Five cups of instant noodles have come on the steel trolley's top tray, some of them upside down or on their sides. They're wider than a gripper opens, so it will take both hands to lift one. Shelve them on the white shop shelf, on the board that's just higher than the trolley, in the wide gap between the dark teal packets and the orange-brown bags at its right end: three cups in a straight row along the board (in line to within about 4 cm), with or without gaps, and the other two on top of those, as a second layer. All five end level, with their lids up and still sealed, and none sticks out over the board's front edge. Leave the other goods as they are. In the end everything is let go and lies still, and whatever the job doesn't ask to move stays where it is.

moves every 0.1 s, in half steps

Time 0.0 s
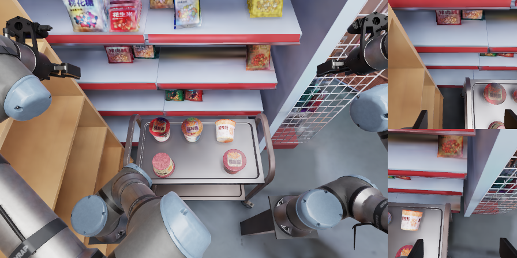C561 R613632370497589546600500507088 L407627364498586550600502502088

R492506497501498496460 L510508502502504500460
R485514491504498490460 L520514501504506501460
R480520488504496487460 L528522503506510501460
R476524486505496483490 L534524504506512501490
R472526485507494483460 L538528504508514501460
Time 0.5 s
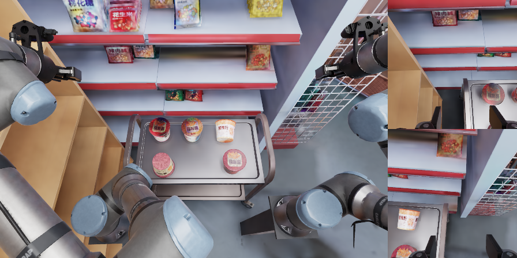C561 R611634369501588547600495508055 L409629364499585552600502499054

R472528485507494481460 L540528505508514501460
R476524486507494485460 L536524504506512501460
R476524486507496483460 L536526504506512501460
R476524486505496483462 L536526504506514501464
R474526486505496483476 L536528502508514503478
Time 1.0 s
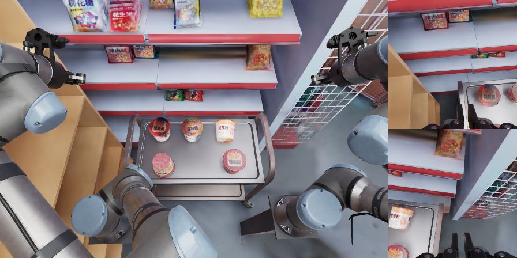C561 R607638367507586550598485511009 L415633364502584555600502492009

R472526485505494483489 L538528502508514503491
R472528485507494481493 L540528503508514503493
R472528485507494481500 L540528503508514501500
R476524486507494483500 L536526504508514501500
R476524486507494483500 L536526504508514501500
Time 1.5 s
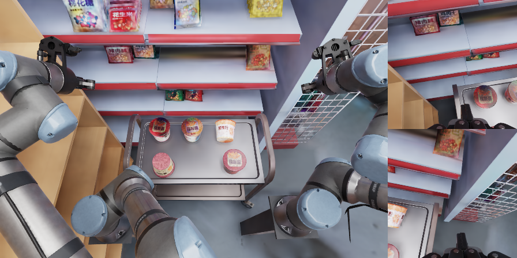C561 R603641365513584552596477513000 L420637365505582557599504486001

R476524486507494483500 L536526504508514501500
R476526484507494483500 L538528502508514501500
R474526484507494483500 L538528502508514501500
R474526484507494483500 L540530503508514501500
R474526484507494483500 L540530503508514501500
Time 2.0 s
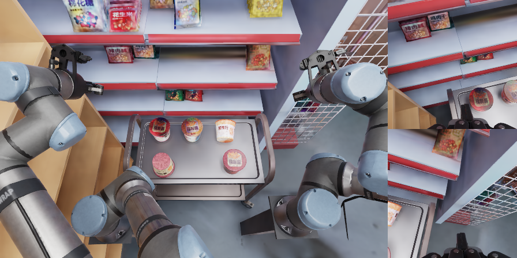C561 R599646362520581556593467515000 L426642365509579560597505478001

R476524486505496483500 L536526504506514501500
R476524486505496483500 L536526504506514501500
R478526486507496483500 L536526502506514503500
R476526484507494483500 L538528502508514503500
R476526484507494483500 L540530503508514503500
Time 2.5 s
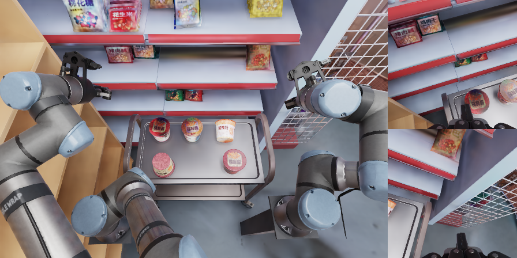C561 R595649360525577559589458516000 L431646366513577562596507471001

R476526484507494483500 L540530503508514501500
R476526484507494483500 L540530503508514501500
R478526484507494483500 L538528502508514501500
R478526484507494483500 L538528502508514501500
R478526484505494483500 L538528502508514501500
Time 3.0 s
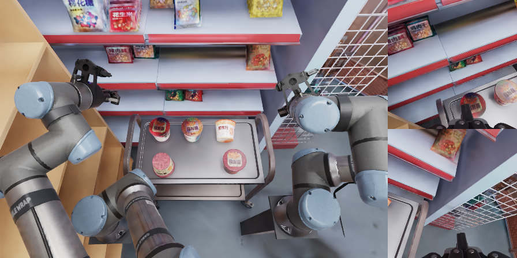C561 R592653358530573562585451517000 L437650366516575564593509466001

R476526484505494483500 L538528502508514501500
R477526482505496483500 L540528503508514501500
R477528482507496483500 L540530503508514501500
R477528482507496481500 L540530503508516501500
R479528482507494481500 L540530503508516501500
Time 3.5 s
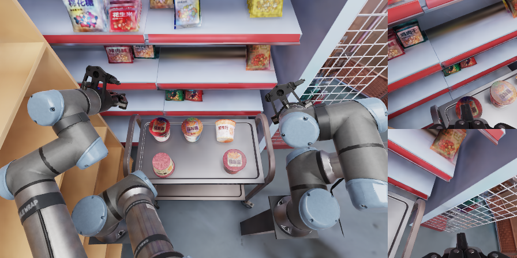C561 R589657355535568565580442518000 L443655366521573565590511459001

R479528482507494483500 L540530503508516501500
R479528482505494483500 L540530503508514501500
R479528482505494483500 L540530501508514503500
R479528480505494483500 L540530501508514503500
R481528481505494483500 L540530501508516501500
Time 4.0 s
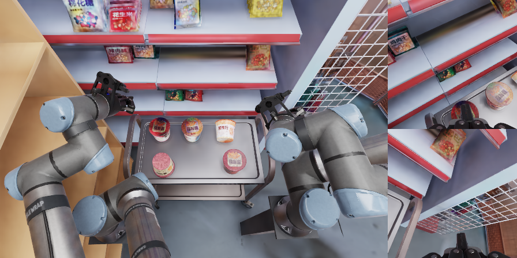C561 R585661352539562568573434518000 L449660367525570566587514452001

R481528481507496483500 L540530503508516501500
R481528481507496483500 L540530503508516501500
R484522485506496487500 L532526501506512501500
R484522485504496487500 L532526501506512501500
R484524485504496487500 L532526501506512501500
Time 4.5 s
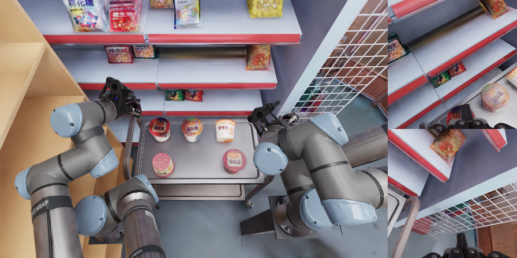C561 R583665350542557570568429518000 L454664367529568567583516447001

R485526483505496485500 L536528502508514501500
R483528483505496485500 L538530502508514501500
R483528481505496485500 L540530501508516501500
R483528481505494485500 L540530501508516501500
R483528481507494483500 L540532501508516501500
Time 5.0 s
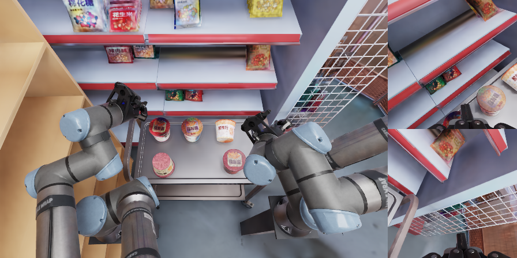C561 R580669347545553573562423518000 L459668367534566567579519442001

R485526483507494485500 L536528500508514501500
R485526483507496485500 L536530500508514501500
R485526483505496485500 L536530500508514501500
R485526481505496485500 L536530500508514501500
R485528481504496487500 L538530500508516501500
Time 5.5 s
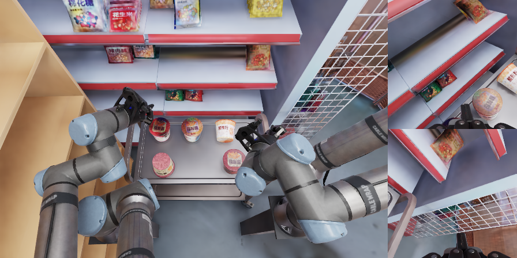C561 R578673344547546575554418517000 L465673367539563567574522436001

R485528481504496487500 L538530500508516501500
R485528481504496487500 L540532501508516501500
R485528481505496485500 L540532501508516503500
R487526484504496487500 L536528500508514503500
R487526484504496487500 L536528500508514501500
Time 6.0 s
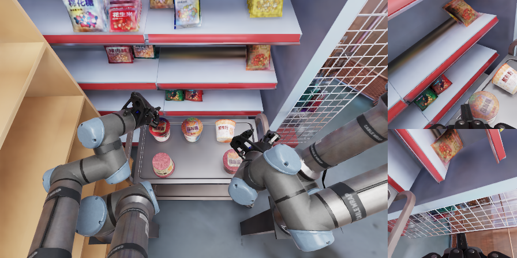C561 R575677341548541577548413516000 L471678367543561566568525432001

R488528484504496487500 L536528500508514501500
R489528482504496487500 L536530500508516501500
R489530482504496487500 L538532500508516501500
R489530482506496487500 L538532500508516501500
R489530482506496487500 L538532500508516501500
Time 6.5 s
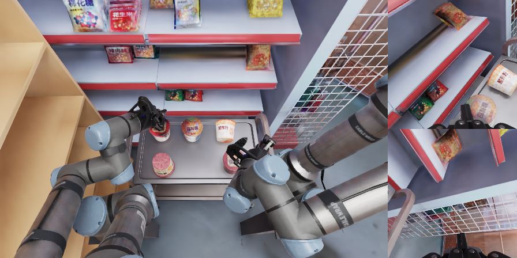C561 R574681339549535579541410515000 L477682367548559565563529427001

R489528482506496487500 L538532500508516501500
R490524484504496488500 L535526500506514501500
R490524484504496488500 L535526500508514501500
R490526484504496490500 L535528500508516501500
R490528484504496488500 L536530500508516501500
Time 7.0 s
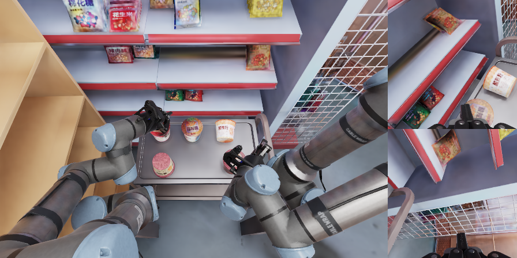C561 R572685337550531581536408513000 L481686368552557563557532424001

R491528482504496488500 L537530498508516501500
R491530482504496488500 L539532498508518501500
R491530482504496488500 L539532498508518503500
R491530482504496488500 L539532498510518504500
R492524487504498490500 L531524499508514501500
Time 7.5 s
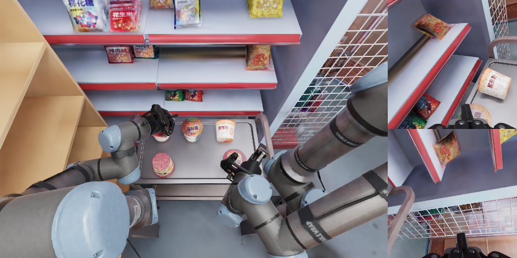C561 R571689334550526583529405512000 L487691367558555561549536421001

R494524487501498492500 L531524499508514501500
R494524487501498492500 L531526499508514501500
R494526485502498490500 L533528499508514501500
R492528485504496490500 L537530498508516501500
R492530485504496490500 L537532498508516501500
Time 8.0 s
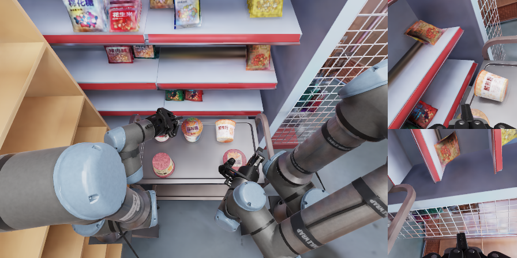C561 R570693332550522584525404511000 L492695367562553558543539419001

R492530485504496490500 L539532498508518501500
R494530485504498490500 L536530500510516502500
R494530485504498490500 L536530500510518502500
R494530485504498490500 L536530500510518502500
R494530485503498492500 L536530500510518502500
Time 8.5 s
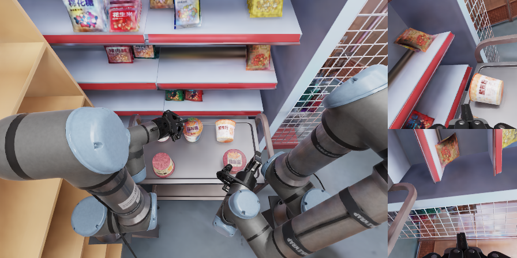C561 R569697330550519585520403510000 L497700367566551555536543417001

R494530485501498492500 L536530500510518502500
R494532485501498492500 L536532500510518502500
R496532485501498492500 L538532500510518502500
R496528487501498492500 L532528501508516501500
R496528487503498492500 L533528499510516502500
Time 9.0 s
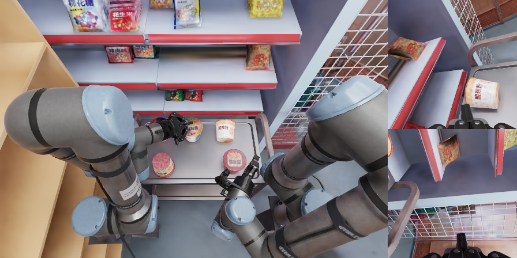C561 R568702327550516585516402509000 L503705367571549551527547416001

R496528487503498494500 L533528499510518502500
R498530488503498494500 L535530500510518502500
R498532488503498494500 L536532500510520502500
R498532488501498494500 L536532500510520502500
R498532488501498494500 L536532500510520502500
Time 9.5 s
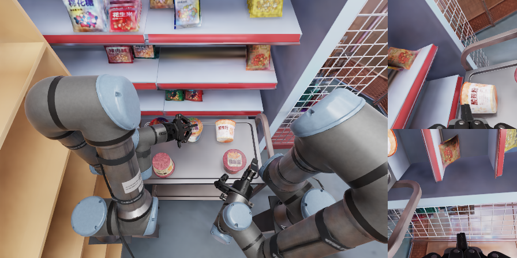C561 R567707325549513586513401508000 L508710367575548546519551416001

R498526489 L530526501508516501500
R498526489 L531526499510516502500
R498526489501498496500 L531526499510516502500
R498530489 L533530499510518504500
R498532489503498496500 L535532500510520504500
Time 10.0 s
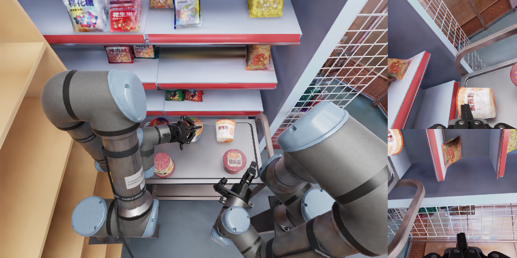C561 R567710324549512586511401507000 L512713367578546542512555417001

R498532489 L535532500510520502500
R500532490503498496500 L535532500510520502500
R499532492 L535532498510520502500
R499532492 L535532498512520502500
R499534492 L535534498512520502500
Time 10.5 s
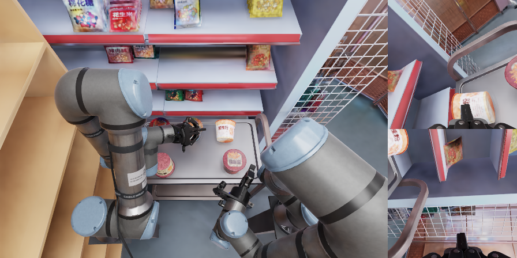C561 R567716322548510587509401506000 L518719366582545536502560420001

R499534492 L535534498512522502500
R499536492 L537534498512522502500
R499530494 L531530499510520502500
R499532494 L531530499510520502500
R501532494 L531532499510520502500
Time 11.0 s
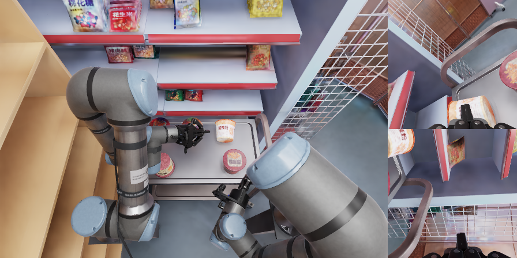C561 R567720321548510587509401506000 L523724366585544529493564424001

R499534494 L533534499510520502500
R499536494 L535534498512522502500
R499536494 L535536498512522502500
R499530496 L529528499510518502500
R501530496498502502500 L529528499510520502500
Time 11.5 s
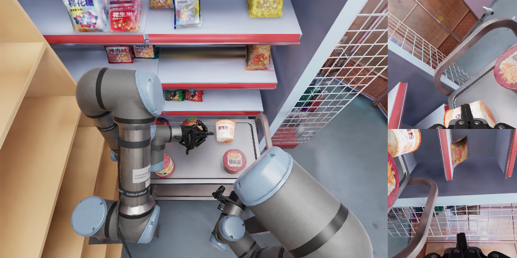C561 R567725320548510587509401506000 L528729366587544523484568429001

R500530498 L529530499510520502500
R500534498497502504500 L531532497512522502500
R500536498 L533534497512524502500
R500536498 L533534497512522502500
R500538498499502506500 L533534497512524502500
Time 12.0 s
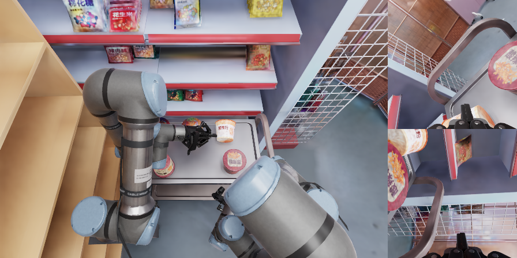C561 R567730320549511587510401507000 L532733365588544516476571434001

R500538500499502506500 L533534497512524502500
R500540500499502508500 L533536497512526504500
R500540502497502508500 L533536497513526504500
R500536502497502508500 L531534499512524502500
R499536504497502508500 L531534499512524502500
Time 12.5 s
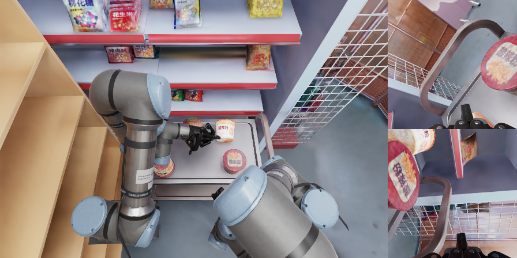C561 R567736320549514586514401508000 L537739365589545506466575443001

R501536504497502508500 L531534497512524502500
R501538506496502510500 L531536497514526502500
R501540506498504510500 L531536497514526502500
R501534506499504508500 L527530498512522502500
R501532508499504508500 L525528498512522502500
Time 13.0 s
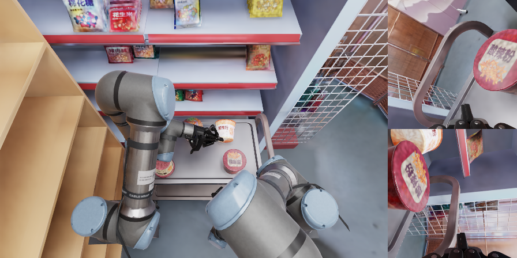C561 R567741321550517585518402509000 L541744365589546498459578453001

R499530508497502508500 L525526498510520502500
R499530508496502510500 L523526498510520502500
R499530508496502510500 L523526498510520502500
R501526508497502508500 L520524499510518502500
R501524506499502508500 L518522499508518501500
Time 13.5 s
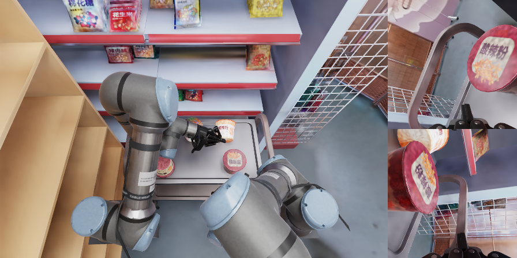C561 R566745322550521584522403511000 L544747364588547492454580461001

R501522506499502506500 L516520499508516501500
R501520506499502506500 L514518498506514501500
R499518506499502506500 L512516498506512501500
R499516506499502506500 L512514500506512501500
R499514506499502506500 L510514500506510501500
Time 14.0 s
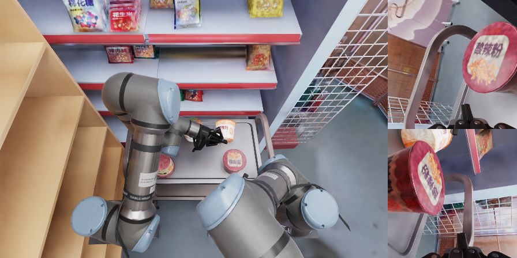C561 R566749322550523584526404511000 L547750364587548487451581468001

R501514506497502506500 L510512500506510501500
R501512506 L508512499504508501500
R501512506 L508510499504508501500
R501510504499502504500 L508510501504506501500
R499510504 L506510501504506501500
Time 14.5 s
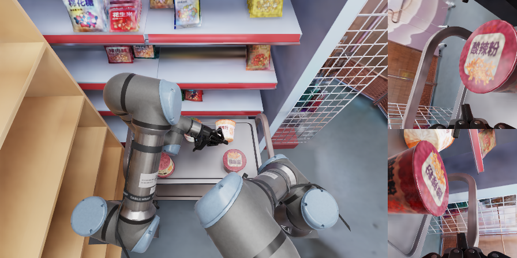C561 R566751323550525583528405512000 L548752364586548484449581472001

R499508504 L506508501504506501500
R499508504499500504500 L506508501504506501500
R499508504 L506508501502506500500
R499508504 L506508501502506500500
R501508504499502504500 L506508499
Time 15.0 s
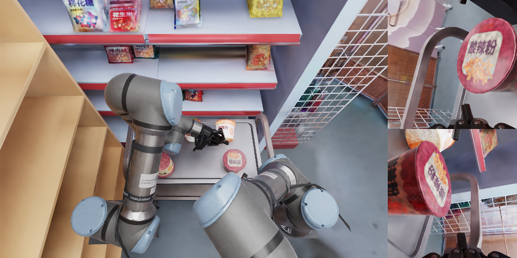C561 R566752324550526583530405512000 L549753364585549482448582475001

R501508504 L506508499502506500500
R501508504 L506508499504506501500
R499508504 L506508501504506501500
R499508504499500504500 L504506501504506503500
R500506502 L504504501
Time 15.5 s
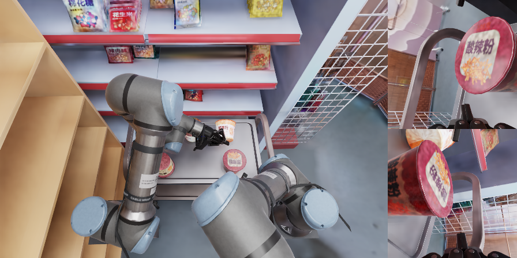C561 R566753324550527582531406512000 L549754364585550480447582478001

R500504502 L502504500
hold
hold
hold
hold
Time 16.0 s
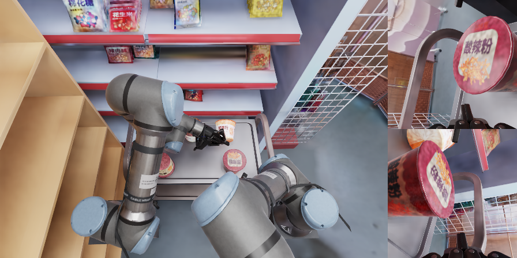C561 R566753324550528582532406512001 L550754364584550480446581479001

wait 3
R498512502 L500510500
R497522506 L502520500
R494534509 L502532498
R494532509 L502530498
R496536510 L502536498
R496538510 L502540498
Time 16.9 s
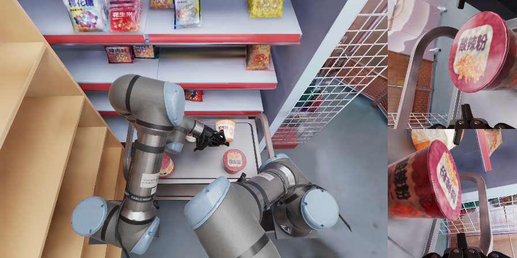C561 R566757325549528582532406512000 L550757364584550480446582479001

R496542510 L502544498
R497536508 L500538498
R497538506 L501540496
R499540504 L501542496
R500544502 L501546496
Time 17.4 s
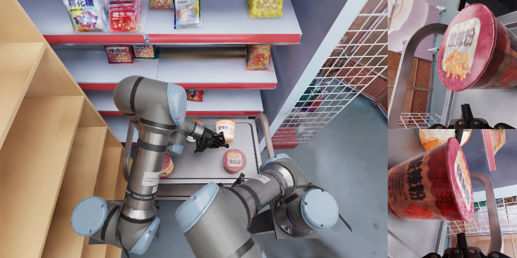C561 R565763327549528582532406512001 L550764364584550480446582479001

R500536502 L500538498
R497536508 L501538492
R494534511 L504536487
R493534515 L505536483
R493532517 L507532481
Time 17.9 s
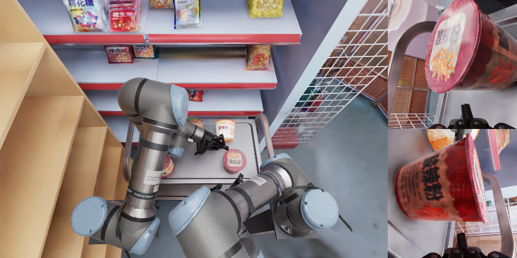C561 R565768328549528582532406512001 L551768363584550480446582479001

R493524517 L507524481
R493516519 L508518479
R491510519 L508512479
R491506519 L506508479
R493502515 L506506479
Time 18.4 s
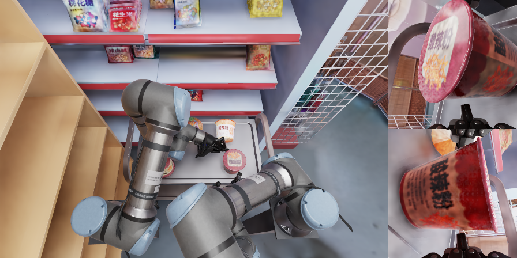C561 R564771330549528582532406512001 L552771360584550480446582479001

R494500511 L503504480
R497500508 L503504484
R497500506 L502504486
R497498504 L502502488
R495494503 L502498488
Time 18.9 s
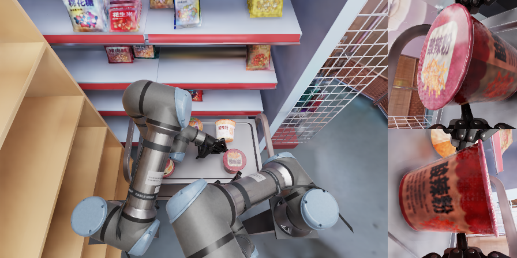C561 R564771332550528582532406512001 L552771359584550480446582479001

R495484503 L502488488
R495476503 L500480490
R497464504 L502468490
R498458502 L502460490
R498464502 L502468490
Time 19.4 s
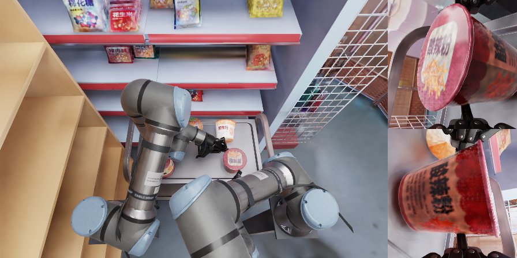C561 R563767332550528582532406512001 L552768359584551481446582479001

R498474502 L502478490
R498484502 L502488490
R498492502 L502494490
R498496502 L502498490
L502500490
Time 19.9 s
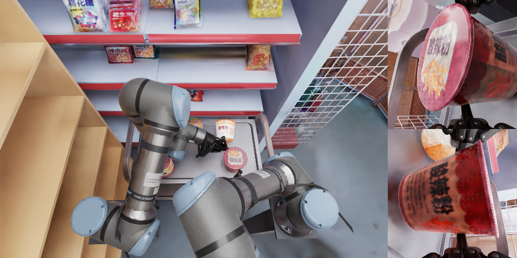C561 R564765332550528582532406512001 L552765359584551481446582479001

L502502490
L502502490
R500478498498492502500 L495480483496492499500
R501456494498486502500 L489460478496484501500
R503426494497476506500 L482430473495476505500
R503404496494470509500 L478406472492470509500
R498378510491468515500 L474380484489470514500
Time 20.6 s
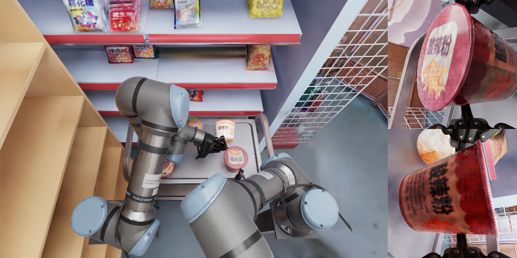C561 R564757331543530585533407516001 L551758357584552487447580473001

R496360522489468518500 L472360495487470518500
R490352547486472522500 L472350524484474522500
R488350569486478526500 L472348546482480523500
R486360597486484526500 L475358577482486523500
R486372619486490524500 L477370600482490523500
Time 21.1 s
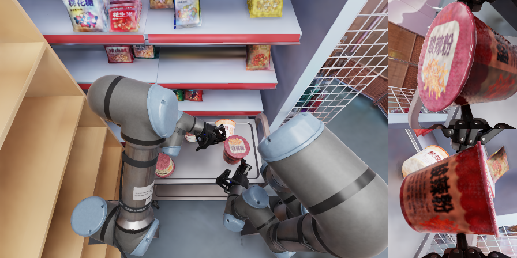C561 R562735338527540587540413528001 L546736363579561494442572461001

R490402610489494518500 L485400593487494518500
R494428594494496513500 L489426579490498512500
R497448577496498510500 L494450562493500507500
R498462562499498506500 L496466550495500505500
R497470556 L497474544
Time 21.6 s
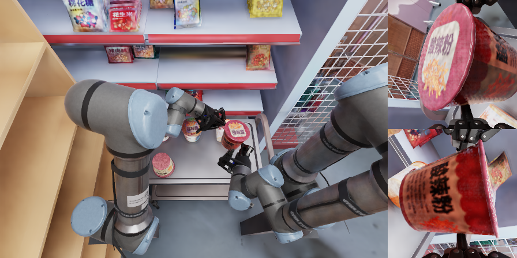C561 R561725351523546586545417532001 L545726375575565493439566456001

R495474552499498504500 L499478540
R494476550 L500480538497500504500
R495480542 L501484533
R495482542499498504500 L500486535
R495482544 L500488535
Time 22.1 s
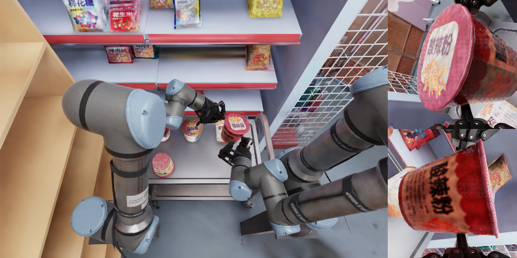C561 R561722358522547586546418533001 L544722382574567492437564456001

R494484546 L500490536498500500500
R496484548 L502490539
R496484550 L501492541496498499500
R498484550 L501492541
R498484550500498502500 L501492541
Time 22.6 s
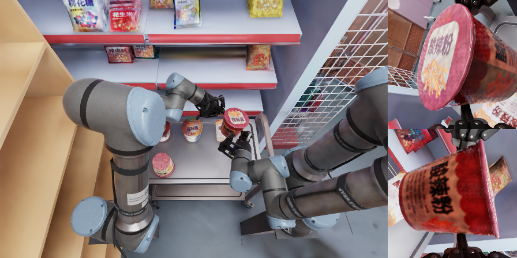C561 R561720365521547586546418534001 L544720389574567493438564455001

R497486544 L502494535
R497488544 L502496535
R496490546502496500500 L502496535498498498500
R498490548 L504498537
R498490550 L504498539500496498500
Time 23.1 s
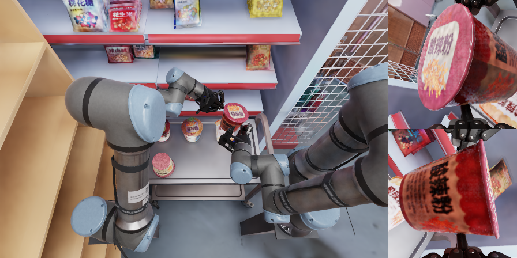C561 R561719372520547586546418535001 L543719395574567494438564454001

R500490551502496498500 L503498541
R500490551 L503498541
R499490553 L503498541498496498500
R498490546502496500500 L502498535
R500492547 L502500535498496498500
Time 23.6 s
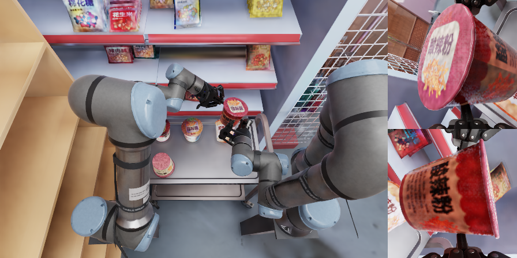C561 R562718379519547586544418535001 L543718402575566496440565454001

R500494547504496499500 L504500535499496496500
R500494549504496499500 L504502537
R502494551505496497500 L504502539501496496500
R502494551504496499500 L506502539
R502496551504494499500 L506502539501496496500
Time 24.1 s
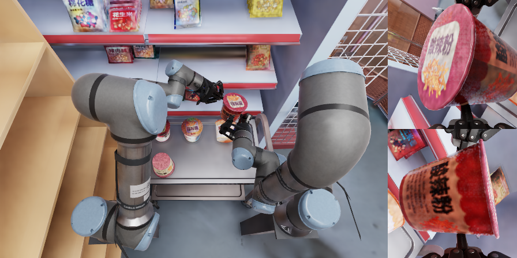C561 R562718386517545587542416535001 L543718408576566498441566453001

R502496551504494499500 L506502539501496496500
R501496545 L504502535
R501498545502496498500 L504504535501496496500
R500498547502496498500 L504504535501496494500
R500500549503494496500 L504504537501496494500
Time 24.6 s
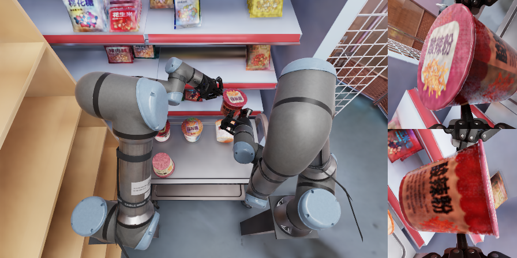C561 R563717393516544588540415535001 L543718415577564500444567452001

R502500551505494497500 L506504537503494494500
R502500551505494497500 L506504537503494494500
R502500551505494497500 L506504537503494494500
R502500551505494497500 L506504539501494494500
R501500545502494498500 L507504534501496496500
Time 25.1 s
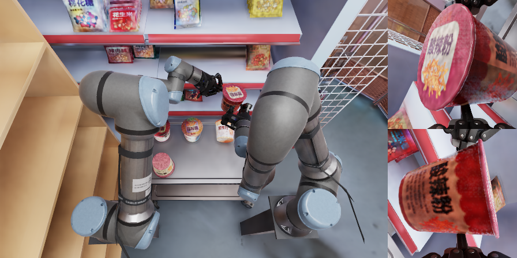C561 R563718400514542590537414534001 L543718422578562505447570452001

R501502545502494498500 L507506534501496496500
R501502545504494499500 L507506534501496496500
R502502547505494497500 L506506536503496494500
R502502549505492497500 L506506536503494494500
R502502551505492497500 L506506537503494494500
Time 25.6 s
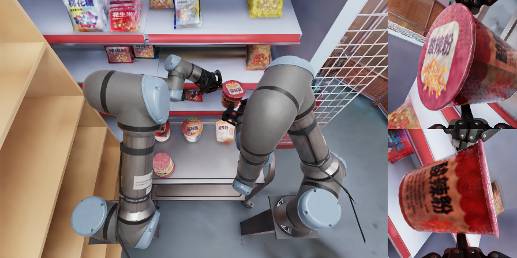C561 R564718406512540591535413534001 L544718427579561507449571452001

R502504551505492497500 L506508537503494494500
R502504551505492497500 L506508537503494494500
R501502545505494497500 L507506532503496494500
R501502545505494497500 L507506532503494494500
R501502545505494497500 L507506534503494494500
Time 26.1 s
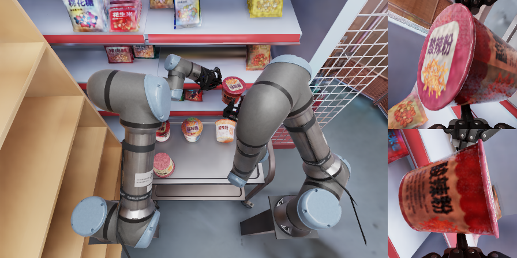C561 R565718413510538592532411533001 L544719433580559512452574452001

R502504547505492497500 L509508534503494494500
R502504549505492497500 L508508536503494494500
R502504551505492497500 L508508538503494494500
R502504551505492497500 L508508538503494494500
R502504551505492497500 L508508538503494494500
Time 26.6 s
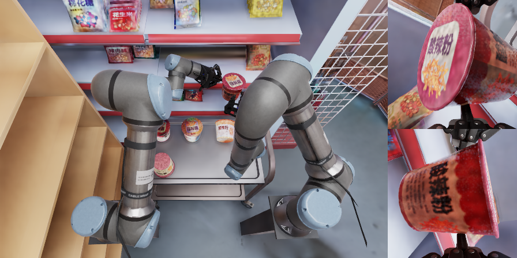C561 R566719420508535593529410532001 L544719440581557516456576452001

R501504545505492497500 L507508532503496494500
R501504545504492499500 L507508532503496494500
R500504547504492499500 L509508532503494494500
R502504549504492499500 L509508534503494494500
R502504549505492497500 L508508536503494494500
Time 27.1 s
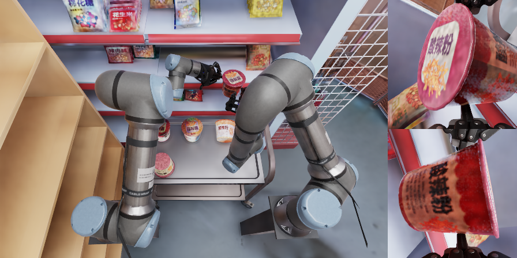C561 R567720428505533594526408531001 L544720446581554521460578452001

R502504551505490497500 L508510536503494496500
R502504551505490497500 L508510536503494496500
R502504551505490497500 L510510536503494496500
R501504545505492497500 L509510532503494496500
R501504545504492499500 L509510532503496496500
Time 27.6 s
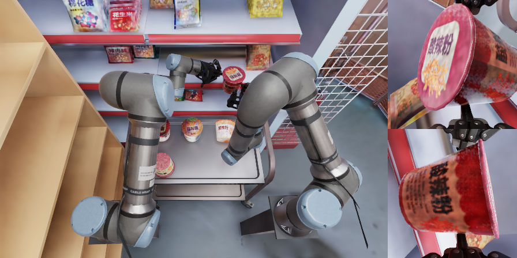C561 R568721435502531595523407530001 L545721452581553525463580452001

R501504545504492499500 L509510532503496496500
R500504547504492499500 L511510534503496496500
R500504549504492499500 L510510536503494496500
R502504551504492499500 L510510536501494496500
R502504551504492499500 L510510536501494496500
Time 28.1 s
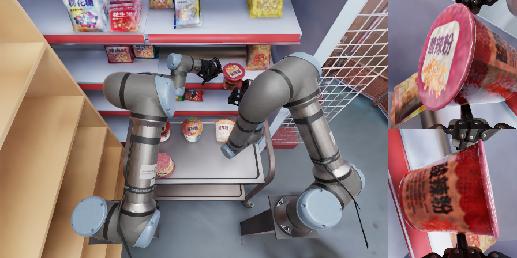C561 R569721442499529596521406528001 L545722458581551528466581453001

R502504551504492499500 L510510536503494496500
R501504545502492498500 L511510530
R501504545502492498500 L511510530
R501504545502492498500 L511510532500496498500
R500504547502492498500 L512510535
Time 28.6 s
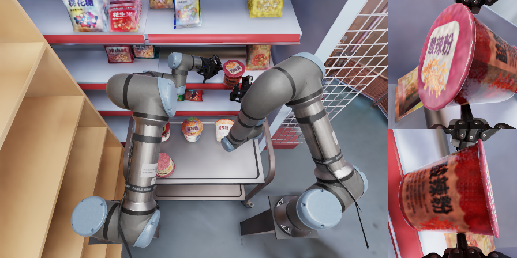C561 R570722448496528596519406528001 L546722465581550532468582453001

R502504549502494498500 L512510535500496498500
R502504549502494498500 L512510536
R502504549502494498500 L514510537500496498500
R504504551502492500500 L514510537
R503504545500494500500 L513510531500496498500
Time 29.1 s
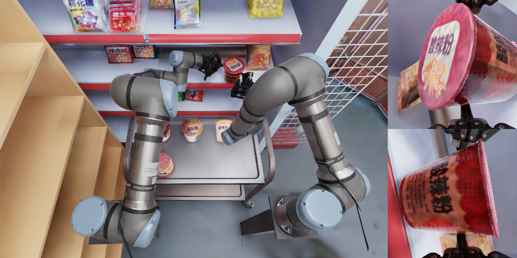C561 R571723455494527596518405527001 L546723471580549534470583453001

R501504545500494500500 L513510531
R501504543 L513510531498496500500
R501502543500494500500 L513510531
R501502541 L513510531
R502502539498496502500 L513508529
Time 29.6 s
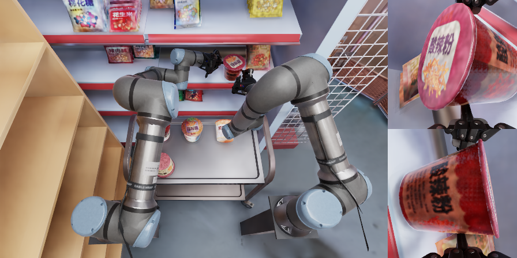C561 R572723462492527596517405528001 L547724477579549536471583452001

R500502536 L514508525
R500502535 L512508522496500499500
R499502530498496502500 L513508518
R499502528 L513508516
R498502524 L512508514498500500500
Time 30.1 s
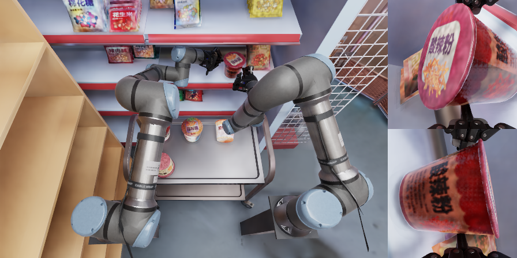C561 R573724466491528596517406529001 L548724481579549536471582451001

R498500522 L512508512
R497500520 L512508510498500502500
R497500518 L511508508
R495500515 L512508504
R496502512 L510510500
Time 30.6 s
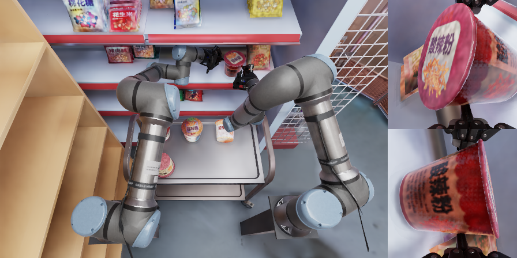C561 R573724469490528595517406529001 L548724484578550537471582451001

R497506508 L511512498
R495506505 L511514496
R495508503 L509516493
R496508501 L509516493
R494508501 L510514491
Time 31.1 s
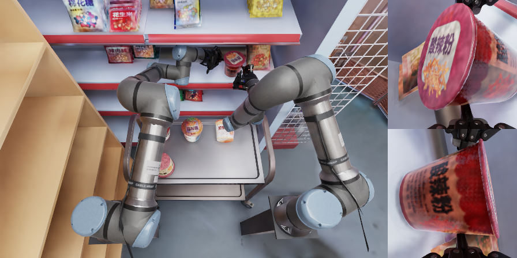C561 R573725470490528595517406530001 L548726484578550537471582450001

R494506501 L510514491
R494506501 L509514493
R494506501 L509514493
R496506501 L509514493
R496506501 L509512493
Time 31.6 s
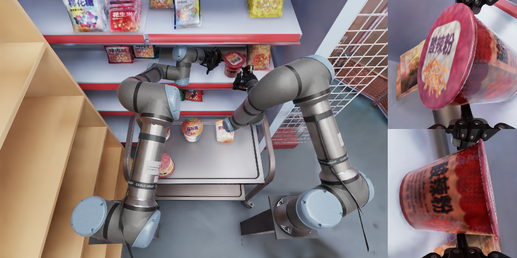C561 R573727470490528595517406530001 L548727484578550537471582450001

R496506501 L509512493
R494506501 L510512491
R494506501 L510514491
R494504501 L510512491
R494502501 L509510493
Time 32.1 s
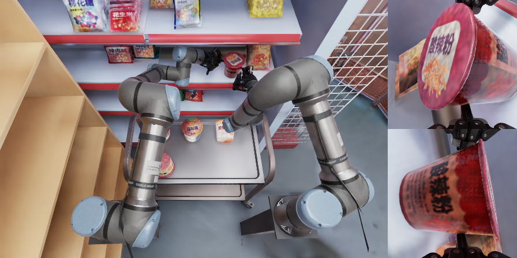C561 R573727470490528595517406529001 L548728484578550537471582450001

R496502501 L509510493
R496502501 L510510491
R496502501 L510508491
R496502501 L510508491
R496502501 L510508491
R494502501 L510508491
R494502501 L510508491
R498502500 L505510495
R502504500 L498512498
R509506497 L494512501
R513506496 L489512504
R520504491 L483510507
R526504488 L476510512
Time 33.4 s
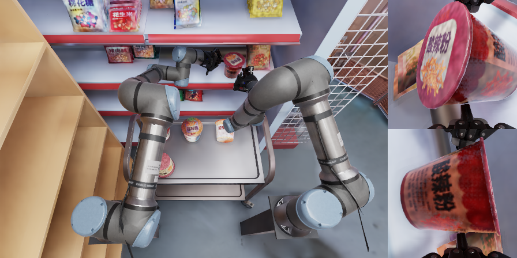C561 R574728469489528595517406529001 L547728485579550536471582451001

R517504483498498500500 L469510501498496500500
R506506479498496500500 L469512489496494499500
R494506475496494499500 L469514477496492499500
R486506473496494499500 L471510469496492501500
R482506473496494499500 L469508464496492501500
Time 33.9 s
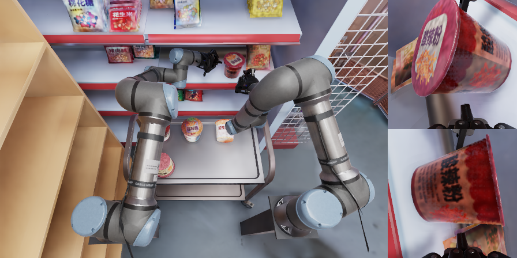C561 R575730466488529595517406531001 L544730483578550537472581449001

R478506472496494499500 L470510461496490501500
R476506472496494499500 L470510459496490501500
R477506470496494501500 L470510459496490501500
R482504477496494501500 L477508468496492501500
R482504477496494501500 L477508470496492501500
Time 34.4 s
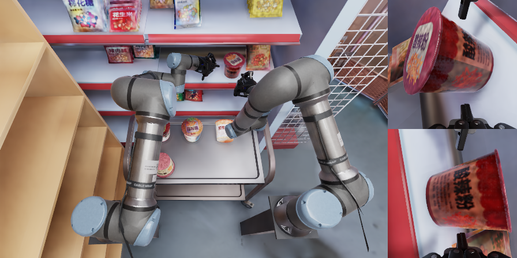C561 R572731462485532594515407534001 L539731477576552540474580446001

R481504479496494499500 L477508468496492501500
R480506476496494499500 L475510465496492501500
R478506474496494499500 L472510463496492501500
R476506472496494499500 L472510461496492501500
R476506472496494499500 L470510461496490501500
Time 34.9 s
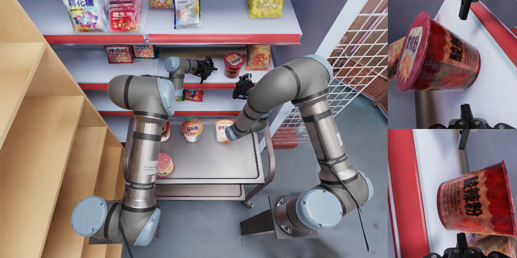C561 R569733458482534592514408537001 L536732472574553542475578443001

R476506472496494499500 L470510459496490501500
R476506472496494499500 L470510459496490501500
R481504479496494499500 L477508468496492499500
R481504479496494501500 L477508468496492499500
R482504477496494501500 L477508468496492499500
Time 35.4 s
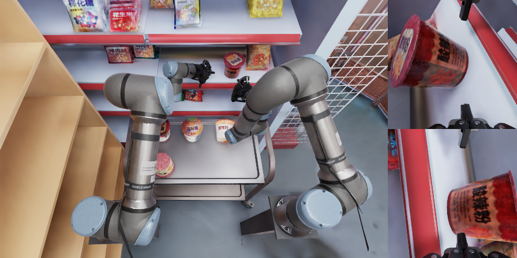C561 R566734454480537591512409540001 L532733466571554544478577441001

R480506474496494501500 L475510465496492501500
R478508474496494499500 L472510463496492501500
R476508472496494499500 L472510461496492501500
R476508472496494499500 L470510459496490501500
R476506472496494499500 L470510459496490501500
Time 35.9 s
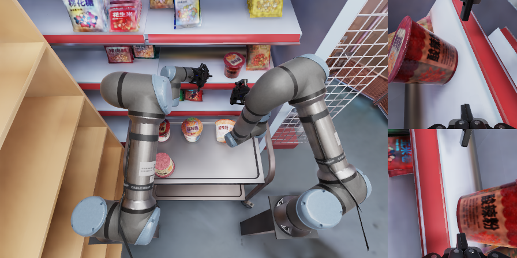C561 R563736450477539589511410542001 L528735461569556546480576438001

R476506472494494499500 L470510459496490501500
R481504479496494499500 L477508468498492502500
R481504479496494501500 L477510468498492502500
R481506479496494501500 L477510468496492501500
R480506474496494501500 L475510465496492501500
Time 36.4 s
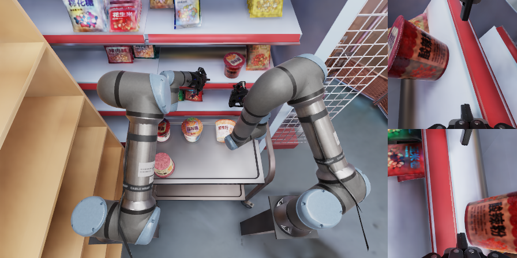C561 R560737446475541587509411545001 L525736456567557548482575436001

R478506474496494499500 L474510463496492501500
R476506472496494499500 L472510461496490501500
R476506472496494499500 L470510459496490501500
R476508472496494499500 L470510459496490501500
R476508472494494499500 L470510459496490501500
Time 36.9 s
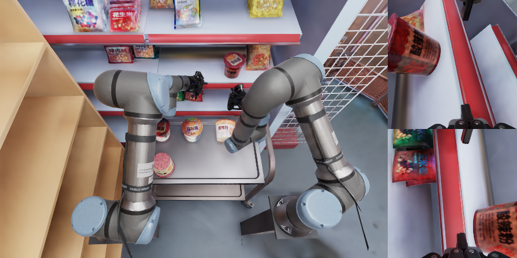C561 R557739442473543586508412547001 L522737450564558550484573434001

R481504479496494499500 L477508468496492499500
R481504479496494501500 L477510468496492499500
R482506477496494501500 L477510468496492499500
R480506474496494501500 L476510463496492501500
R478506472496494499500 L474510461496492501500
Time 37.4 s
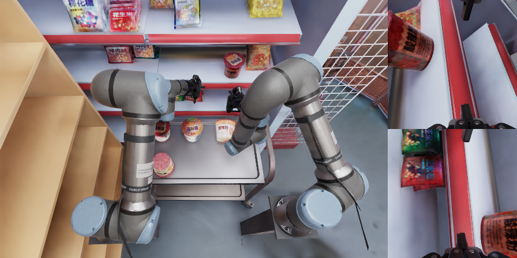C561 R554740438470546584506413550001 L518738445562560551487572432001

R476506472496494499500 L472510459496492501500
R476508472496494499500 L470512459496490501500
R476508472496494499500 L470512459496490501500
R476508472494494499500 L470512459496490501500
R481504479496496499500 L477508468496492501500
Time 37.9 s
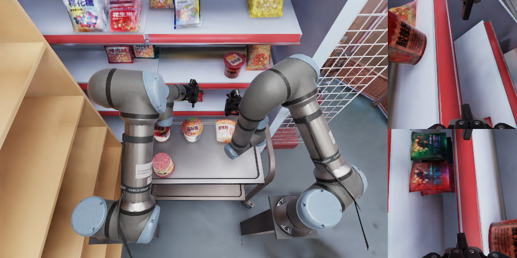C561 R551742434468548581504415552001 L514740439559561553490571430001

R481504479496496501500 L477508468496492501500
R479506478496494501500 L477508468496492501500
R480506474496494501500 L475510465496492501500
R478508474496494499500 L474510461496492501500
R476508472496494499500 L472512461496492501500
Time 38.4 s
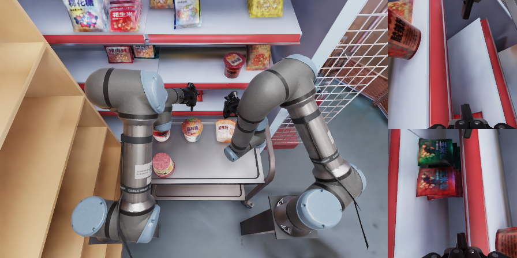C561 R548743430466550579503416554001 L510741434556563554492569428001

R476508472496494499500 L472512459496490501500
R476508472496494499500 L472512459496490501500
R476508472494494499500 L472512459496490501500
R482504477496494501500 L477508468498492500500
R482504477496494501500 L477510468498492500500
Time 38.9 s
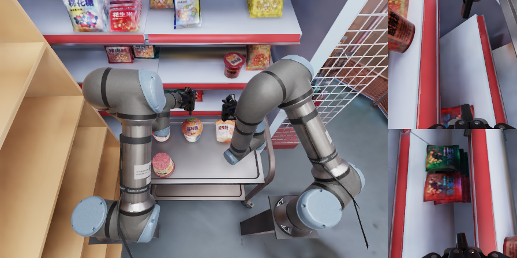C561 R545745426464552577501417556001 L507743428554564555495568427001

R482506477496494501500 L477510466498492500500
R480506474496494499500 L476510463496492501500
R478506474496494499500 L474512461496492501500
R476508472496494499500 L472512459496492501500
R476508472494494499500 L472512459496490501500
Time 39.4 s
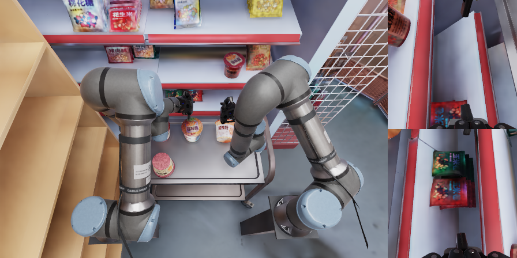C561 R542746422461554575499419558001 L503744423551565556497567425001

R476508472494494499500 L472512459496490501500
R476508472494494499500 L472512459496490501500
R481506479496494499500 L479510468496492501500
R481506479496494501500 L479510468496492501500
R480506476496494501500 L477510466496492501500
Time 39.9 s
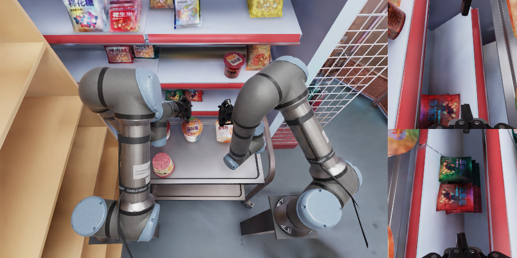C561 R539747418460556572497420560001 L500746418548566557500565424001

R478508474496494501500 L476510463496492501500
R478508472496494499500 L474512461496492501500
R476510472496494499500 L472512459496490501500
R477510470496494499500 L472514459496490501500
R477512470494494499500 L472514459496490501500
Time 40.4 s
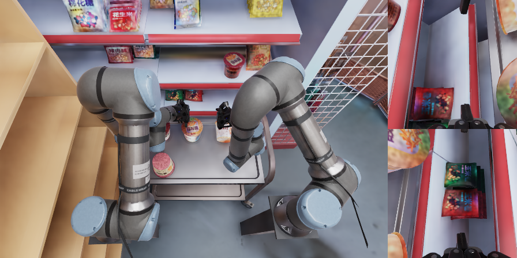C561 R536749414457558570495422562001 L496747412545568558503564423001

R477512470494494499500 L473514457496490499500
R484510477496494499500 L479510466496492499500
R484508477496494499500 L479512466496492499500
R482508477496494499500 L479514466496492501500
R480510474494494499500 L476516463496492501500
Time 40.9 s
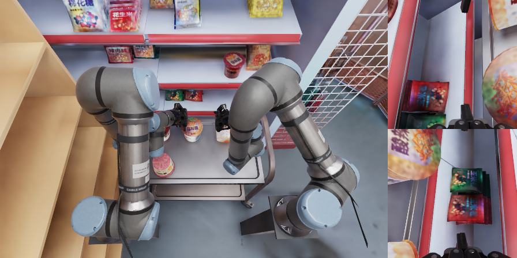C561 R533750410455560567493423564001 L493748407542569559506562422001

R478512472494494499500 L474516459496492501500
R479512470494494499500 L475518457496492501500
R477510470494494501500 L475518457496490501500
R477510470494494501500 L473518457494490501500
R479510470494494501500 L475516457494490501500
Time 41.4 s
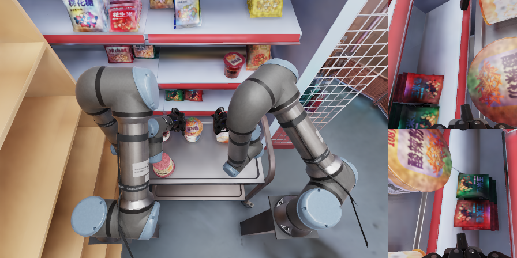C561 R529752406453562564491425566001 L489751401539570559509561421001

R484510477496496499500 L479514466496492501500
R483510479496496499500 L481514468496494501500
R485510479 L483514469496494501500
R485508479496496499500 L483514471496494499500
R485508479 L483514471496494499500
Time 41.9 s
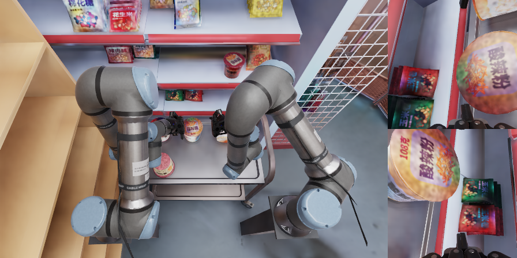C561 R527753403452563561489426567001 L486752396537572559512559420001

R487508482496496499500 L482512473496494499500
R487508482 L484512473498494502500
R488508484496496499500 L486510475498494502500
R488506486 L488510478
R490506486 L489510480
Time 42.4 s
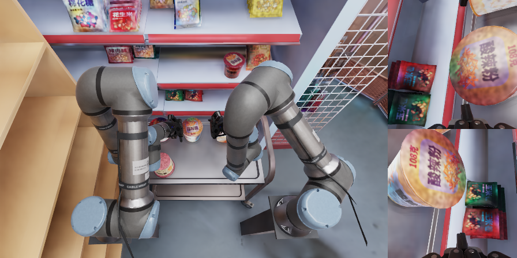C561 R525754400451564560488428568001 L484753393535572559514559420001

R492504488498496500500 L489510480498496500500
R492504488 L491510482
R493504491 L490508484
R493504491 L492508487498496500500
R493504493 L492506487
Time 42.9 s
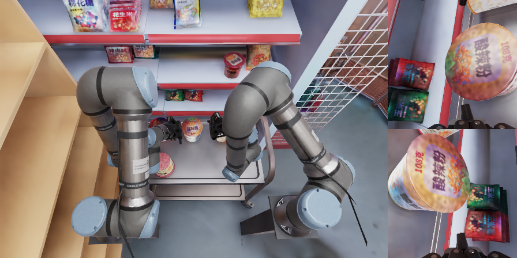C561 R524754399451564559487428568001 L483754391534573560515559420001

R495504493498498500500 L494506489
R495504493 L494506489
R497502493 L494506489498498500500
R495502493 L494506489
R495502495 L494506489
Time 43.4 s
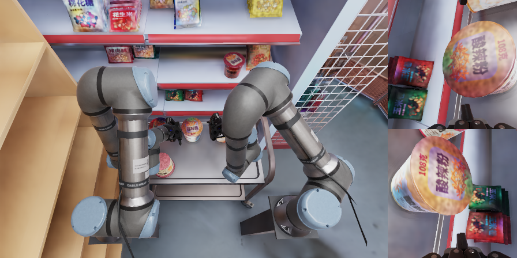C561 R523755397450565558486429569001 L482755389534573560516558420001

R495502495 L496506489498498502500
R495502495498498500500 L495506491
R497502495 L495506491498498502500
R497502495 L496506489
R497502495 L496506489498498500500
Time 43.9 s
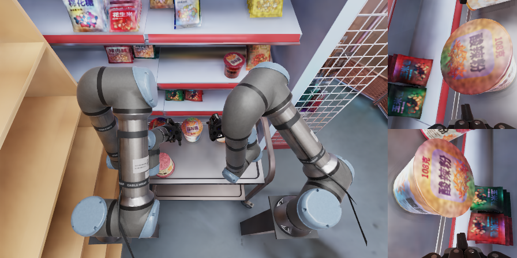C561 R523755397450565557486429569001 L482755388533573560516558420001

R495500495 L496506489
R497500495 L497504491
R496500497 L497504493
L499504496
L499504496
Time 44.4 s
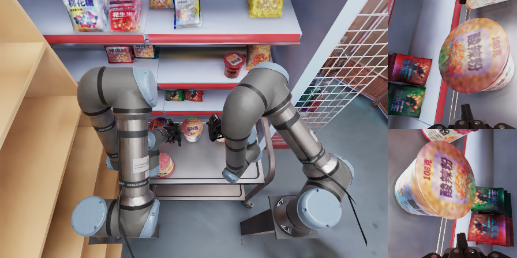C561 R522755396450566557485429569001 L481756388532574560516558420001

L498502498
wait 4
R496510501 L502512502
R491520505 L503522507
R487530506 L505532509
R485536508 L504536513
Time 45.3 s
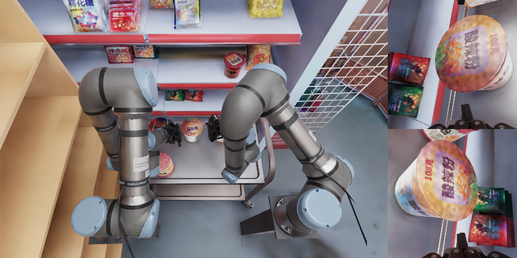C561 R521757397450566557485429569001 L481758387532574559517557420001

R487542506 L504540511
R491544505 L503544509
R493546503 L501546506
R495546503 L501546504
R496546501 L505544505
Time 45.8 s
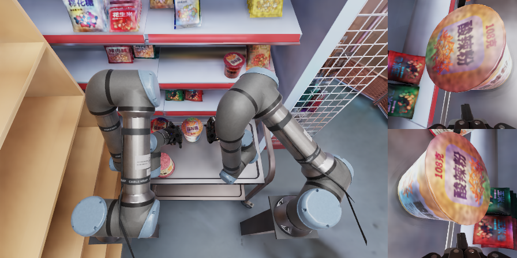C561 R520764397450566557485429569001 L482765388532574559517557420001

R494544499 L511544506
R492542499 L515540507
R492538499 L519538505
R492530499 L515530505
R490520498 L517520505
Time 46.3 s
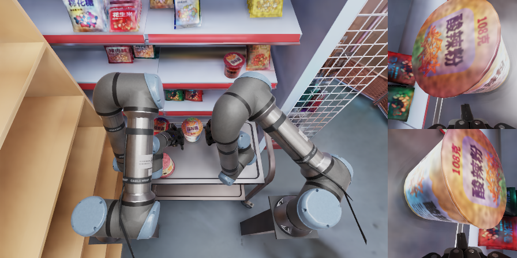C561 R519770397450566557485429569001 L483770389532574559517557420001

R486512498 L517512505
R485506495 L519506505
R483504495 L519502505
R483502495 L517502505
R485500495 L515500505
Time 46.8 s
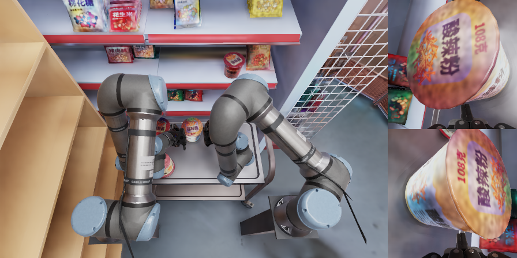C561 R516771397450565557486429569001 L486772389532574559517557420001

R486500498 L512498504
R490498498 L510498504
R492494499 L508494503
R494490499 L506490503
R496482499 L504482503
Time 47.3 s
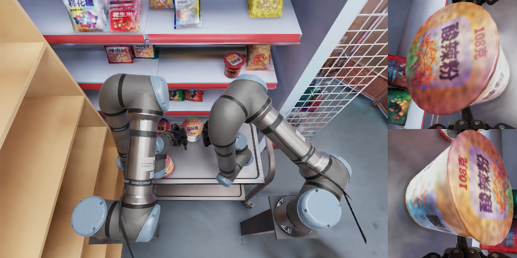C561 R515771396450566557485429569001 L487772390532574559517557420001

R496472499 L504472503
R496462499 L504464501
R496456499 L504456501
R496462499 L504464501
R496472499 L502472500
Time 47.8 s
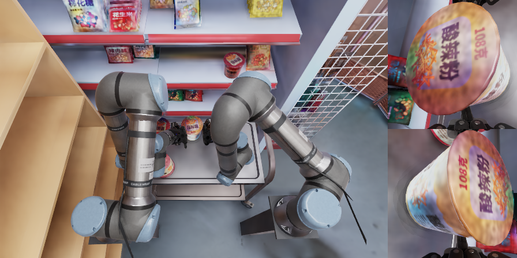C561 R515766396450566557485429569001 L487767390532574559517557420001

R496482499 L502482500
R496490499 L502490500
R496494499 L504494501
R496494499 L504496503
R496496497 L504496503
R496496497 L504496503
R490478509502498502500 L500478512
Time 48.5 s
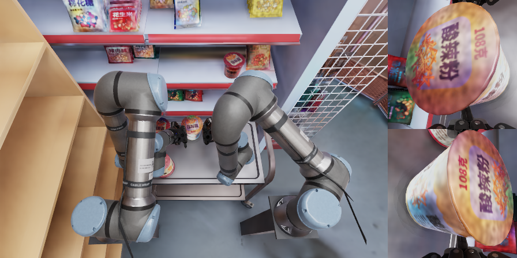C561 R515765396450566557485429569001 L487766390532574559517557419001

R483460517504498503500 L496460524504500501500
R476436533508500503500 L487438538508500501500
R470418546510500504500 L482420550512502502500
R462398560512500504500 L475400565514502502500
R458384572513502504500 L471386576516504503500
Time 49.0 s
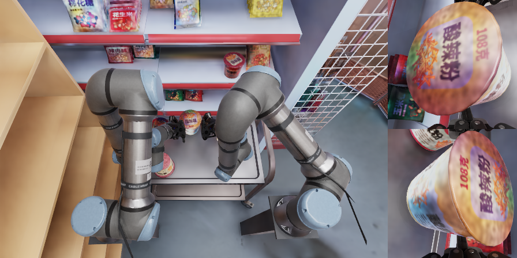C561 R513758401450564559486427567001 L485758395531573561517559421001

R454376584515502505500 L465378587516504503500
R450370593515502505500 L462372597516506503500
R446372603513502504500 L460374609514506502500
R445374610514502502500 L458378617512506500500
R454398596510500502500 L465400600510504500500
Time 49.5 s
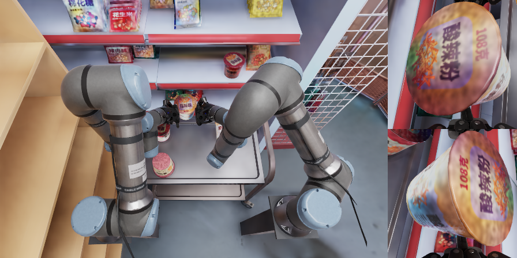C561 R506739416450558565489422562001 L478739410531568566514565426001

R461420579508500501500 L474422583508504499500
R469442562 L481442564506504499500
R473456550 L487456553
R476462545 L488464547
R477466541 L490468545
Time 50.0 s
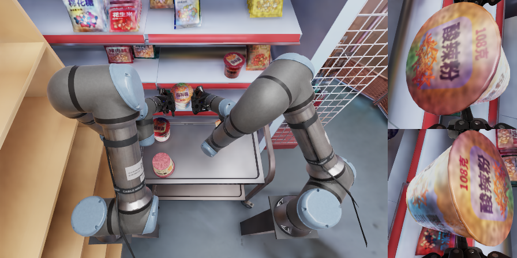C561 R502731426451556566489420560001 L474731420532567567514567427001

R477468539 L491468543
R479470539 L490472545
R479472541 L490474545
R479474541 L490476545
R479476541 L492476547
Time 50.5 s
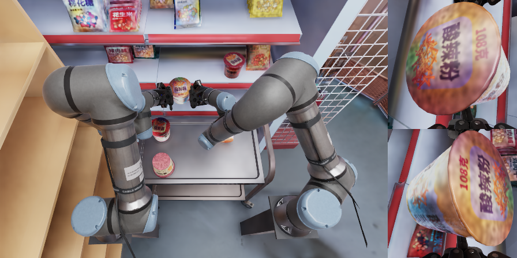C561 R500727432451556566489420559001 L472728427532567567514567427001

R479476543 L492476547
R479476543 L492478547
R479478543500500502500 L492478545
R479482543 L492480545
R479486541 L492482547500504500500
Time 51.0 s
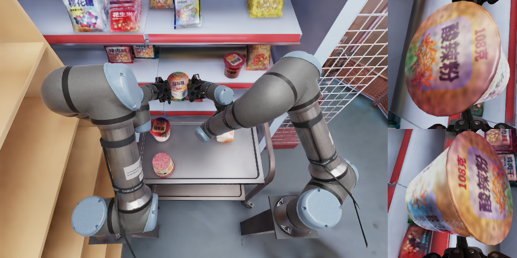C561 R497724439451556567489420559001 L469726434532567568514567427001

R479488543 L492484547
R479488543498500500500 L492486547
R479490543 L492486547
R481490543 L494488548498502500500
R481490543496498501500 L494488548
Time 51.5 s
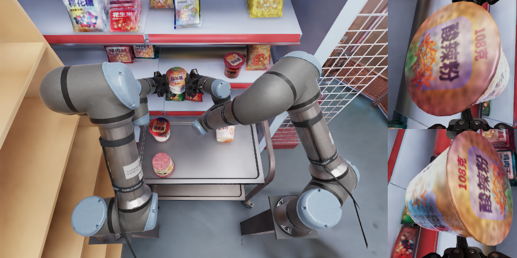C561 R495723446452557567490421560001 L467724441532567567513567427001

R481492543 L494490548
R481494543 L494492548496502499500
R481496543496498499500 L494494550
R481496543 L494496550
R481496543496498499500 L494496550496504497500
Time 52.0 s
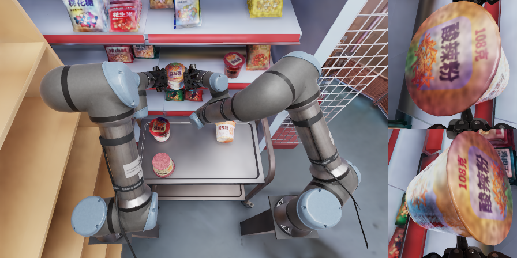C561 R493722453452558566490422561001 L465723448532568566513565425001

R481498543494498499500 L494496550
R481498543 L494496548
R480498545 L494498548496502497500
R480500545494500501500 L494498548
R480502545 L496500548496502499500
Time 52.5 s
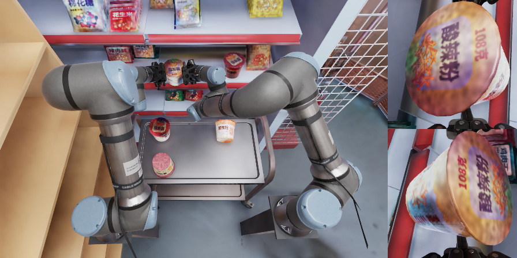C561 R491722460452560564489423563001 L463723455533569564513564424001

R482502546494500501500 L496500548494502499500
R483502544494498501500 L496500548
R483502544494498499500 L496502548
R481502543494498499500 L496502548494502499500
R481502543494498499500 L496502548
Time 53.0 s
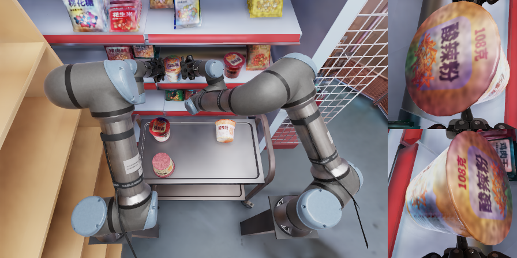C561 R489723467452562563489425566001 L461724462533571562513561422001

R483504542494498499500 L496502546494502497500
R483504540494498501500 L499502544
R484504536 L499502540496502497500
R485504532494498501500 L500502538
R485504530 L500502535496502499500
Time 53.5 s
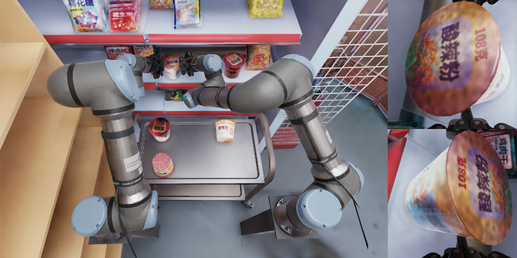C561 R488723473453564561489427568001 L460725468534572560514559421001

R486504526 L501502531
R488502524 L502502527
R488502520496498499500 L502502525496502499500
R489502518 L502500523
R489500516 L503500521
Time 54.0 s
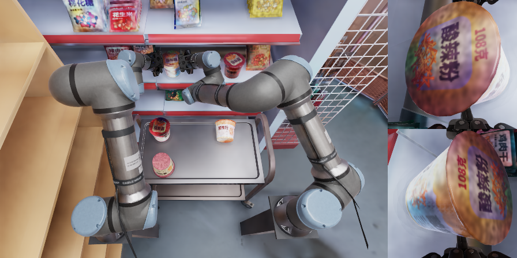C561 R487724477453565560489428569001 L459725472534574558514558419001

R489500514 L503500519
R490500511 L506500515
R491504507 L506502511
R491506503 L507504507
R492508501 L507506505
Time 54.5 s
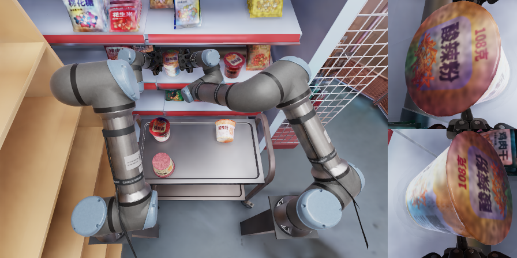C561 R486725479453565559489429569001 L458726474534574558514557419001

R492508499 L508506503
R492508497 L508506503
R492506497 L508506501
R492506497 L508504501
R492506497 L508504501
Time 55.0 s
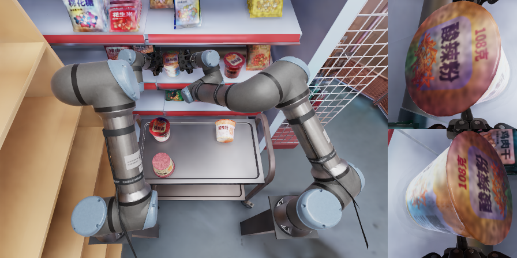C561 R486726479453565559489429569001 L458727474534574558514557419001

R492504497 L508504501
R492506497 L508504501
R492506497 L508504501
R492506497 L508504501
R492506497 L508504501
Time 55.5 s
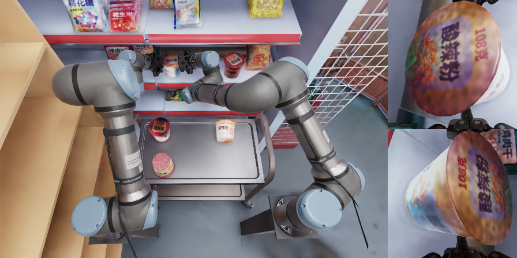C561 R486727480453565559489429569001 L458728474534574558514557419001

R494506497 L508504501
R494504497 L508504501
R492502497 L508502501
R492500497 L508500501
R492500497 L508500501
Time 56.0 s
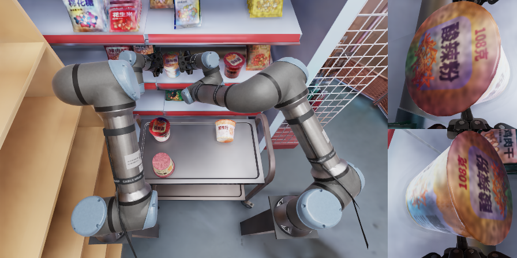C561 R486728480453565559489429569001 L458729474534574558514557419001

R492500497 L508498501
R492500497 L508498501
R492500497 L508498501
R494500497 L508498501
R494498497 L508498499
R498500498 L504500501
R504502501 L500502502
R512504502 L492502501
R519504505 L486502500
R527504507 L478502498
R534504506 L470502497
R528506492496504501500 L474504486496504501500
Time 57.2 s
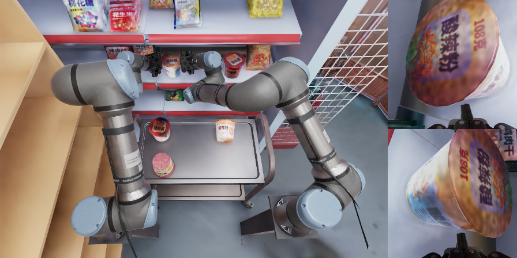C561 R488729480452565559488429569001 L456730474535574558513557419001

R520506479493506505500 L482506477491508503500
R512506467491510507500 L487506469488512502500
R507504461488510508500 L492506464487516504500
R501506456488512510500 L494508463485516504500
R499506457490510511500 L496506465487516504500
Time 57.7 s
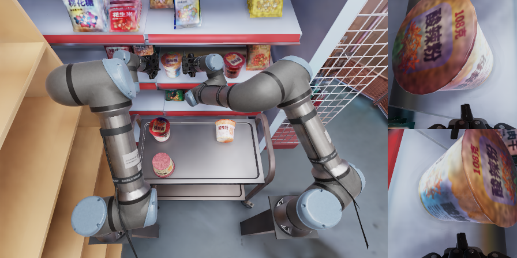C561 R490731475453567558494432573001 L454731470537578551508552415001

R499506457490510511500 L496506465487516504500
R497506457490510511500 L498508465487516504500
R497506455490512511500 L496508463487516504500
R496506453488512510500 L496508461487516504500
R496506453488512510500 L496510461487516504500
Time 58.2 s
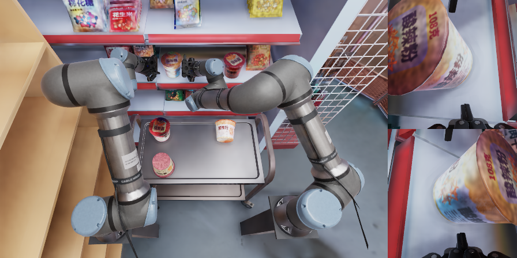C561 R490732469452567557502436577001 L453733464539582542500546411001

R496506453488512510500 L496510461487516504500
R497504459490510509500 L497508467489514502500
R495504459490510509500 L497508467489512502500
R495504457490510509500 L497508467489512502500
R493506454490512509500 L496510465489512502500
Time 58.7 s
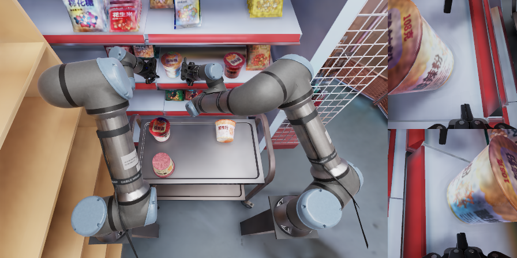C561 R489734463453568556508440580001 L453735459541584535493541409001

R493506454490512509500 L496510465489514504500
R494506452488512510500 L496510463489514504500
R494506452488512510500 L496510463489514504500
R493506454488512510500 L496510463489512504500
R491506454488512510500 L496512465489512504500
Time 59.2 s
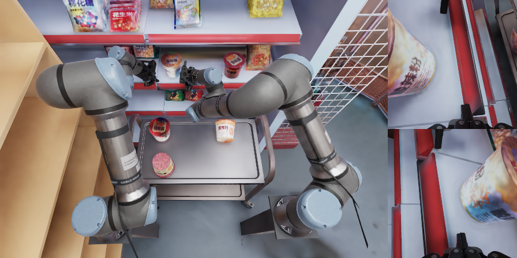C561 R488735455453569554517447583001 L452737453541587526486534407001

R491506454488512510500 L496512465489512502500
R492508452488512510500 L496512465489512502500
R492508452490512511500 L496512465489512502500
R492508452490512511500 L496512465489512502500
R492506452490512511500 L494512464489512502500
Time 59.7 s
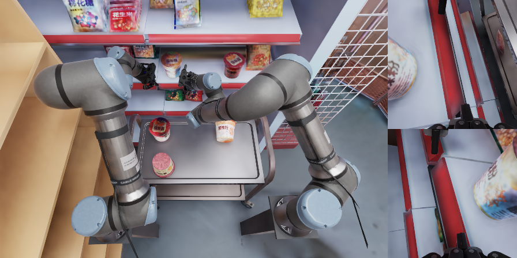C561 R487737448452570553525453584001 L452739448542589518480529406001

R491506454488512510500 L495512467491512503500
R491506454488512510500 L495512467491512503500
R489506454488512510500 L495512467491512505500
R489506454488512510500 L495512467491510505500
R490506452488512510500 L495512467491510505500
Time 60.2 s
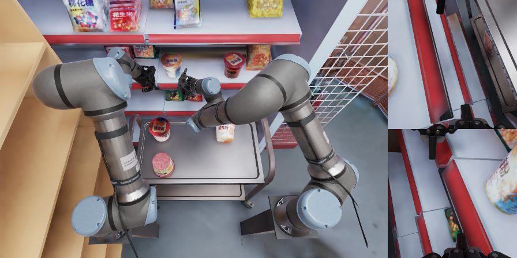C561 R486739442452571552532459585001 L451741443542590512474524406001

R490506452488512510500 L495514467491510503500
R490508452488512510500 L495514467491510503500
R489508454490512509500 L495512469491510503500
R489508454490512511500 L495512469491510503500
R489506454490512511500 L495512471491510503500
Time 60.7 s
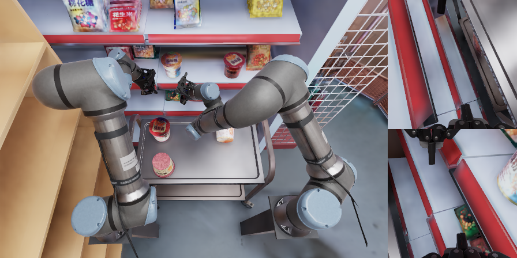C561 R484741434452571551540466585001 L450744438541591505469519407001

R489506454488512510500 L495512471491510503500
R489506454488512510500 L495512471491510503500
R488506453488512510500 L495514471491512503500
R488508453488512510500 L495514471491512503500
R489506456488512510500 L497514471493510503500
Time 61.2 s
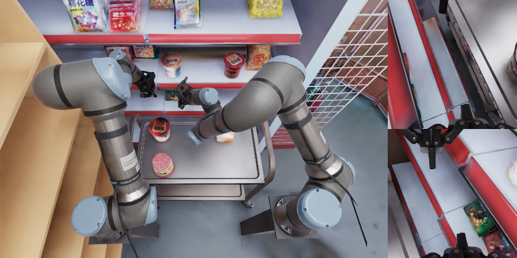C561 R482742427451572549547474584001 L450746433540592498464514408001

R489508456488512510500 L496514473491510503500
R489506454490512511500 L496514473491510503500
R488508453490512511500 L497516471491510503500
R488508453490512511500 L497514471491512503500
R488508453488512510500 L496514473491512503500
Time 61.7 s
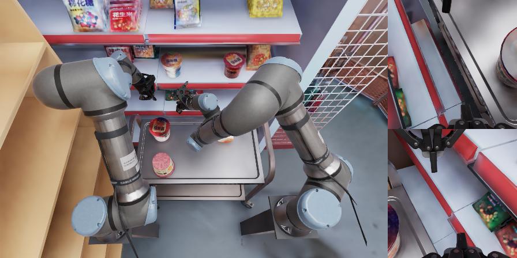C561 R481744421451572548553480583001 L449748429539592493460510409001

R488508453488512510500 L496514475491512503500
R487506455488512510500 L498514475491510503500
R487506455488512510500 L498514477491510503500
R488506453488512510500 L498512477491512503500
R488508453488512510500 L498512477491512503500
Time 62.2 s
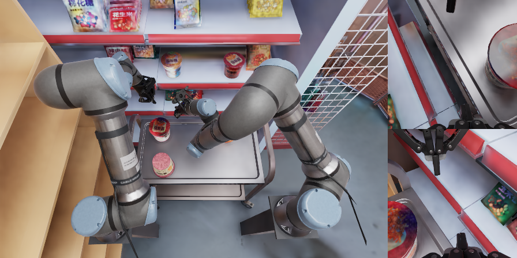C561 R479746414450573547559488580001 L449750425537592486455505411001

R488508453488512510500 L496512477489512502500
R488508453488512510500 L496512477489512504500
R488508453488512510500 L496512477489512504500
R487508455490510509500 L497512479491512505500
R487508455490512509500 L497512479489512502500
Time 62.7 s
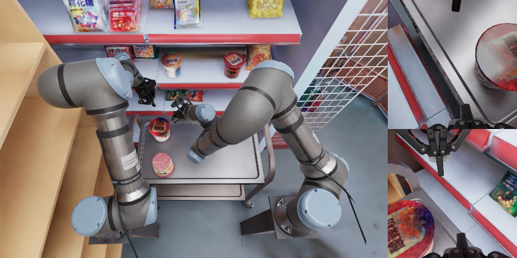C561 R477747406449573546564497577001 L448752421534591479449499414001

R487508455490512511500 L497510481489514502500
R488510453488512510500 L497510481489514502500
R488512453488512510500 L497510481489514504500
R489514454488512510500 L497510481489514504500
R489514454488512510500 L495510481487514504500
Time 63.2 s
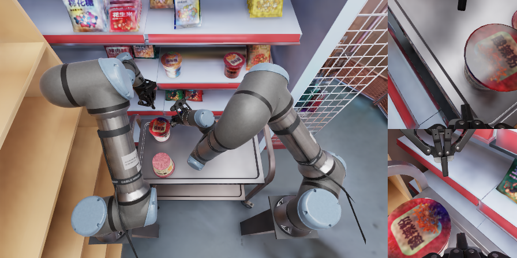C561 R475749399448573545569505572001 L447753418531590471443493418001

R489512456488512508500 L497510483487514504500
R489512456488512508500 L497508483487516504500
R489512456488512508500 L497508483487516504500
R489514454488512510500 L497506483487518504500
R489514454488512510500 L496506485487518504500
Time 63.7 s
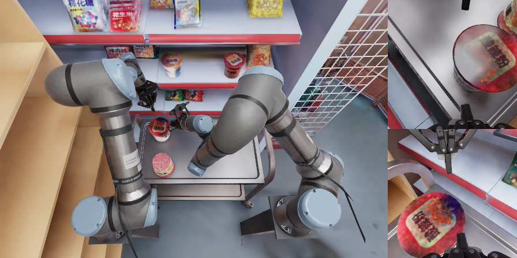C561 R473750393447573544573512568001 L447755415527589463438487423001

R488514453488512510500 L496506485485518504500
R488514453488512510500 L496506485485516504500
R489514456488510508500 L496506485485518504500
R489514456488510508500 L496506487485518504500
R490512460490510509500 L496504489485518504500
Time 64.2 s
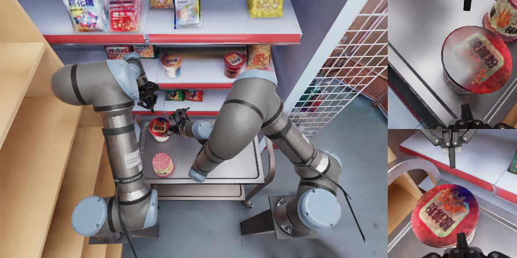C561 R471752386446573542576520562001 L446756412522586453431480430001

R490512462490510509500 L496504489487516504500
R491510466491510507500 L497502491487514504500
R493510468491508507500 L497502491489514504500
R493508470493508505500 L499502494489512502500
R496508477495506505500 L499502496491510503500
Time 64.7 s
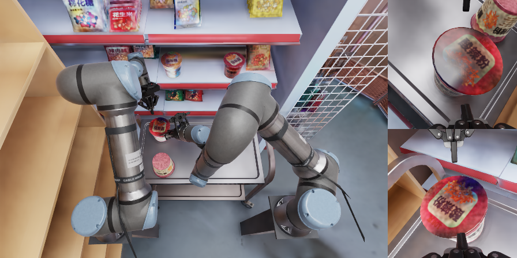C561 R470754381445572542578526557001 L446756411517583446427474437001

R495506479495504503500 L499502496491510503500
R497506481495504503500 L498500498493510503500
R497506483495504503500 L498500498494510501500
R497506483495504503500 L498500498494510501500
R496506485495504503500 L498500498494508501500
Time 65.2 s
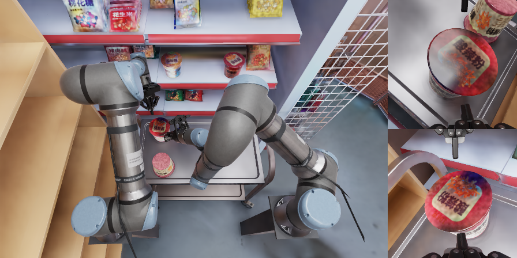C561 R469755378445572541578529555001 L445756410514581443425471441001

R496506485495504503500 L498500498494508501500
R498504488 L500500498496506501500
R498504488 L500500500496506501500
R498504489498504502500 L500500500496506501500
R498504489 L500500500496506501500
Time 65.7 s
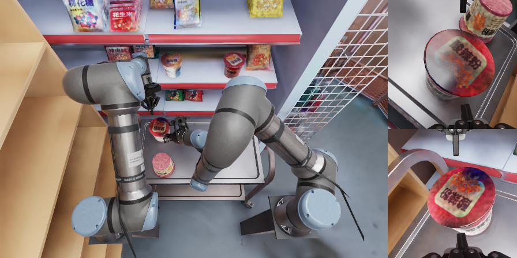C561 R468755376444572541579531553001 L445756409511579440423469445001

R500504490 L500500500496506501500
R499504492498502502500 L500500500496504501500
R499504492
R499504492498502502500 L498500500498504502500
R499504492 L498500498
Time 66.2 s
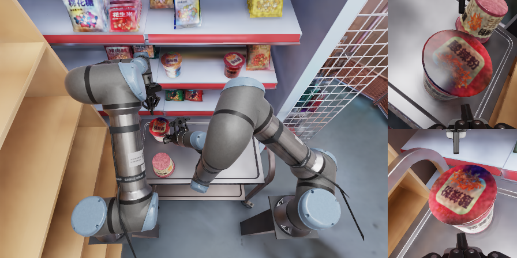C561 R468756375444572541579532552001 L445756409509578438422467448001

R499504492498502502500 L498500498498504502500
R499502492
R499502492498502502500 L500500498496504501500
R499502492
R499502494
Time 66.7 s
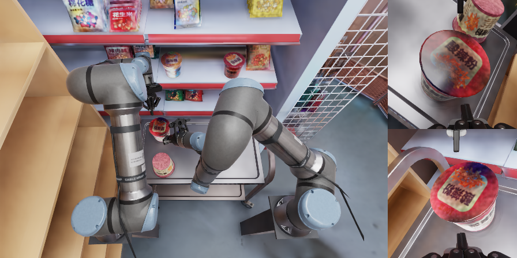C561 R468756374444572541580533551001 L445756409507577437421466450001

R499502494
R501502496
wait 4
R497512504 L498510498
R493522507 L497522495
R488532510 L497532493
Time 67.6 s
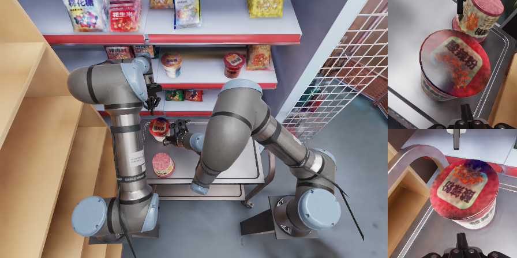C561 R468757373444572541580533550001 L445757409506577436420465450001

R484536512 L495538491
R488540510 L497544493
R490544509 L497546495
R493546507 L496548497
R495546505 L496548497
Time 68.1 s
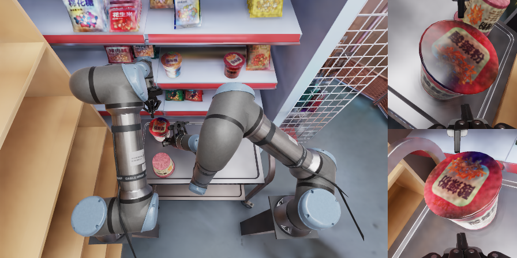C561 R466763374444572541580533550001 L445763408507577436421465450001

R494544509 L501548492
R492544513 L504546488
R491542517 L507544485
R489538518 L509540483
R491530515 L509532485
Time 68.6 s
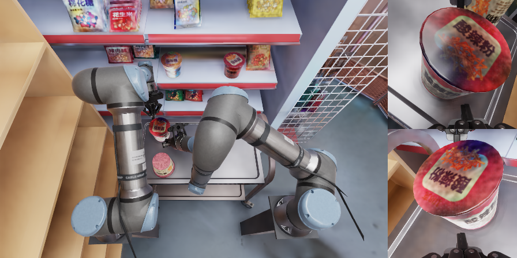C561 R465770376444572541580533550001 L445770407507577436420465450001

R491520517 L509522483
R491512517 L509514483
R489504518 L511508482
R489502518 L512504480
R491498517 L511502484
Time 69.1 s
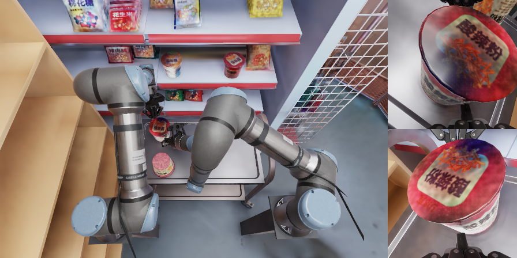C561 R463772378444572541580534550001 L446772404507576436420465450001

R491498515 L511500486
R494496513 L508500489
R496496512 L508498491
R497494508 L505496493
R499490506 L505492495
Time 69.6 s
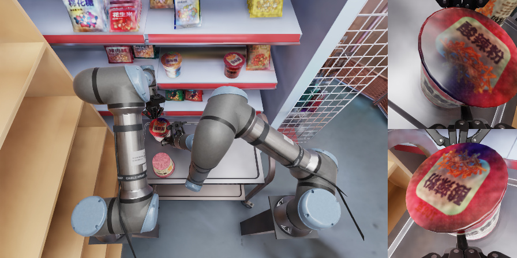C561 R463772379444572540580533550001 L447773403506577436421465450001

R499480506 L503482494
R499470506 L503474496
R497460506 L503464496
R497452506 L503456496
R497460506 L503464496
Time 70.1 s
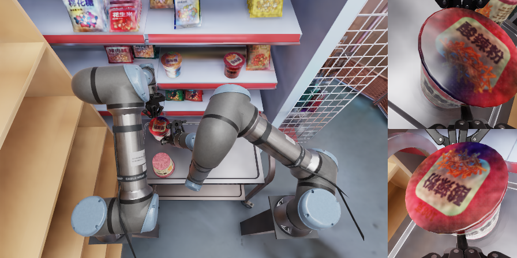C561 R462769379444573540580533550001 L447769403506577436421465450001

R499468506 L503474494
R499478506 L503484494
R499486506 L503490494
R499490506 L503494494
R499492506 L503496494
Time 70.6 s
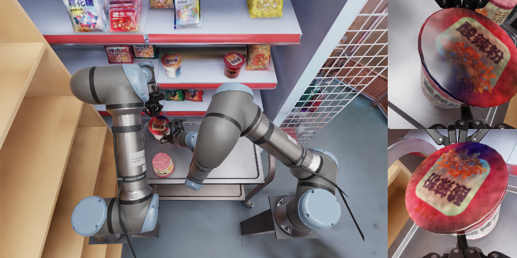C561 R463767379444573540580533550001 L447766403506577436421465450001

R499492504 L503496494
R499492504 L503498494
R509492510500492502500 L507498493498492500500
R520494513500484502500 L513500494498484500500
R529494519500476502500 L517500493500474500500
R527494519500478502500 L517500493500476500500
R531494519502474502500 L517500493500472500500
R533494520502472502500 L520500491498470498500
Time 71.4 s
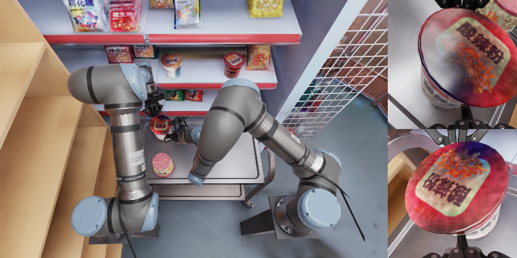C561 R466767381441573534575534557001 L449767403512577438426465443001

R537496522502468502500 L522502489498468498500
R533496520502470502500 L520502491498470498500
R535496522502470502500 L522502489498468500500
R536496524502468502500 L522502489498466500500
R536496524502466502500 L522502489498464500500
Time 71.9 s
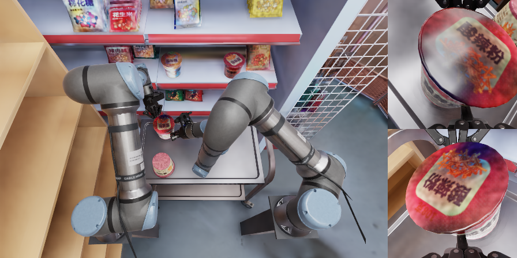C561 R472767383435573523563534570001 L452767402523577441437466430001

R531496523502470502500 L520500491498470500500
R531496523502470502500 L520500491498468500500
R532496526500468502500 L522500491500468500500
R534498526500466500500 L524500490500464500500
R529498523500470500500 L520500491500470498500
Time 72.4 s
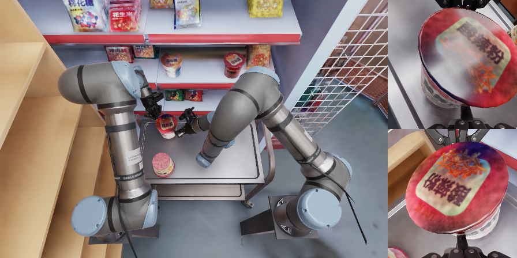C561 R477768386432573513552534578001 L454768401532577445448465422001

R528496525502470502500 L522500491500468498500
R528494527502468502500 L522500491500468498500
R530494529502464502500 L524502492500464500500
R524492524502470502500 L519500493498470500500
R524492524502470502500 L522500491498470500500
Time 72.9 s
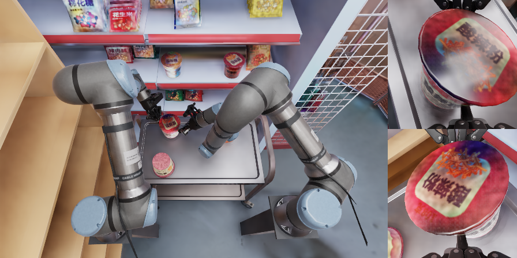C561 R483769389431573500537534586001 L457768400542577452464466413001

R524492524502470502500 L522500491498468500500
R524492526502468502500 L524500492500468500500
R522492524502470502500 L522500491500470500500
R515500519502478502500 L515508494500478500500
R508506513502486502500 L511514496500486498500
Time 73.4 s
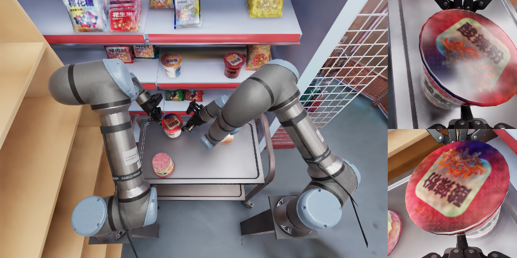C561 R486769392432573491525534591001 L460768399548577458476465409001

R502508511502492502500 L507516497500492498500
R499512508 L505516497
R499512504 L505516497
R497510504 L505514497
R497508504 L505512497
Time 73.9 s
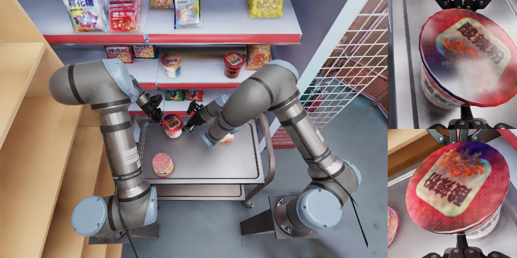C561 R487771393432573489521534592001 L460771399549577460479466408001

R500506502 L500510498
R504506503 L496508499
R508504501 L494506501
R510502502 L489504502
R512502500 L487502504
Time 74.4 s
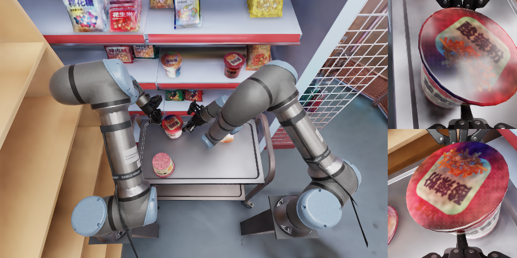C561 R487772393432572489521534592001 L460772399550577460479466409001

R512502500 L487502504
R512502500 L487500504
R512500500 L487500504
R512500500 L489500502
R510500500 L489500502
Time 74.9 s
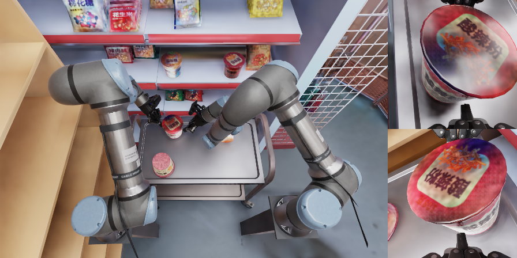C561 R489773392432572489521534592001 L458772400550577460479466409001

R510498500 L489500502
R510498500 L489500502
R508498499 L489500502
R508496501 L489500502
R508496501 L491500503
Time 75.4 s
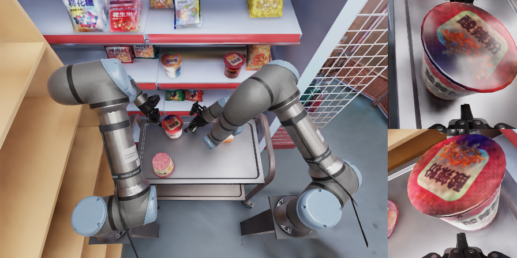C561 R491773392432572489521534592001 L457772400550577460479466409001

R506496503513502494500 L494500501512500502500
R503494505527504486500 L496502501526498502500
R503494505540504478500 L498500502538498502500
R499494504547506473500 L497498504548498502500
R501494506552506470500 L499498504552498503500
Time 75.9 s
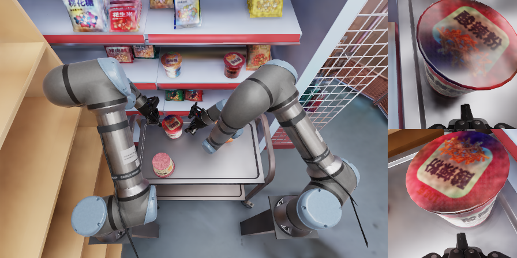C561 R491773392437577498524522594001 L456773400549581468480476405001

R501494506554506468500 L499496504554496503500
R501492506556506469500 L500496502556496503500
R501492506556506469500 L500494502557496501500
R501490506558506469500 L500494502557496501500
R501490506558504469500 L500494502557498501500
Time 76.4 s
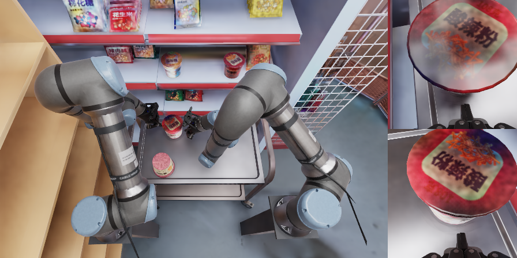C561 R492773393452584526528487595001 L456773401549587496482506402001

R499490504556504469500 L499494504556498503500
R499490504556504469500 L497494504556498503500
R499490504556506469500 L498494502554496503500
R502494502556506469500 L500496500555496501500
R502494502556506469500 L500494500555496501500
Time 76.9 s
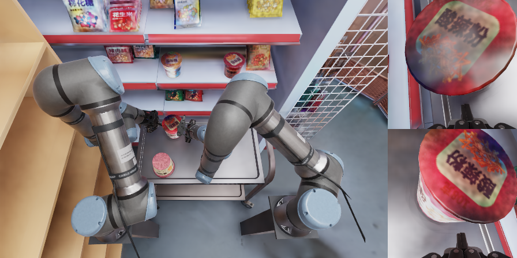C561 R492772393467579551526456586001 L456772402548585523483534408001

R502494502556506469500 L500494500555496501500
R502494502556506469500 L500494500554498503500
R502492502556506469500 L500494500556498503500
R502492502556506469500 L500494500556498503500
R500492502556506469500 L500494498556496503500
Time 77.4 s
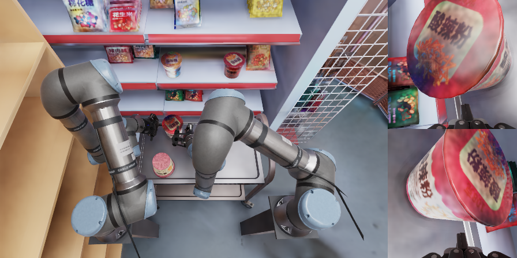C561 R492772394480567571520431570001 L456772402546577545484557419001

R500494502542504477500 L500494498542498501500
R500494500529502483500 L501496496528498501500
R498496500516500490500 L501496496516498501500
R498498500509500495500 L500498498508500499500
hold
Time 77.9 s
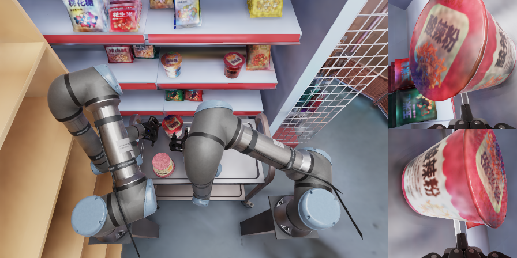C561 R492771394487555583513418556001 L456771402545568558484570431001

hold
hold
hold
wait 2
R493500503 L508500499
R487500508 L516500499
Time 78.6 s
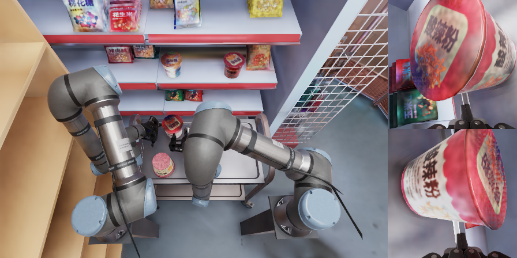C561 R492771394487554583513418555001 L456771402546567559484571431001

R487500508 L516500499
R483500507 L521500497
R481500507 L521500497
R485500506 L517500497
R487498504 L514500498
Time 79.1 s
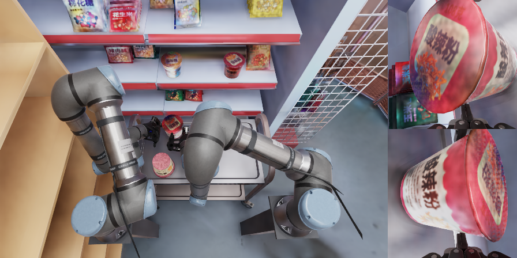C561 R489771395487554583513418556001 L459771401546567558484571431001

R488498502 L512500498
R489496502 L511500498
R492496501 L509502497
R494492501 L506498499
R494488501 L506496499
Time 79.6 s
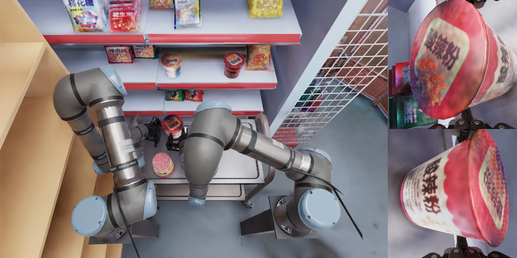C561 R488771395488554583512418556001 L460771401545567559484571431001

R494480501 L506486499
R496470499 L504476499
R496462499 L506464499
R496454499 L507458497
R496462499 L506464499
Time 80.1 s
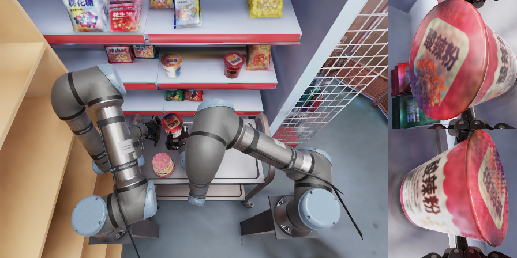C561 R488767395488554583512418556001 L460768401545567559484571431001

R496470499 L506474499
R496480499 L506484499
R496488499 L504492499
R496492499 L505496497
R496494499 L505498497
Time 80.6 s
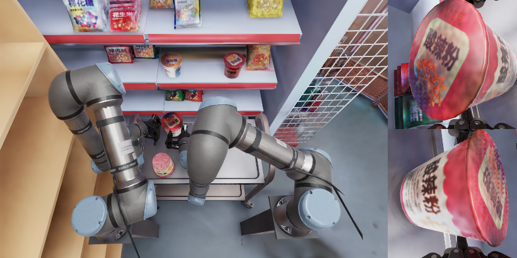C561 R488765395488554583512418556001 L460765401545567559484571431001

R496494499 L505498497
R494494499 L504498499
R494494499 L504498499
R494494499 L504498499
R503476509498498502500 L513480506498498500500
R509458518498496502500 L520462513496496499500
R521434532496494501500 L530438525496494499500
R529416543496492501500 L539418533496492499500
R539396557498490502500 L549400545498490500500
R548382567498488502500 L556386554498490500500
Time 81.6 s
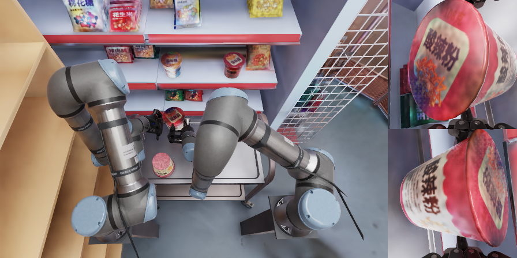C561 R492756400486556582510419557001 L463756405543568559487569429001

R556374580502486502500 L564376567500488500500
R560370589504486503500 L570370577502488498500
R564372600506486503500 L575372587506488499500
R567374607508486501500 L577376596508488499500
R556398592506488501500 L567400584508490499500
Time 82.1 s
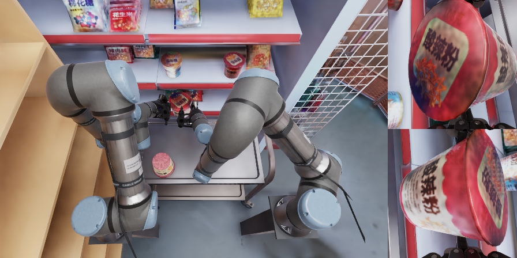C561 R502738414480554581507418557001 L473738417538568563491570430001

R544422576506490501500 L556422568506492499500
R533442560504492501500 L544442554504496499500
R524456549504494501500 L535456544504496499500
R519464542504496501500 L532464540
R518468539 L530468537
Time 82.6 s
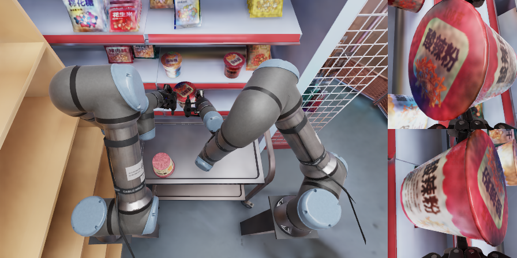C561 R507730423477553582504417555001 L478731425536566565493572431001

R516470539504496503500 L528470537504498499500
R513474531 L524474528
R513476533 L523476530
R513478533 L525478531
R514478537502496500500 L525480535502498498500
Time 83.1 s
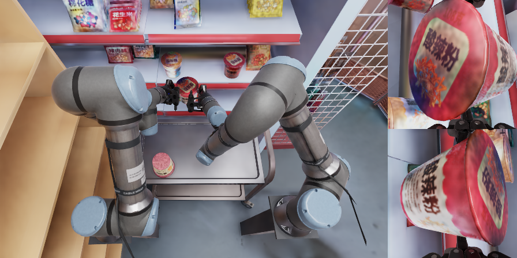C561 R510727428476552582504416554001 L481727430536565567494573432001

R516478539 L526480537
R515478541 L528480539
R515478541502496500500 L528480539502498498500
R515478541 L528482539
R513482533 L525484533
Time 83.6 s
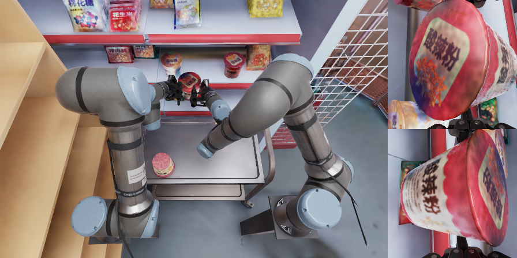C561 R513724434476551582503415553001 L484724436535565568496574432001

R512484535502496502500 L525486533502498498500
R512486535 L525488535
R514486539 L526490537
R513488541 L526490539
R515490543502496500500 L528492539
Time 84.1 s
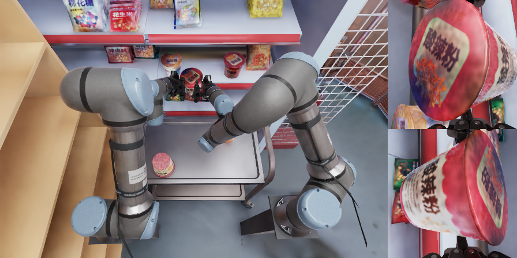C561 R515722440474550583503415553001 L487723441534564569497574433001

R515492543 L528490541502500500500
R515492543 L528490541
R512492535 L525492533
R512494535 L525494535500498500500
R512496536 L525496535
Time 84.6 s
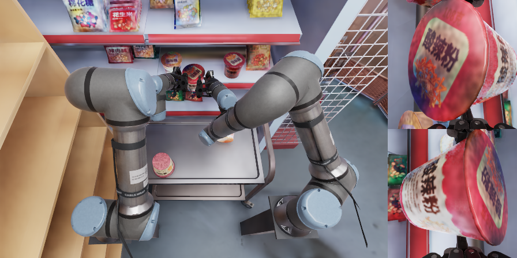C561 R518721446474550583502415552001 L489722447534564569497575433001

R514498539500496502500 L526496539
R513498543 L526498541
R515498543 L528498541
R515498545 L527498543
R515498545498496500500 L527498543500500498500
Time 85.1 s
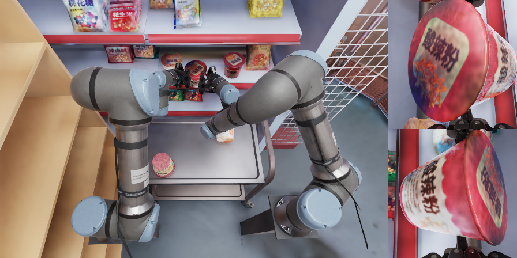C561 R521721453473549582502415552001 L492722454533564570497574433001

R510498536 L525498535
R510500536 L525498535498498500500
R510502536 L525500535
R512504538498498502500 L524502538
R513504541 L526502541
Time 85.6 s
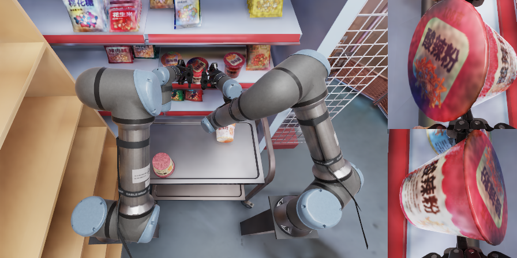C561 R524721459472550582501415553001 L495722459532564570498574433001

R513506543496498501500 L527502543498500500500
R513506545 L527502543
R513506545 L527504543496500499500
R510504536 L523502534
R510506536496498501500 L523504534
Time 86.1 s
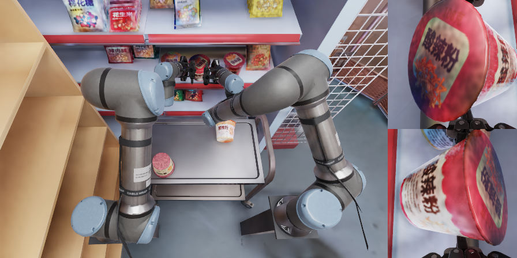C561 R526721465472551581501416554001 L497722465532565569498573432001

R509506534 L523504532
R510506536 L523506534496500499500
R509506534496496501500 L523506534
R509506532 L523506532
R507506530 L521504530
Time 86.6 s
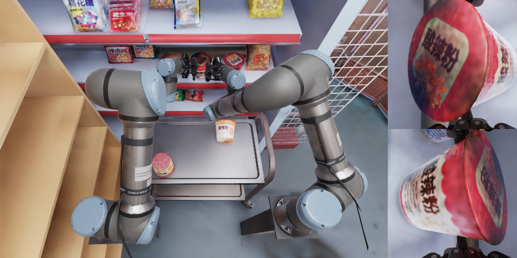C561 R528722470471553580501417555001 L499723470531566568499572430001

R506506527 L520504526498500498500
R504506525496498499500 L518502523
R504506523 L519502521498500498500
R503504521 L517502519
R503504517 L517502517
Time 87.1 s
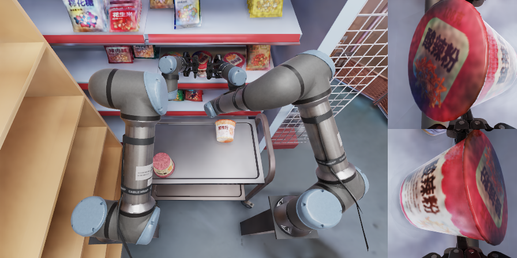C561 R529723475471554579501417556001 L501724475531567567499571430001

R502504514 L516502515498500500500
R502504514 L516502513
R500506510 L515504509
R499506506 L513504506
R497508504 L512506502
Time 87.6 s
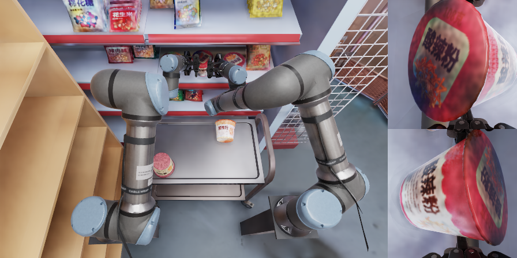C561 R530724477471554579500418557001 L501725476531567567499571429001

R496508501 L510506502
R496508499 L510506500
R496508499 L510506500
R496508499 L510506500
R494508499 L510506500
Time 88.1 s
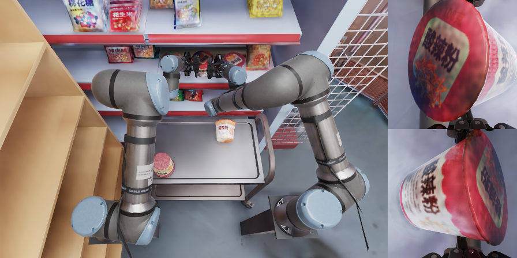C561 R530726477471554579500418557001 L502727477531568567499570429001

R494506499 L508504499
R494506499 L508504499
R494506499 L508504499
R494506499 L508504499
R494506499 L510504500
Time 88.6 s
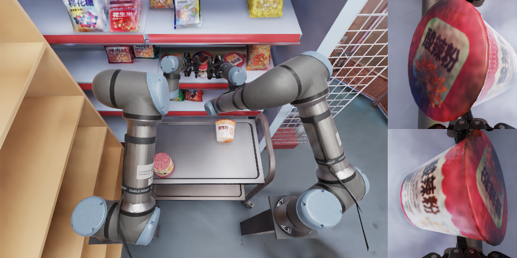C561 R530727477471554579500418557001 L502728477531568567499570429001

R494506499 L510504500
R494504497 L510504500
R494504497 L510502500
R494502497 L508500499
R494502497 L509500497
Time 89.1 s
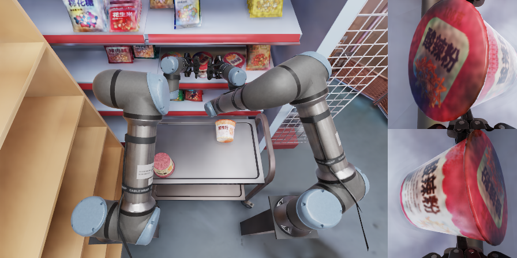C561 R530727477471554579500418557001 L502728477531567567499571429001

R494502497 L509500497
R494502497 L509500497
R494502497 L509500497
R494500497 L509500497
R494500497 L509500497
R500502498 L504500499
R506504499 L500502500
R512504500 L494502501
R518506501 L486504502
R526506500 L478504500
R533504499 L469502501
R533506487496500501500 L479504490496500499500
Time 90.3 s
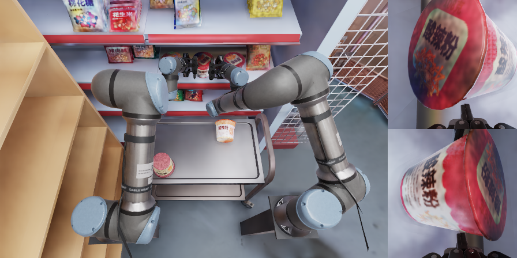C561 R533728477470554579500418557001 L499729477531568567499570429001

R528508476491500503500 L491504480494502499500
R524508467489500502500 L501504470492502499500
R521506461488500502500 L508506463490502498500
R519508457486500502500 L513508460488502498500
R518508454486500502500 L515508458488502498500
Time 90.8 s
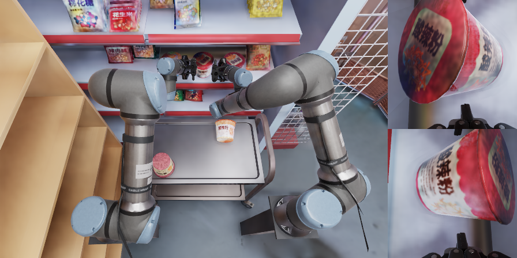C561 R536730472469558575501421561001 L499731472532570563499567426001

R518508452485500504500 L517508456488500498500
R518508452485500504500 L517508456488500498500
R518508452485500504500 L517508456488500498500
R518508452485500504500 L517508456488502498500
R518508454486500502500 L519508457488502498500
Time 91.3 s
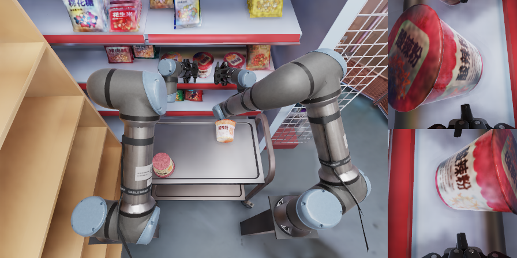C561 R538731466469563571502425566001 L501732467533574559499563422001

R520510455486500502500 L519508457488502498500
R520510455486500502500 L519508457488502498500
R520510453485500504500 L517508456488502498500
R520510453485500504500 L518510454488502498500
R520508453485500504500 L518510454488500498500
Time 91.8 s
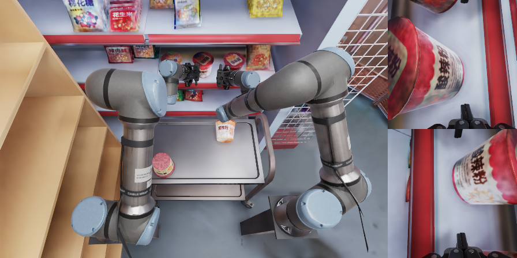C561 R541733458468568566502431572001 L504734459535577553499557418001

R520508453485500504500 L518510454488500498500
R520510455486500502500 L517508456488500498500
R520510455486500502500 L517508456488502498500
R520510455486500502500 L517508456488502498500
R520510453485500504500 L517508456488502498500
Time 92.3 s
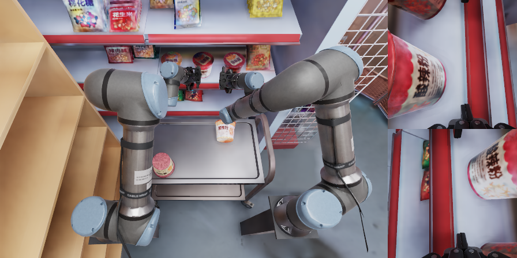C561 R543735451467572560503437577001 L506736453536580548499552415001

R522510453485500504500 L520508455488502498500
R522510453485500504500 L520508455488502498500
R522510455485500504500 L520508455488500498500
R522510455485502504500 L517508456488500498500
R522510455486502502500 L517510456488500498500
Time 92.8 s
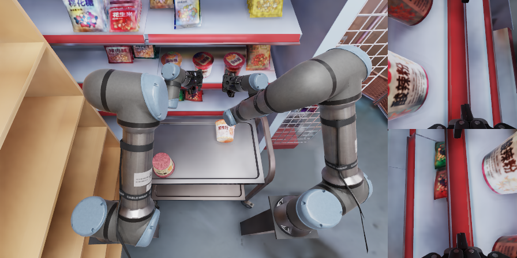C561 R546737444465576555504443582001 L508738446537583543499546411001

R522510455486502502500 L517510456488502500500
R522510453486500502500 L517510456488502500500
R520510453485500504500 L518508454486502498500
R520510453485500504500 L518508454486502498500
R520510453485500504500 L518508454488502498500
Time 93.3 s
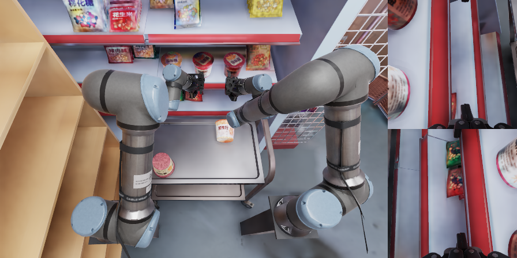C561 R549739438465579549504449586001 L510740440537585537498541409001

R522510455485500504500 L517508456488500498500
R522510455485500504500 L517508456488500498500
R522510455485500504500 L517508456488500498500
R522512455484500501500 L519510457488502498500
R522512453484500501500 L520510455488502498500
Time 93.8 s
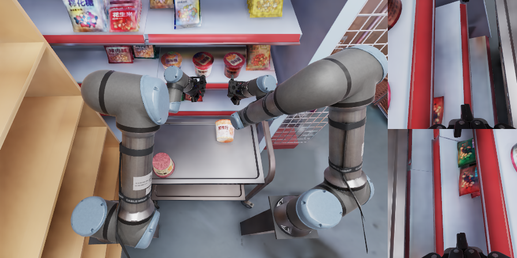C561 R552741431463583542505456590001 L513742433538587531498534406001

R522512453484500501500 L520510455488502498500
R522510453485500504500 L518508454488502498500
R522510453485500504500 L518508454488502498500
R522510455485500504500 L517508456488502498500
R522510455485500504500 L517508456488500498500
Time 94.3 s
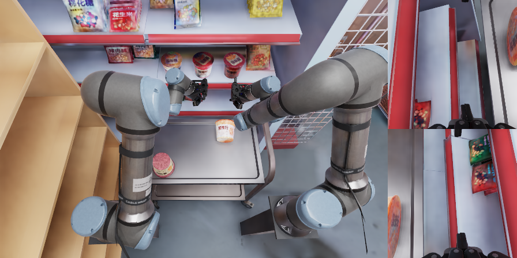C561 R555742425462585536505463593001 L515743427539588526497529404001

R522510455485500504500 L517510456488500498500
R522510455485500504500 L517510456488500498500
R522512453484500501500 L518510454488502500500
R522512453484500501500 L518508454488502500500
R524512453484500501500 L518508454488502500500
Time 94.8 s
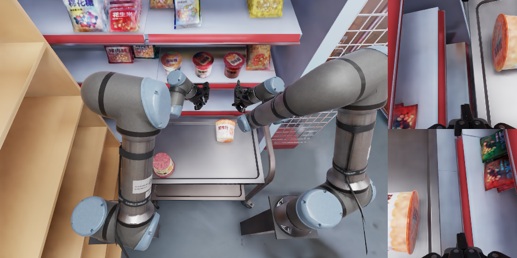C561 R558745417461588529505471596001 L518745419540590519497522403001

R524510453486500502500 L518508454488502498500
R522510455485502504500 L517508456488500498500
R522510455485502504500 L517510456488500498500
R522510455485500504500 L517510456488500498500
R522510455485500504500 L517510456488502498500
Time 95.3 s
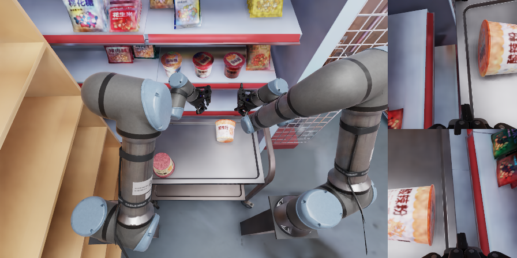C561 R561747411460589522506479598001 L520747413541590513497516401001

R522510453485500504500 L517508456486502498500
R522510453486500502500 L518508454486502498500
R522512453486500502500 L518508454486502498500
R522512453484500501500 L518508454488502498500
R522510455485500504500 L517508456488500498500
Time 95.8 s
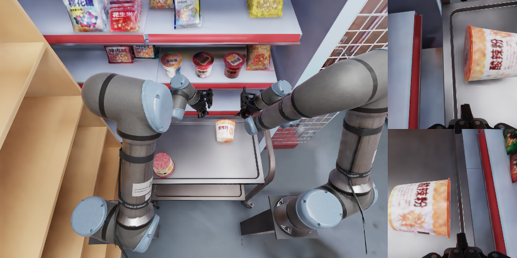C561 R564748405459590516506485599001 L522749406542590507496510401001

R518508464488500502500 L514506466492500499500
R515506468489500502500 L513506468492500499500
R515506470489500502500 L513506472492500499500
R515506470489500502500 L513506472492502499500
R515506470489500502500 L513506472492502499500
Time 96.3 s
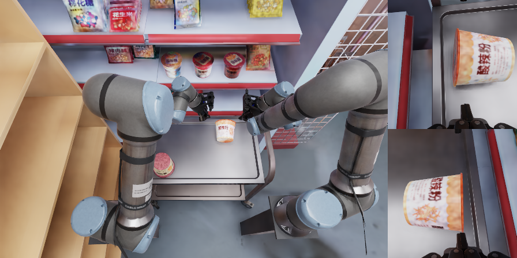C561 R566750399458590509505492600001 L524750401543590502495505400001

R515506470489500502500 L511504471492502499500
R513506472492500501500 L511504473494500499500
R512504476492500501500 L510504475494500499500
R512504478494500501500 L510502479
R510504479494500501500 L509502481494500499500
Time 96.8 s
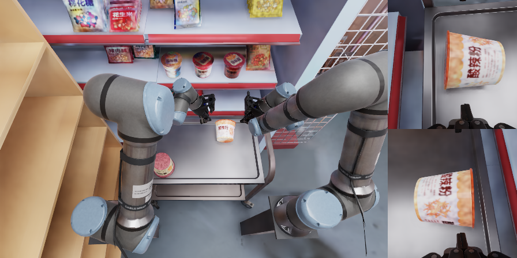C561 R568751395457590505505497600001 L526751397543590499495501400001

R509502481494502501500 L507502483
R509502483 L507502485
R509502485496502501500 L506502487496500501500
R508502487 L506500487
R506502487496500501500 L506500489
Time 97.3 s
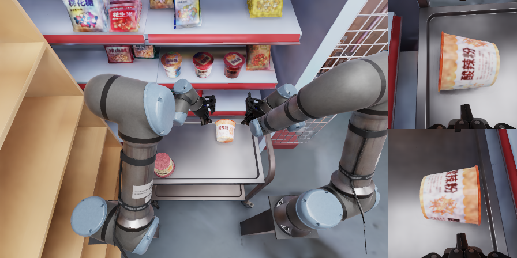C561 R569751393457590503506499600001 L526752395543590497495499400001

R506502489 L506500491498500500500
R506502489 L506500491
R506500491496500501500 L504500490498500500500
R506500491 L505500493
R506500491 L503500492
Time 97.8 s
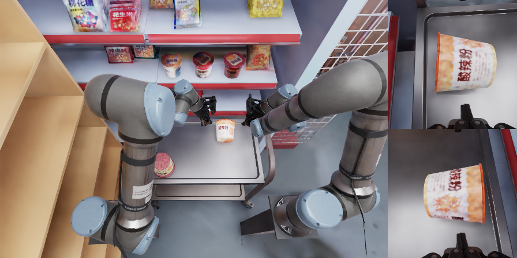C561 R570752392457590502506501600001 L527752394543590496495498400001

R506500491 L503500492498500500500
R506500491498500502500 L503500492
R506500491 L505500493496500499500
R506500491496500501500 L505500493
R506500491 L505500493
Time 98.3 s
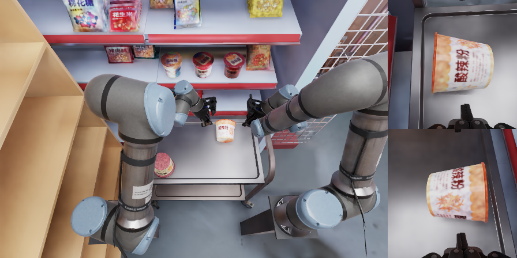C561 R570752390456590500505502600001 L527753392543590495495497400001

R504500490 L505498493
R503500494 L505498495
R503498496 L503498496
R503498496
hold
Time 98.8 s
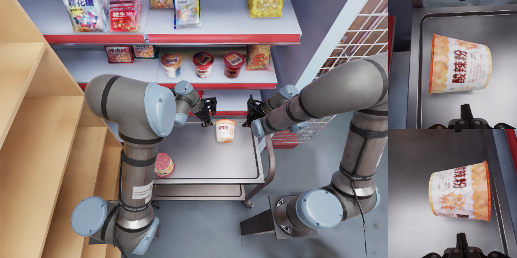C561 R571752390456590499505503600001 L528753392543590494495496400001

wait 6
R497512504 L502512502
R493524505 L503524505
R491536507 L507534507
R488542508 L507542509
R488546508 L507546509500502500500
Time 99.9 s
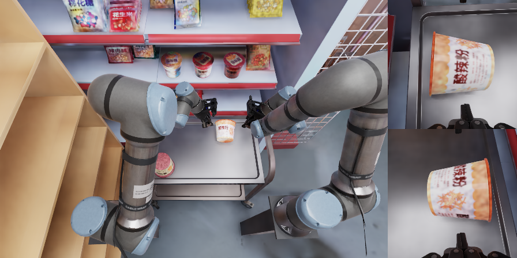C561 R570755390456590499506503600001 L528756392544590494495496400001

R491548507 L505548507
R493550507 L503550507
R495548505 L503548507
R495548505 L503550505
R495550503 L504550503
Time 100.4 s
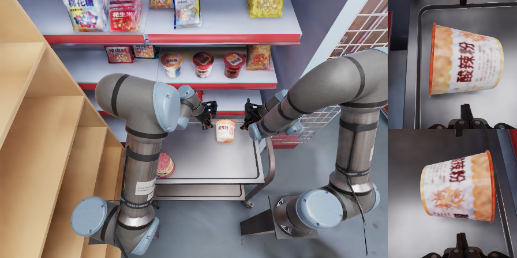C561 R569762391456590499506503600001 L529762393543590494494496400001

R496550501 L502550502
R496550501 L502550500
R492548501 L506548501
R488548502 L512548500
R484546501 L516546501
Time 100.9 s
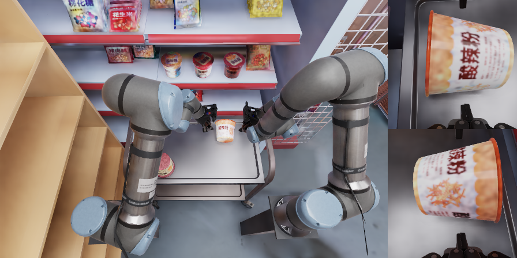C561 R568769391456590499506503600001 L530769393544590494494496400001

R482544501 L518544499
R484534501 L514536500
R484524501 L516524499
R482516501 L516516499
R477510502 L520510499
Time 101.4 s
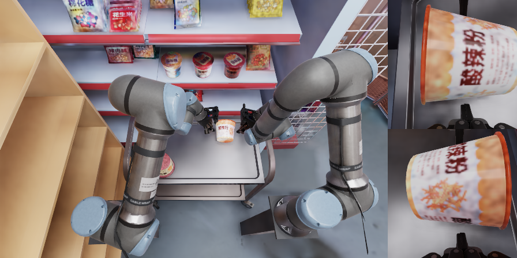C561 R566774391456590499506503600001 L532774393544590494494496400001

R475506502 L522506500
R479504503 L518504499
R481502503 L516502499
R486500502 L512502498
R488500502 L510500500
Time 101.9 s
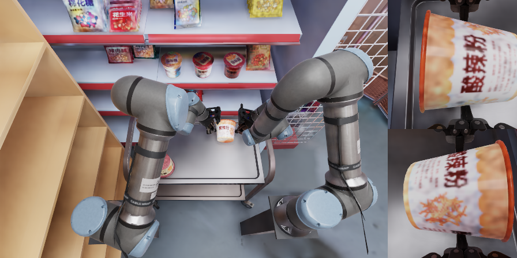C561 R563774391456590499506503600001 L535774393543590494494496400001

R489500502 L510500500
R490496500 L508498499
R492494501 L508496499
R492484501 L507486497
R492474501 L507476497
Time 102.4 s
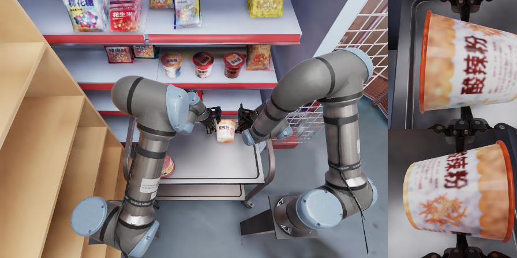C561 R563774391456590499506504600001 L535774393543590494494496400001

R491462503 L507464497
R492456501 L507456497
R492462501 L507464497
R492472501 L507472497
R492482501 L507482497
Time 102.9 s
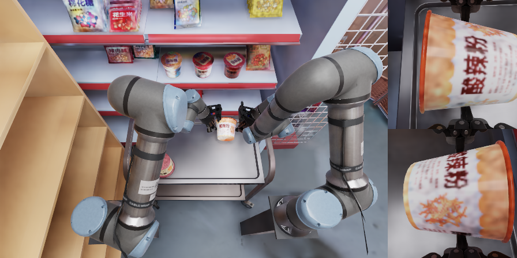C561 R563769391456590499506504600001 L535769393543590494494496400001

R492490501 L507490497
R492494501 L507494497
R492496501 L507496497
R492496501 L507496497
R492496501 L507498497
R488478510508500499500 L501478506509500497500
R484458522518500499500 L497460516517500497500
R478432535531498499500 L491432531529500497500
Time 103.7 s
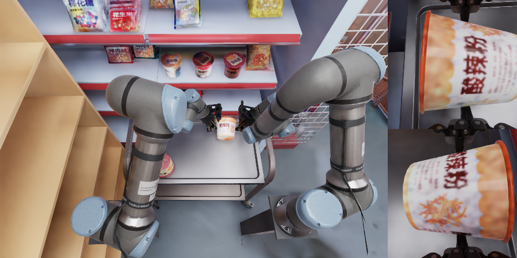C561 R563767392457590501506502600001 L535767393543590496494498400001

R472410548541496499500 L485412542539498496500
R466390557549496500500 L479392551549498496500
R463376565555496499500 L476378559555498497500
R460368570559494500500 L473368564560498496500
R459364574563494498500 L472364568561498496500
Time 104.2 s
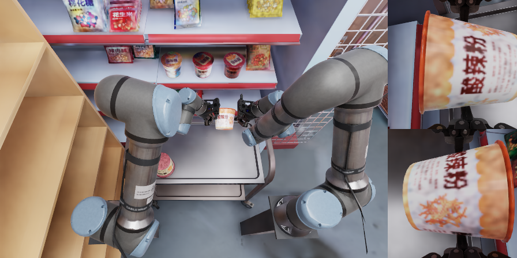C561 R559751401458588524505476597001 L531751402544588520496524403001

R457362578565494499500 L470362572563496496500
R456362580565494499500 L469362574563496496500
R456362582565494501500 L469364578565496497500
R454364584565496501500 L468364580565498499500
R453366585565496501500 L466368584565498499500
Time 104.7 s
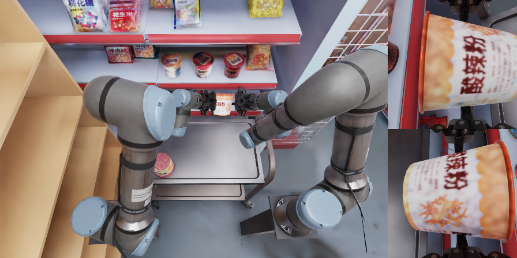C561 R554731413458576550502445584001 L526731414544576548499554416001

R453368589565496501500 L465370585565498499500
R450370595565496501500 L462372591565498499500
R449374601565496501500 L462376595565498499500
R445380608565496501500 L460384605563498498500
R444386616565496501500 L459388613563500500500
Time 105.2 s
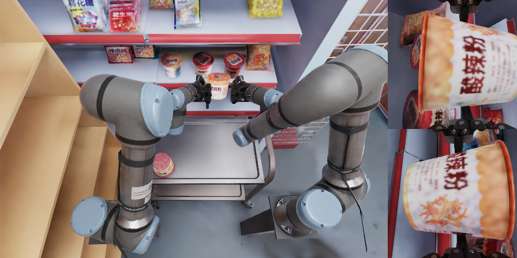C561 R548712428457555572501421561001 L520712428544555571500579439001

R451410599553496501500 L465412600553500501500
R458432582540496501500 L472434581540500501500
R465454563531498499500 L479454563530500501500
R469466552524498500500 L483468552524502500500
R472474546520498499500 L486474546520502499500
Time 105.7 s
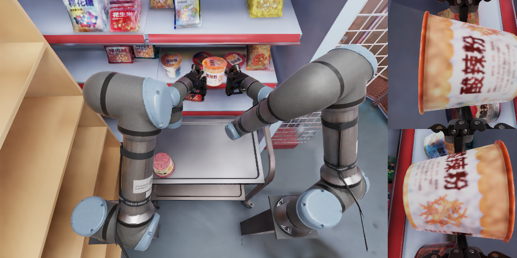C561 R543702441457538582500409542001 L515702440543539582500590457001

R474476544518498501500 L489478543518502499500
R475478542516498501500 L489480543516502499500
R478484533514498500500 L492484533514502500500
R480486533512498500500 L494486534512502500500
R480490535512498500500 L494490536512502500500
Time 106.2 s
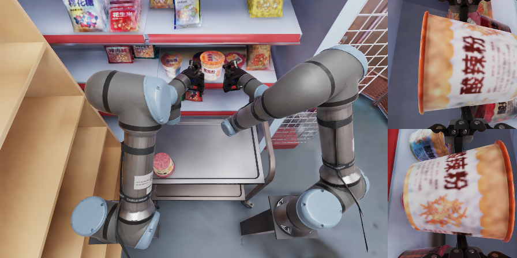C561 R540699447457531585500406535001 L512699447543532585500594465001

R477490539512498500500 L493490539512502500500
R477490543512498500500 L493492541512502500500
R476492545512498500500 L491492543512502500500
R476492545512498500500 L491492543512502500500
R476492545512498500500 L491492543512502500500
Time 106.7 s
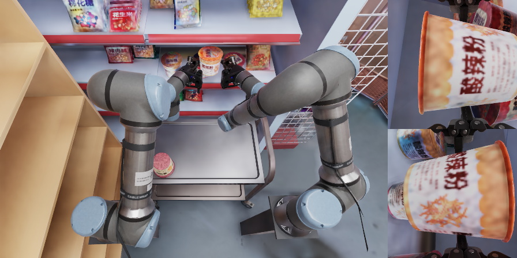C561 R538697453457526586500404529001 L510697453543526586500596471001

R478494535510498500500 L494494536510502500500
R478496535510498502500 L494496536508502499500
R478498535508500501500 L494500537508502501500
R477500539508500501500 L493502539508502501500
R477502543508500499500 L493502543508504501500
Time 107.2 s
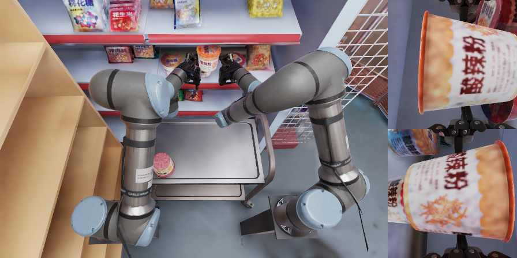C561 R536696459457522588500403524001 L508697459543522588500597475001

R476502545508498499500 L493504543508504501500
R476504545508498499500 L492504545508504499500
R476504545508498499500 L492504545508504499500
R480504535 L496504536506502499500
R480506535 L496506536
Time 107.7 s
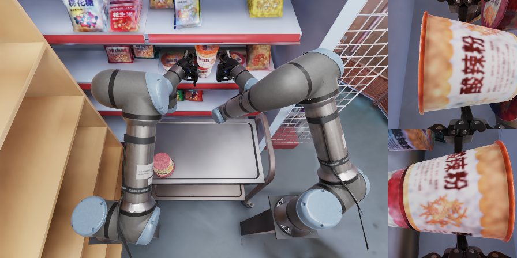C561 R534696466457518589500402520001 L506697466543519588500598479001

R480510533 L496508534
R480512533 L496510534504502501500
R478512533502498500500 L496512534
R479512531 L497512532
R481512529 L497512530
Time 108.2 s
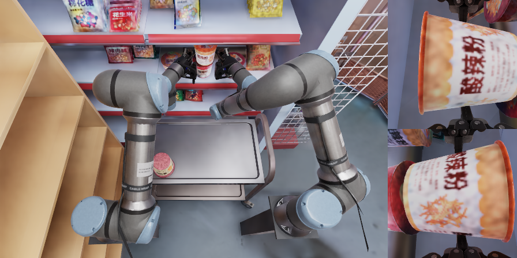C561 R532697471457517589500402519001 L504698471543517589500598481001

R481510527 L497510528
R482510523502500500500 L500510524
R482510521 L500510522
R485508520 L501510520502504500500
R485508518 L501508516
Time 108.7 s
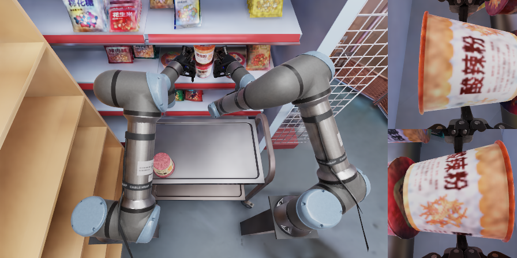C561 R531698475458516589500402518001 L503699475543517589500598481001

R486508514 L502508514
R486506512 L502508512
R488510508 L505510509
R489510504 L505512505
R489512502 L506512503
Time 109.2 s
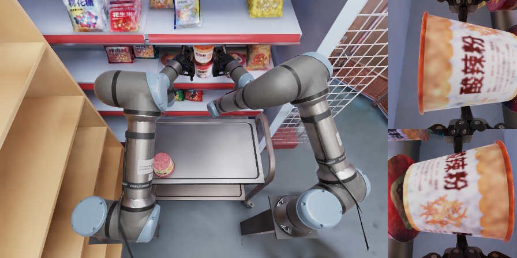C561 R530699477458516589500402518001 L502699477544516588500598482001

R490512500 L508514499
R490512498 L508512499
R490512498 L509512497
R490512498 L509512497
R490512498 L509512497
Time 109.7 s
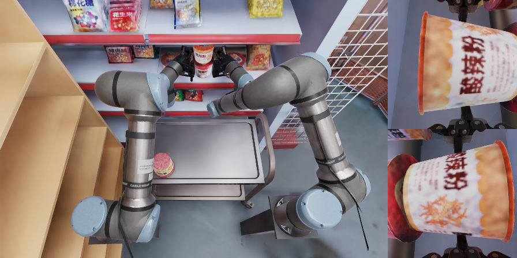C561 R530700477458516589500402518001 L502701477544516588500598482001

R490510498 L509510497
R490510498 L509510497
R490510498 L509510497
R490510498 L509510497
R490510496 L509510497
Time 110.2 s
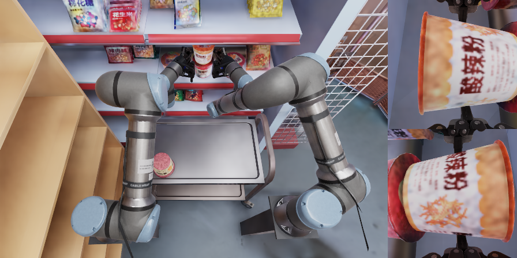C561 R530702477458516589500402518001 L502702477544516588500598482001

R490510496 L509510497
R490510496 L509510497
R490508498 L509508497
R490506498 L509506497
R490504498 L509504497
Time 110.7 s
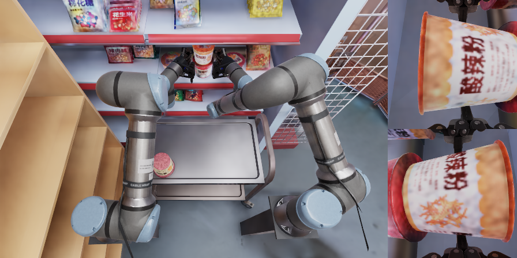C561 R530703477458516589500402518001 L502703477544516588500598482001

R490502498 L509504497
R490502496 L509502497
R490502496 L509504497
R490502496 L509502497
R490502496 L509504497
R496504499 L502504498
R500506500 L498506500
R508506499 L492506501
R514506500 L484506501
R522506500 L475506502
R530506501 L467506503
R522510489496500501500 L469510493496500501500
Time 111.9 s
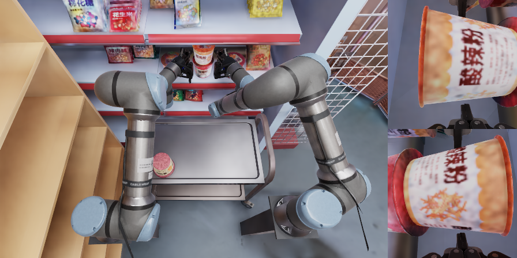C561 R533703477457516589500402518001 L500704478545516588500598482001

R514512478491500503500 L472512483489500502500
R503514468487500504500 L476514474485500504500
R496514461483502505500 L479516468483502505500
R491516456481502505500 L480518464481502505500
R488518453481502505500 L482518463481502505500
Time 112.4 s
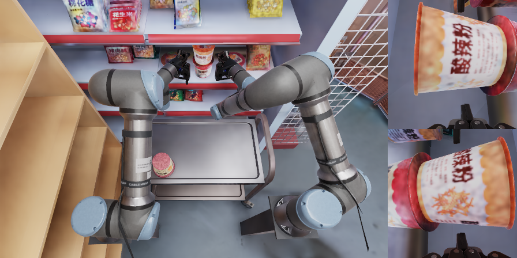C561 R534705473457521588502403524001 L497706474545523586498597475001

R488514462483502503500 L485514469483502505500
R488514462483502503500 L485514469483502505500
R488514462483502505500 L485516467483502505500
R487516457481502505500 L484516465481502505500
R487516455481502505500 L482518463481502505500
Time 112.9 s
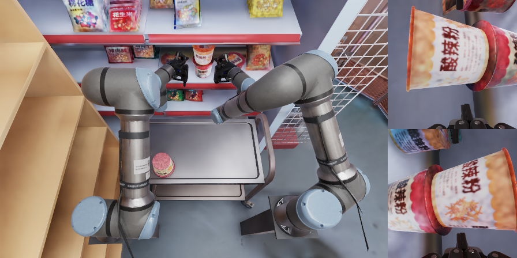C561 R532708467458528586505406533001 L495708469545532583495594466001

R486516453481502505500 L482518463479502505500
R486516453481502505500 L482518463479502505500
R488514462483502505500 L485516469483502505500
R488514462483502505500 L485516469483502505500
R488514462483502505500 L485516467483502505500
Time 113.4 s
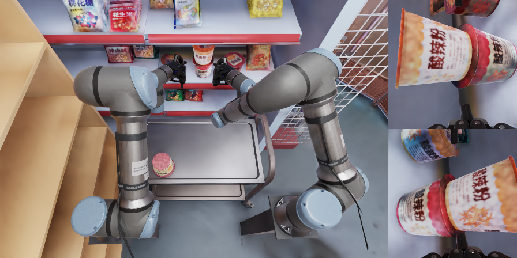C561 R530710460458535583507410542001 L492710463545541579493590457001

R487516459481502505500 L484516465481502505500
R485516455481502505500 L482516463481502505500
R485516455481502505500 L482518463481502505500
R484516453481502505500 L482518461481502505500
R486514461483502503500 L485516467483502505500
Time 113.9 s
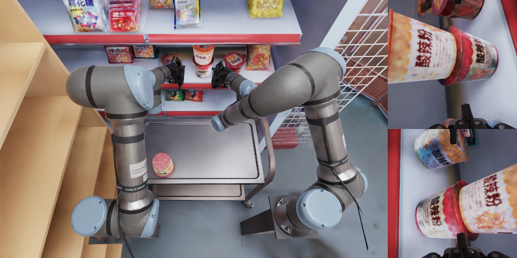C561 R529712454458542580510414551001 L490712458545550574490585449001

R486514461483502505500 L485516467483502505500
R486514461483502505500 L485516467483502505500
R487516459481502505500 L484516465481502505500
R485516455481502505500 L482518463481502505500
R483516455479502505500 L482518463479502505500
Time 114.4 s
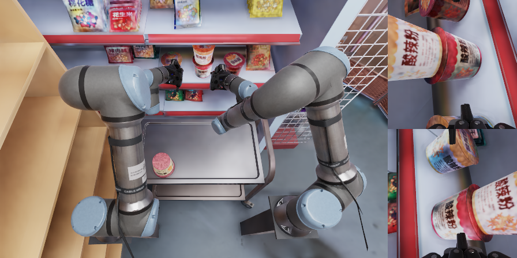C561 R527715448458549576513420558001 L488715453544558569487580441001

R484516453479502505500 L482518461479502505500
R484514461483500505500 L485514467483502505500
R484514461483500505500 L485514467483502505500
R484514461483500505500 L483516467483502505500
R485516457483502505500 L482516464481500505500
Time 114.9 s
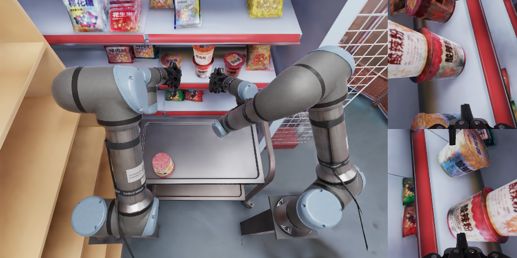C561 R525717442457555571515426566001 L486717448544565562485574434001

R483516455481502505500 L482518463481500505500
R483516455481502505500 L482518463481502505500
R483516455479502505500 L482518461481502505500
R484514461483502503500 L483516467483502505500
R484514461483502503500 L483516467483502505500
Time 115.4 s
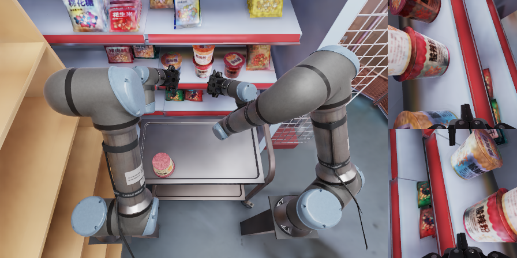C561 R523719436456561566518433573001 L484719442542572555482566427001

R485514459483502505500 L483516467483502505500
R483516457481502505500 L484516465481502505500
R483516455481502505500 L482516463481502505500
R483516455481502505500 L482518461479502505500
R483516455481502505500 L482518461479502505500
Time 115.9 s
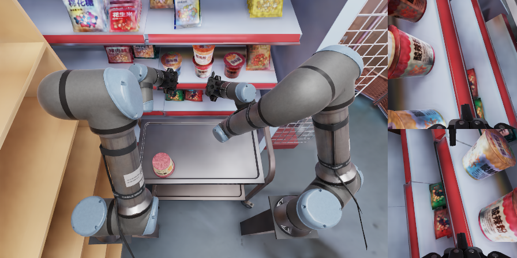C561 R521721430455565561520440578001 L482721437541577549480560422001

R484514461483500505500 L483516467483502505500
R484514461483500505500 L483516467483502505500
R484514461483500505500 L483516467483502505500
R483514459481502505500 L484516465481502505500
R481516456481502505500 L482516463481502505500
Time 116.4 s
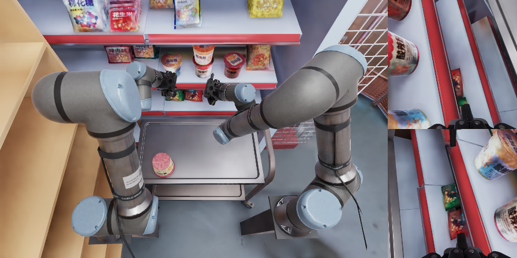C561 R519724424454570555522449583001 L479724432539583540478550417001

R481516454479502505500 L482516461479502505500
R482516452479502505500 L482516461479502505500
R484514461483502503500 L484514465483502505500
R484514461483502503500 L483514467483502505500
R484514461483502505500 L483514467483502505500
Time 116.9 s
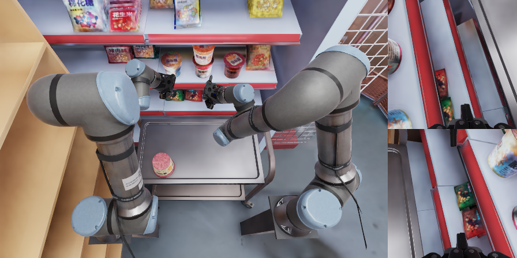C561 R516726417453574548524458588001 L477726426538587531476541412001

R483514457481502505500 L484516465481502505500
R481516454481502505500 L482516463481502505500
R481516454481502505500 L482516463481502505500
R482516452481502505500 L482516463481502505500
R484514461483502505500 L483514469483500505500
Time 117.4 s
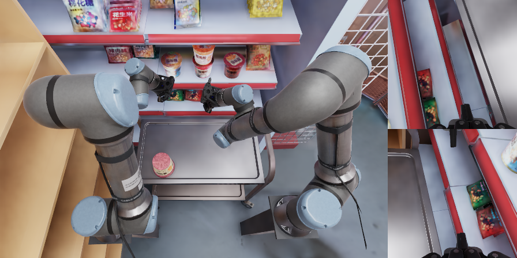C561 R514728411451577541526467591001 L475728420536591522474532409001

R484514461483502505500 L483512469483502505500
R484514461483502505500 L483512467483502505500
R483514459481500505500 L484514465483502505500
R481514454481500505500 L482514464481502505500
R481516454479500505500 L482514463481502505500
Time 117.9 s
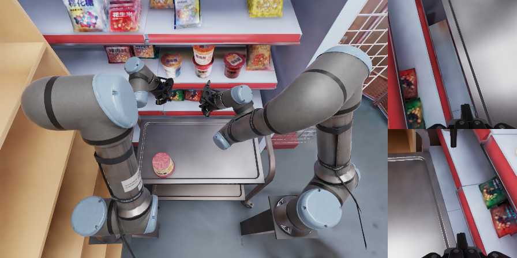C561 R512730406450579535527476593001 L473730415534593514473524407001

R482516452479502505500 L482514463481502505500
R484514461483502503500 L485512469483502505500
R484514461483502503500 L485512469483502505500
R482514461483502505500 L483512469483502505500
R483514457481502505500 L483514467481502505500
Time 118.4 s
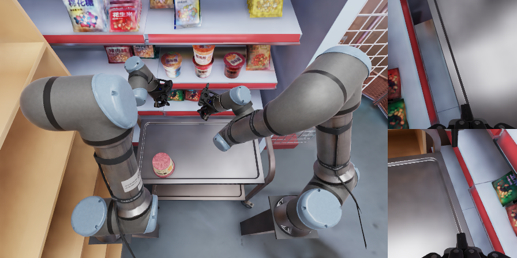C561 R510733399448581527529486595001 L470733409531595503471513405001

R481514454481502505500 L482514464481502505500
R481516454481502505500 L482516463481502505500
R482516452479502505500 L482516463481502505500
R484514461483502505500 L485514469483502505500
R484516461483502505500 L483514469483502505500
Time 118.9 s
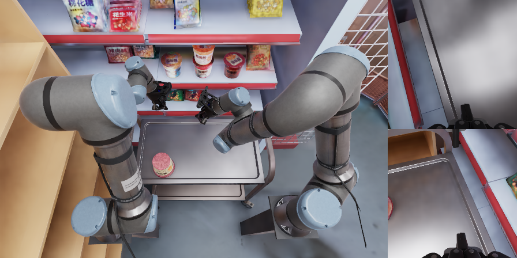C561 R507734392446582520530497595001 L468735404529596494470503405001

R485516459483502503500 L483514467483502505500
R483518457481502505500 L484516465481502505500
R481518454479502505500 L482516463481502505500
R482520452479500505500 L482516463479502505500
R482520452479500505500 L482518461479502505500
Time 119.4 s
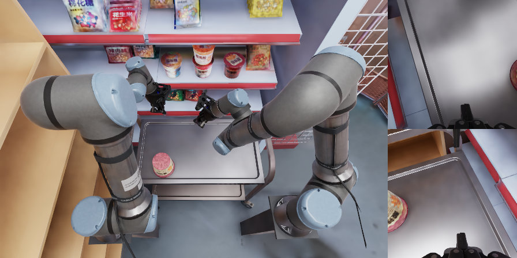C561 R505736386444582513531507595001 L465737399526595484469493405001

R485516459483500503500 L483514467483502503500
R484516461483502503500 L483514467483502503500
R485516459483502503500 L483514467483502505500
R483518457481502503500 L484516465481502505500
R481518454479502505500 L482516464481502505500
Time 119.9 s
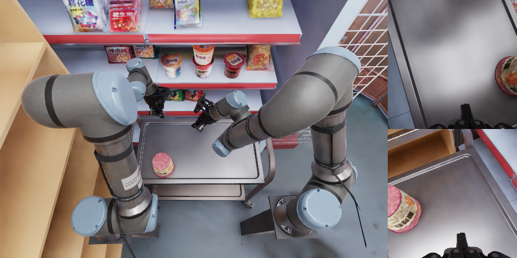C561 R502739380442582506531516594001 L463739393524594475469484406001

R481518454479502505500 L482518463479502505500
R482518452479502505500 L482516463479502505500
R484516461483502503500 L485514467483502505500
R484516461483502503500 L485514467483502505500
R485516459483502505500 L483514467483502505500
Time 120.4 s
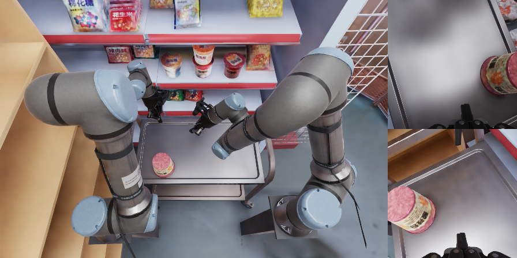C561 R500741374441580498532526591001 L461741388521592466468474409001

R483516457481502505500 L484516465481502505500
R481518454481502505500 L482516463481502505500
R481518454479500505500 L482516463479502505500
R482518452479500505500 L482516463479502505500
R484516461483500503500 L485514469483502503500
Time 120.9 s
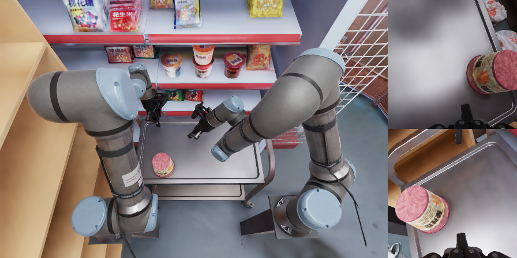C561 R498743368439578491532535588001 L459743383519589458468465412001

R482516461483502505500 L485514467483502505500
R482516461483502505500 L483514467483502505500
R483516457481502505500 L484516465481502505500
R483516455481502505500 L482516463481502505500
R481516454479502505500 L482516463479502505500
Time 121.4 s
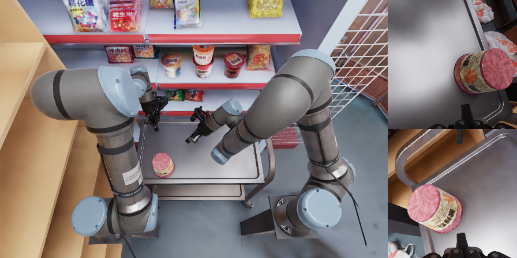C561 R495745362436575484532544584001 L456745377516584449468455416001

R482518452479502505500 L482516463479502505500
R484516461483502503500 L485514467483500505500
R484516461483502503500 L485514467483500505500
R485516459483502503500 L483514467483500505500
R483516457481500505500 L484514465481502505500
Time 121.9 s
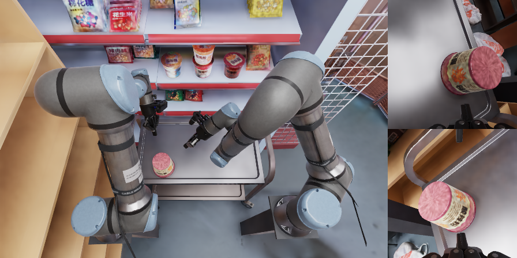C561 R492747356434572478532553579001 L454747372514580441469447421001

R481516454481500505500 L482514463479502505500
R481516454479500505500 L482516463479502505500
R481516454479502505500 L482516463479502505500
R484514461483502503500 L485514469483502503500
R484514461483502503500 L483514467483502505500
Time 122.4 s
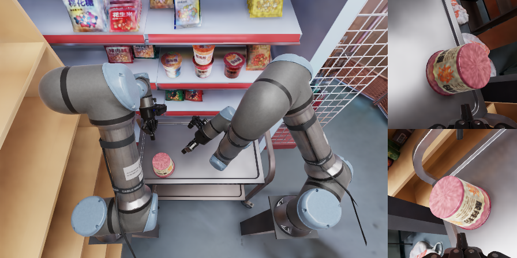C561 R490749349432568471531561573001 L452749366511573433469438427001

R482514461483502505500 L483514467483502505500
R483516459481502505500 L484514465481502505500
R481516456481502505500 L482514464481502505500
R481516456481502505500 L484514465481502505500
R483516459481502505500 L484514465481502505500
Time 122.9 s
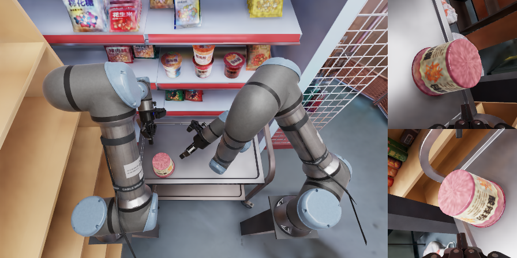C561 R488751344431564467530568567001 L450751362509568427470432433001

R482514461483500505500 L485514467483502505500
R487512469487500504500 L488510476487500504500
R488510472489500502500 L489510478488500502500
R490510474489500502500 L489508480489500502500
R490510476489500502500 L489508480489500502500
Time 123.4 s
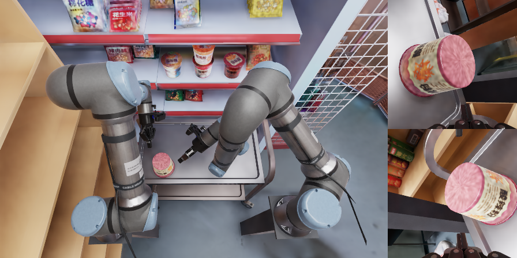C561 R486752339429560462529573562001 L448752357507562422471426439001

R490510476489500502500 L489508480489502502500
R489510478489500502500 L491508482489502502500
R491508478489502502500 L491508482489502502500
R491508480491502503500 L492508485489500502500
R491508480492502501500 L492508487491500503500
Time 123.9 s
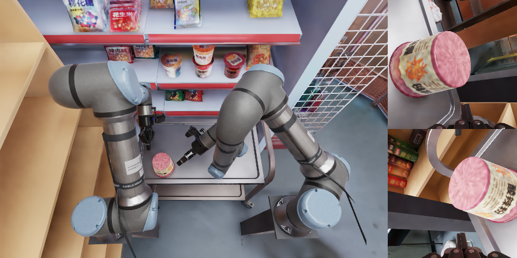C561 R484753335428556459528577557001 L447753354506558419472423443001

R493508483494500501500 L492506487491500503500
R492506485494500501500 L494506489494500501500
R494506487 L494506489494500501500
R494506487496500501500 L495504491
R496506489 L495504491
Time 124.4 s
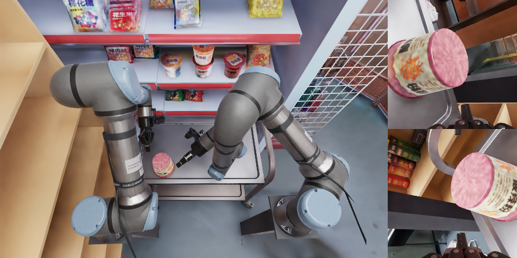C561 R484754333428555458528579555001 L446754353505555417472421446001

R496506489496500501500 L495504493496500501500
R496506489 L495504493
R496504489496500501500 L495504491494500501500
R495504491 L495504491
R495504491496500501500 L495504491
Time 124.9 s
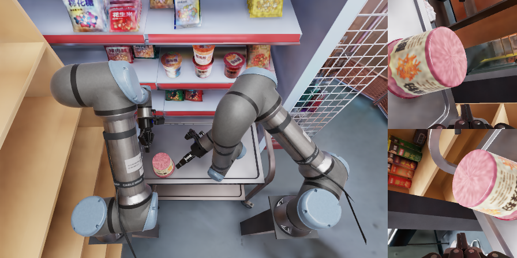C561 R483754332427554457528580553001 L445754352505554416473420447001

R495504491 L495504493496502501500
R495506491 L495504493
R495506491496500501500 L497504493
R496506489 L497504493496500501500
R495504491 L497504493
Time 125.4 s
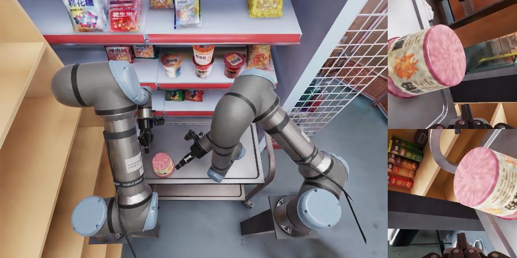C561 R483755331427552456527581552001 L445755351504552415473419448001

R497504491 L497502495
R499504494 L498502498
R499504496
R498504498
hold
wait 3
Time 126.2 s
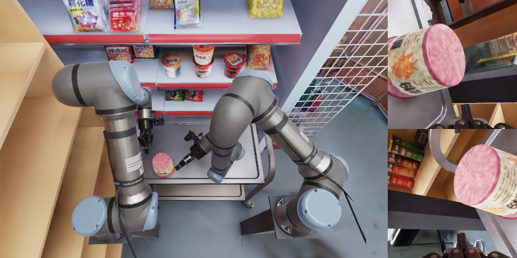C561 R482755330427552456527582551001 L445755350504551414473418449001

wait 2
R496510501 L498510498
R491520503 L498522498
R487530504 L498532498
R487532506 L498534498
R487536506 L498538498
R489540504 L498540498
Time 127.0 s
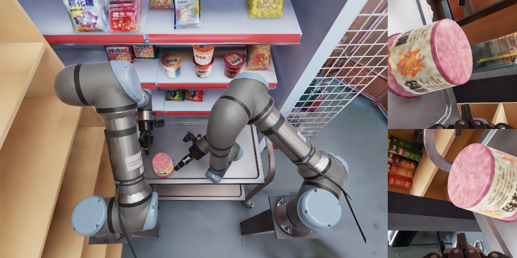C561 R480759331427552456527582551001 L444759350504551414473418450001

R489544504 L498544498
R491540503 L498540500
R493540503 L498540500
R495542503 L500542500
R498544502 L500546500
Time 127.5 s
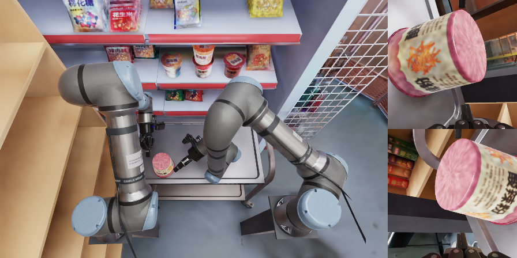C561 R479765331427552456527582551001 L444765350504551414473418450001

R498540502 L502540500
R493540505 L507540497
R489540506 L511538494
R487538508 L515538492
R484536510 L517536493
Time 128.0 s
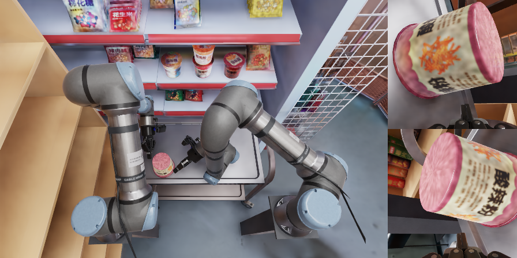C561 R478772332427552456527582551001 L445771349504551414473418450001

R488528508 L515528494
R487518508 L515520494
R487512508 L515512492
R484506510 L518506491
R484502510 L518502491
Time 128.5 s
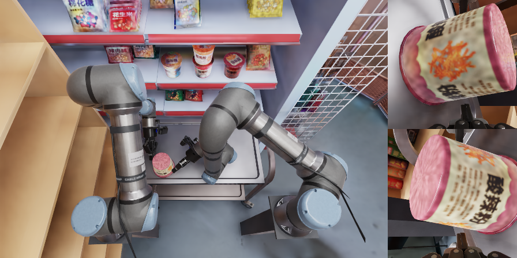C561 R476774333427552456527582551001 L447774348504551414473418449001

R486500510 L516500488
R488500508 L514500490
R491498507 L512500492
R493498505 L509500493
R495494505 L509496495
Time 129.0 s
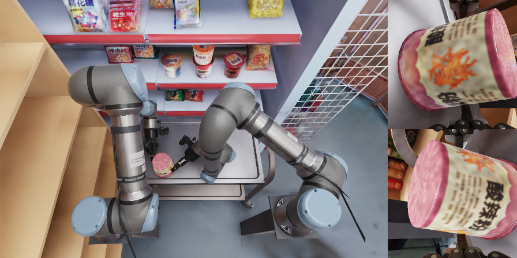C561 R475775334427552456527582551001 L448774347504551414473418449001

R495490505 L509492495
R495482503 L507482495
R495472503 L507474497
R497460504 L507464497
R497454504 L507456497
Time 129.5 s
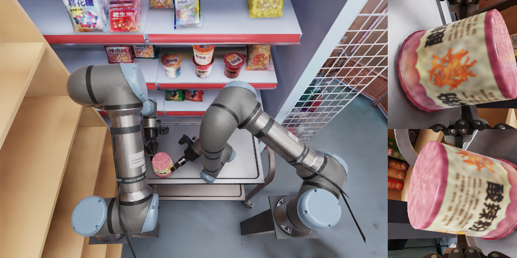C561 R474772334427552455527582551001 L449772347504552414473418449001

R497460504 L507464497
R497470504 L507472495
R497480504 L507482495
R497488504 L505490495
R497492504 L505494495
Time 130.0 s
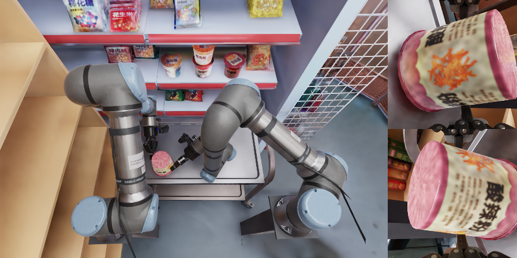C561 R474769334427552455527582551001 L449768347504552415473418449001

R497494504 L505496495
R497494504 L505496495
R497494504 L505496497
R502490512507498497500 L510492504505498497500
R508486524513494494500 L514488511512494492500
R513482533518492491500 L519484517518492489500
R516480537522492489500 L521484520520490487500
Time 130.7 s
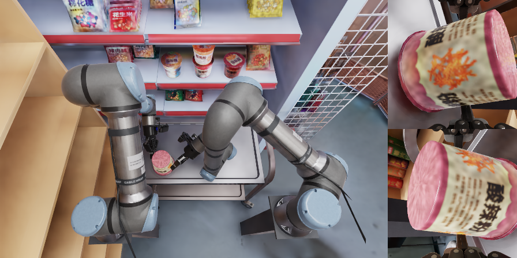C561 R475768335429555456528579554001 L449767349506555417473421446001

R519478542524490490500 L523484522522488488500
R521478544526490490500 L524484524524488488500
R523478546528488490500 L524484524524488488500
R523478546528488488500 L526484527527488486500
R518482537524490492500 L521486520520490489500
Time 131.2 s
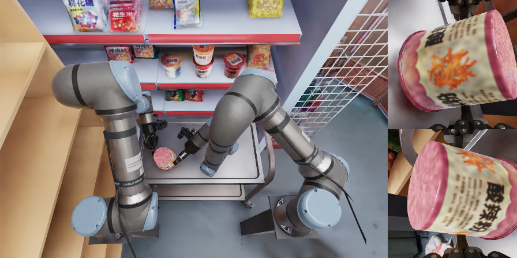C561 R479766341435565460529570565001 L452765353514565425472430434001

R516482539524490492500 L521488520522490489500
R518484539524490492500 L523488522522488489500
R519484544526488492500 L522488524524488488500
R519482546528488490500 L524488526526486488500
R520484548530488491500 L526488529528486488500
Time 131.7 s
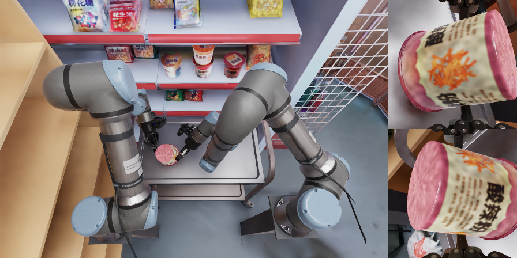C561 R482764346441573465528560575001 L455764356522572434473440425001

R520484548532488491500 L526488529530486489500
R520484548532486491500 L526490529530486489500
R521484546532486493500 L526490527530488489500
R520486548532486493500 L526492529530488489500
R520486548532488493500 L526492529530488489500
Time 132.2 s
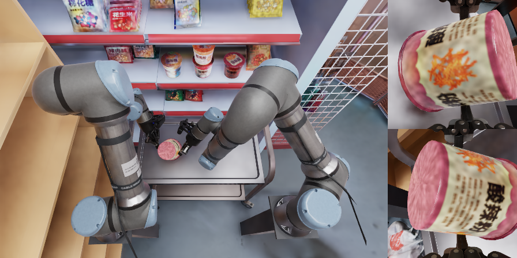C561 R485763353447580473525546585001 L458763361530580448475454415001

R520488550534488493500 L525494531532488489500
R517488545532490493500 L524494528530490489500
R517490545534490493500 L526496529532490491500
R517492545534488493500 L526496529532490491500
R517492545536488494500 L525496531534490491500
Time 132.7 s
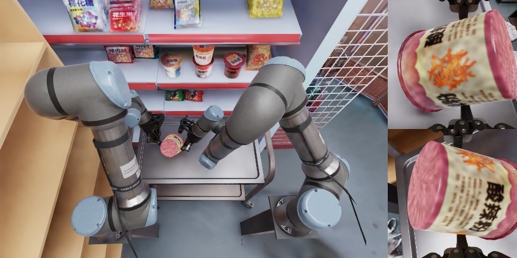C561 R489763360452586484522530593001 L460762366536586464479470407001

R515492541531490495500 L524496526530490491500
R515494541533490495500 L524498528532492491500
R515494543535492496500 L525500531534492491500
R517496545539492494500 L527500533538492492500
R512494536531494495500 L522500526532494493500
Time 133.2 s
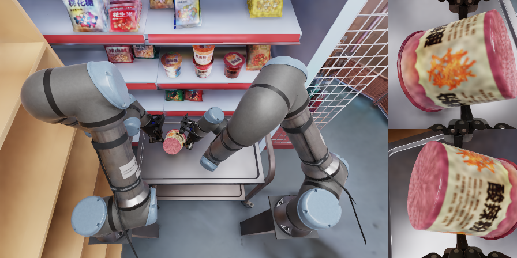C561 R492763366456590497518512598001 L463763371540590481482487402001

R512496536535494496500 L524502528534496491500
R512498538537496496500 L523502530536496492500
R514498539539496496500 L525504531538498492500
R514502539543498495500 L527508535542500491500
R516506539546500493500 L529510535546502491500
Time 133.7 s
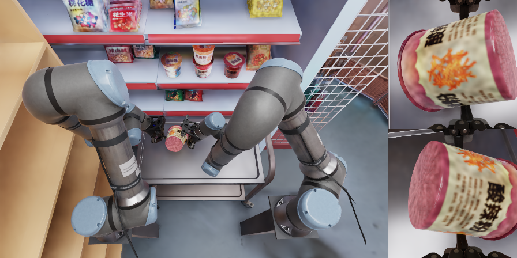C561 R494763371458590511516495599001 L466763376543590498484505401001

R514506535543500495500 L525508533542502491500
R515506533546504493500 L527510533544506489500
R515508531548506494500 L527510533546508489500
R512508526542508493500 L524510528540510490500
R510510524544512493500 L524512528544514489500
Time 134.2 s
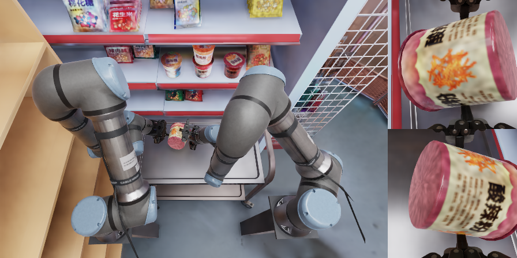C561 R497765377463586535518469594001 L469765382548586519483530406001

R511512520546516491500 L525514531546516489500
R508508515540514492500 L522512524538516490500
R508510513542518491500 L522514524540520489500
R507512509544520489500 L522514524543522487500
R505508507536518492500 L521512520535520488500
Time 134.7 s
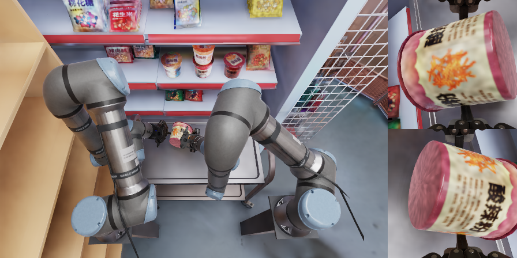C561 R499768379471578556523449583001 L471768387554578532477551417001

R503510505538520490500 L521514520536522488500
R502510502536522490500 L519514519537524486500
R500510500534522491500 L517512517533524487500
R498514500525516494500 L514516511524518490500
R496516499517510497500 L511518506515512492500
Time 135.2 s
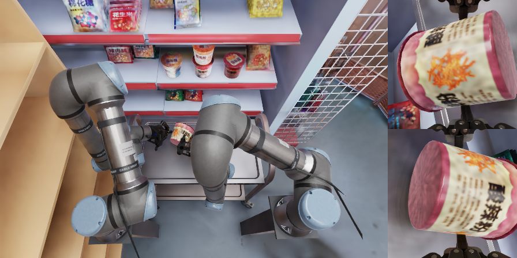C561 R500770379482568571528434570001 L473770390562568539472565430001

R496518499508506499500 L510520502509508495500
R496516499 L508518499505504497500
R496514499 L507516497
R496510499 L507512497
R496508501 L507510497
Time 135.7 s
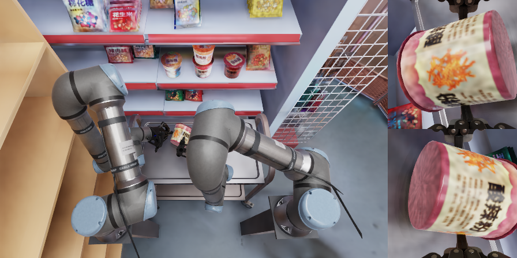C561 R500773379484566573529432568001 L474773390564566539471568432001

R498506500 L502508498
R502506500 L500506502
hold
R504502499 L496502501
R507502497 L493500503
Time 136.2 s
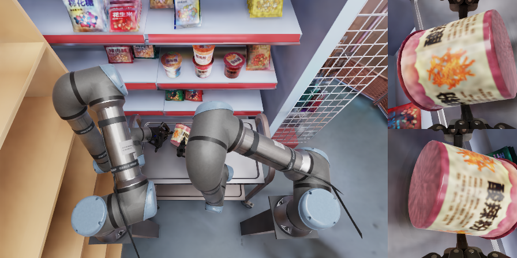C561 R500774379484566573529432568001 L473774390564566539472568432001

R509500497 L493500503
R509500497 L493500503
R511500498 L493498505
R511500498 L493498505
R511500498 L493496505
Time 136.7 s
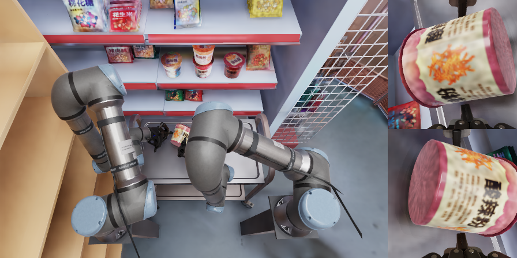C561 R501774379483566573529432568001 L472775391564566539472568432001

R511500496 L493496505
R511500496 L491496505
R511500496 L491496505
R511500498 L491496505
R509500497 L493496505
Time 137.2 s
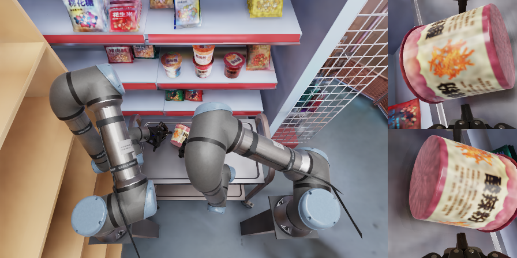C561 R503774378483566573529432568001 L471774391564566539472568432001

R509500497 L493496505
R507500497488502502500 L495498503488500508500
R507500497473502504500 L496498501475500514500
R504500499460504508500 L498498500464498520500
R502496500452504510500 L500498498457498525500
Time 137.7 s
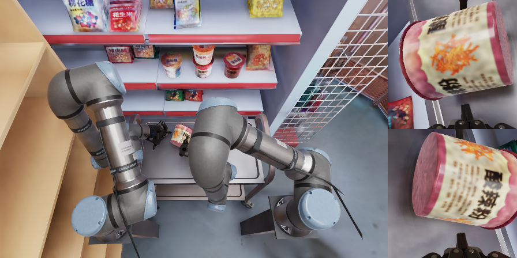C561 R503775377483571569530437572001 L470775392562570535470562428001

R502496498445506511500 L500498498453498527500
R502496498443506511500 L500498498451498528500
R502496498443506511500 L498496498451498528500
R500494498443506513500 L498496498451498528500
R500494498443506513500 L498494498451498528500
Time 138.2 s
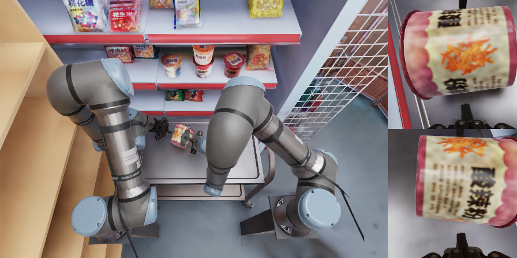C561 R503775377480588544535465587001 L470775391549586513463535414001

R500494498441506512500 L499494496451498528500
R500494500456504509500 L500494498462498522500
R500492500470504507500 L500494498475500516500
R500492502483502503500 L502494500486500510500
R500494502491502503500 L502494500493500505500
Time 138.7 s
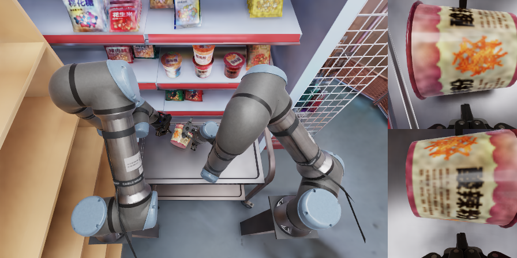C561 R503775376477594525538485591001 L470775391540592497461514409001

R500496502 L502496500
R502496502
R502496502
hold
hold
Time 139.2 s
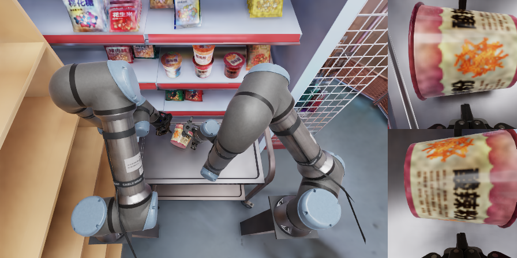C561 R503774377476594524539487591001 L470774391539592496461513409001

hold
hold
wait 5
R492502501500498500500 L505502493
R487502504500496500500 L514502488500496500500
R487502504 L514502490
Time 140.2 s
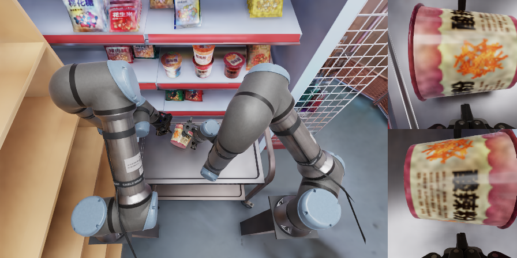C561 R503774377476594524538486591001 L470774390539592497461513409001

R483502507 L518500489
R481502507 L520500489
R483502507 L518500491
R483500507 L518500491
R485498506 L515500492
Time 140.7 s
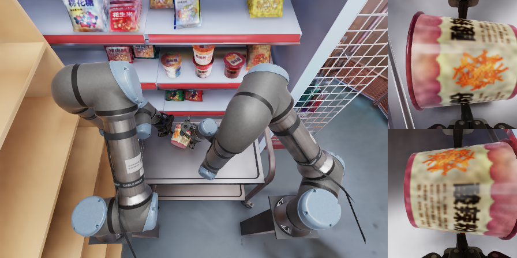C561 R501774378476594524538486592001 L473774389539592498463514408001

R487498504 L511502494
R487496504 L511502494
R488494502 L509498493
R489490502 L509496493
R489480502 L507486493
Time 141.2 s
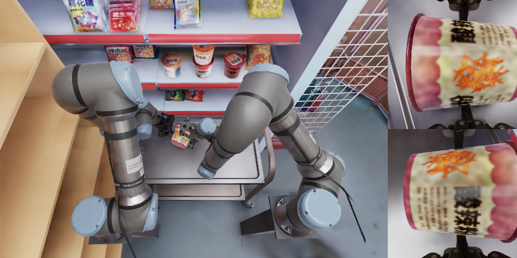C561 R500774378477594523537486592001 L473774389539592498463514408001

R489470502 L507476493
R489458502 L507466495
R491450503 L507458495
R491458503 L507466495
R491468503 L507476495
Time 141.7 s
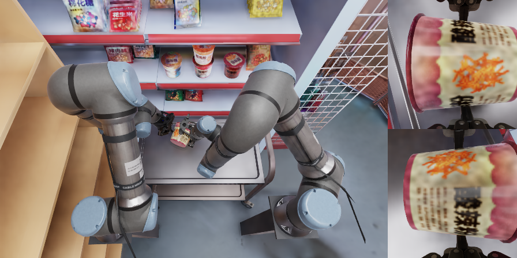C561 R500770378477595523537486592001 L473770389539592498463514408001

R491478503 L507486495
R491486503 L507492493
R491490503 L507496493
R491490503 L507498493
R491492503 L507498495
R491492503 L507500495
R491474515504496501500 L505480507503498496500
R493454527508494499500 L503462517505496495500
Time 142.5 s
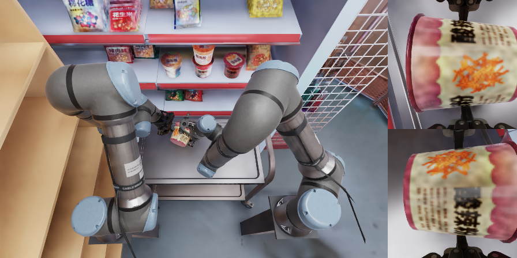C561 R500768378477595524537486592001 L473768389539592498463514408001

R494428546515490496500 L503436533511492494500
R494408562519490495500 L503416545515490492500
R493388576525488494500 L500394559522488491500
R493372588530486493500 L501378569528486488500
R492358598534484491500 L499364577535486488500
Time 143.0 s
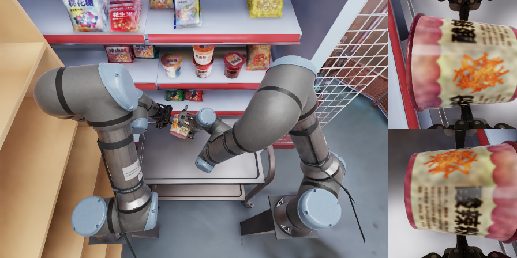C561 R500755387479592532531475592001 L473755397542590509469524408001

R491348604538484490500 L498354583539484486500
R490380582532488493500 L499386565530488489500
R490378584534488491500 L499384569532488489500
R489374587538490492500 L498380573536490488500
R488364597544488491500 L496370583543490487500
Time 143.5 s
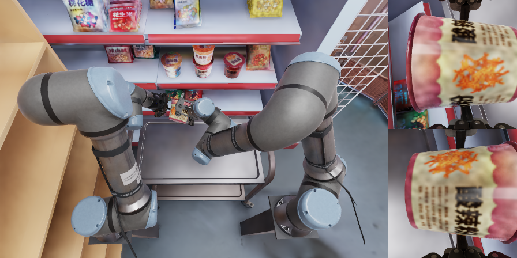C561 R500736401481586547523457588001 L472736408546584529477542412001

R486356607550488490500 L495360592549488486500
R483354617555488489500 L493358600555488487500
R485386591544490493500 L495390578542492489500
R484386595546490493500 L495390580544492489500
R483390601548490494500 L493394588548492490500
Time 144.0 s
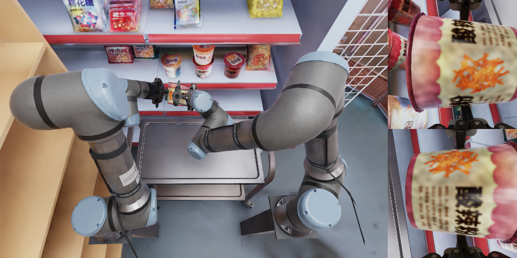C561 R498718416482573566515436575001 L470718422548572551485564425001

R481388612554490493500 L491390600555490489500
R481408600548490494500 L491410588548492490500
R484428584539492494500 L494428574540494492500
R487446567531494495500 L496446558532496493500
R487460555525496496500 L498458548525498494500
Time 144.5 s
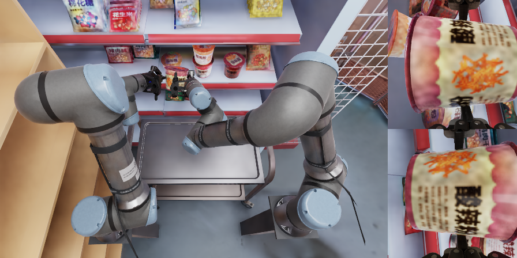C561 R496705430481557580509420559001 L468705434548556568491580441001

R488466549523496498500 L499466542523498496500
R488470547521496497500 L499470540521498495500
R489476539518496499500 L502474535517498497500
R489478539518496499500 L502478535517498497500
R489480541518496499500 L500480535517498497500
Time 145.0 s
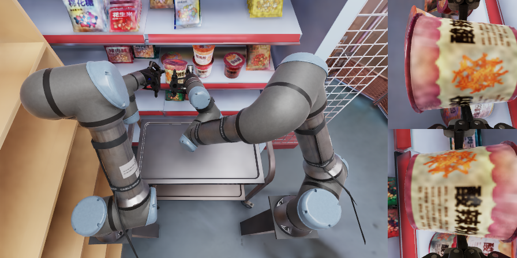C561 R495701436481549585507414551001 L467702440547548574493586449001

R489482543518496499500 L500480538519498497500
R487482544518494499500 L499480540519498497500
R486482546518494499500 L499480540521498497500
R486482546519494497500 L499480540521498497500
R487486540516496499500 L500484535517498497500
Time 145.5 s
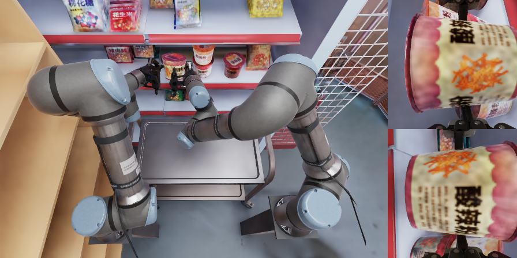C561 R494698442480541589505410542001 L465699446546540579495590457001

R487488540516496499500 L500486535517498497500
R487490540516496499500 L500490536517498497500
R487492544518496499500 L500490538517498497500
R486492546518494499500 L499492542519498497500
R486494548518494499500 L499492542519498497500
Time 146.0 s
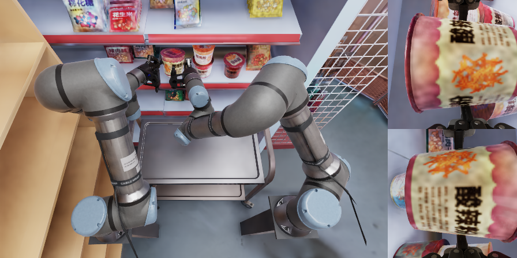C561 R493697449478533592503406534001 L464697452545532583496594465001

R486494548518494499500 L499492544519498497500
R487494544516494499500 L500492538519498497500
R485498544516494499500 L500496538516498499500
R485500544516494499500 L499498540516498499500
R484502546516494499500 L499500540516498499500
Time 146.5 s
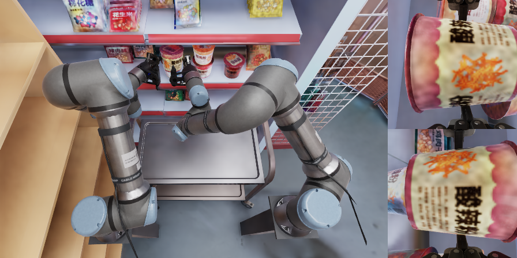C561 R491696456476524594502403525001 L463696458544524587498597474001

R484504546518494499500 L499502542516498499500
R484504546518494499500 L499502542518498499500
R484504548518494499500 L499502542518496499500
R484504548518494499500 L499504542518496499500
R486504538514496500500 L502502535514498498500
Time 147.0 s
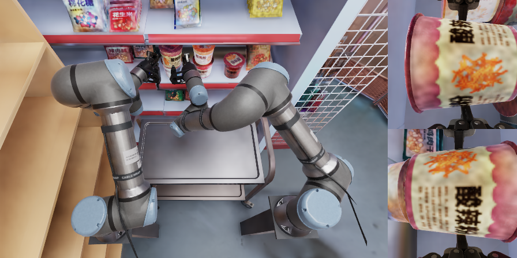C561 R489696464474514596501401515001 L461697465541515590499599484001

R486506538512496500500 L502506535514498498500
R486508538512496500500 L502508535512498498500
R485512540514494500500 L502510537514498498500
R485512544514494500500 L500510538514498498500
R483514544514494498500 L499510540514498498500
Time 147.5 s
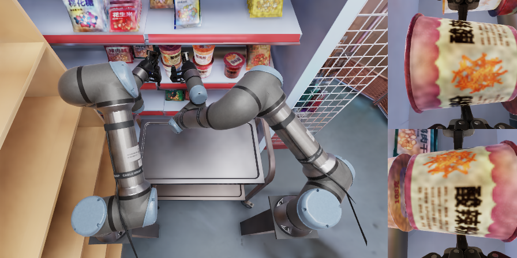C561 R488697470473508596501400508001 L459698471539508592499600492001

R483514542514494498500 L500510538514498498500
R485512540512494498500 L502510537514498500500
R486512536512494500500 L503510533512500500500
R487510528510496500500 L504508525510500500500
R489514518506496499500 L505512517506500499500
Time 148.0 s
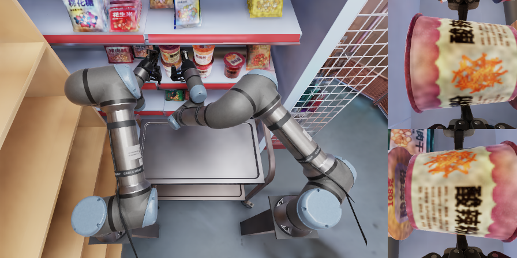C561 R487699475471501596500400501001 L458699476538502592500600498001

R490518511 L509516510
R493522505 L509520506
R493518503 L510516502
R494516501 L510514500
R494514501 L510512500
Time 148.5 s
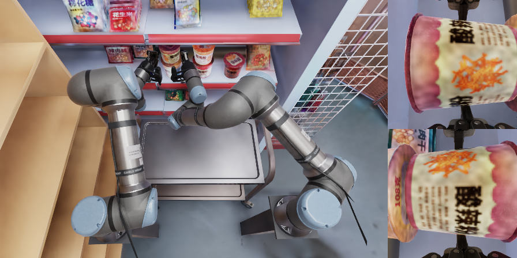C561 R487701477471500596500400500001 L458702477537501593500600499001

R494514499 L510512500
R494512499 L510510500
R498510500 L506508499
R500508502 L504506501
R504506503 L500504500
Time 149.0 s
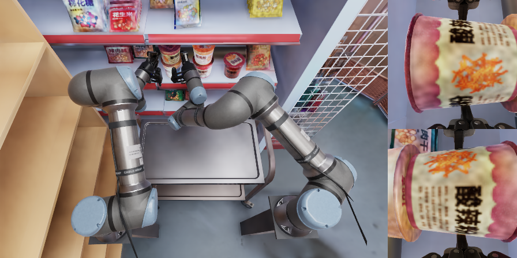C561 R487703477470500596500400500001 L458703477538501593500600499001

R506506503 L498502502
R508504501 L496502501
R510506502 L494502501
R512506502 L492502501
R512504502 L491500503
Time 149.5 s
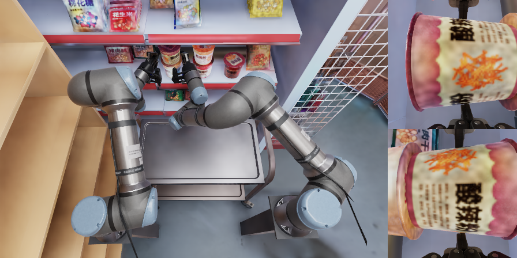C561 R487703477470500595500400500001 L457704477538501592500600499001

R512502502 L491500503
R510500502 L491500503
R510500502 L492500501
R510498502 L492502501
R512496504 L492502501
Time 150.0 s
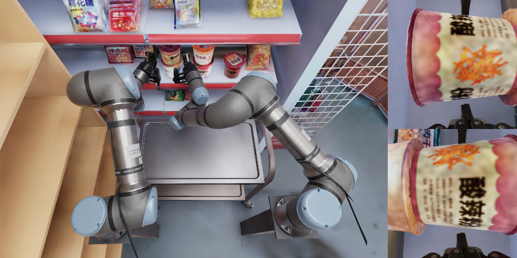C561 R489704477470501595499400500001 L456703477538501592500600499001

R512496504 L492502501
R512496504 L492502501
R512496502 L492500501
R510496502 L492500501
R508496501 L494500501
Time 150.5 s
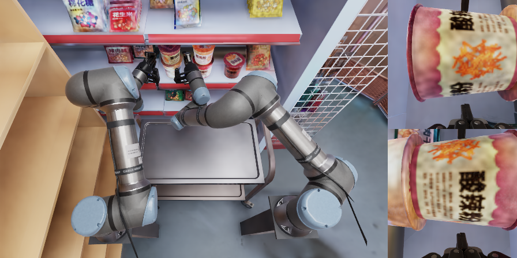C561 R490704477470501595499400500001 L455704477538501592500600500001

R506496501 L496500501
R506496503
R504496503
R504498503
R502498500
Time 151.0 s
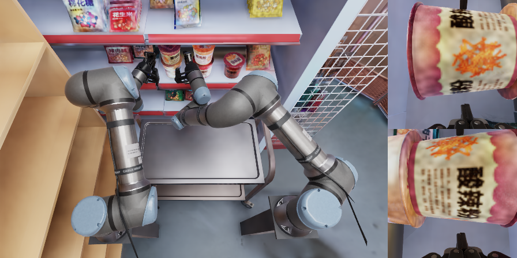C561 R491704477470500595499400500001 L454704477538501592500600499001

hold
hold
hold
R500500488500500500540 L498500488500500500540
R502500476500500500540 L496500477500500500540
R502500466500500500540 L494500464500500500540
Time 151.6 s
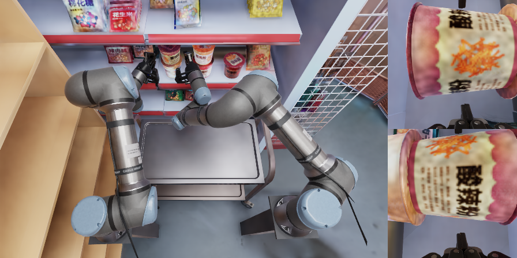C561 R491704476470500595499400500007 L454704477538501592500600499008

R501500456500500500540 L493498456502500500540
R504500452500500500540 L492498452502500500540
R504500450500500500540 L492498450502500500540
R503500460500500500540 L492496460500500500540
R503500460500500500540 L492496460500500500540
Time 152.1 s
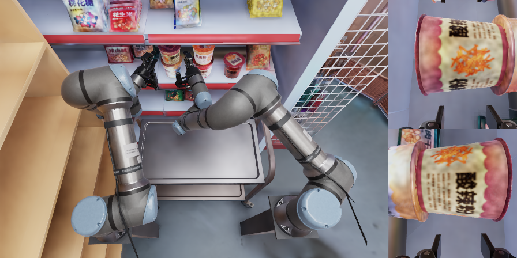C561 R492703469470500595499400500057 L453704470538500592500600499059

R503500460500500500538 L492496460500500500536
R503500456500500500524 L493496456500500500522
R504500454500500500511 L491498454500500500509
R504502454500500500508 L491498454500500500507
R503502456 L493498456
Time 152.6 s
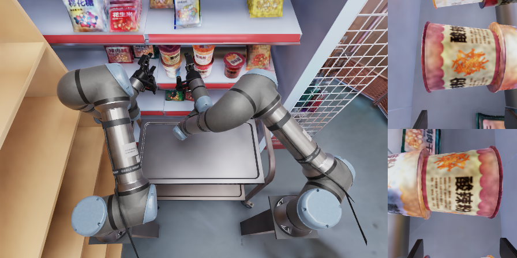C561 R493704463470500595499400500088 L452704464538501592500600499088

R503502460 L492496460
R502500464 L494496463
R502500466 L493496466
R501500470 L495496469
R501500472 L495498471
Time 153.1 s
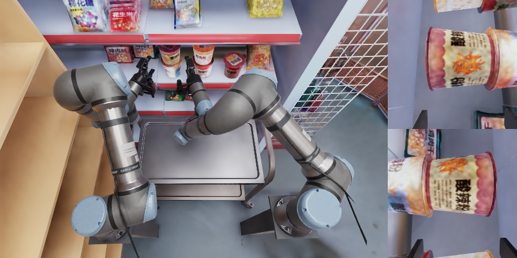C561 R493704458470500595499400500088 L451704459538501592500600499088

R502500474 L496498475
R502500476 L496498477
R502500478 L497496479
R501500480 L497496481
R499500484 L497496481
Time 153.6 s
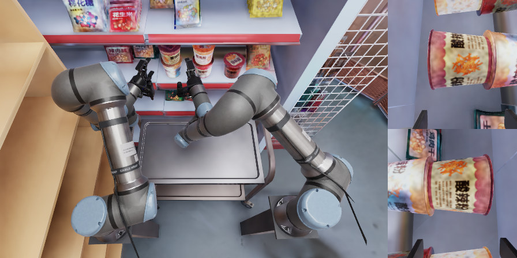C561 R494703455470500595499400500088 L450704456538501592500600499088

R499500484 L499496484
R498500486 L498498486
R500500488 L498498488
R500500488 L498498488
R500500490 L498498489
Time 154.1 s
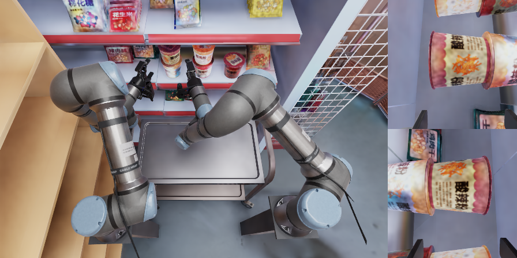C561 R494703453470500595499400500088 L450704453538501592500600499088

R500500490 L498496489
R498502489 L500496490
R498502489 L500496490
R498502489 L500498490
R500500490 L500498490
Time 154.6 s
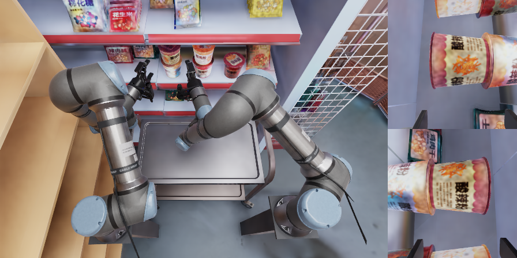C561 R494704451470500595499400500088 L450704452538501592500600499088

R500500490 L498498489
R500500490 L498498489
R499500492 L498496489
R499500492 L499496492
R499500494 L499496494
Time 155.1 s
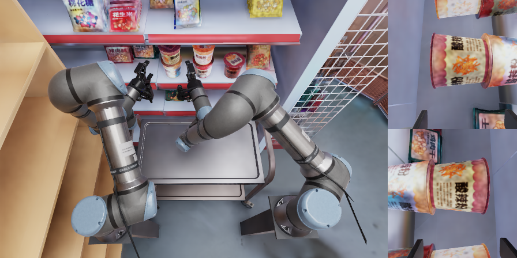C561 R495703450470500595499400500088 L449704451538501592500600499088

R499500496 L501496496
L501498496
hold
hold
hold
hold
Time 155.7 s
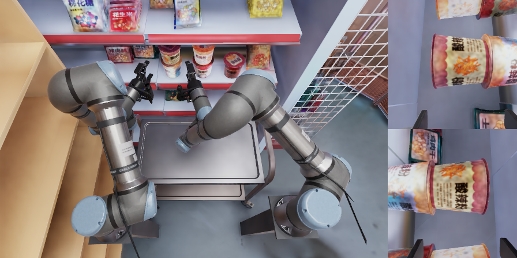C561 R494703450470500595499400500088 L449704450538501592500600499088

hold
hold
hold
hold
hold
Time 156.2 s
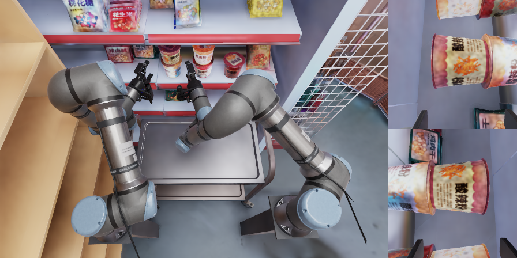C561 R494703450470500595499400500088 L449704450538500592500600499088

hold
hold
hold
hold
hold
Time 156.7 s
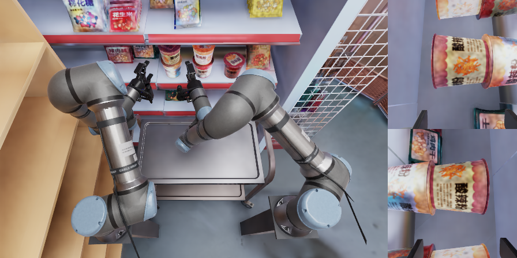C561 R494703450470500595499400500088 L449704450538501592500600499088

done
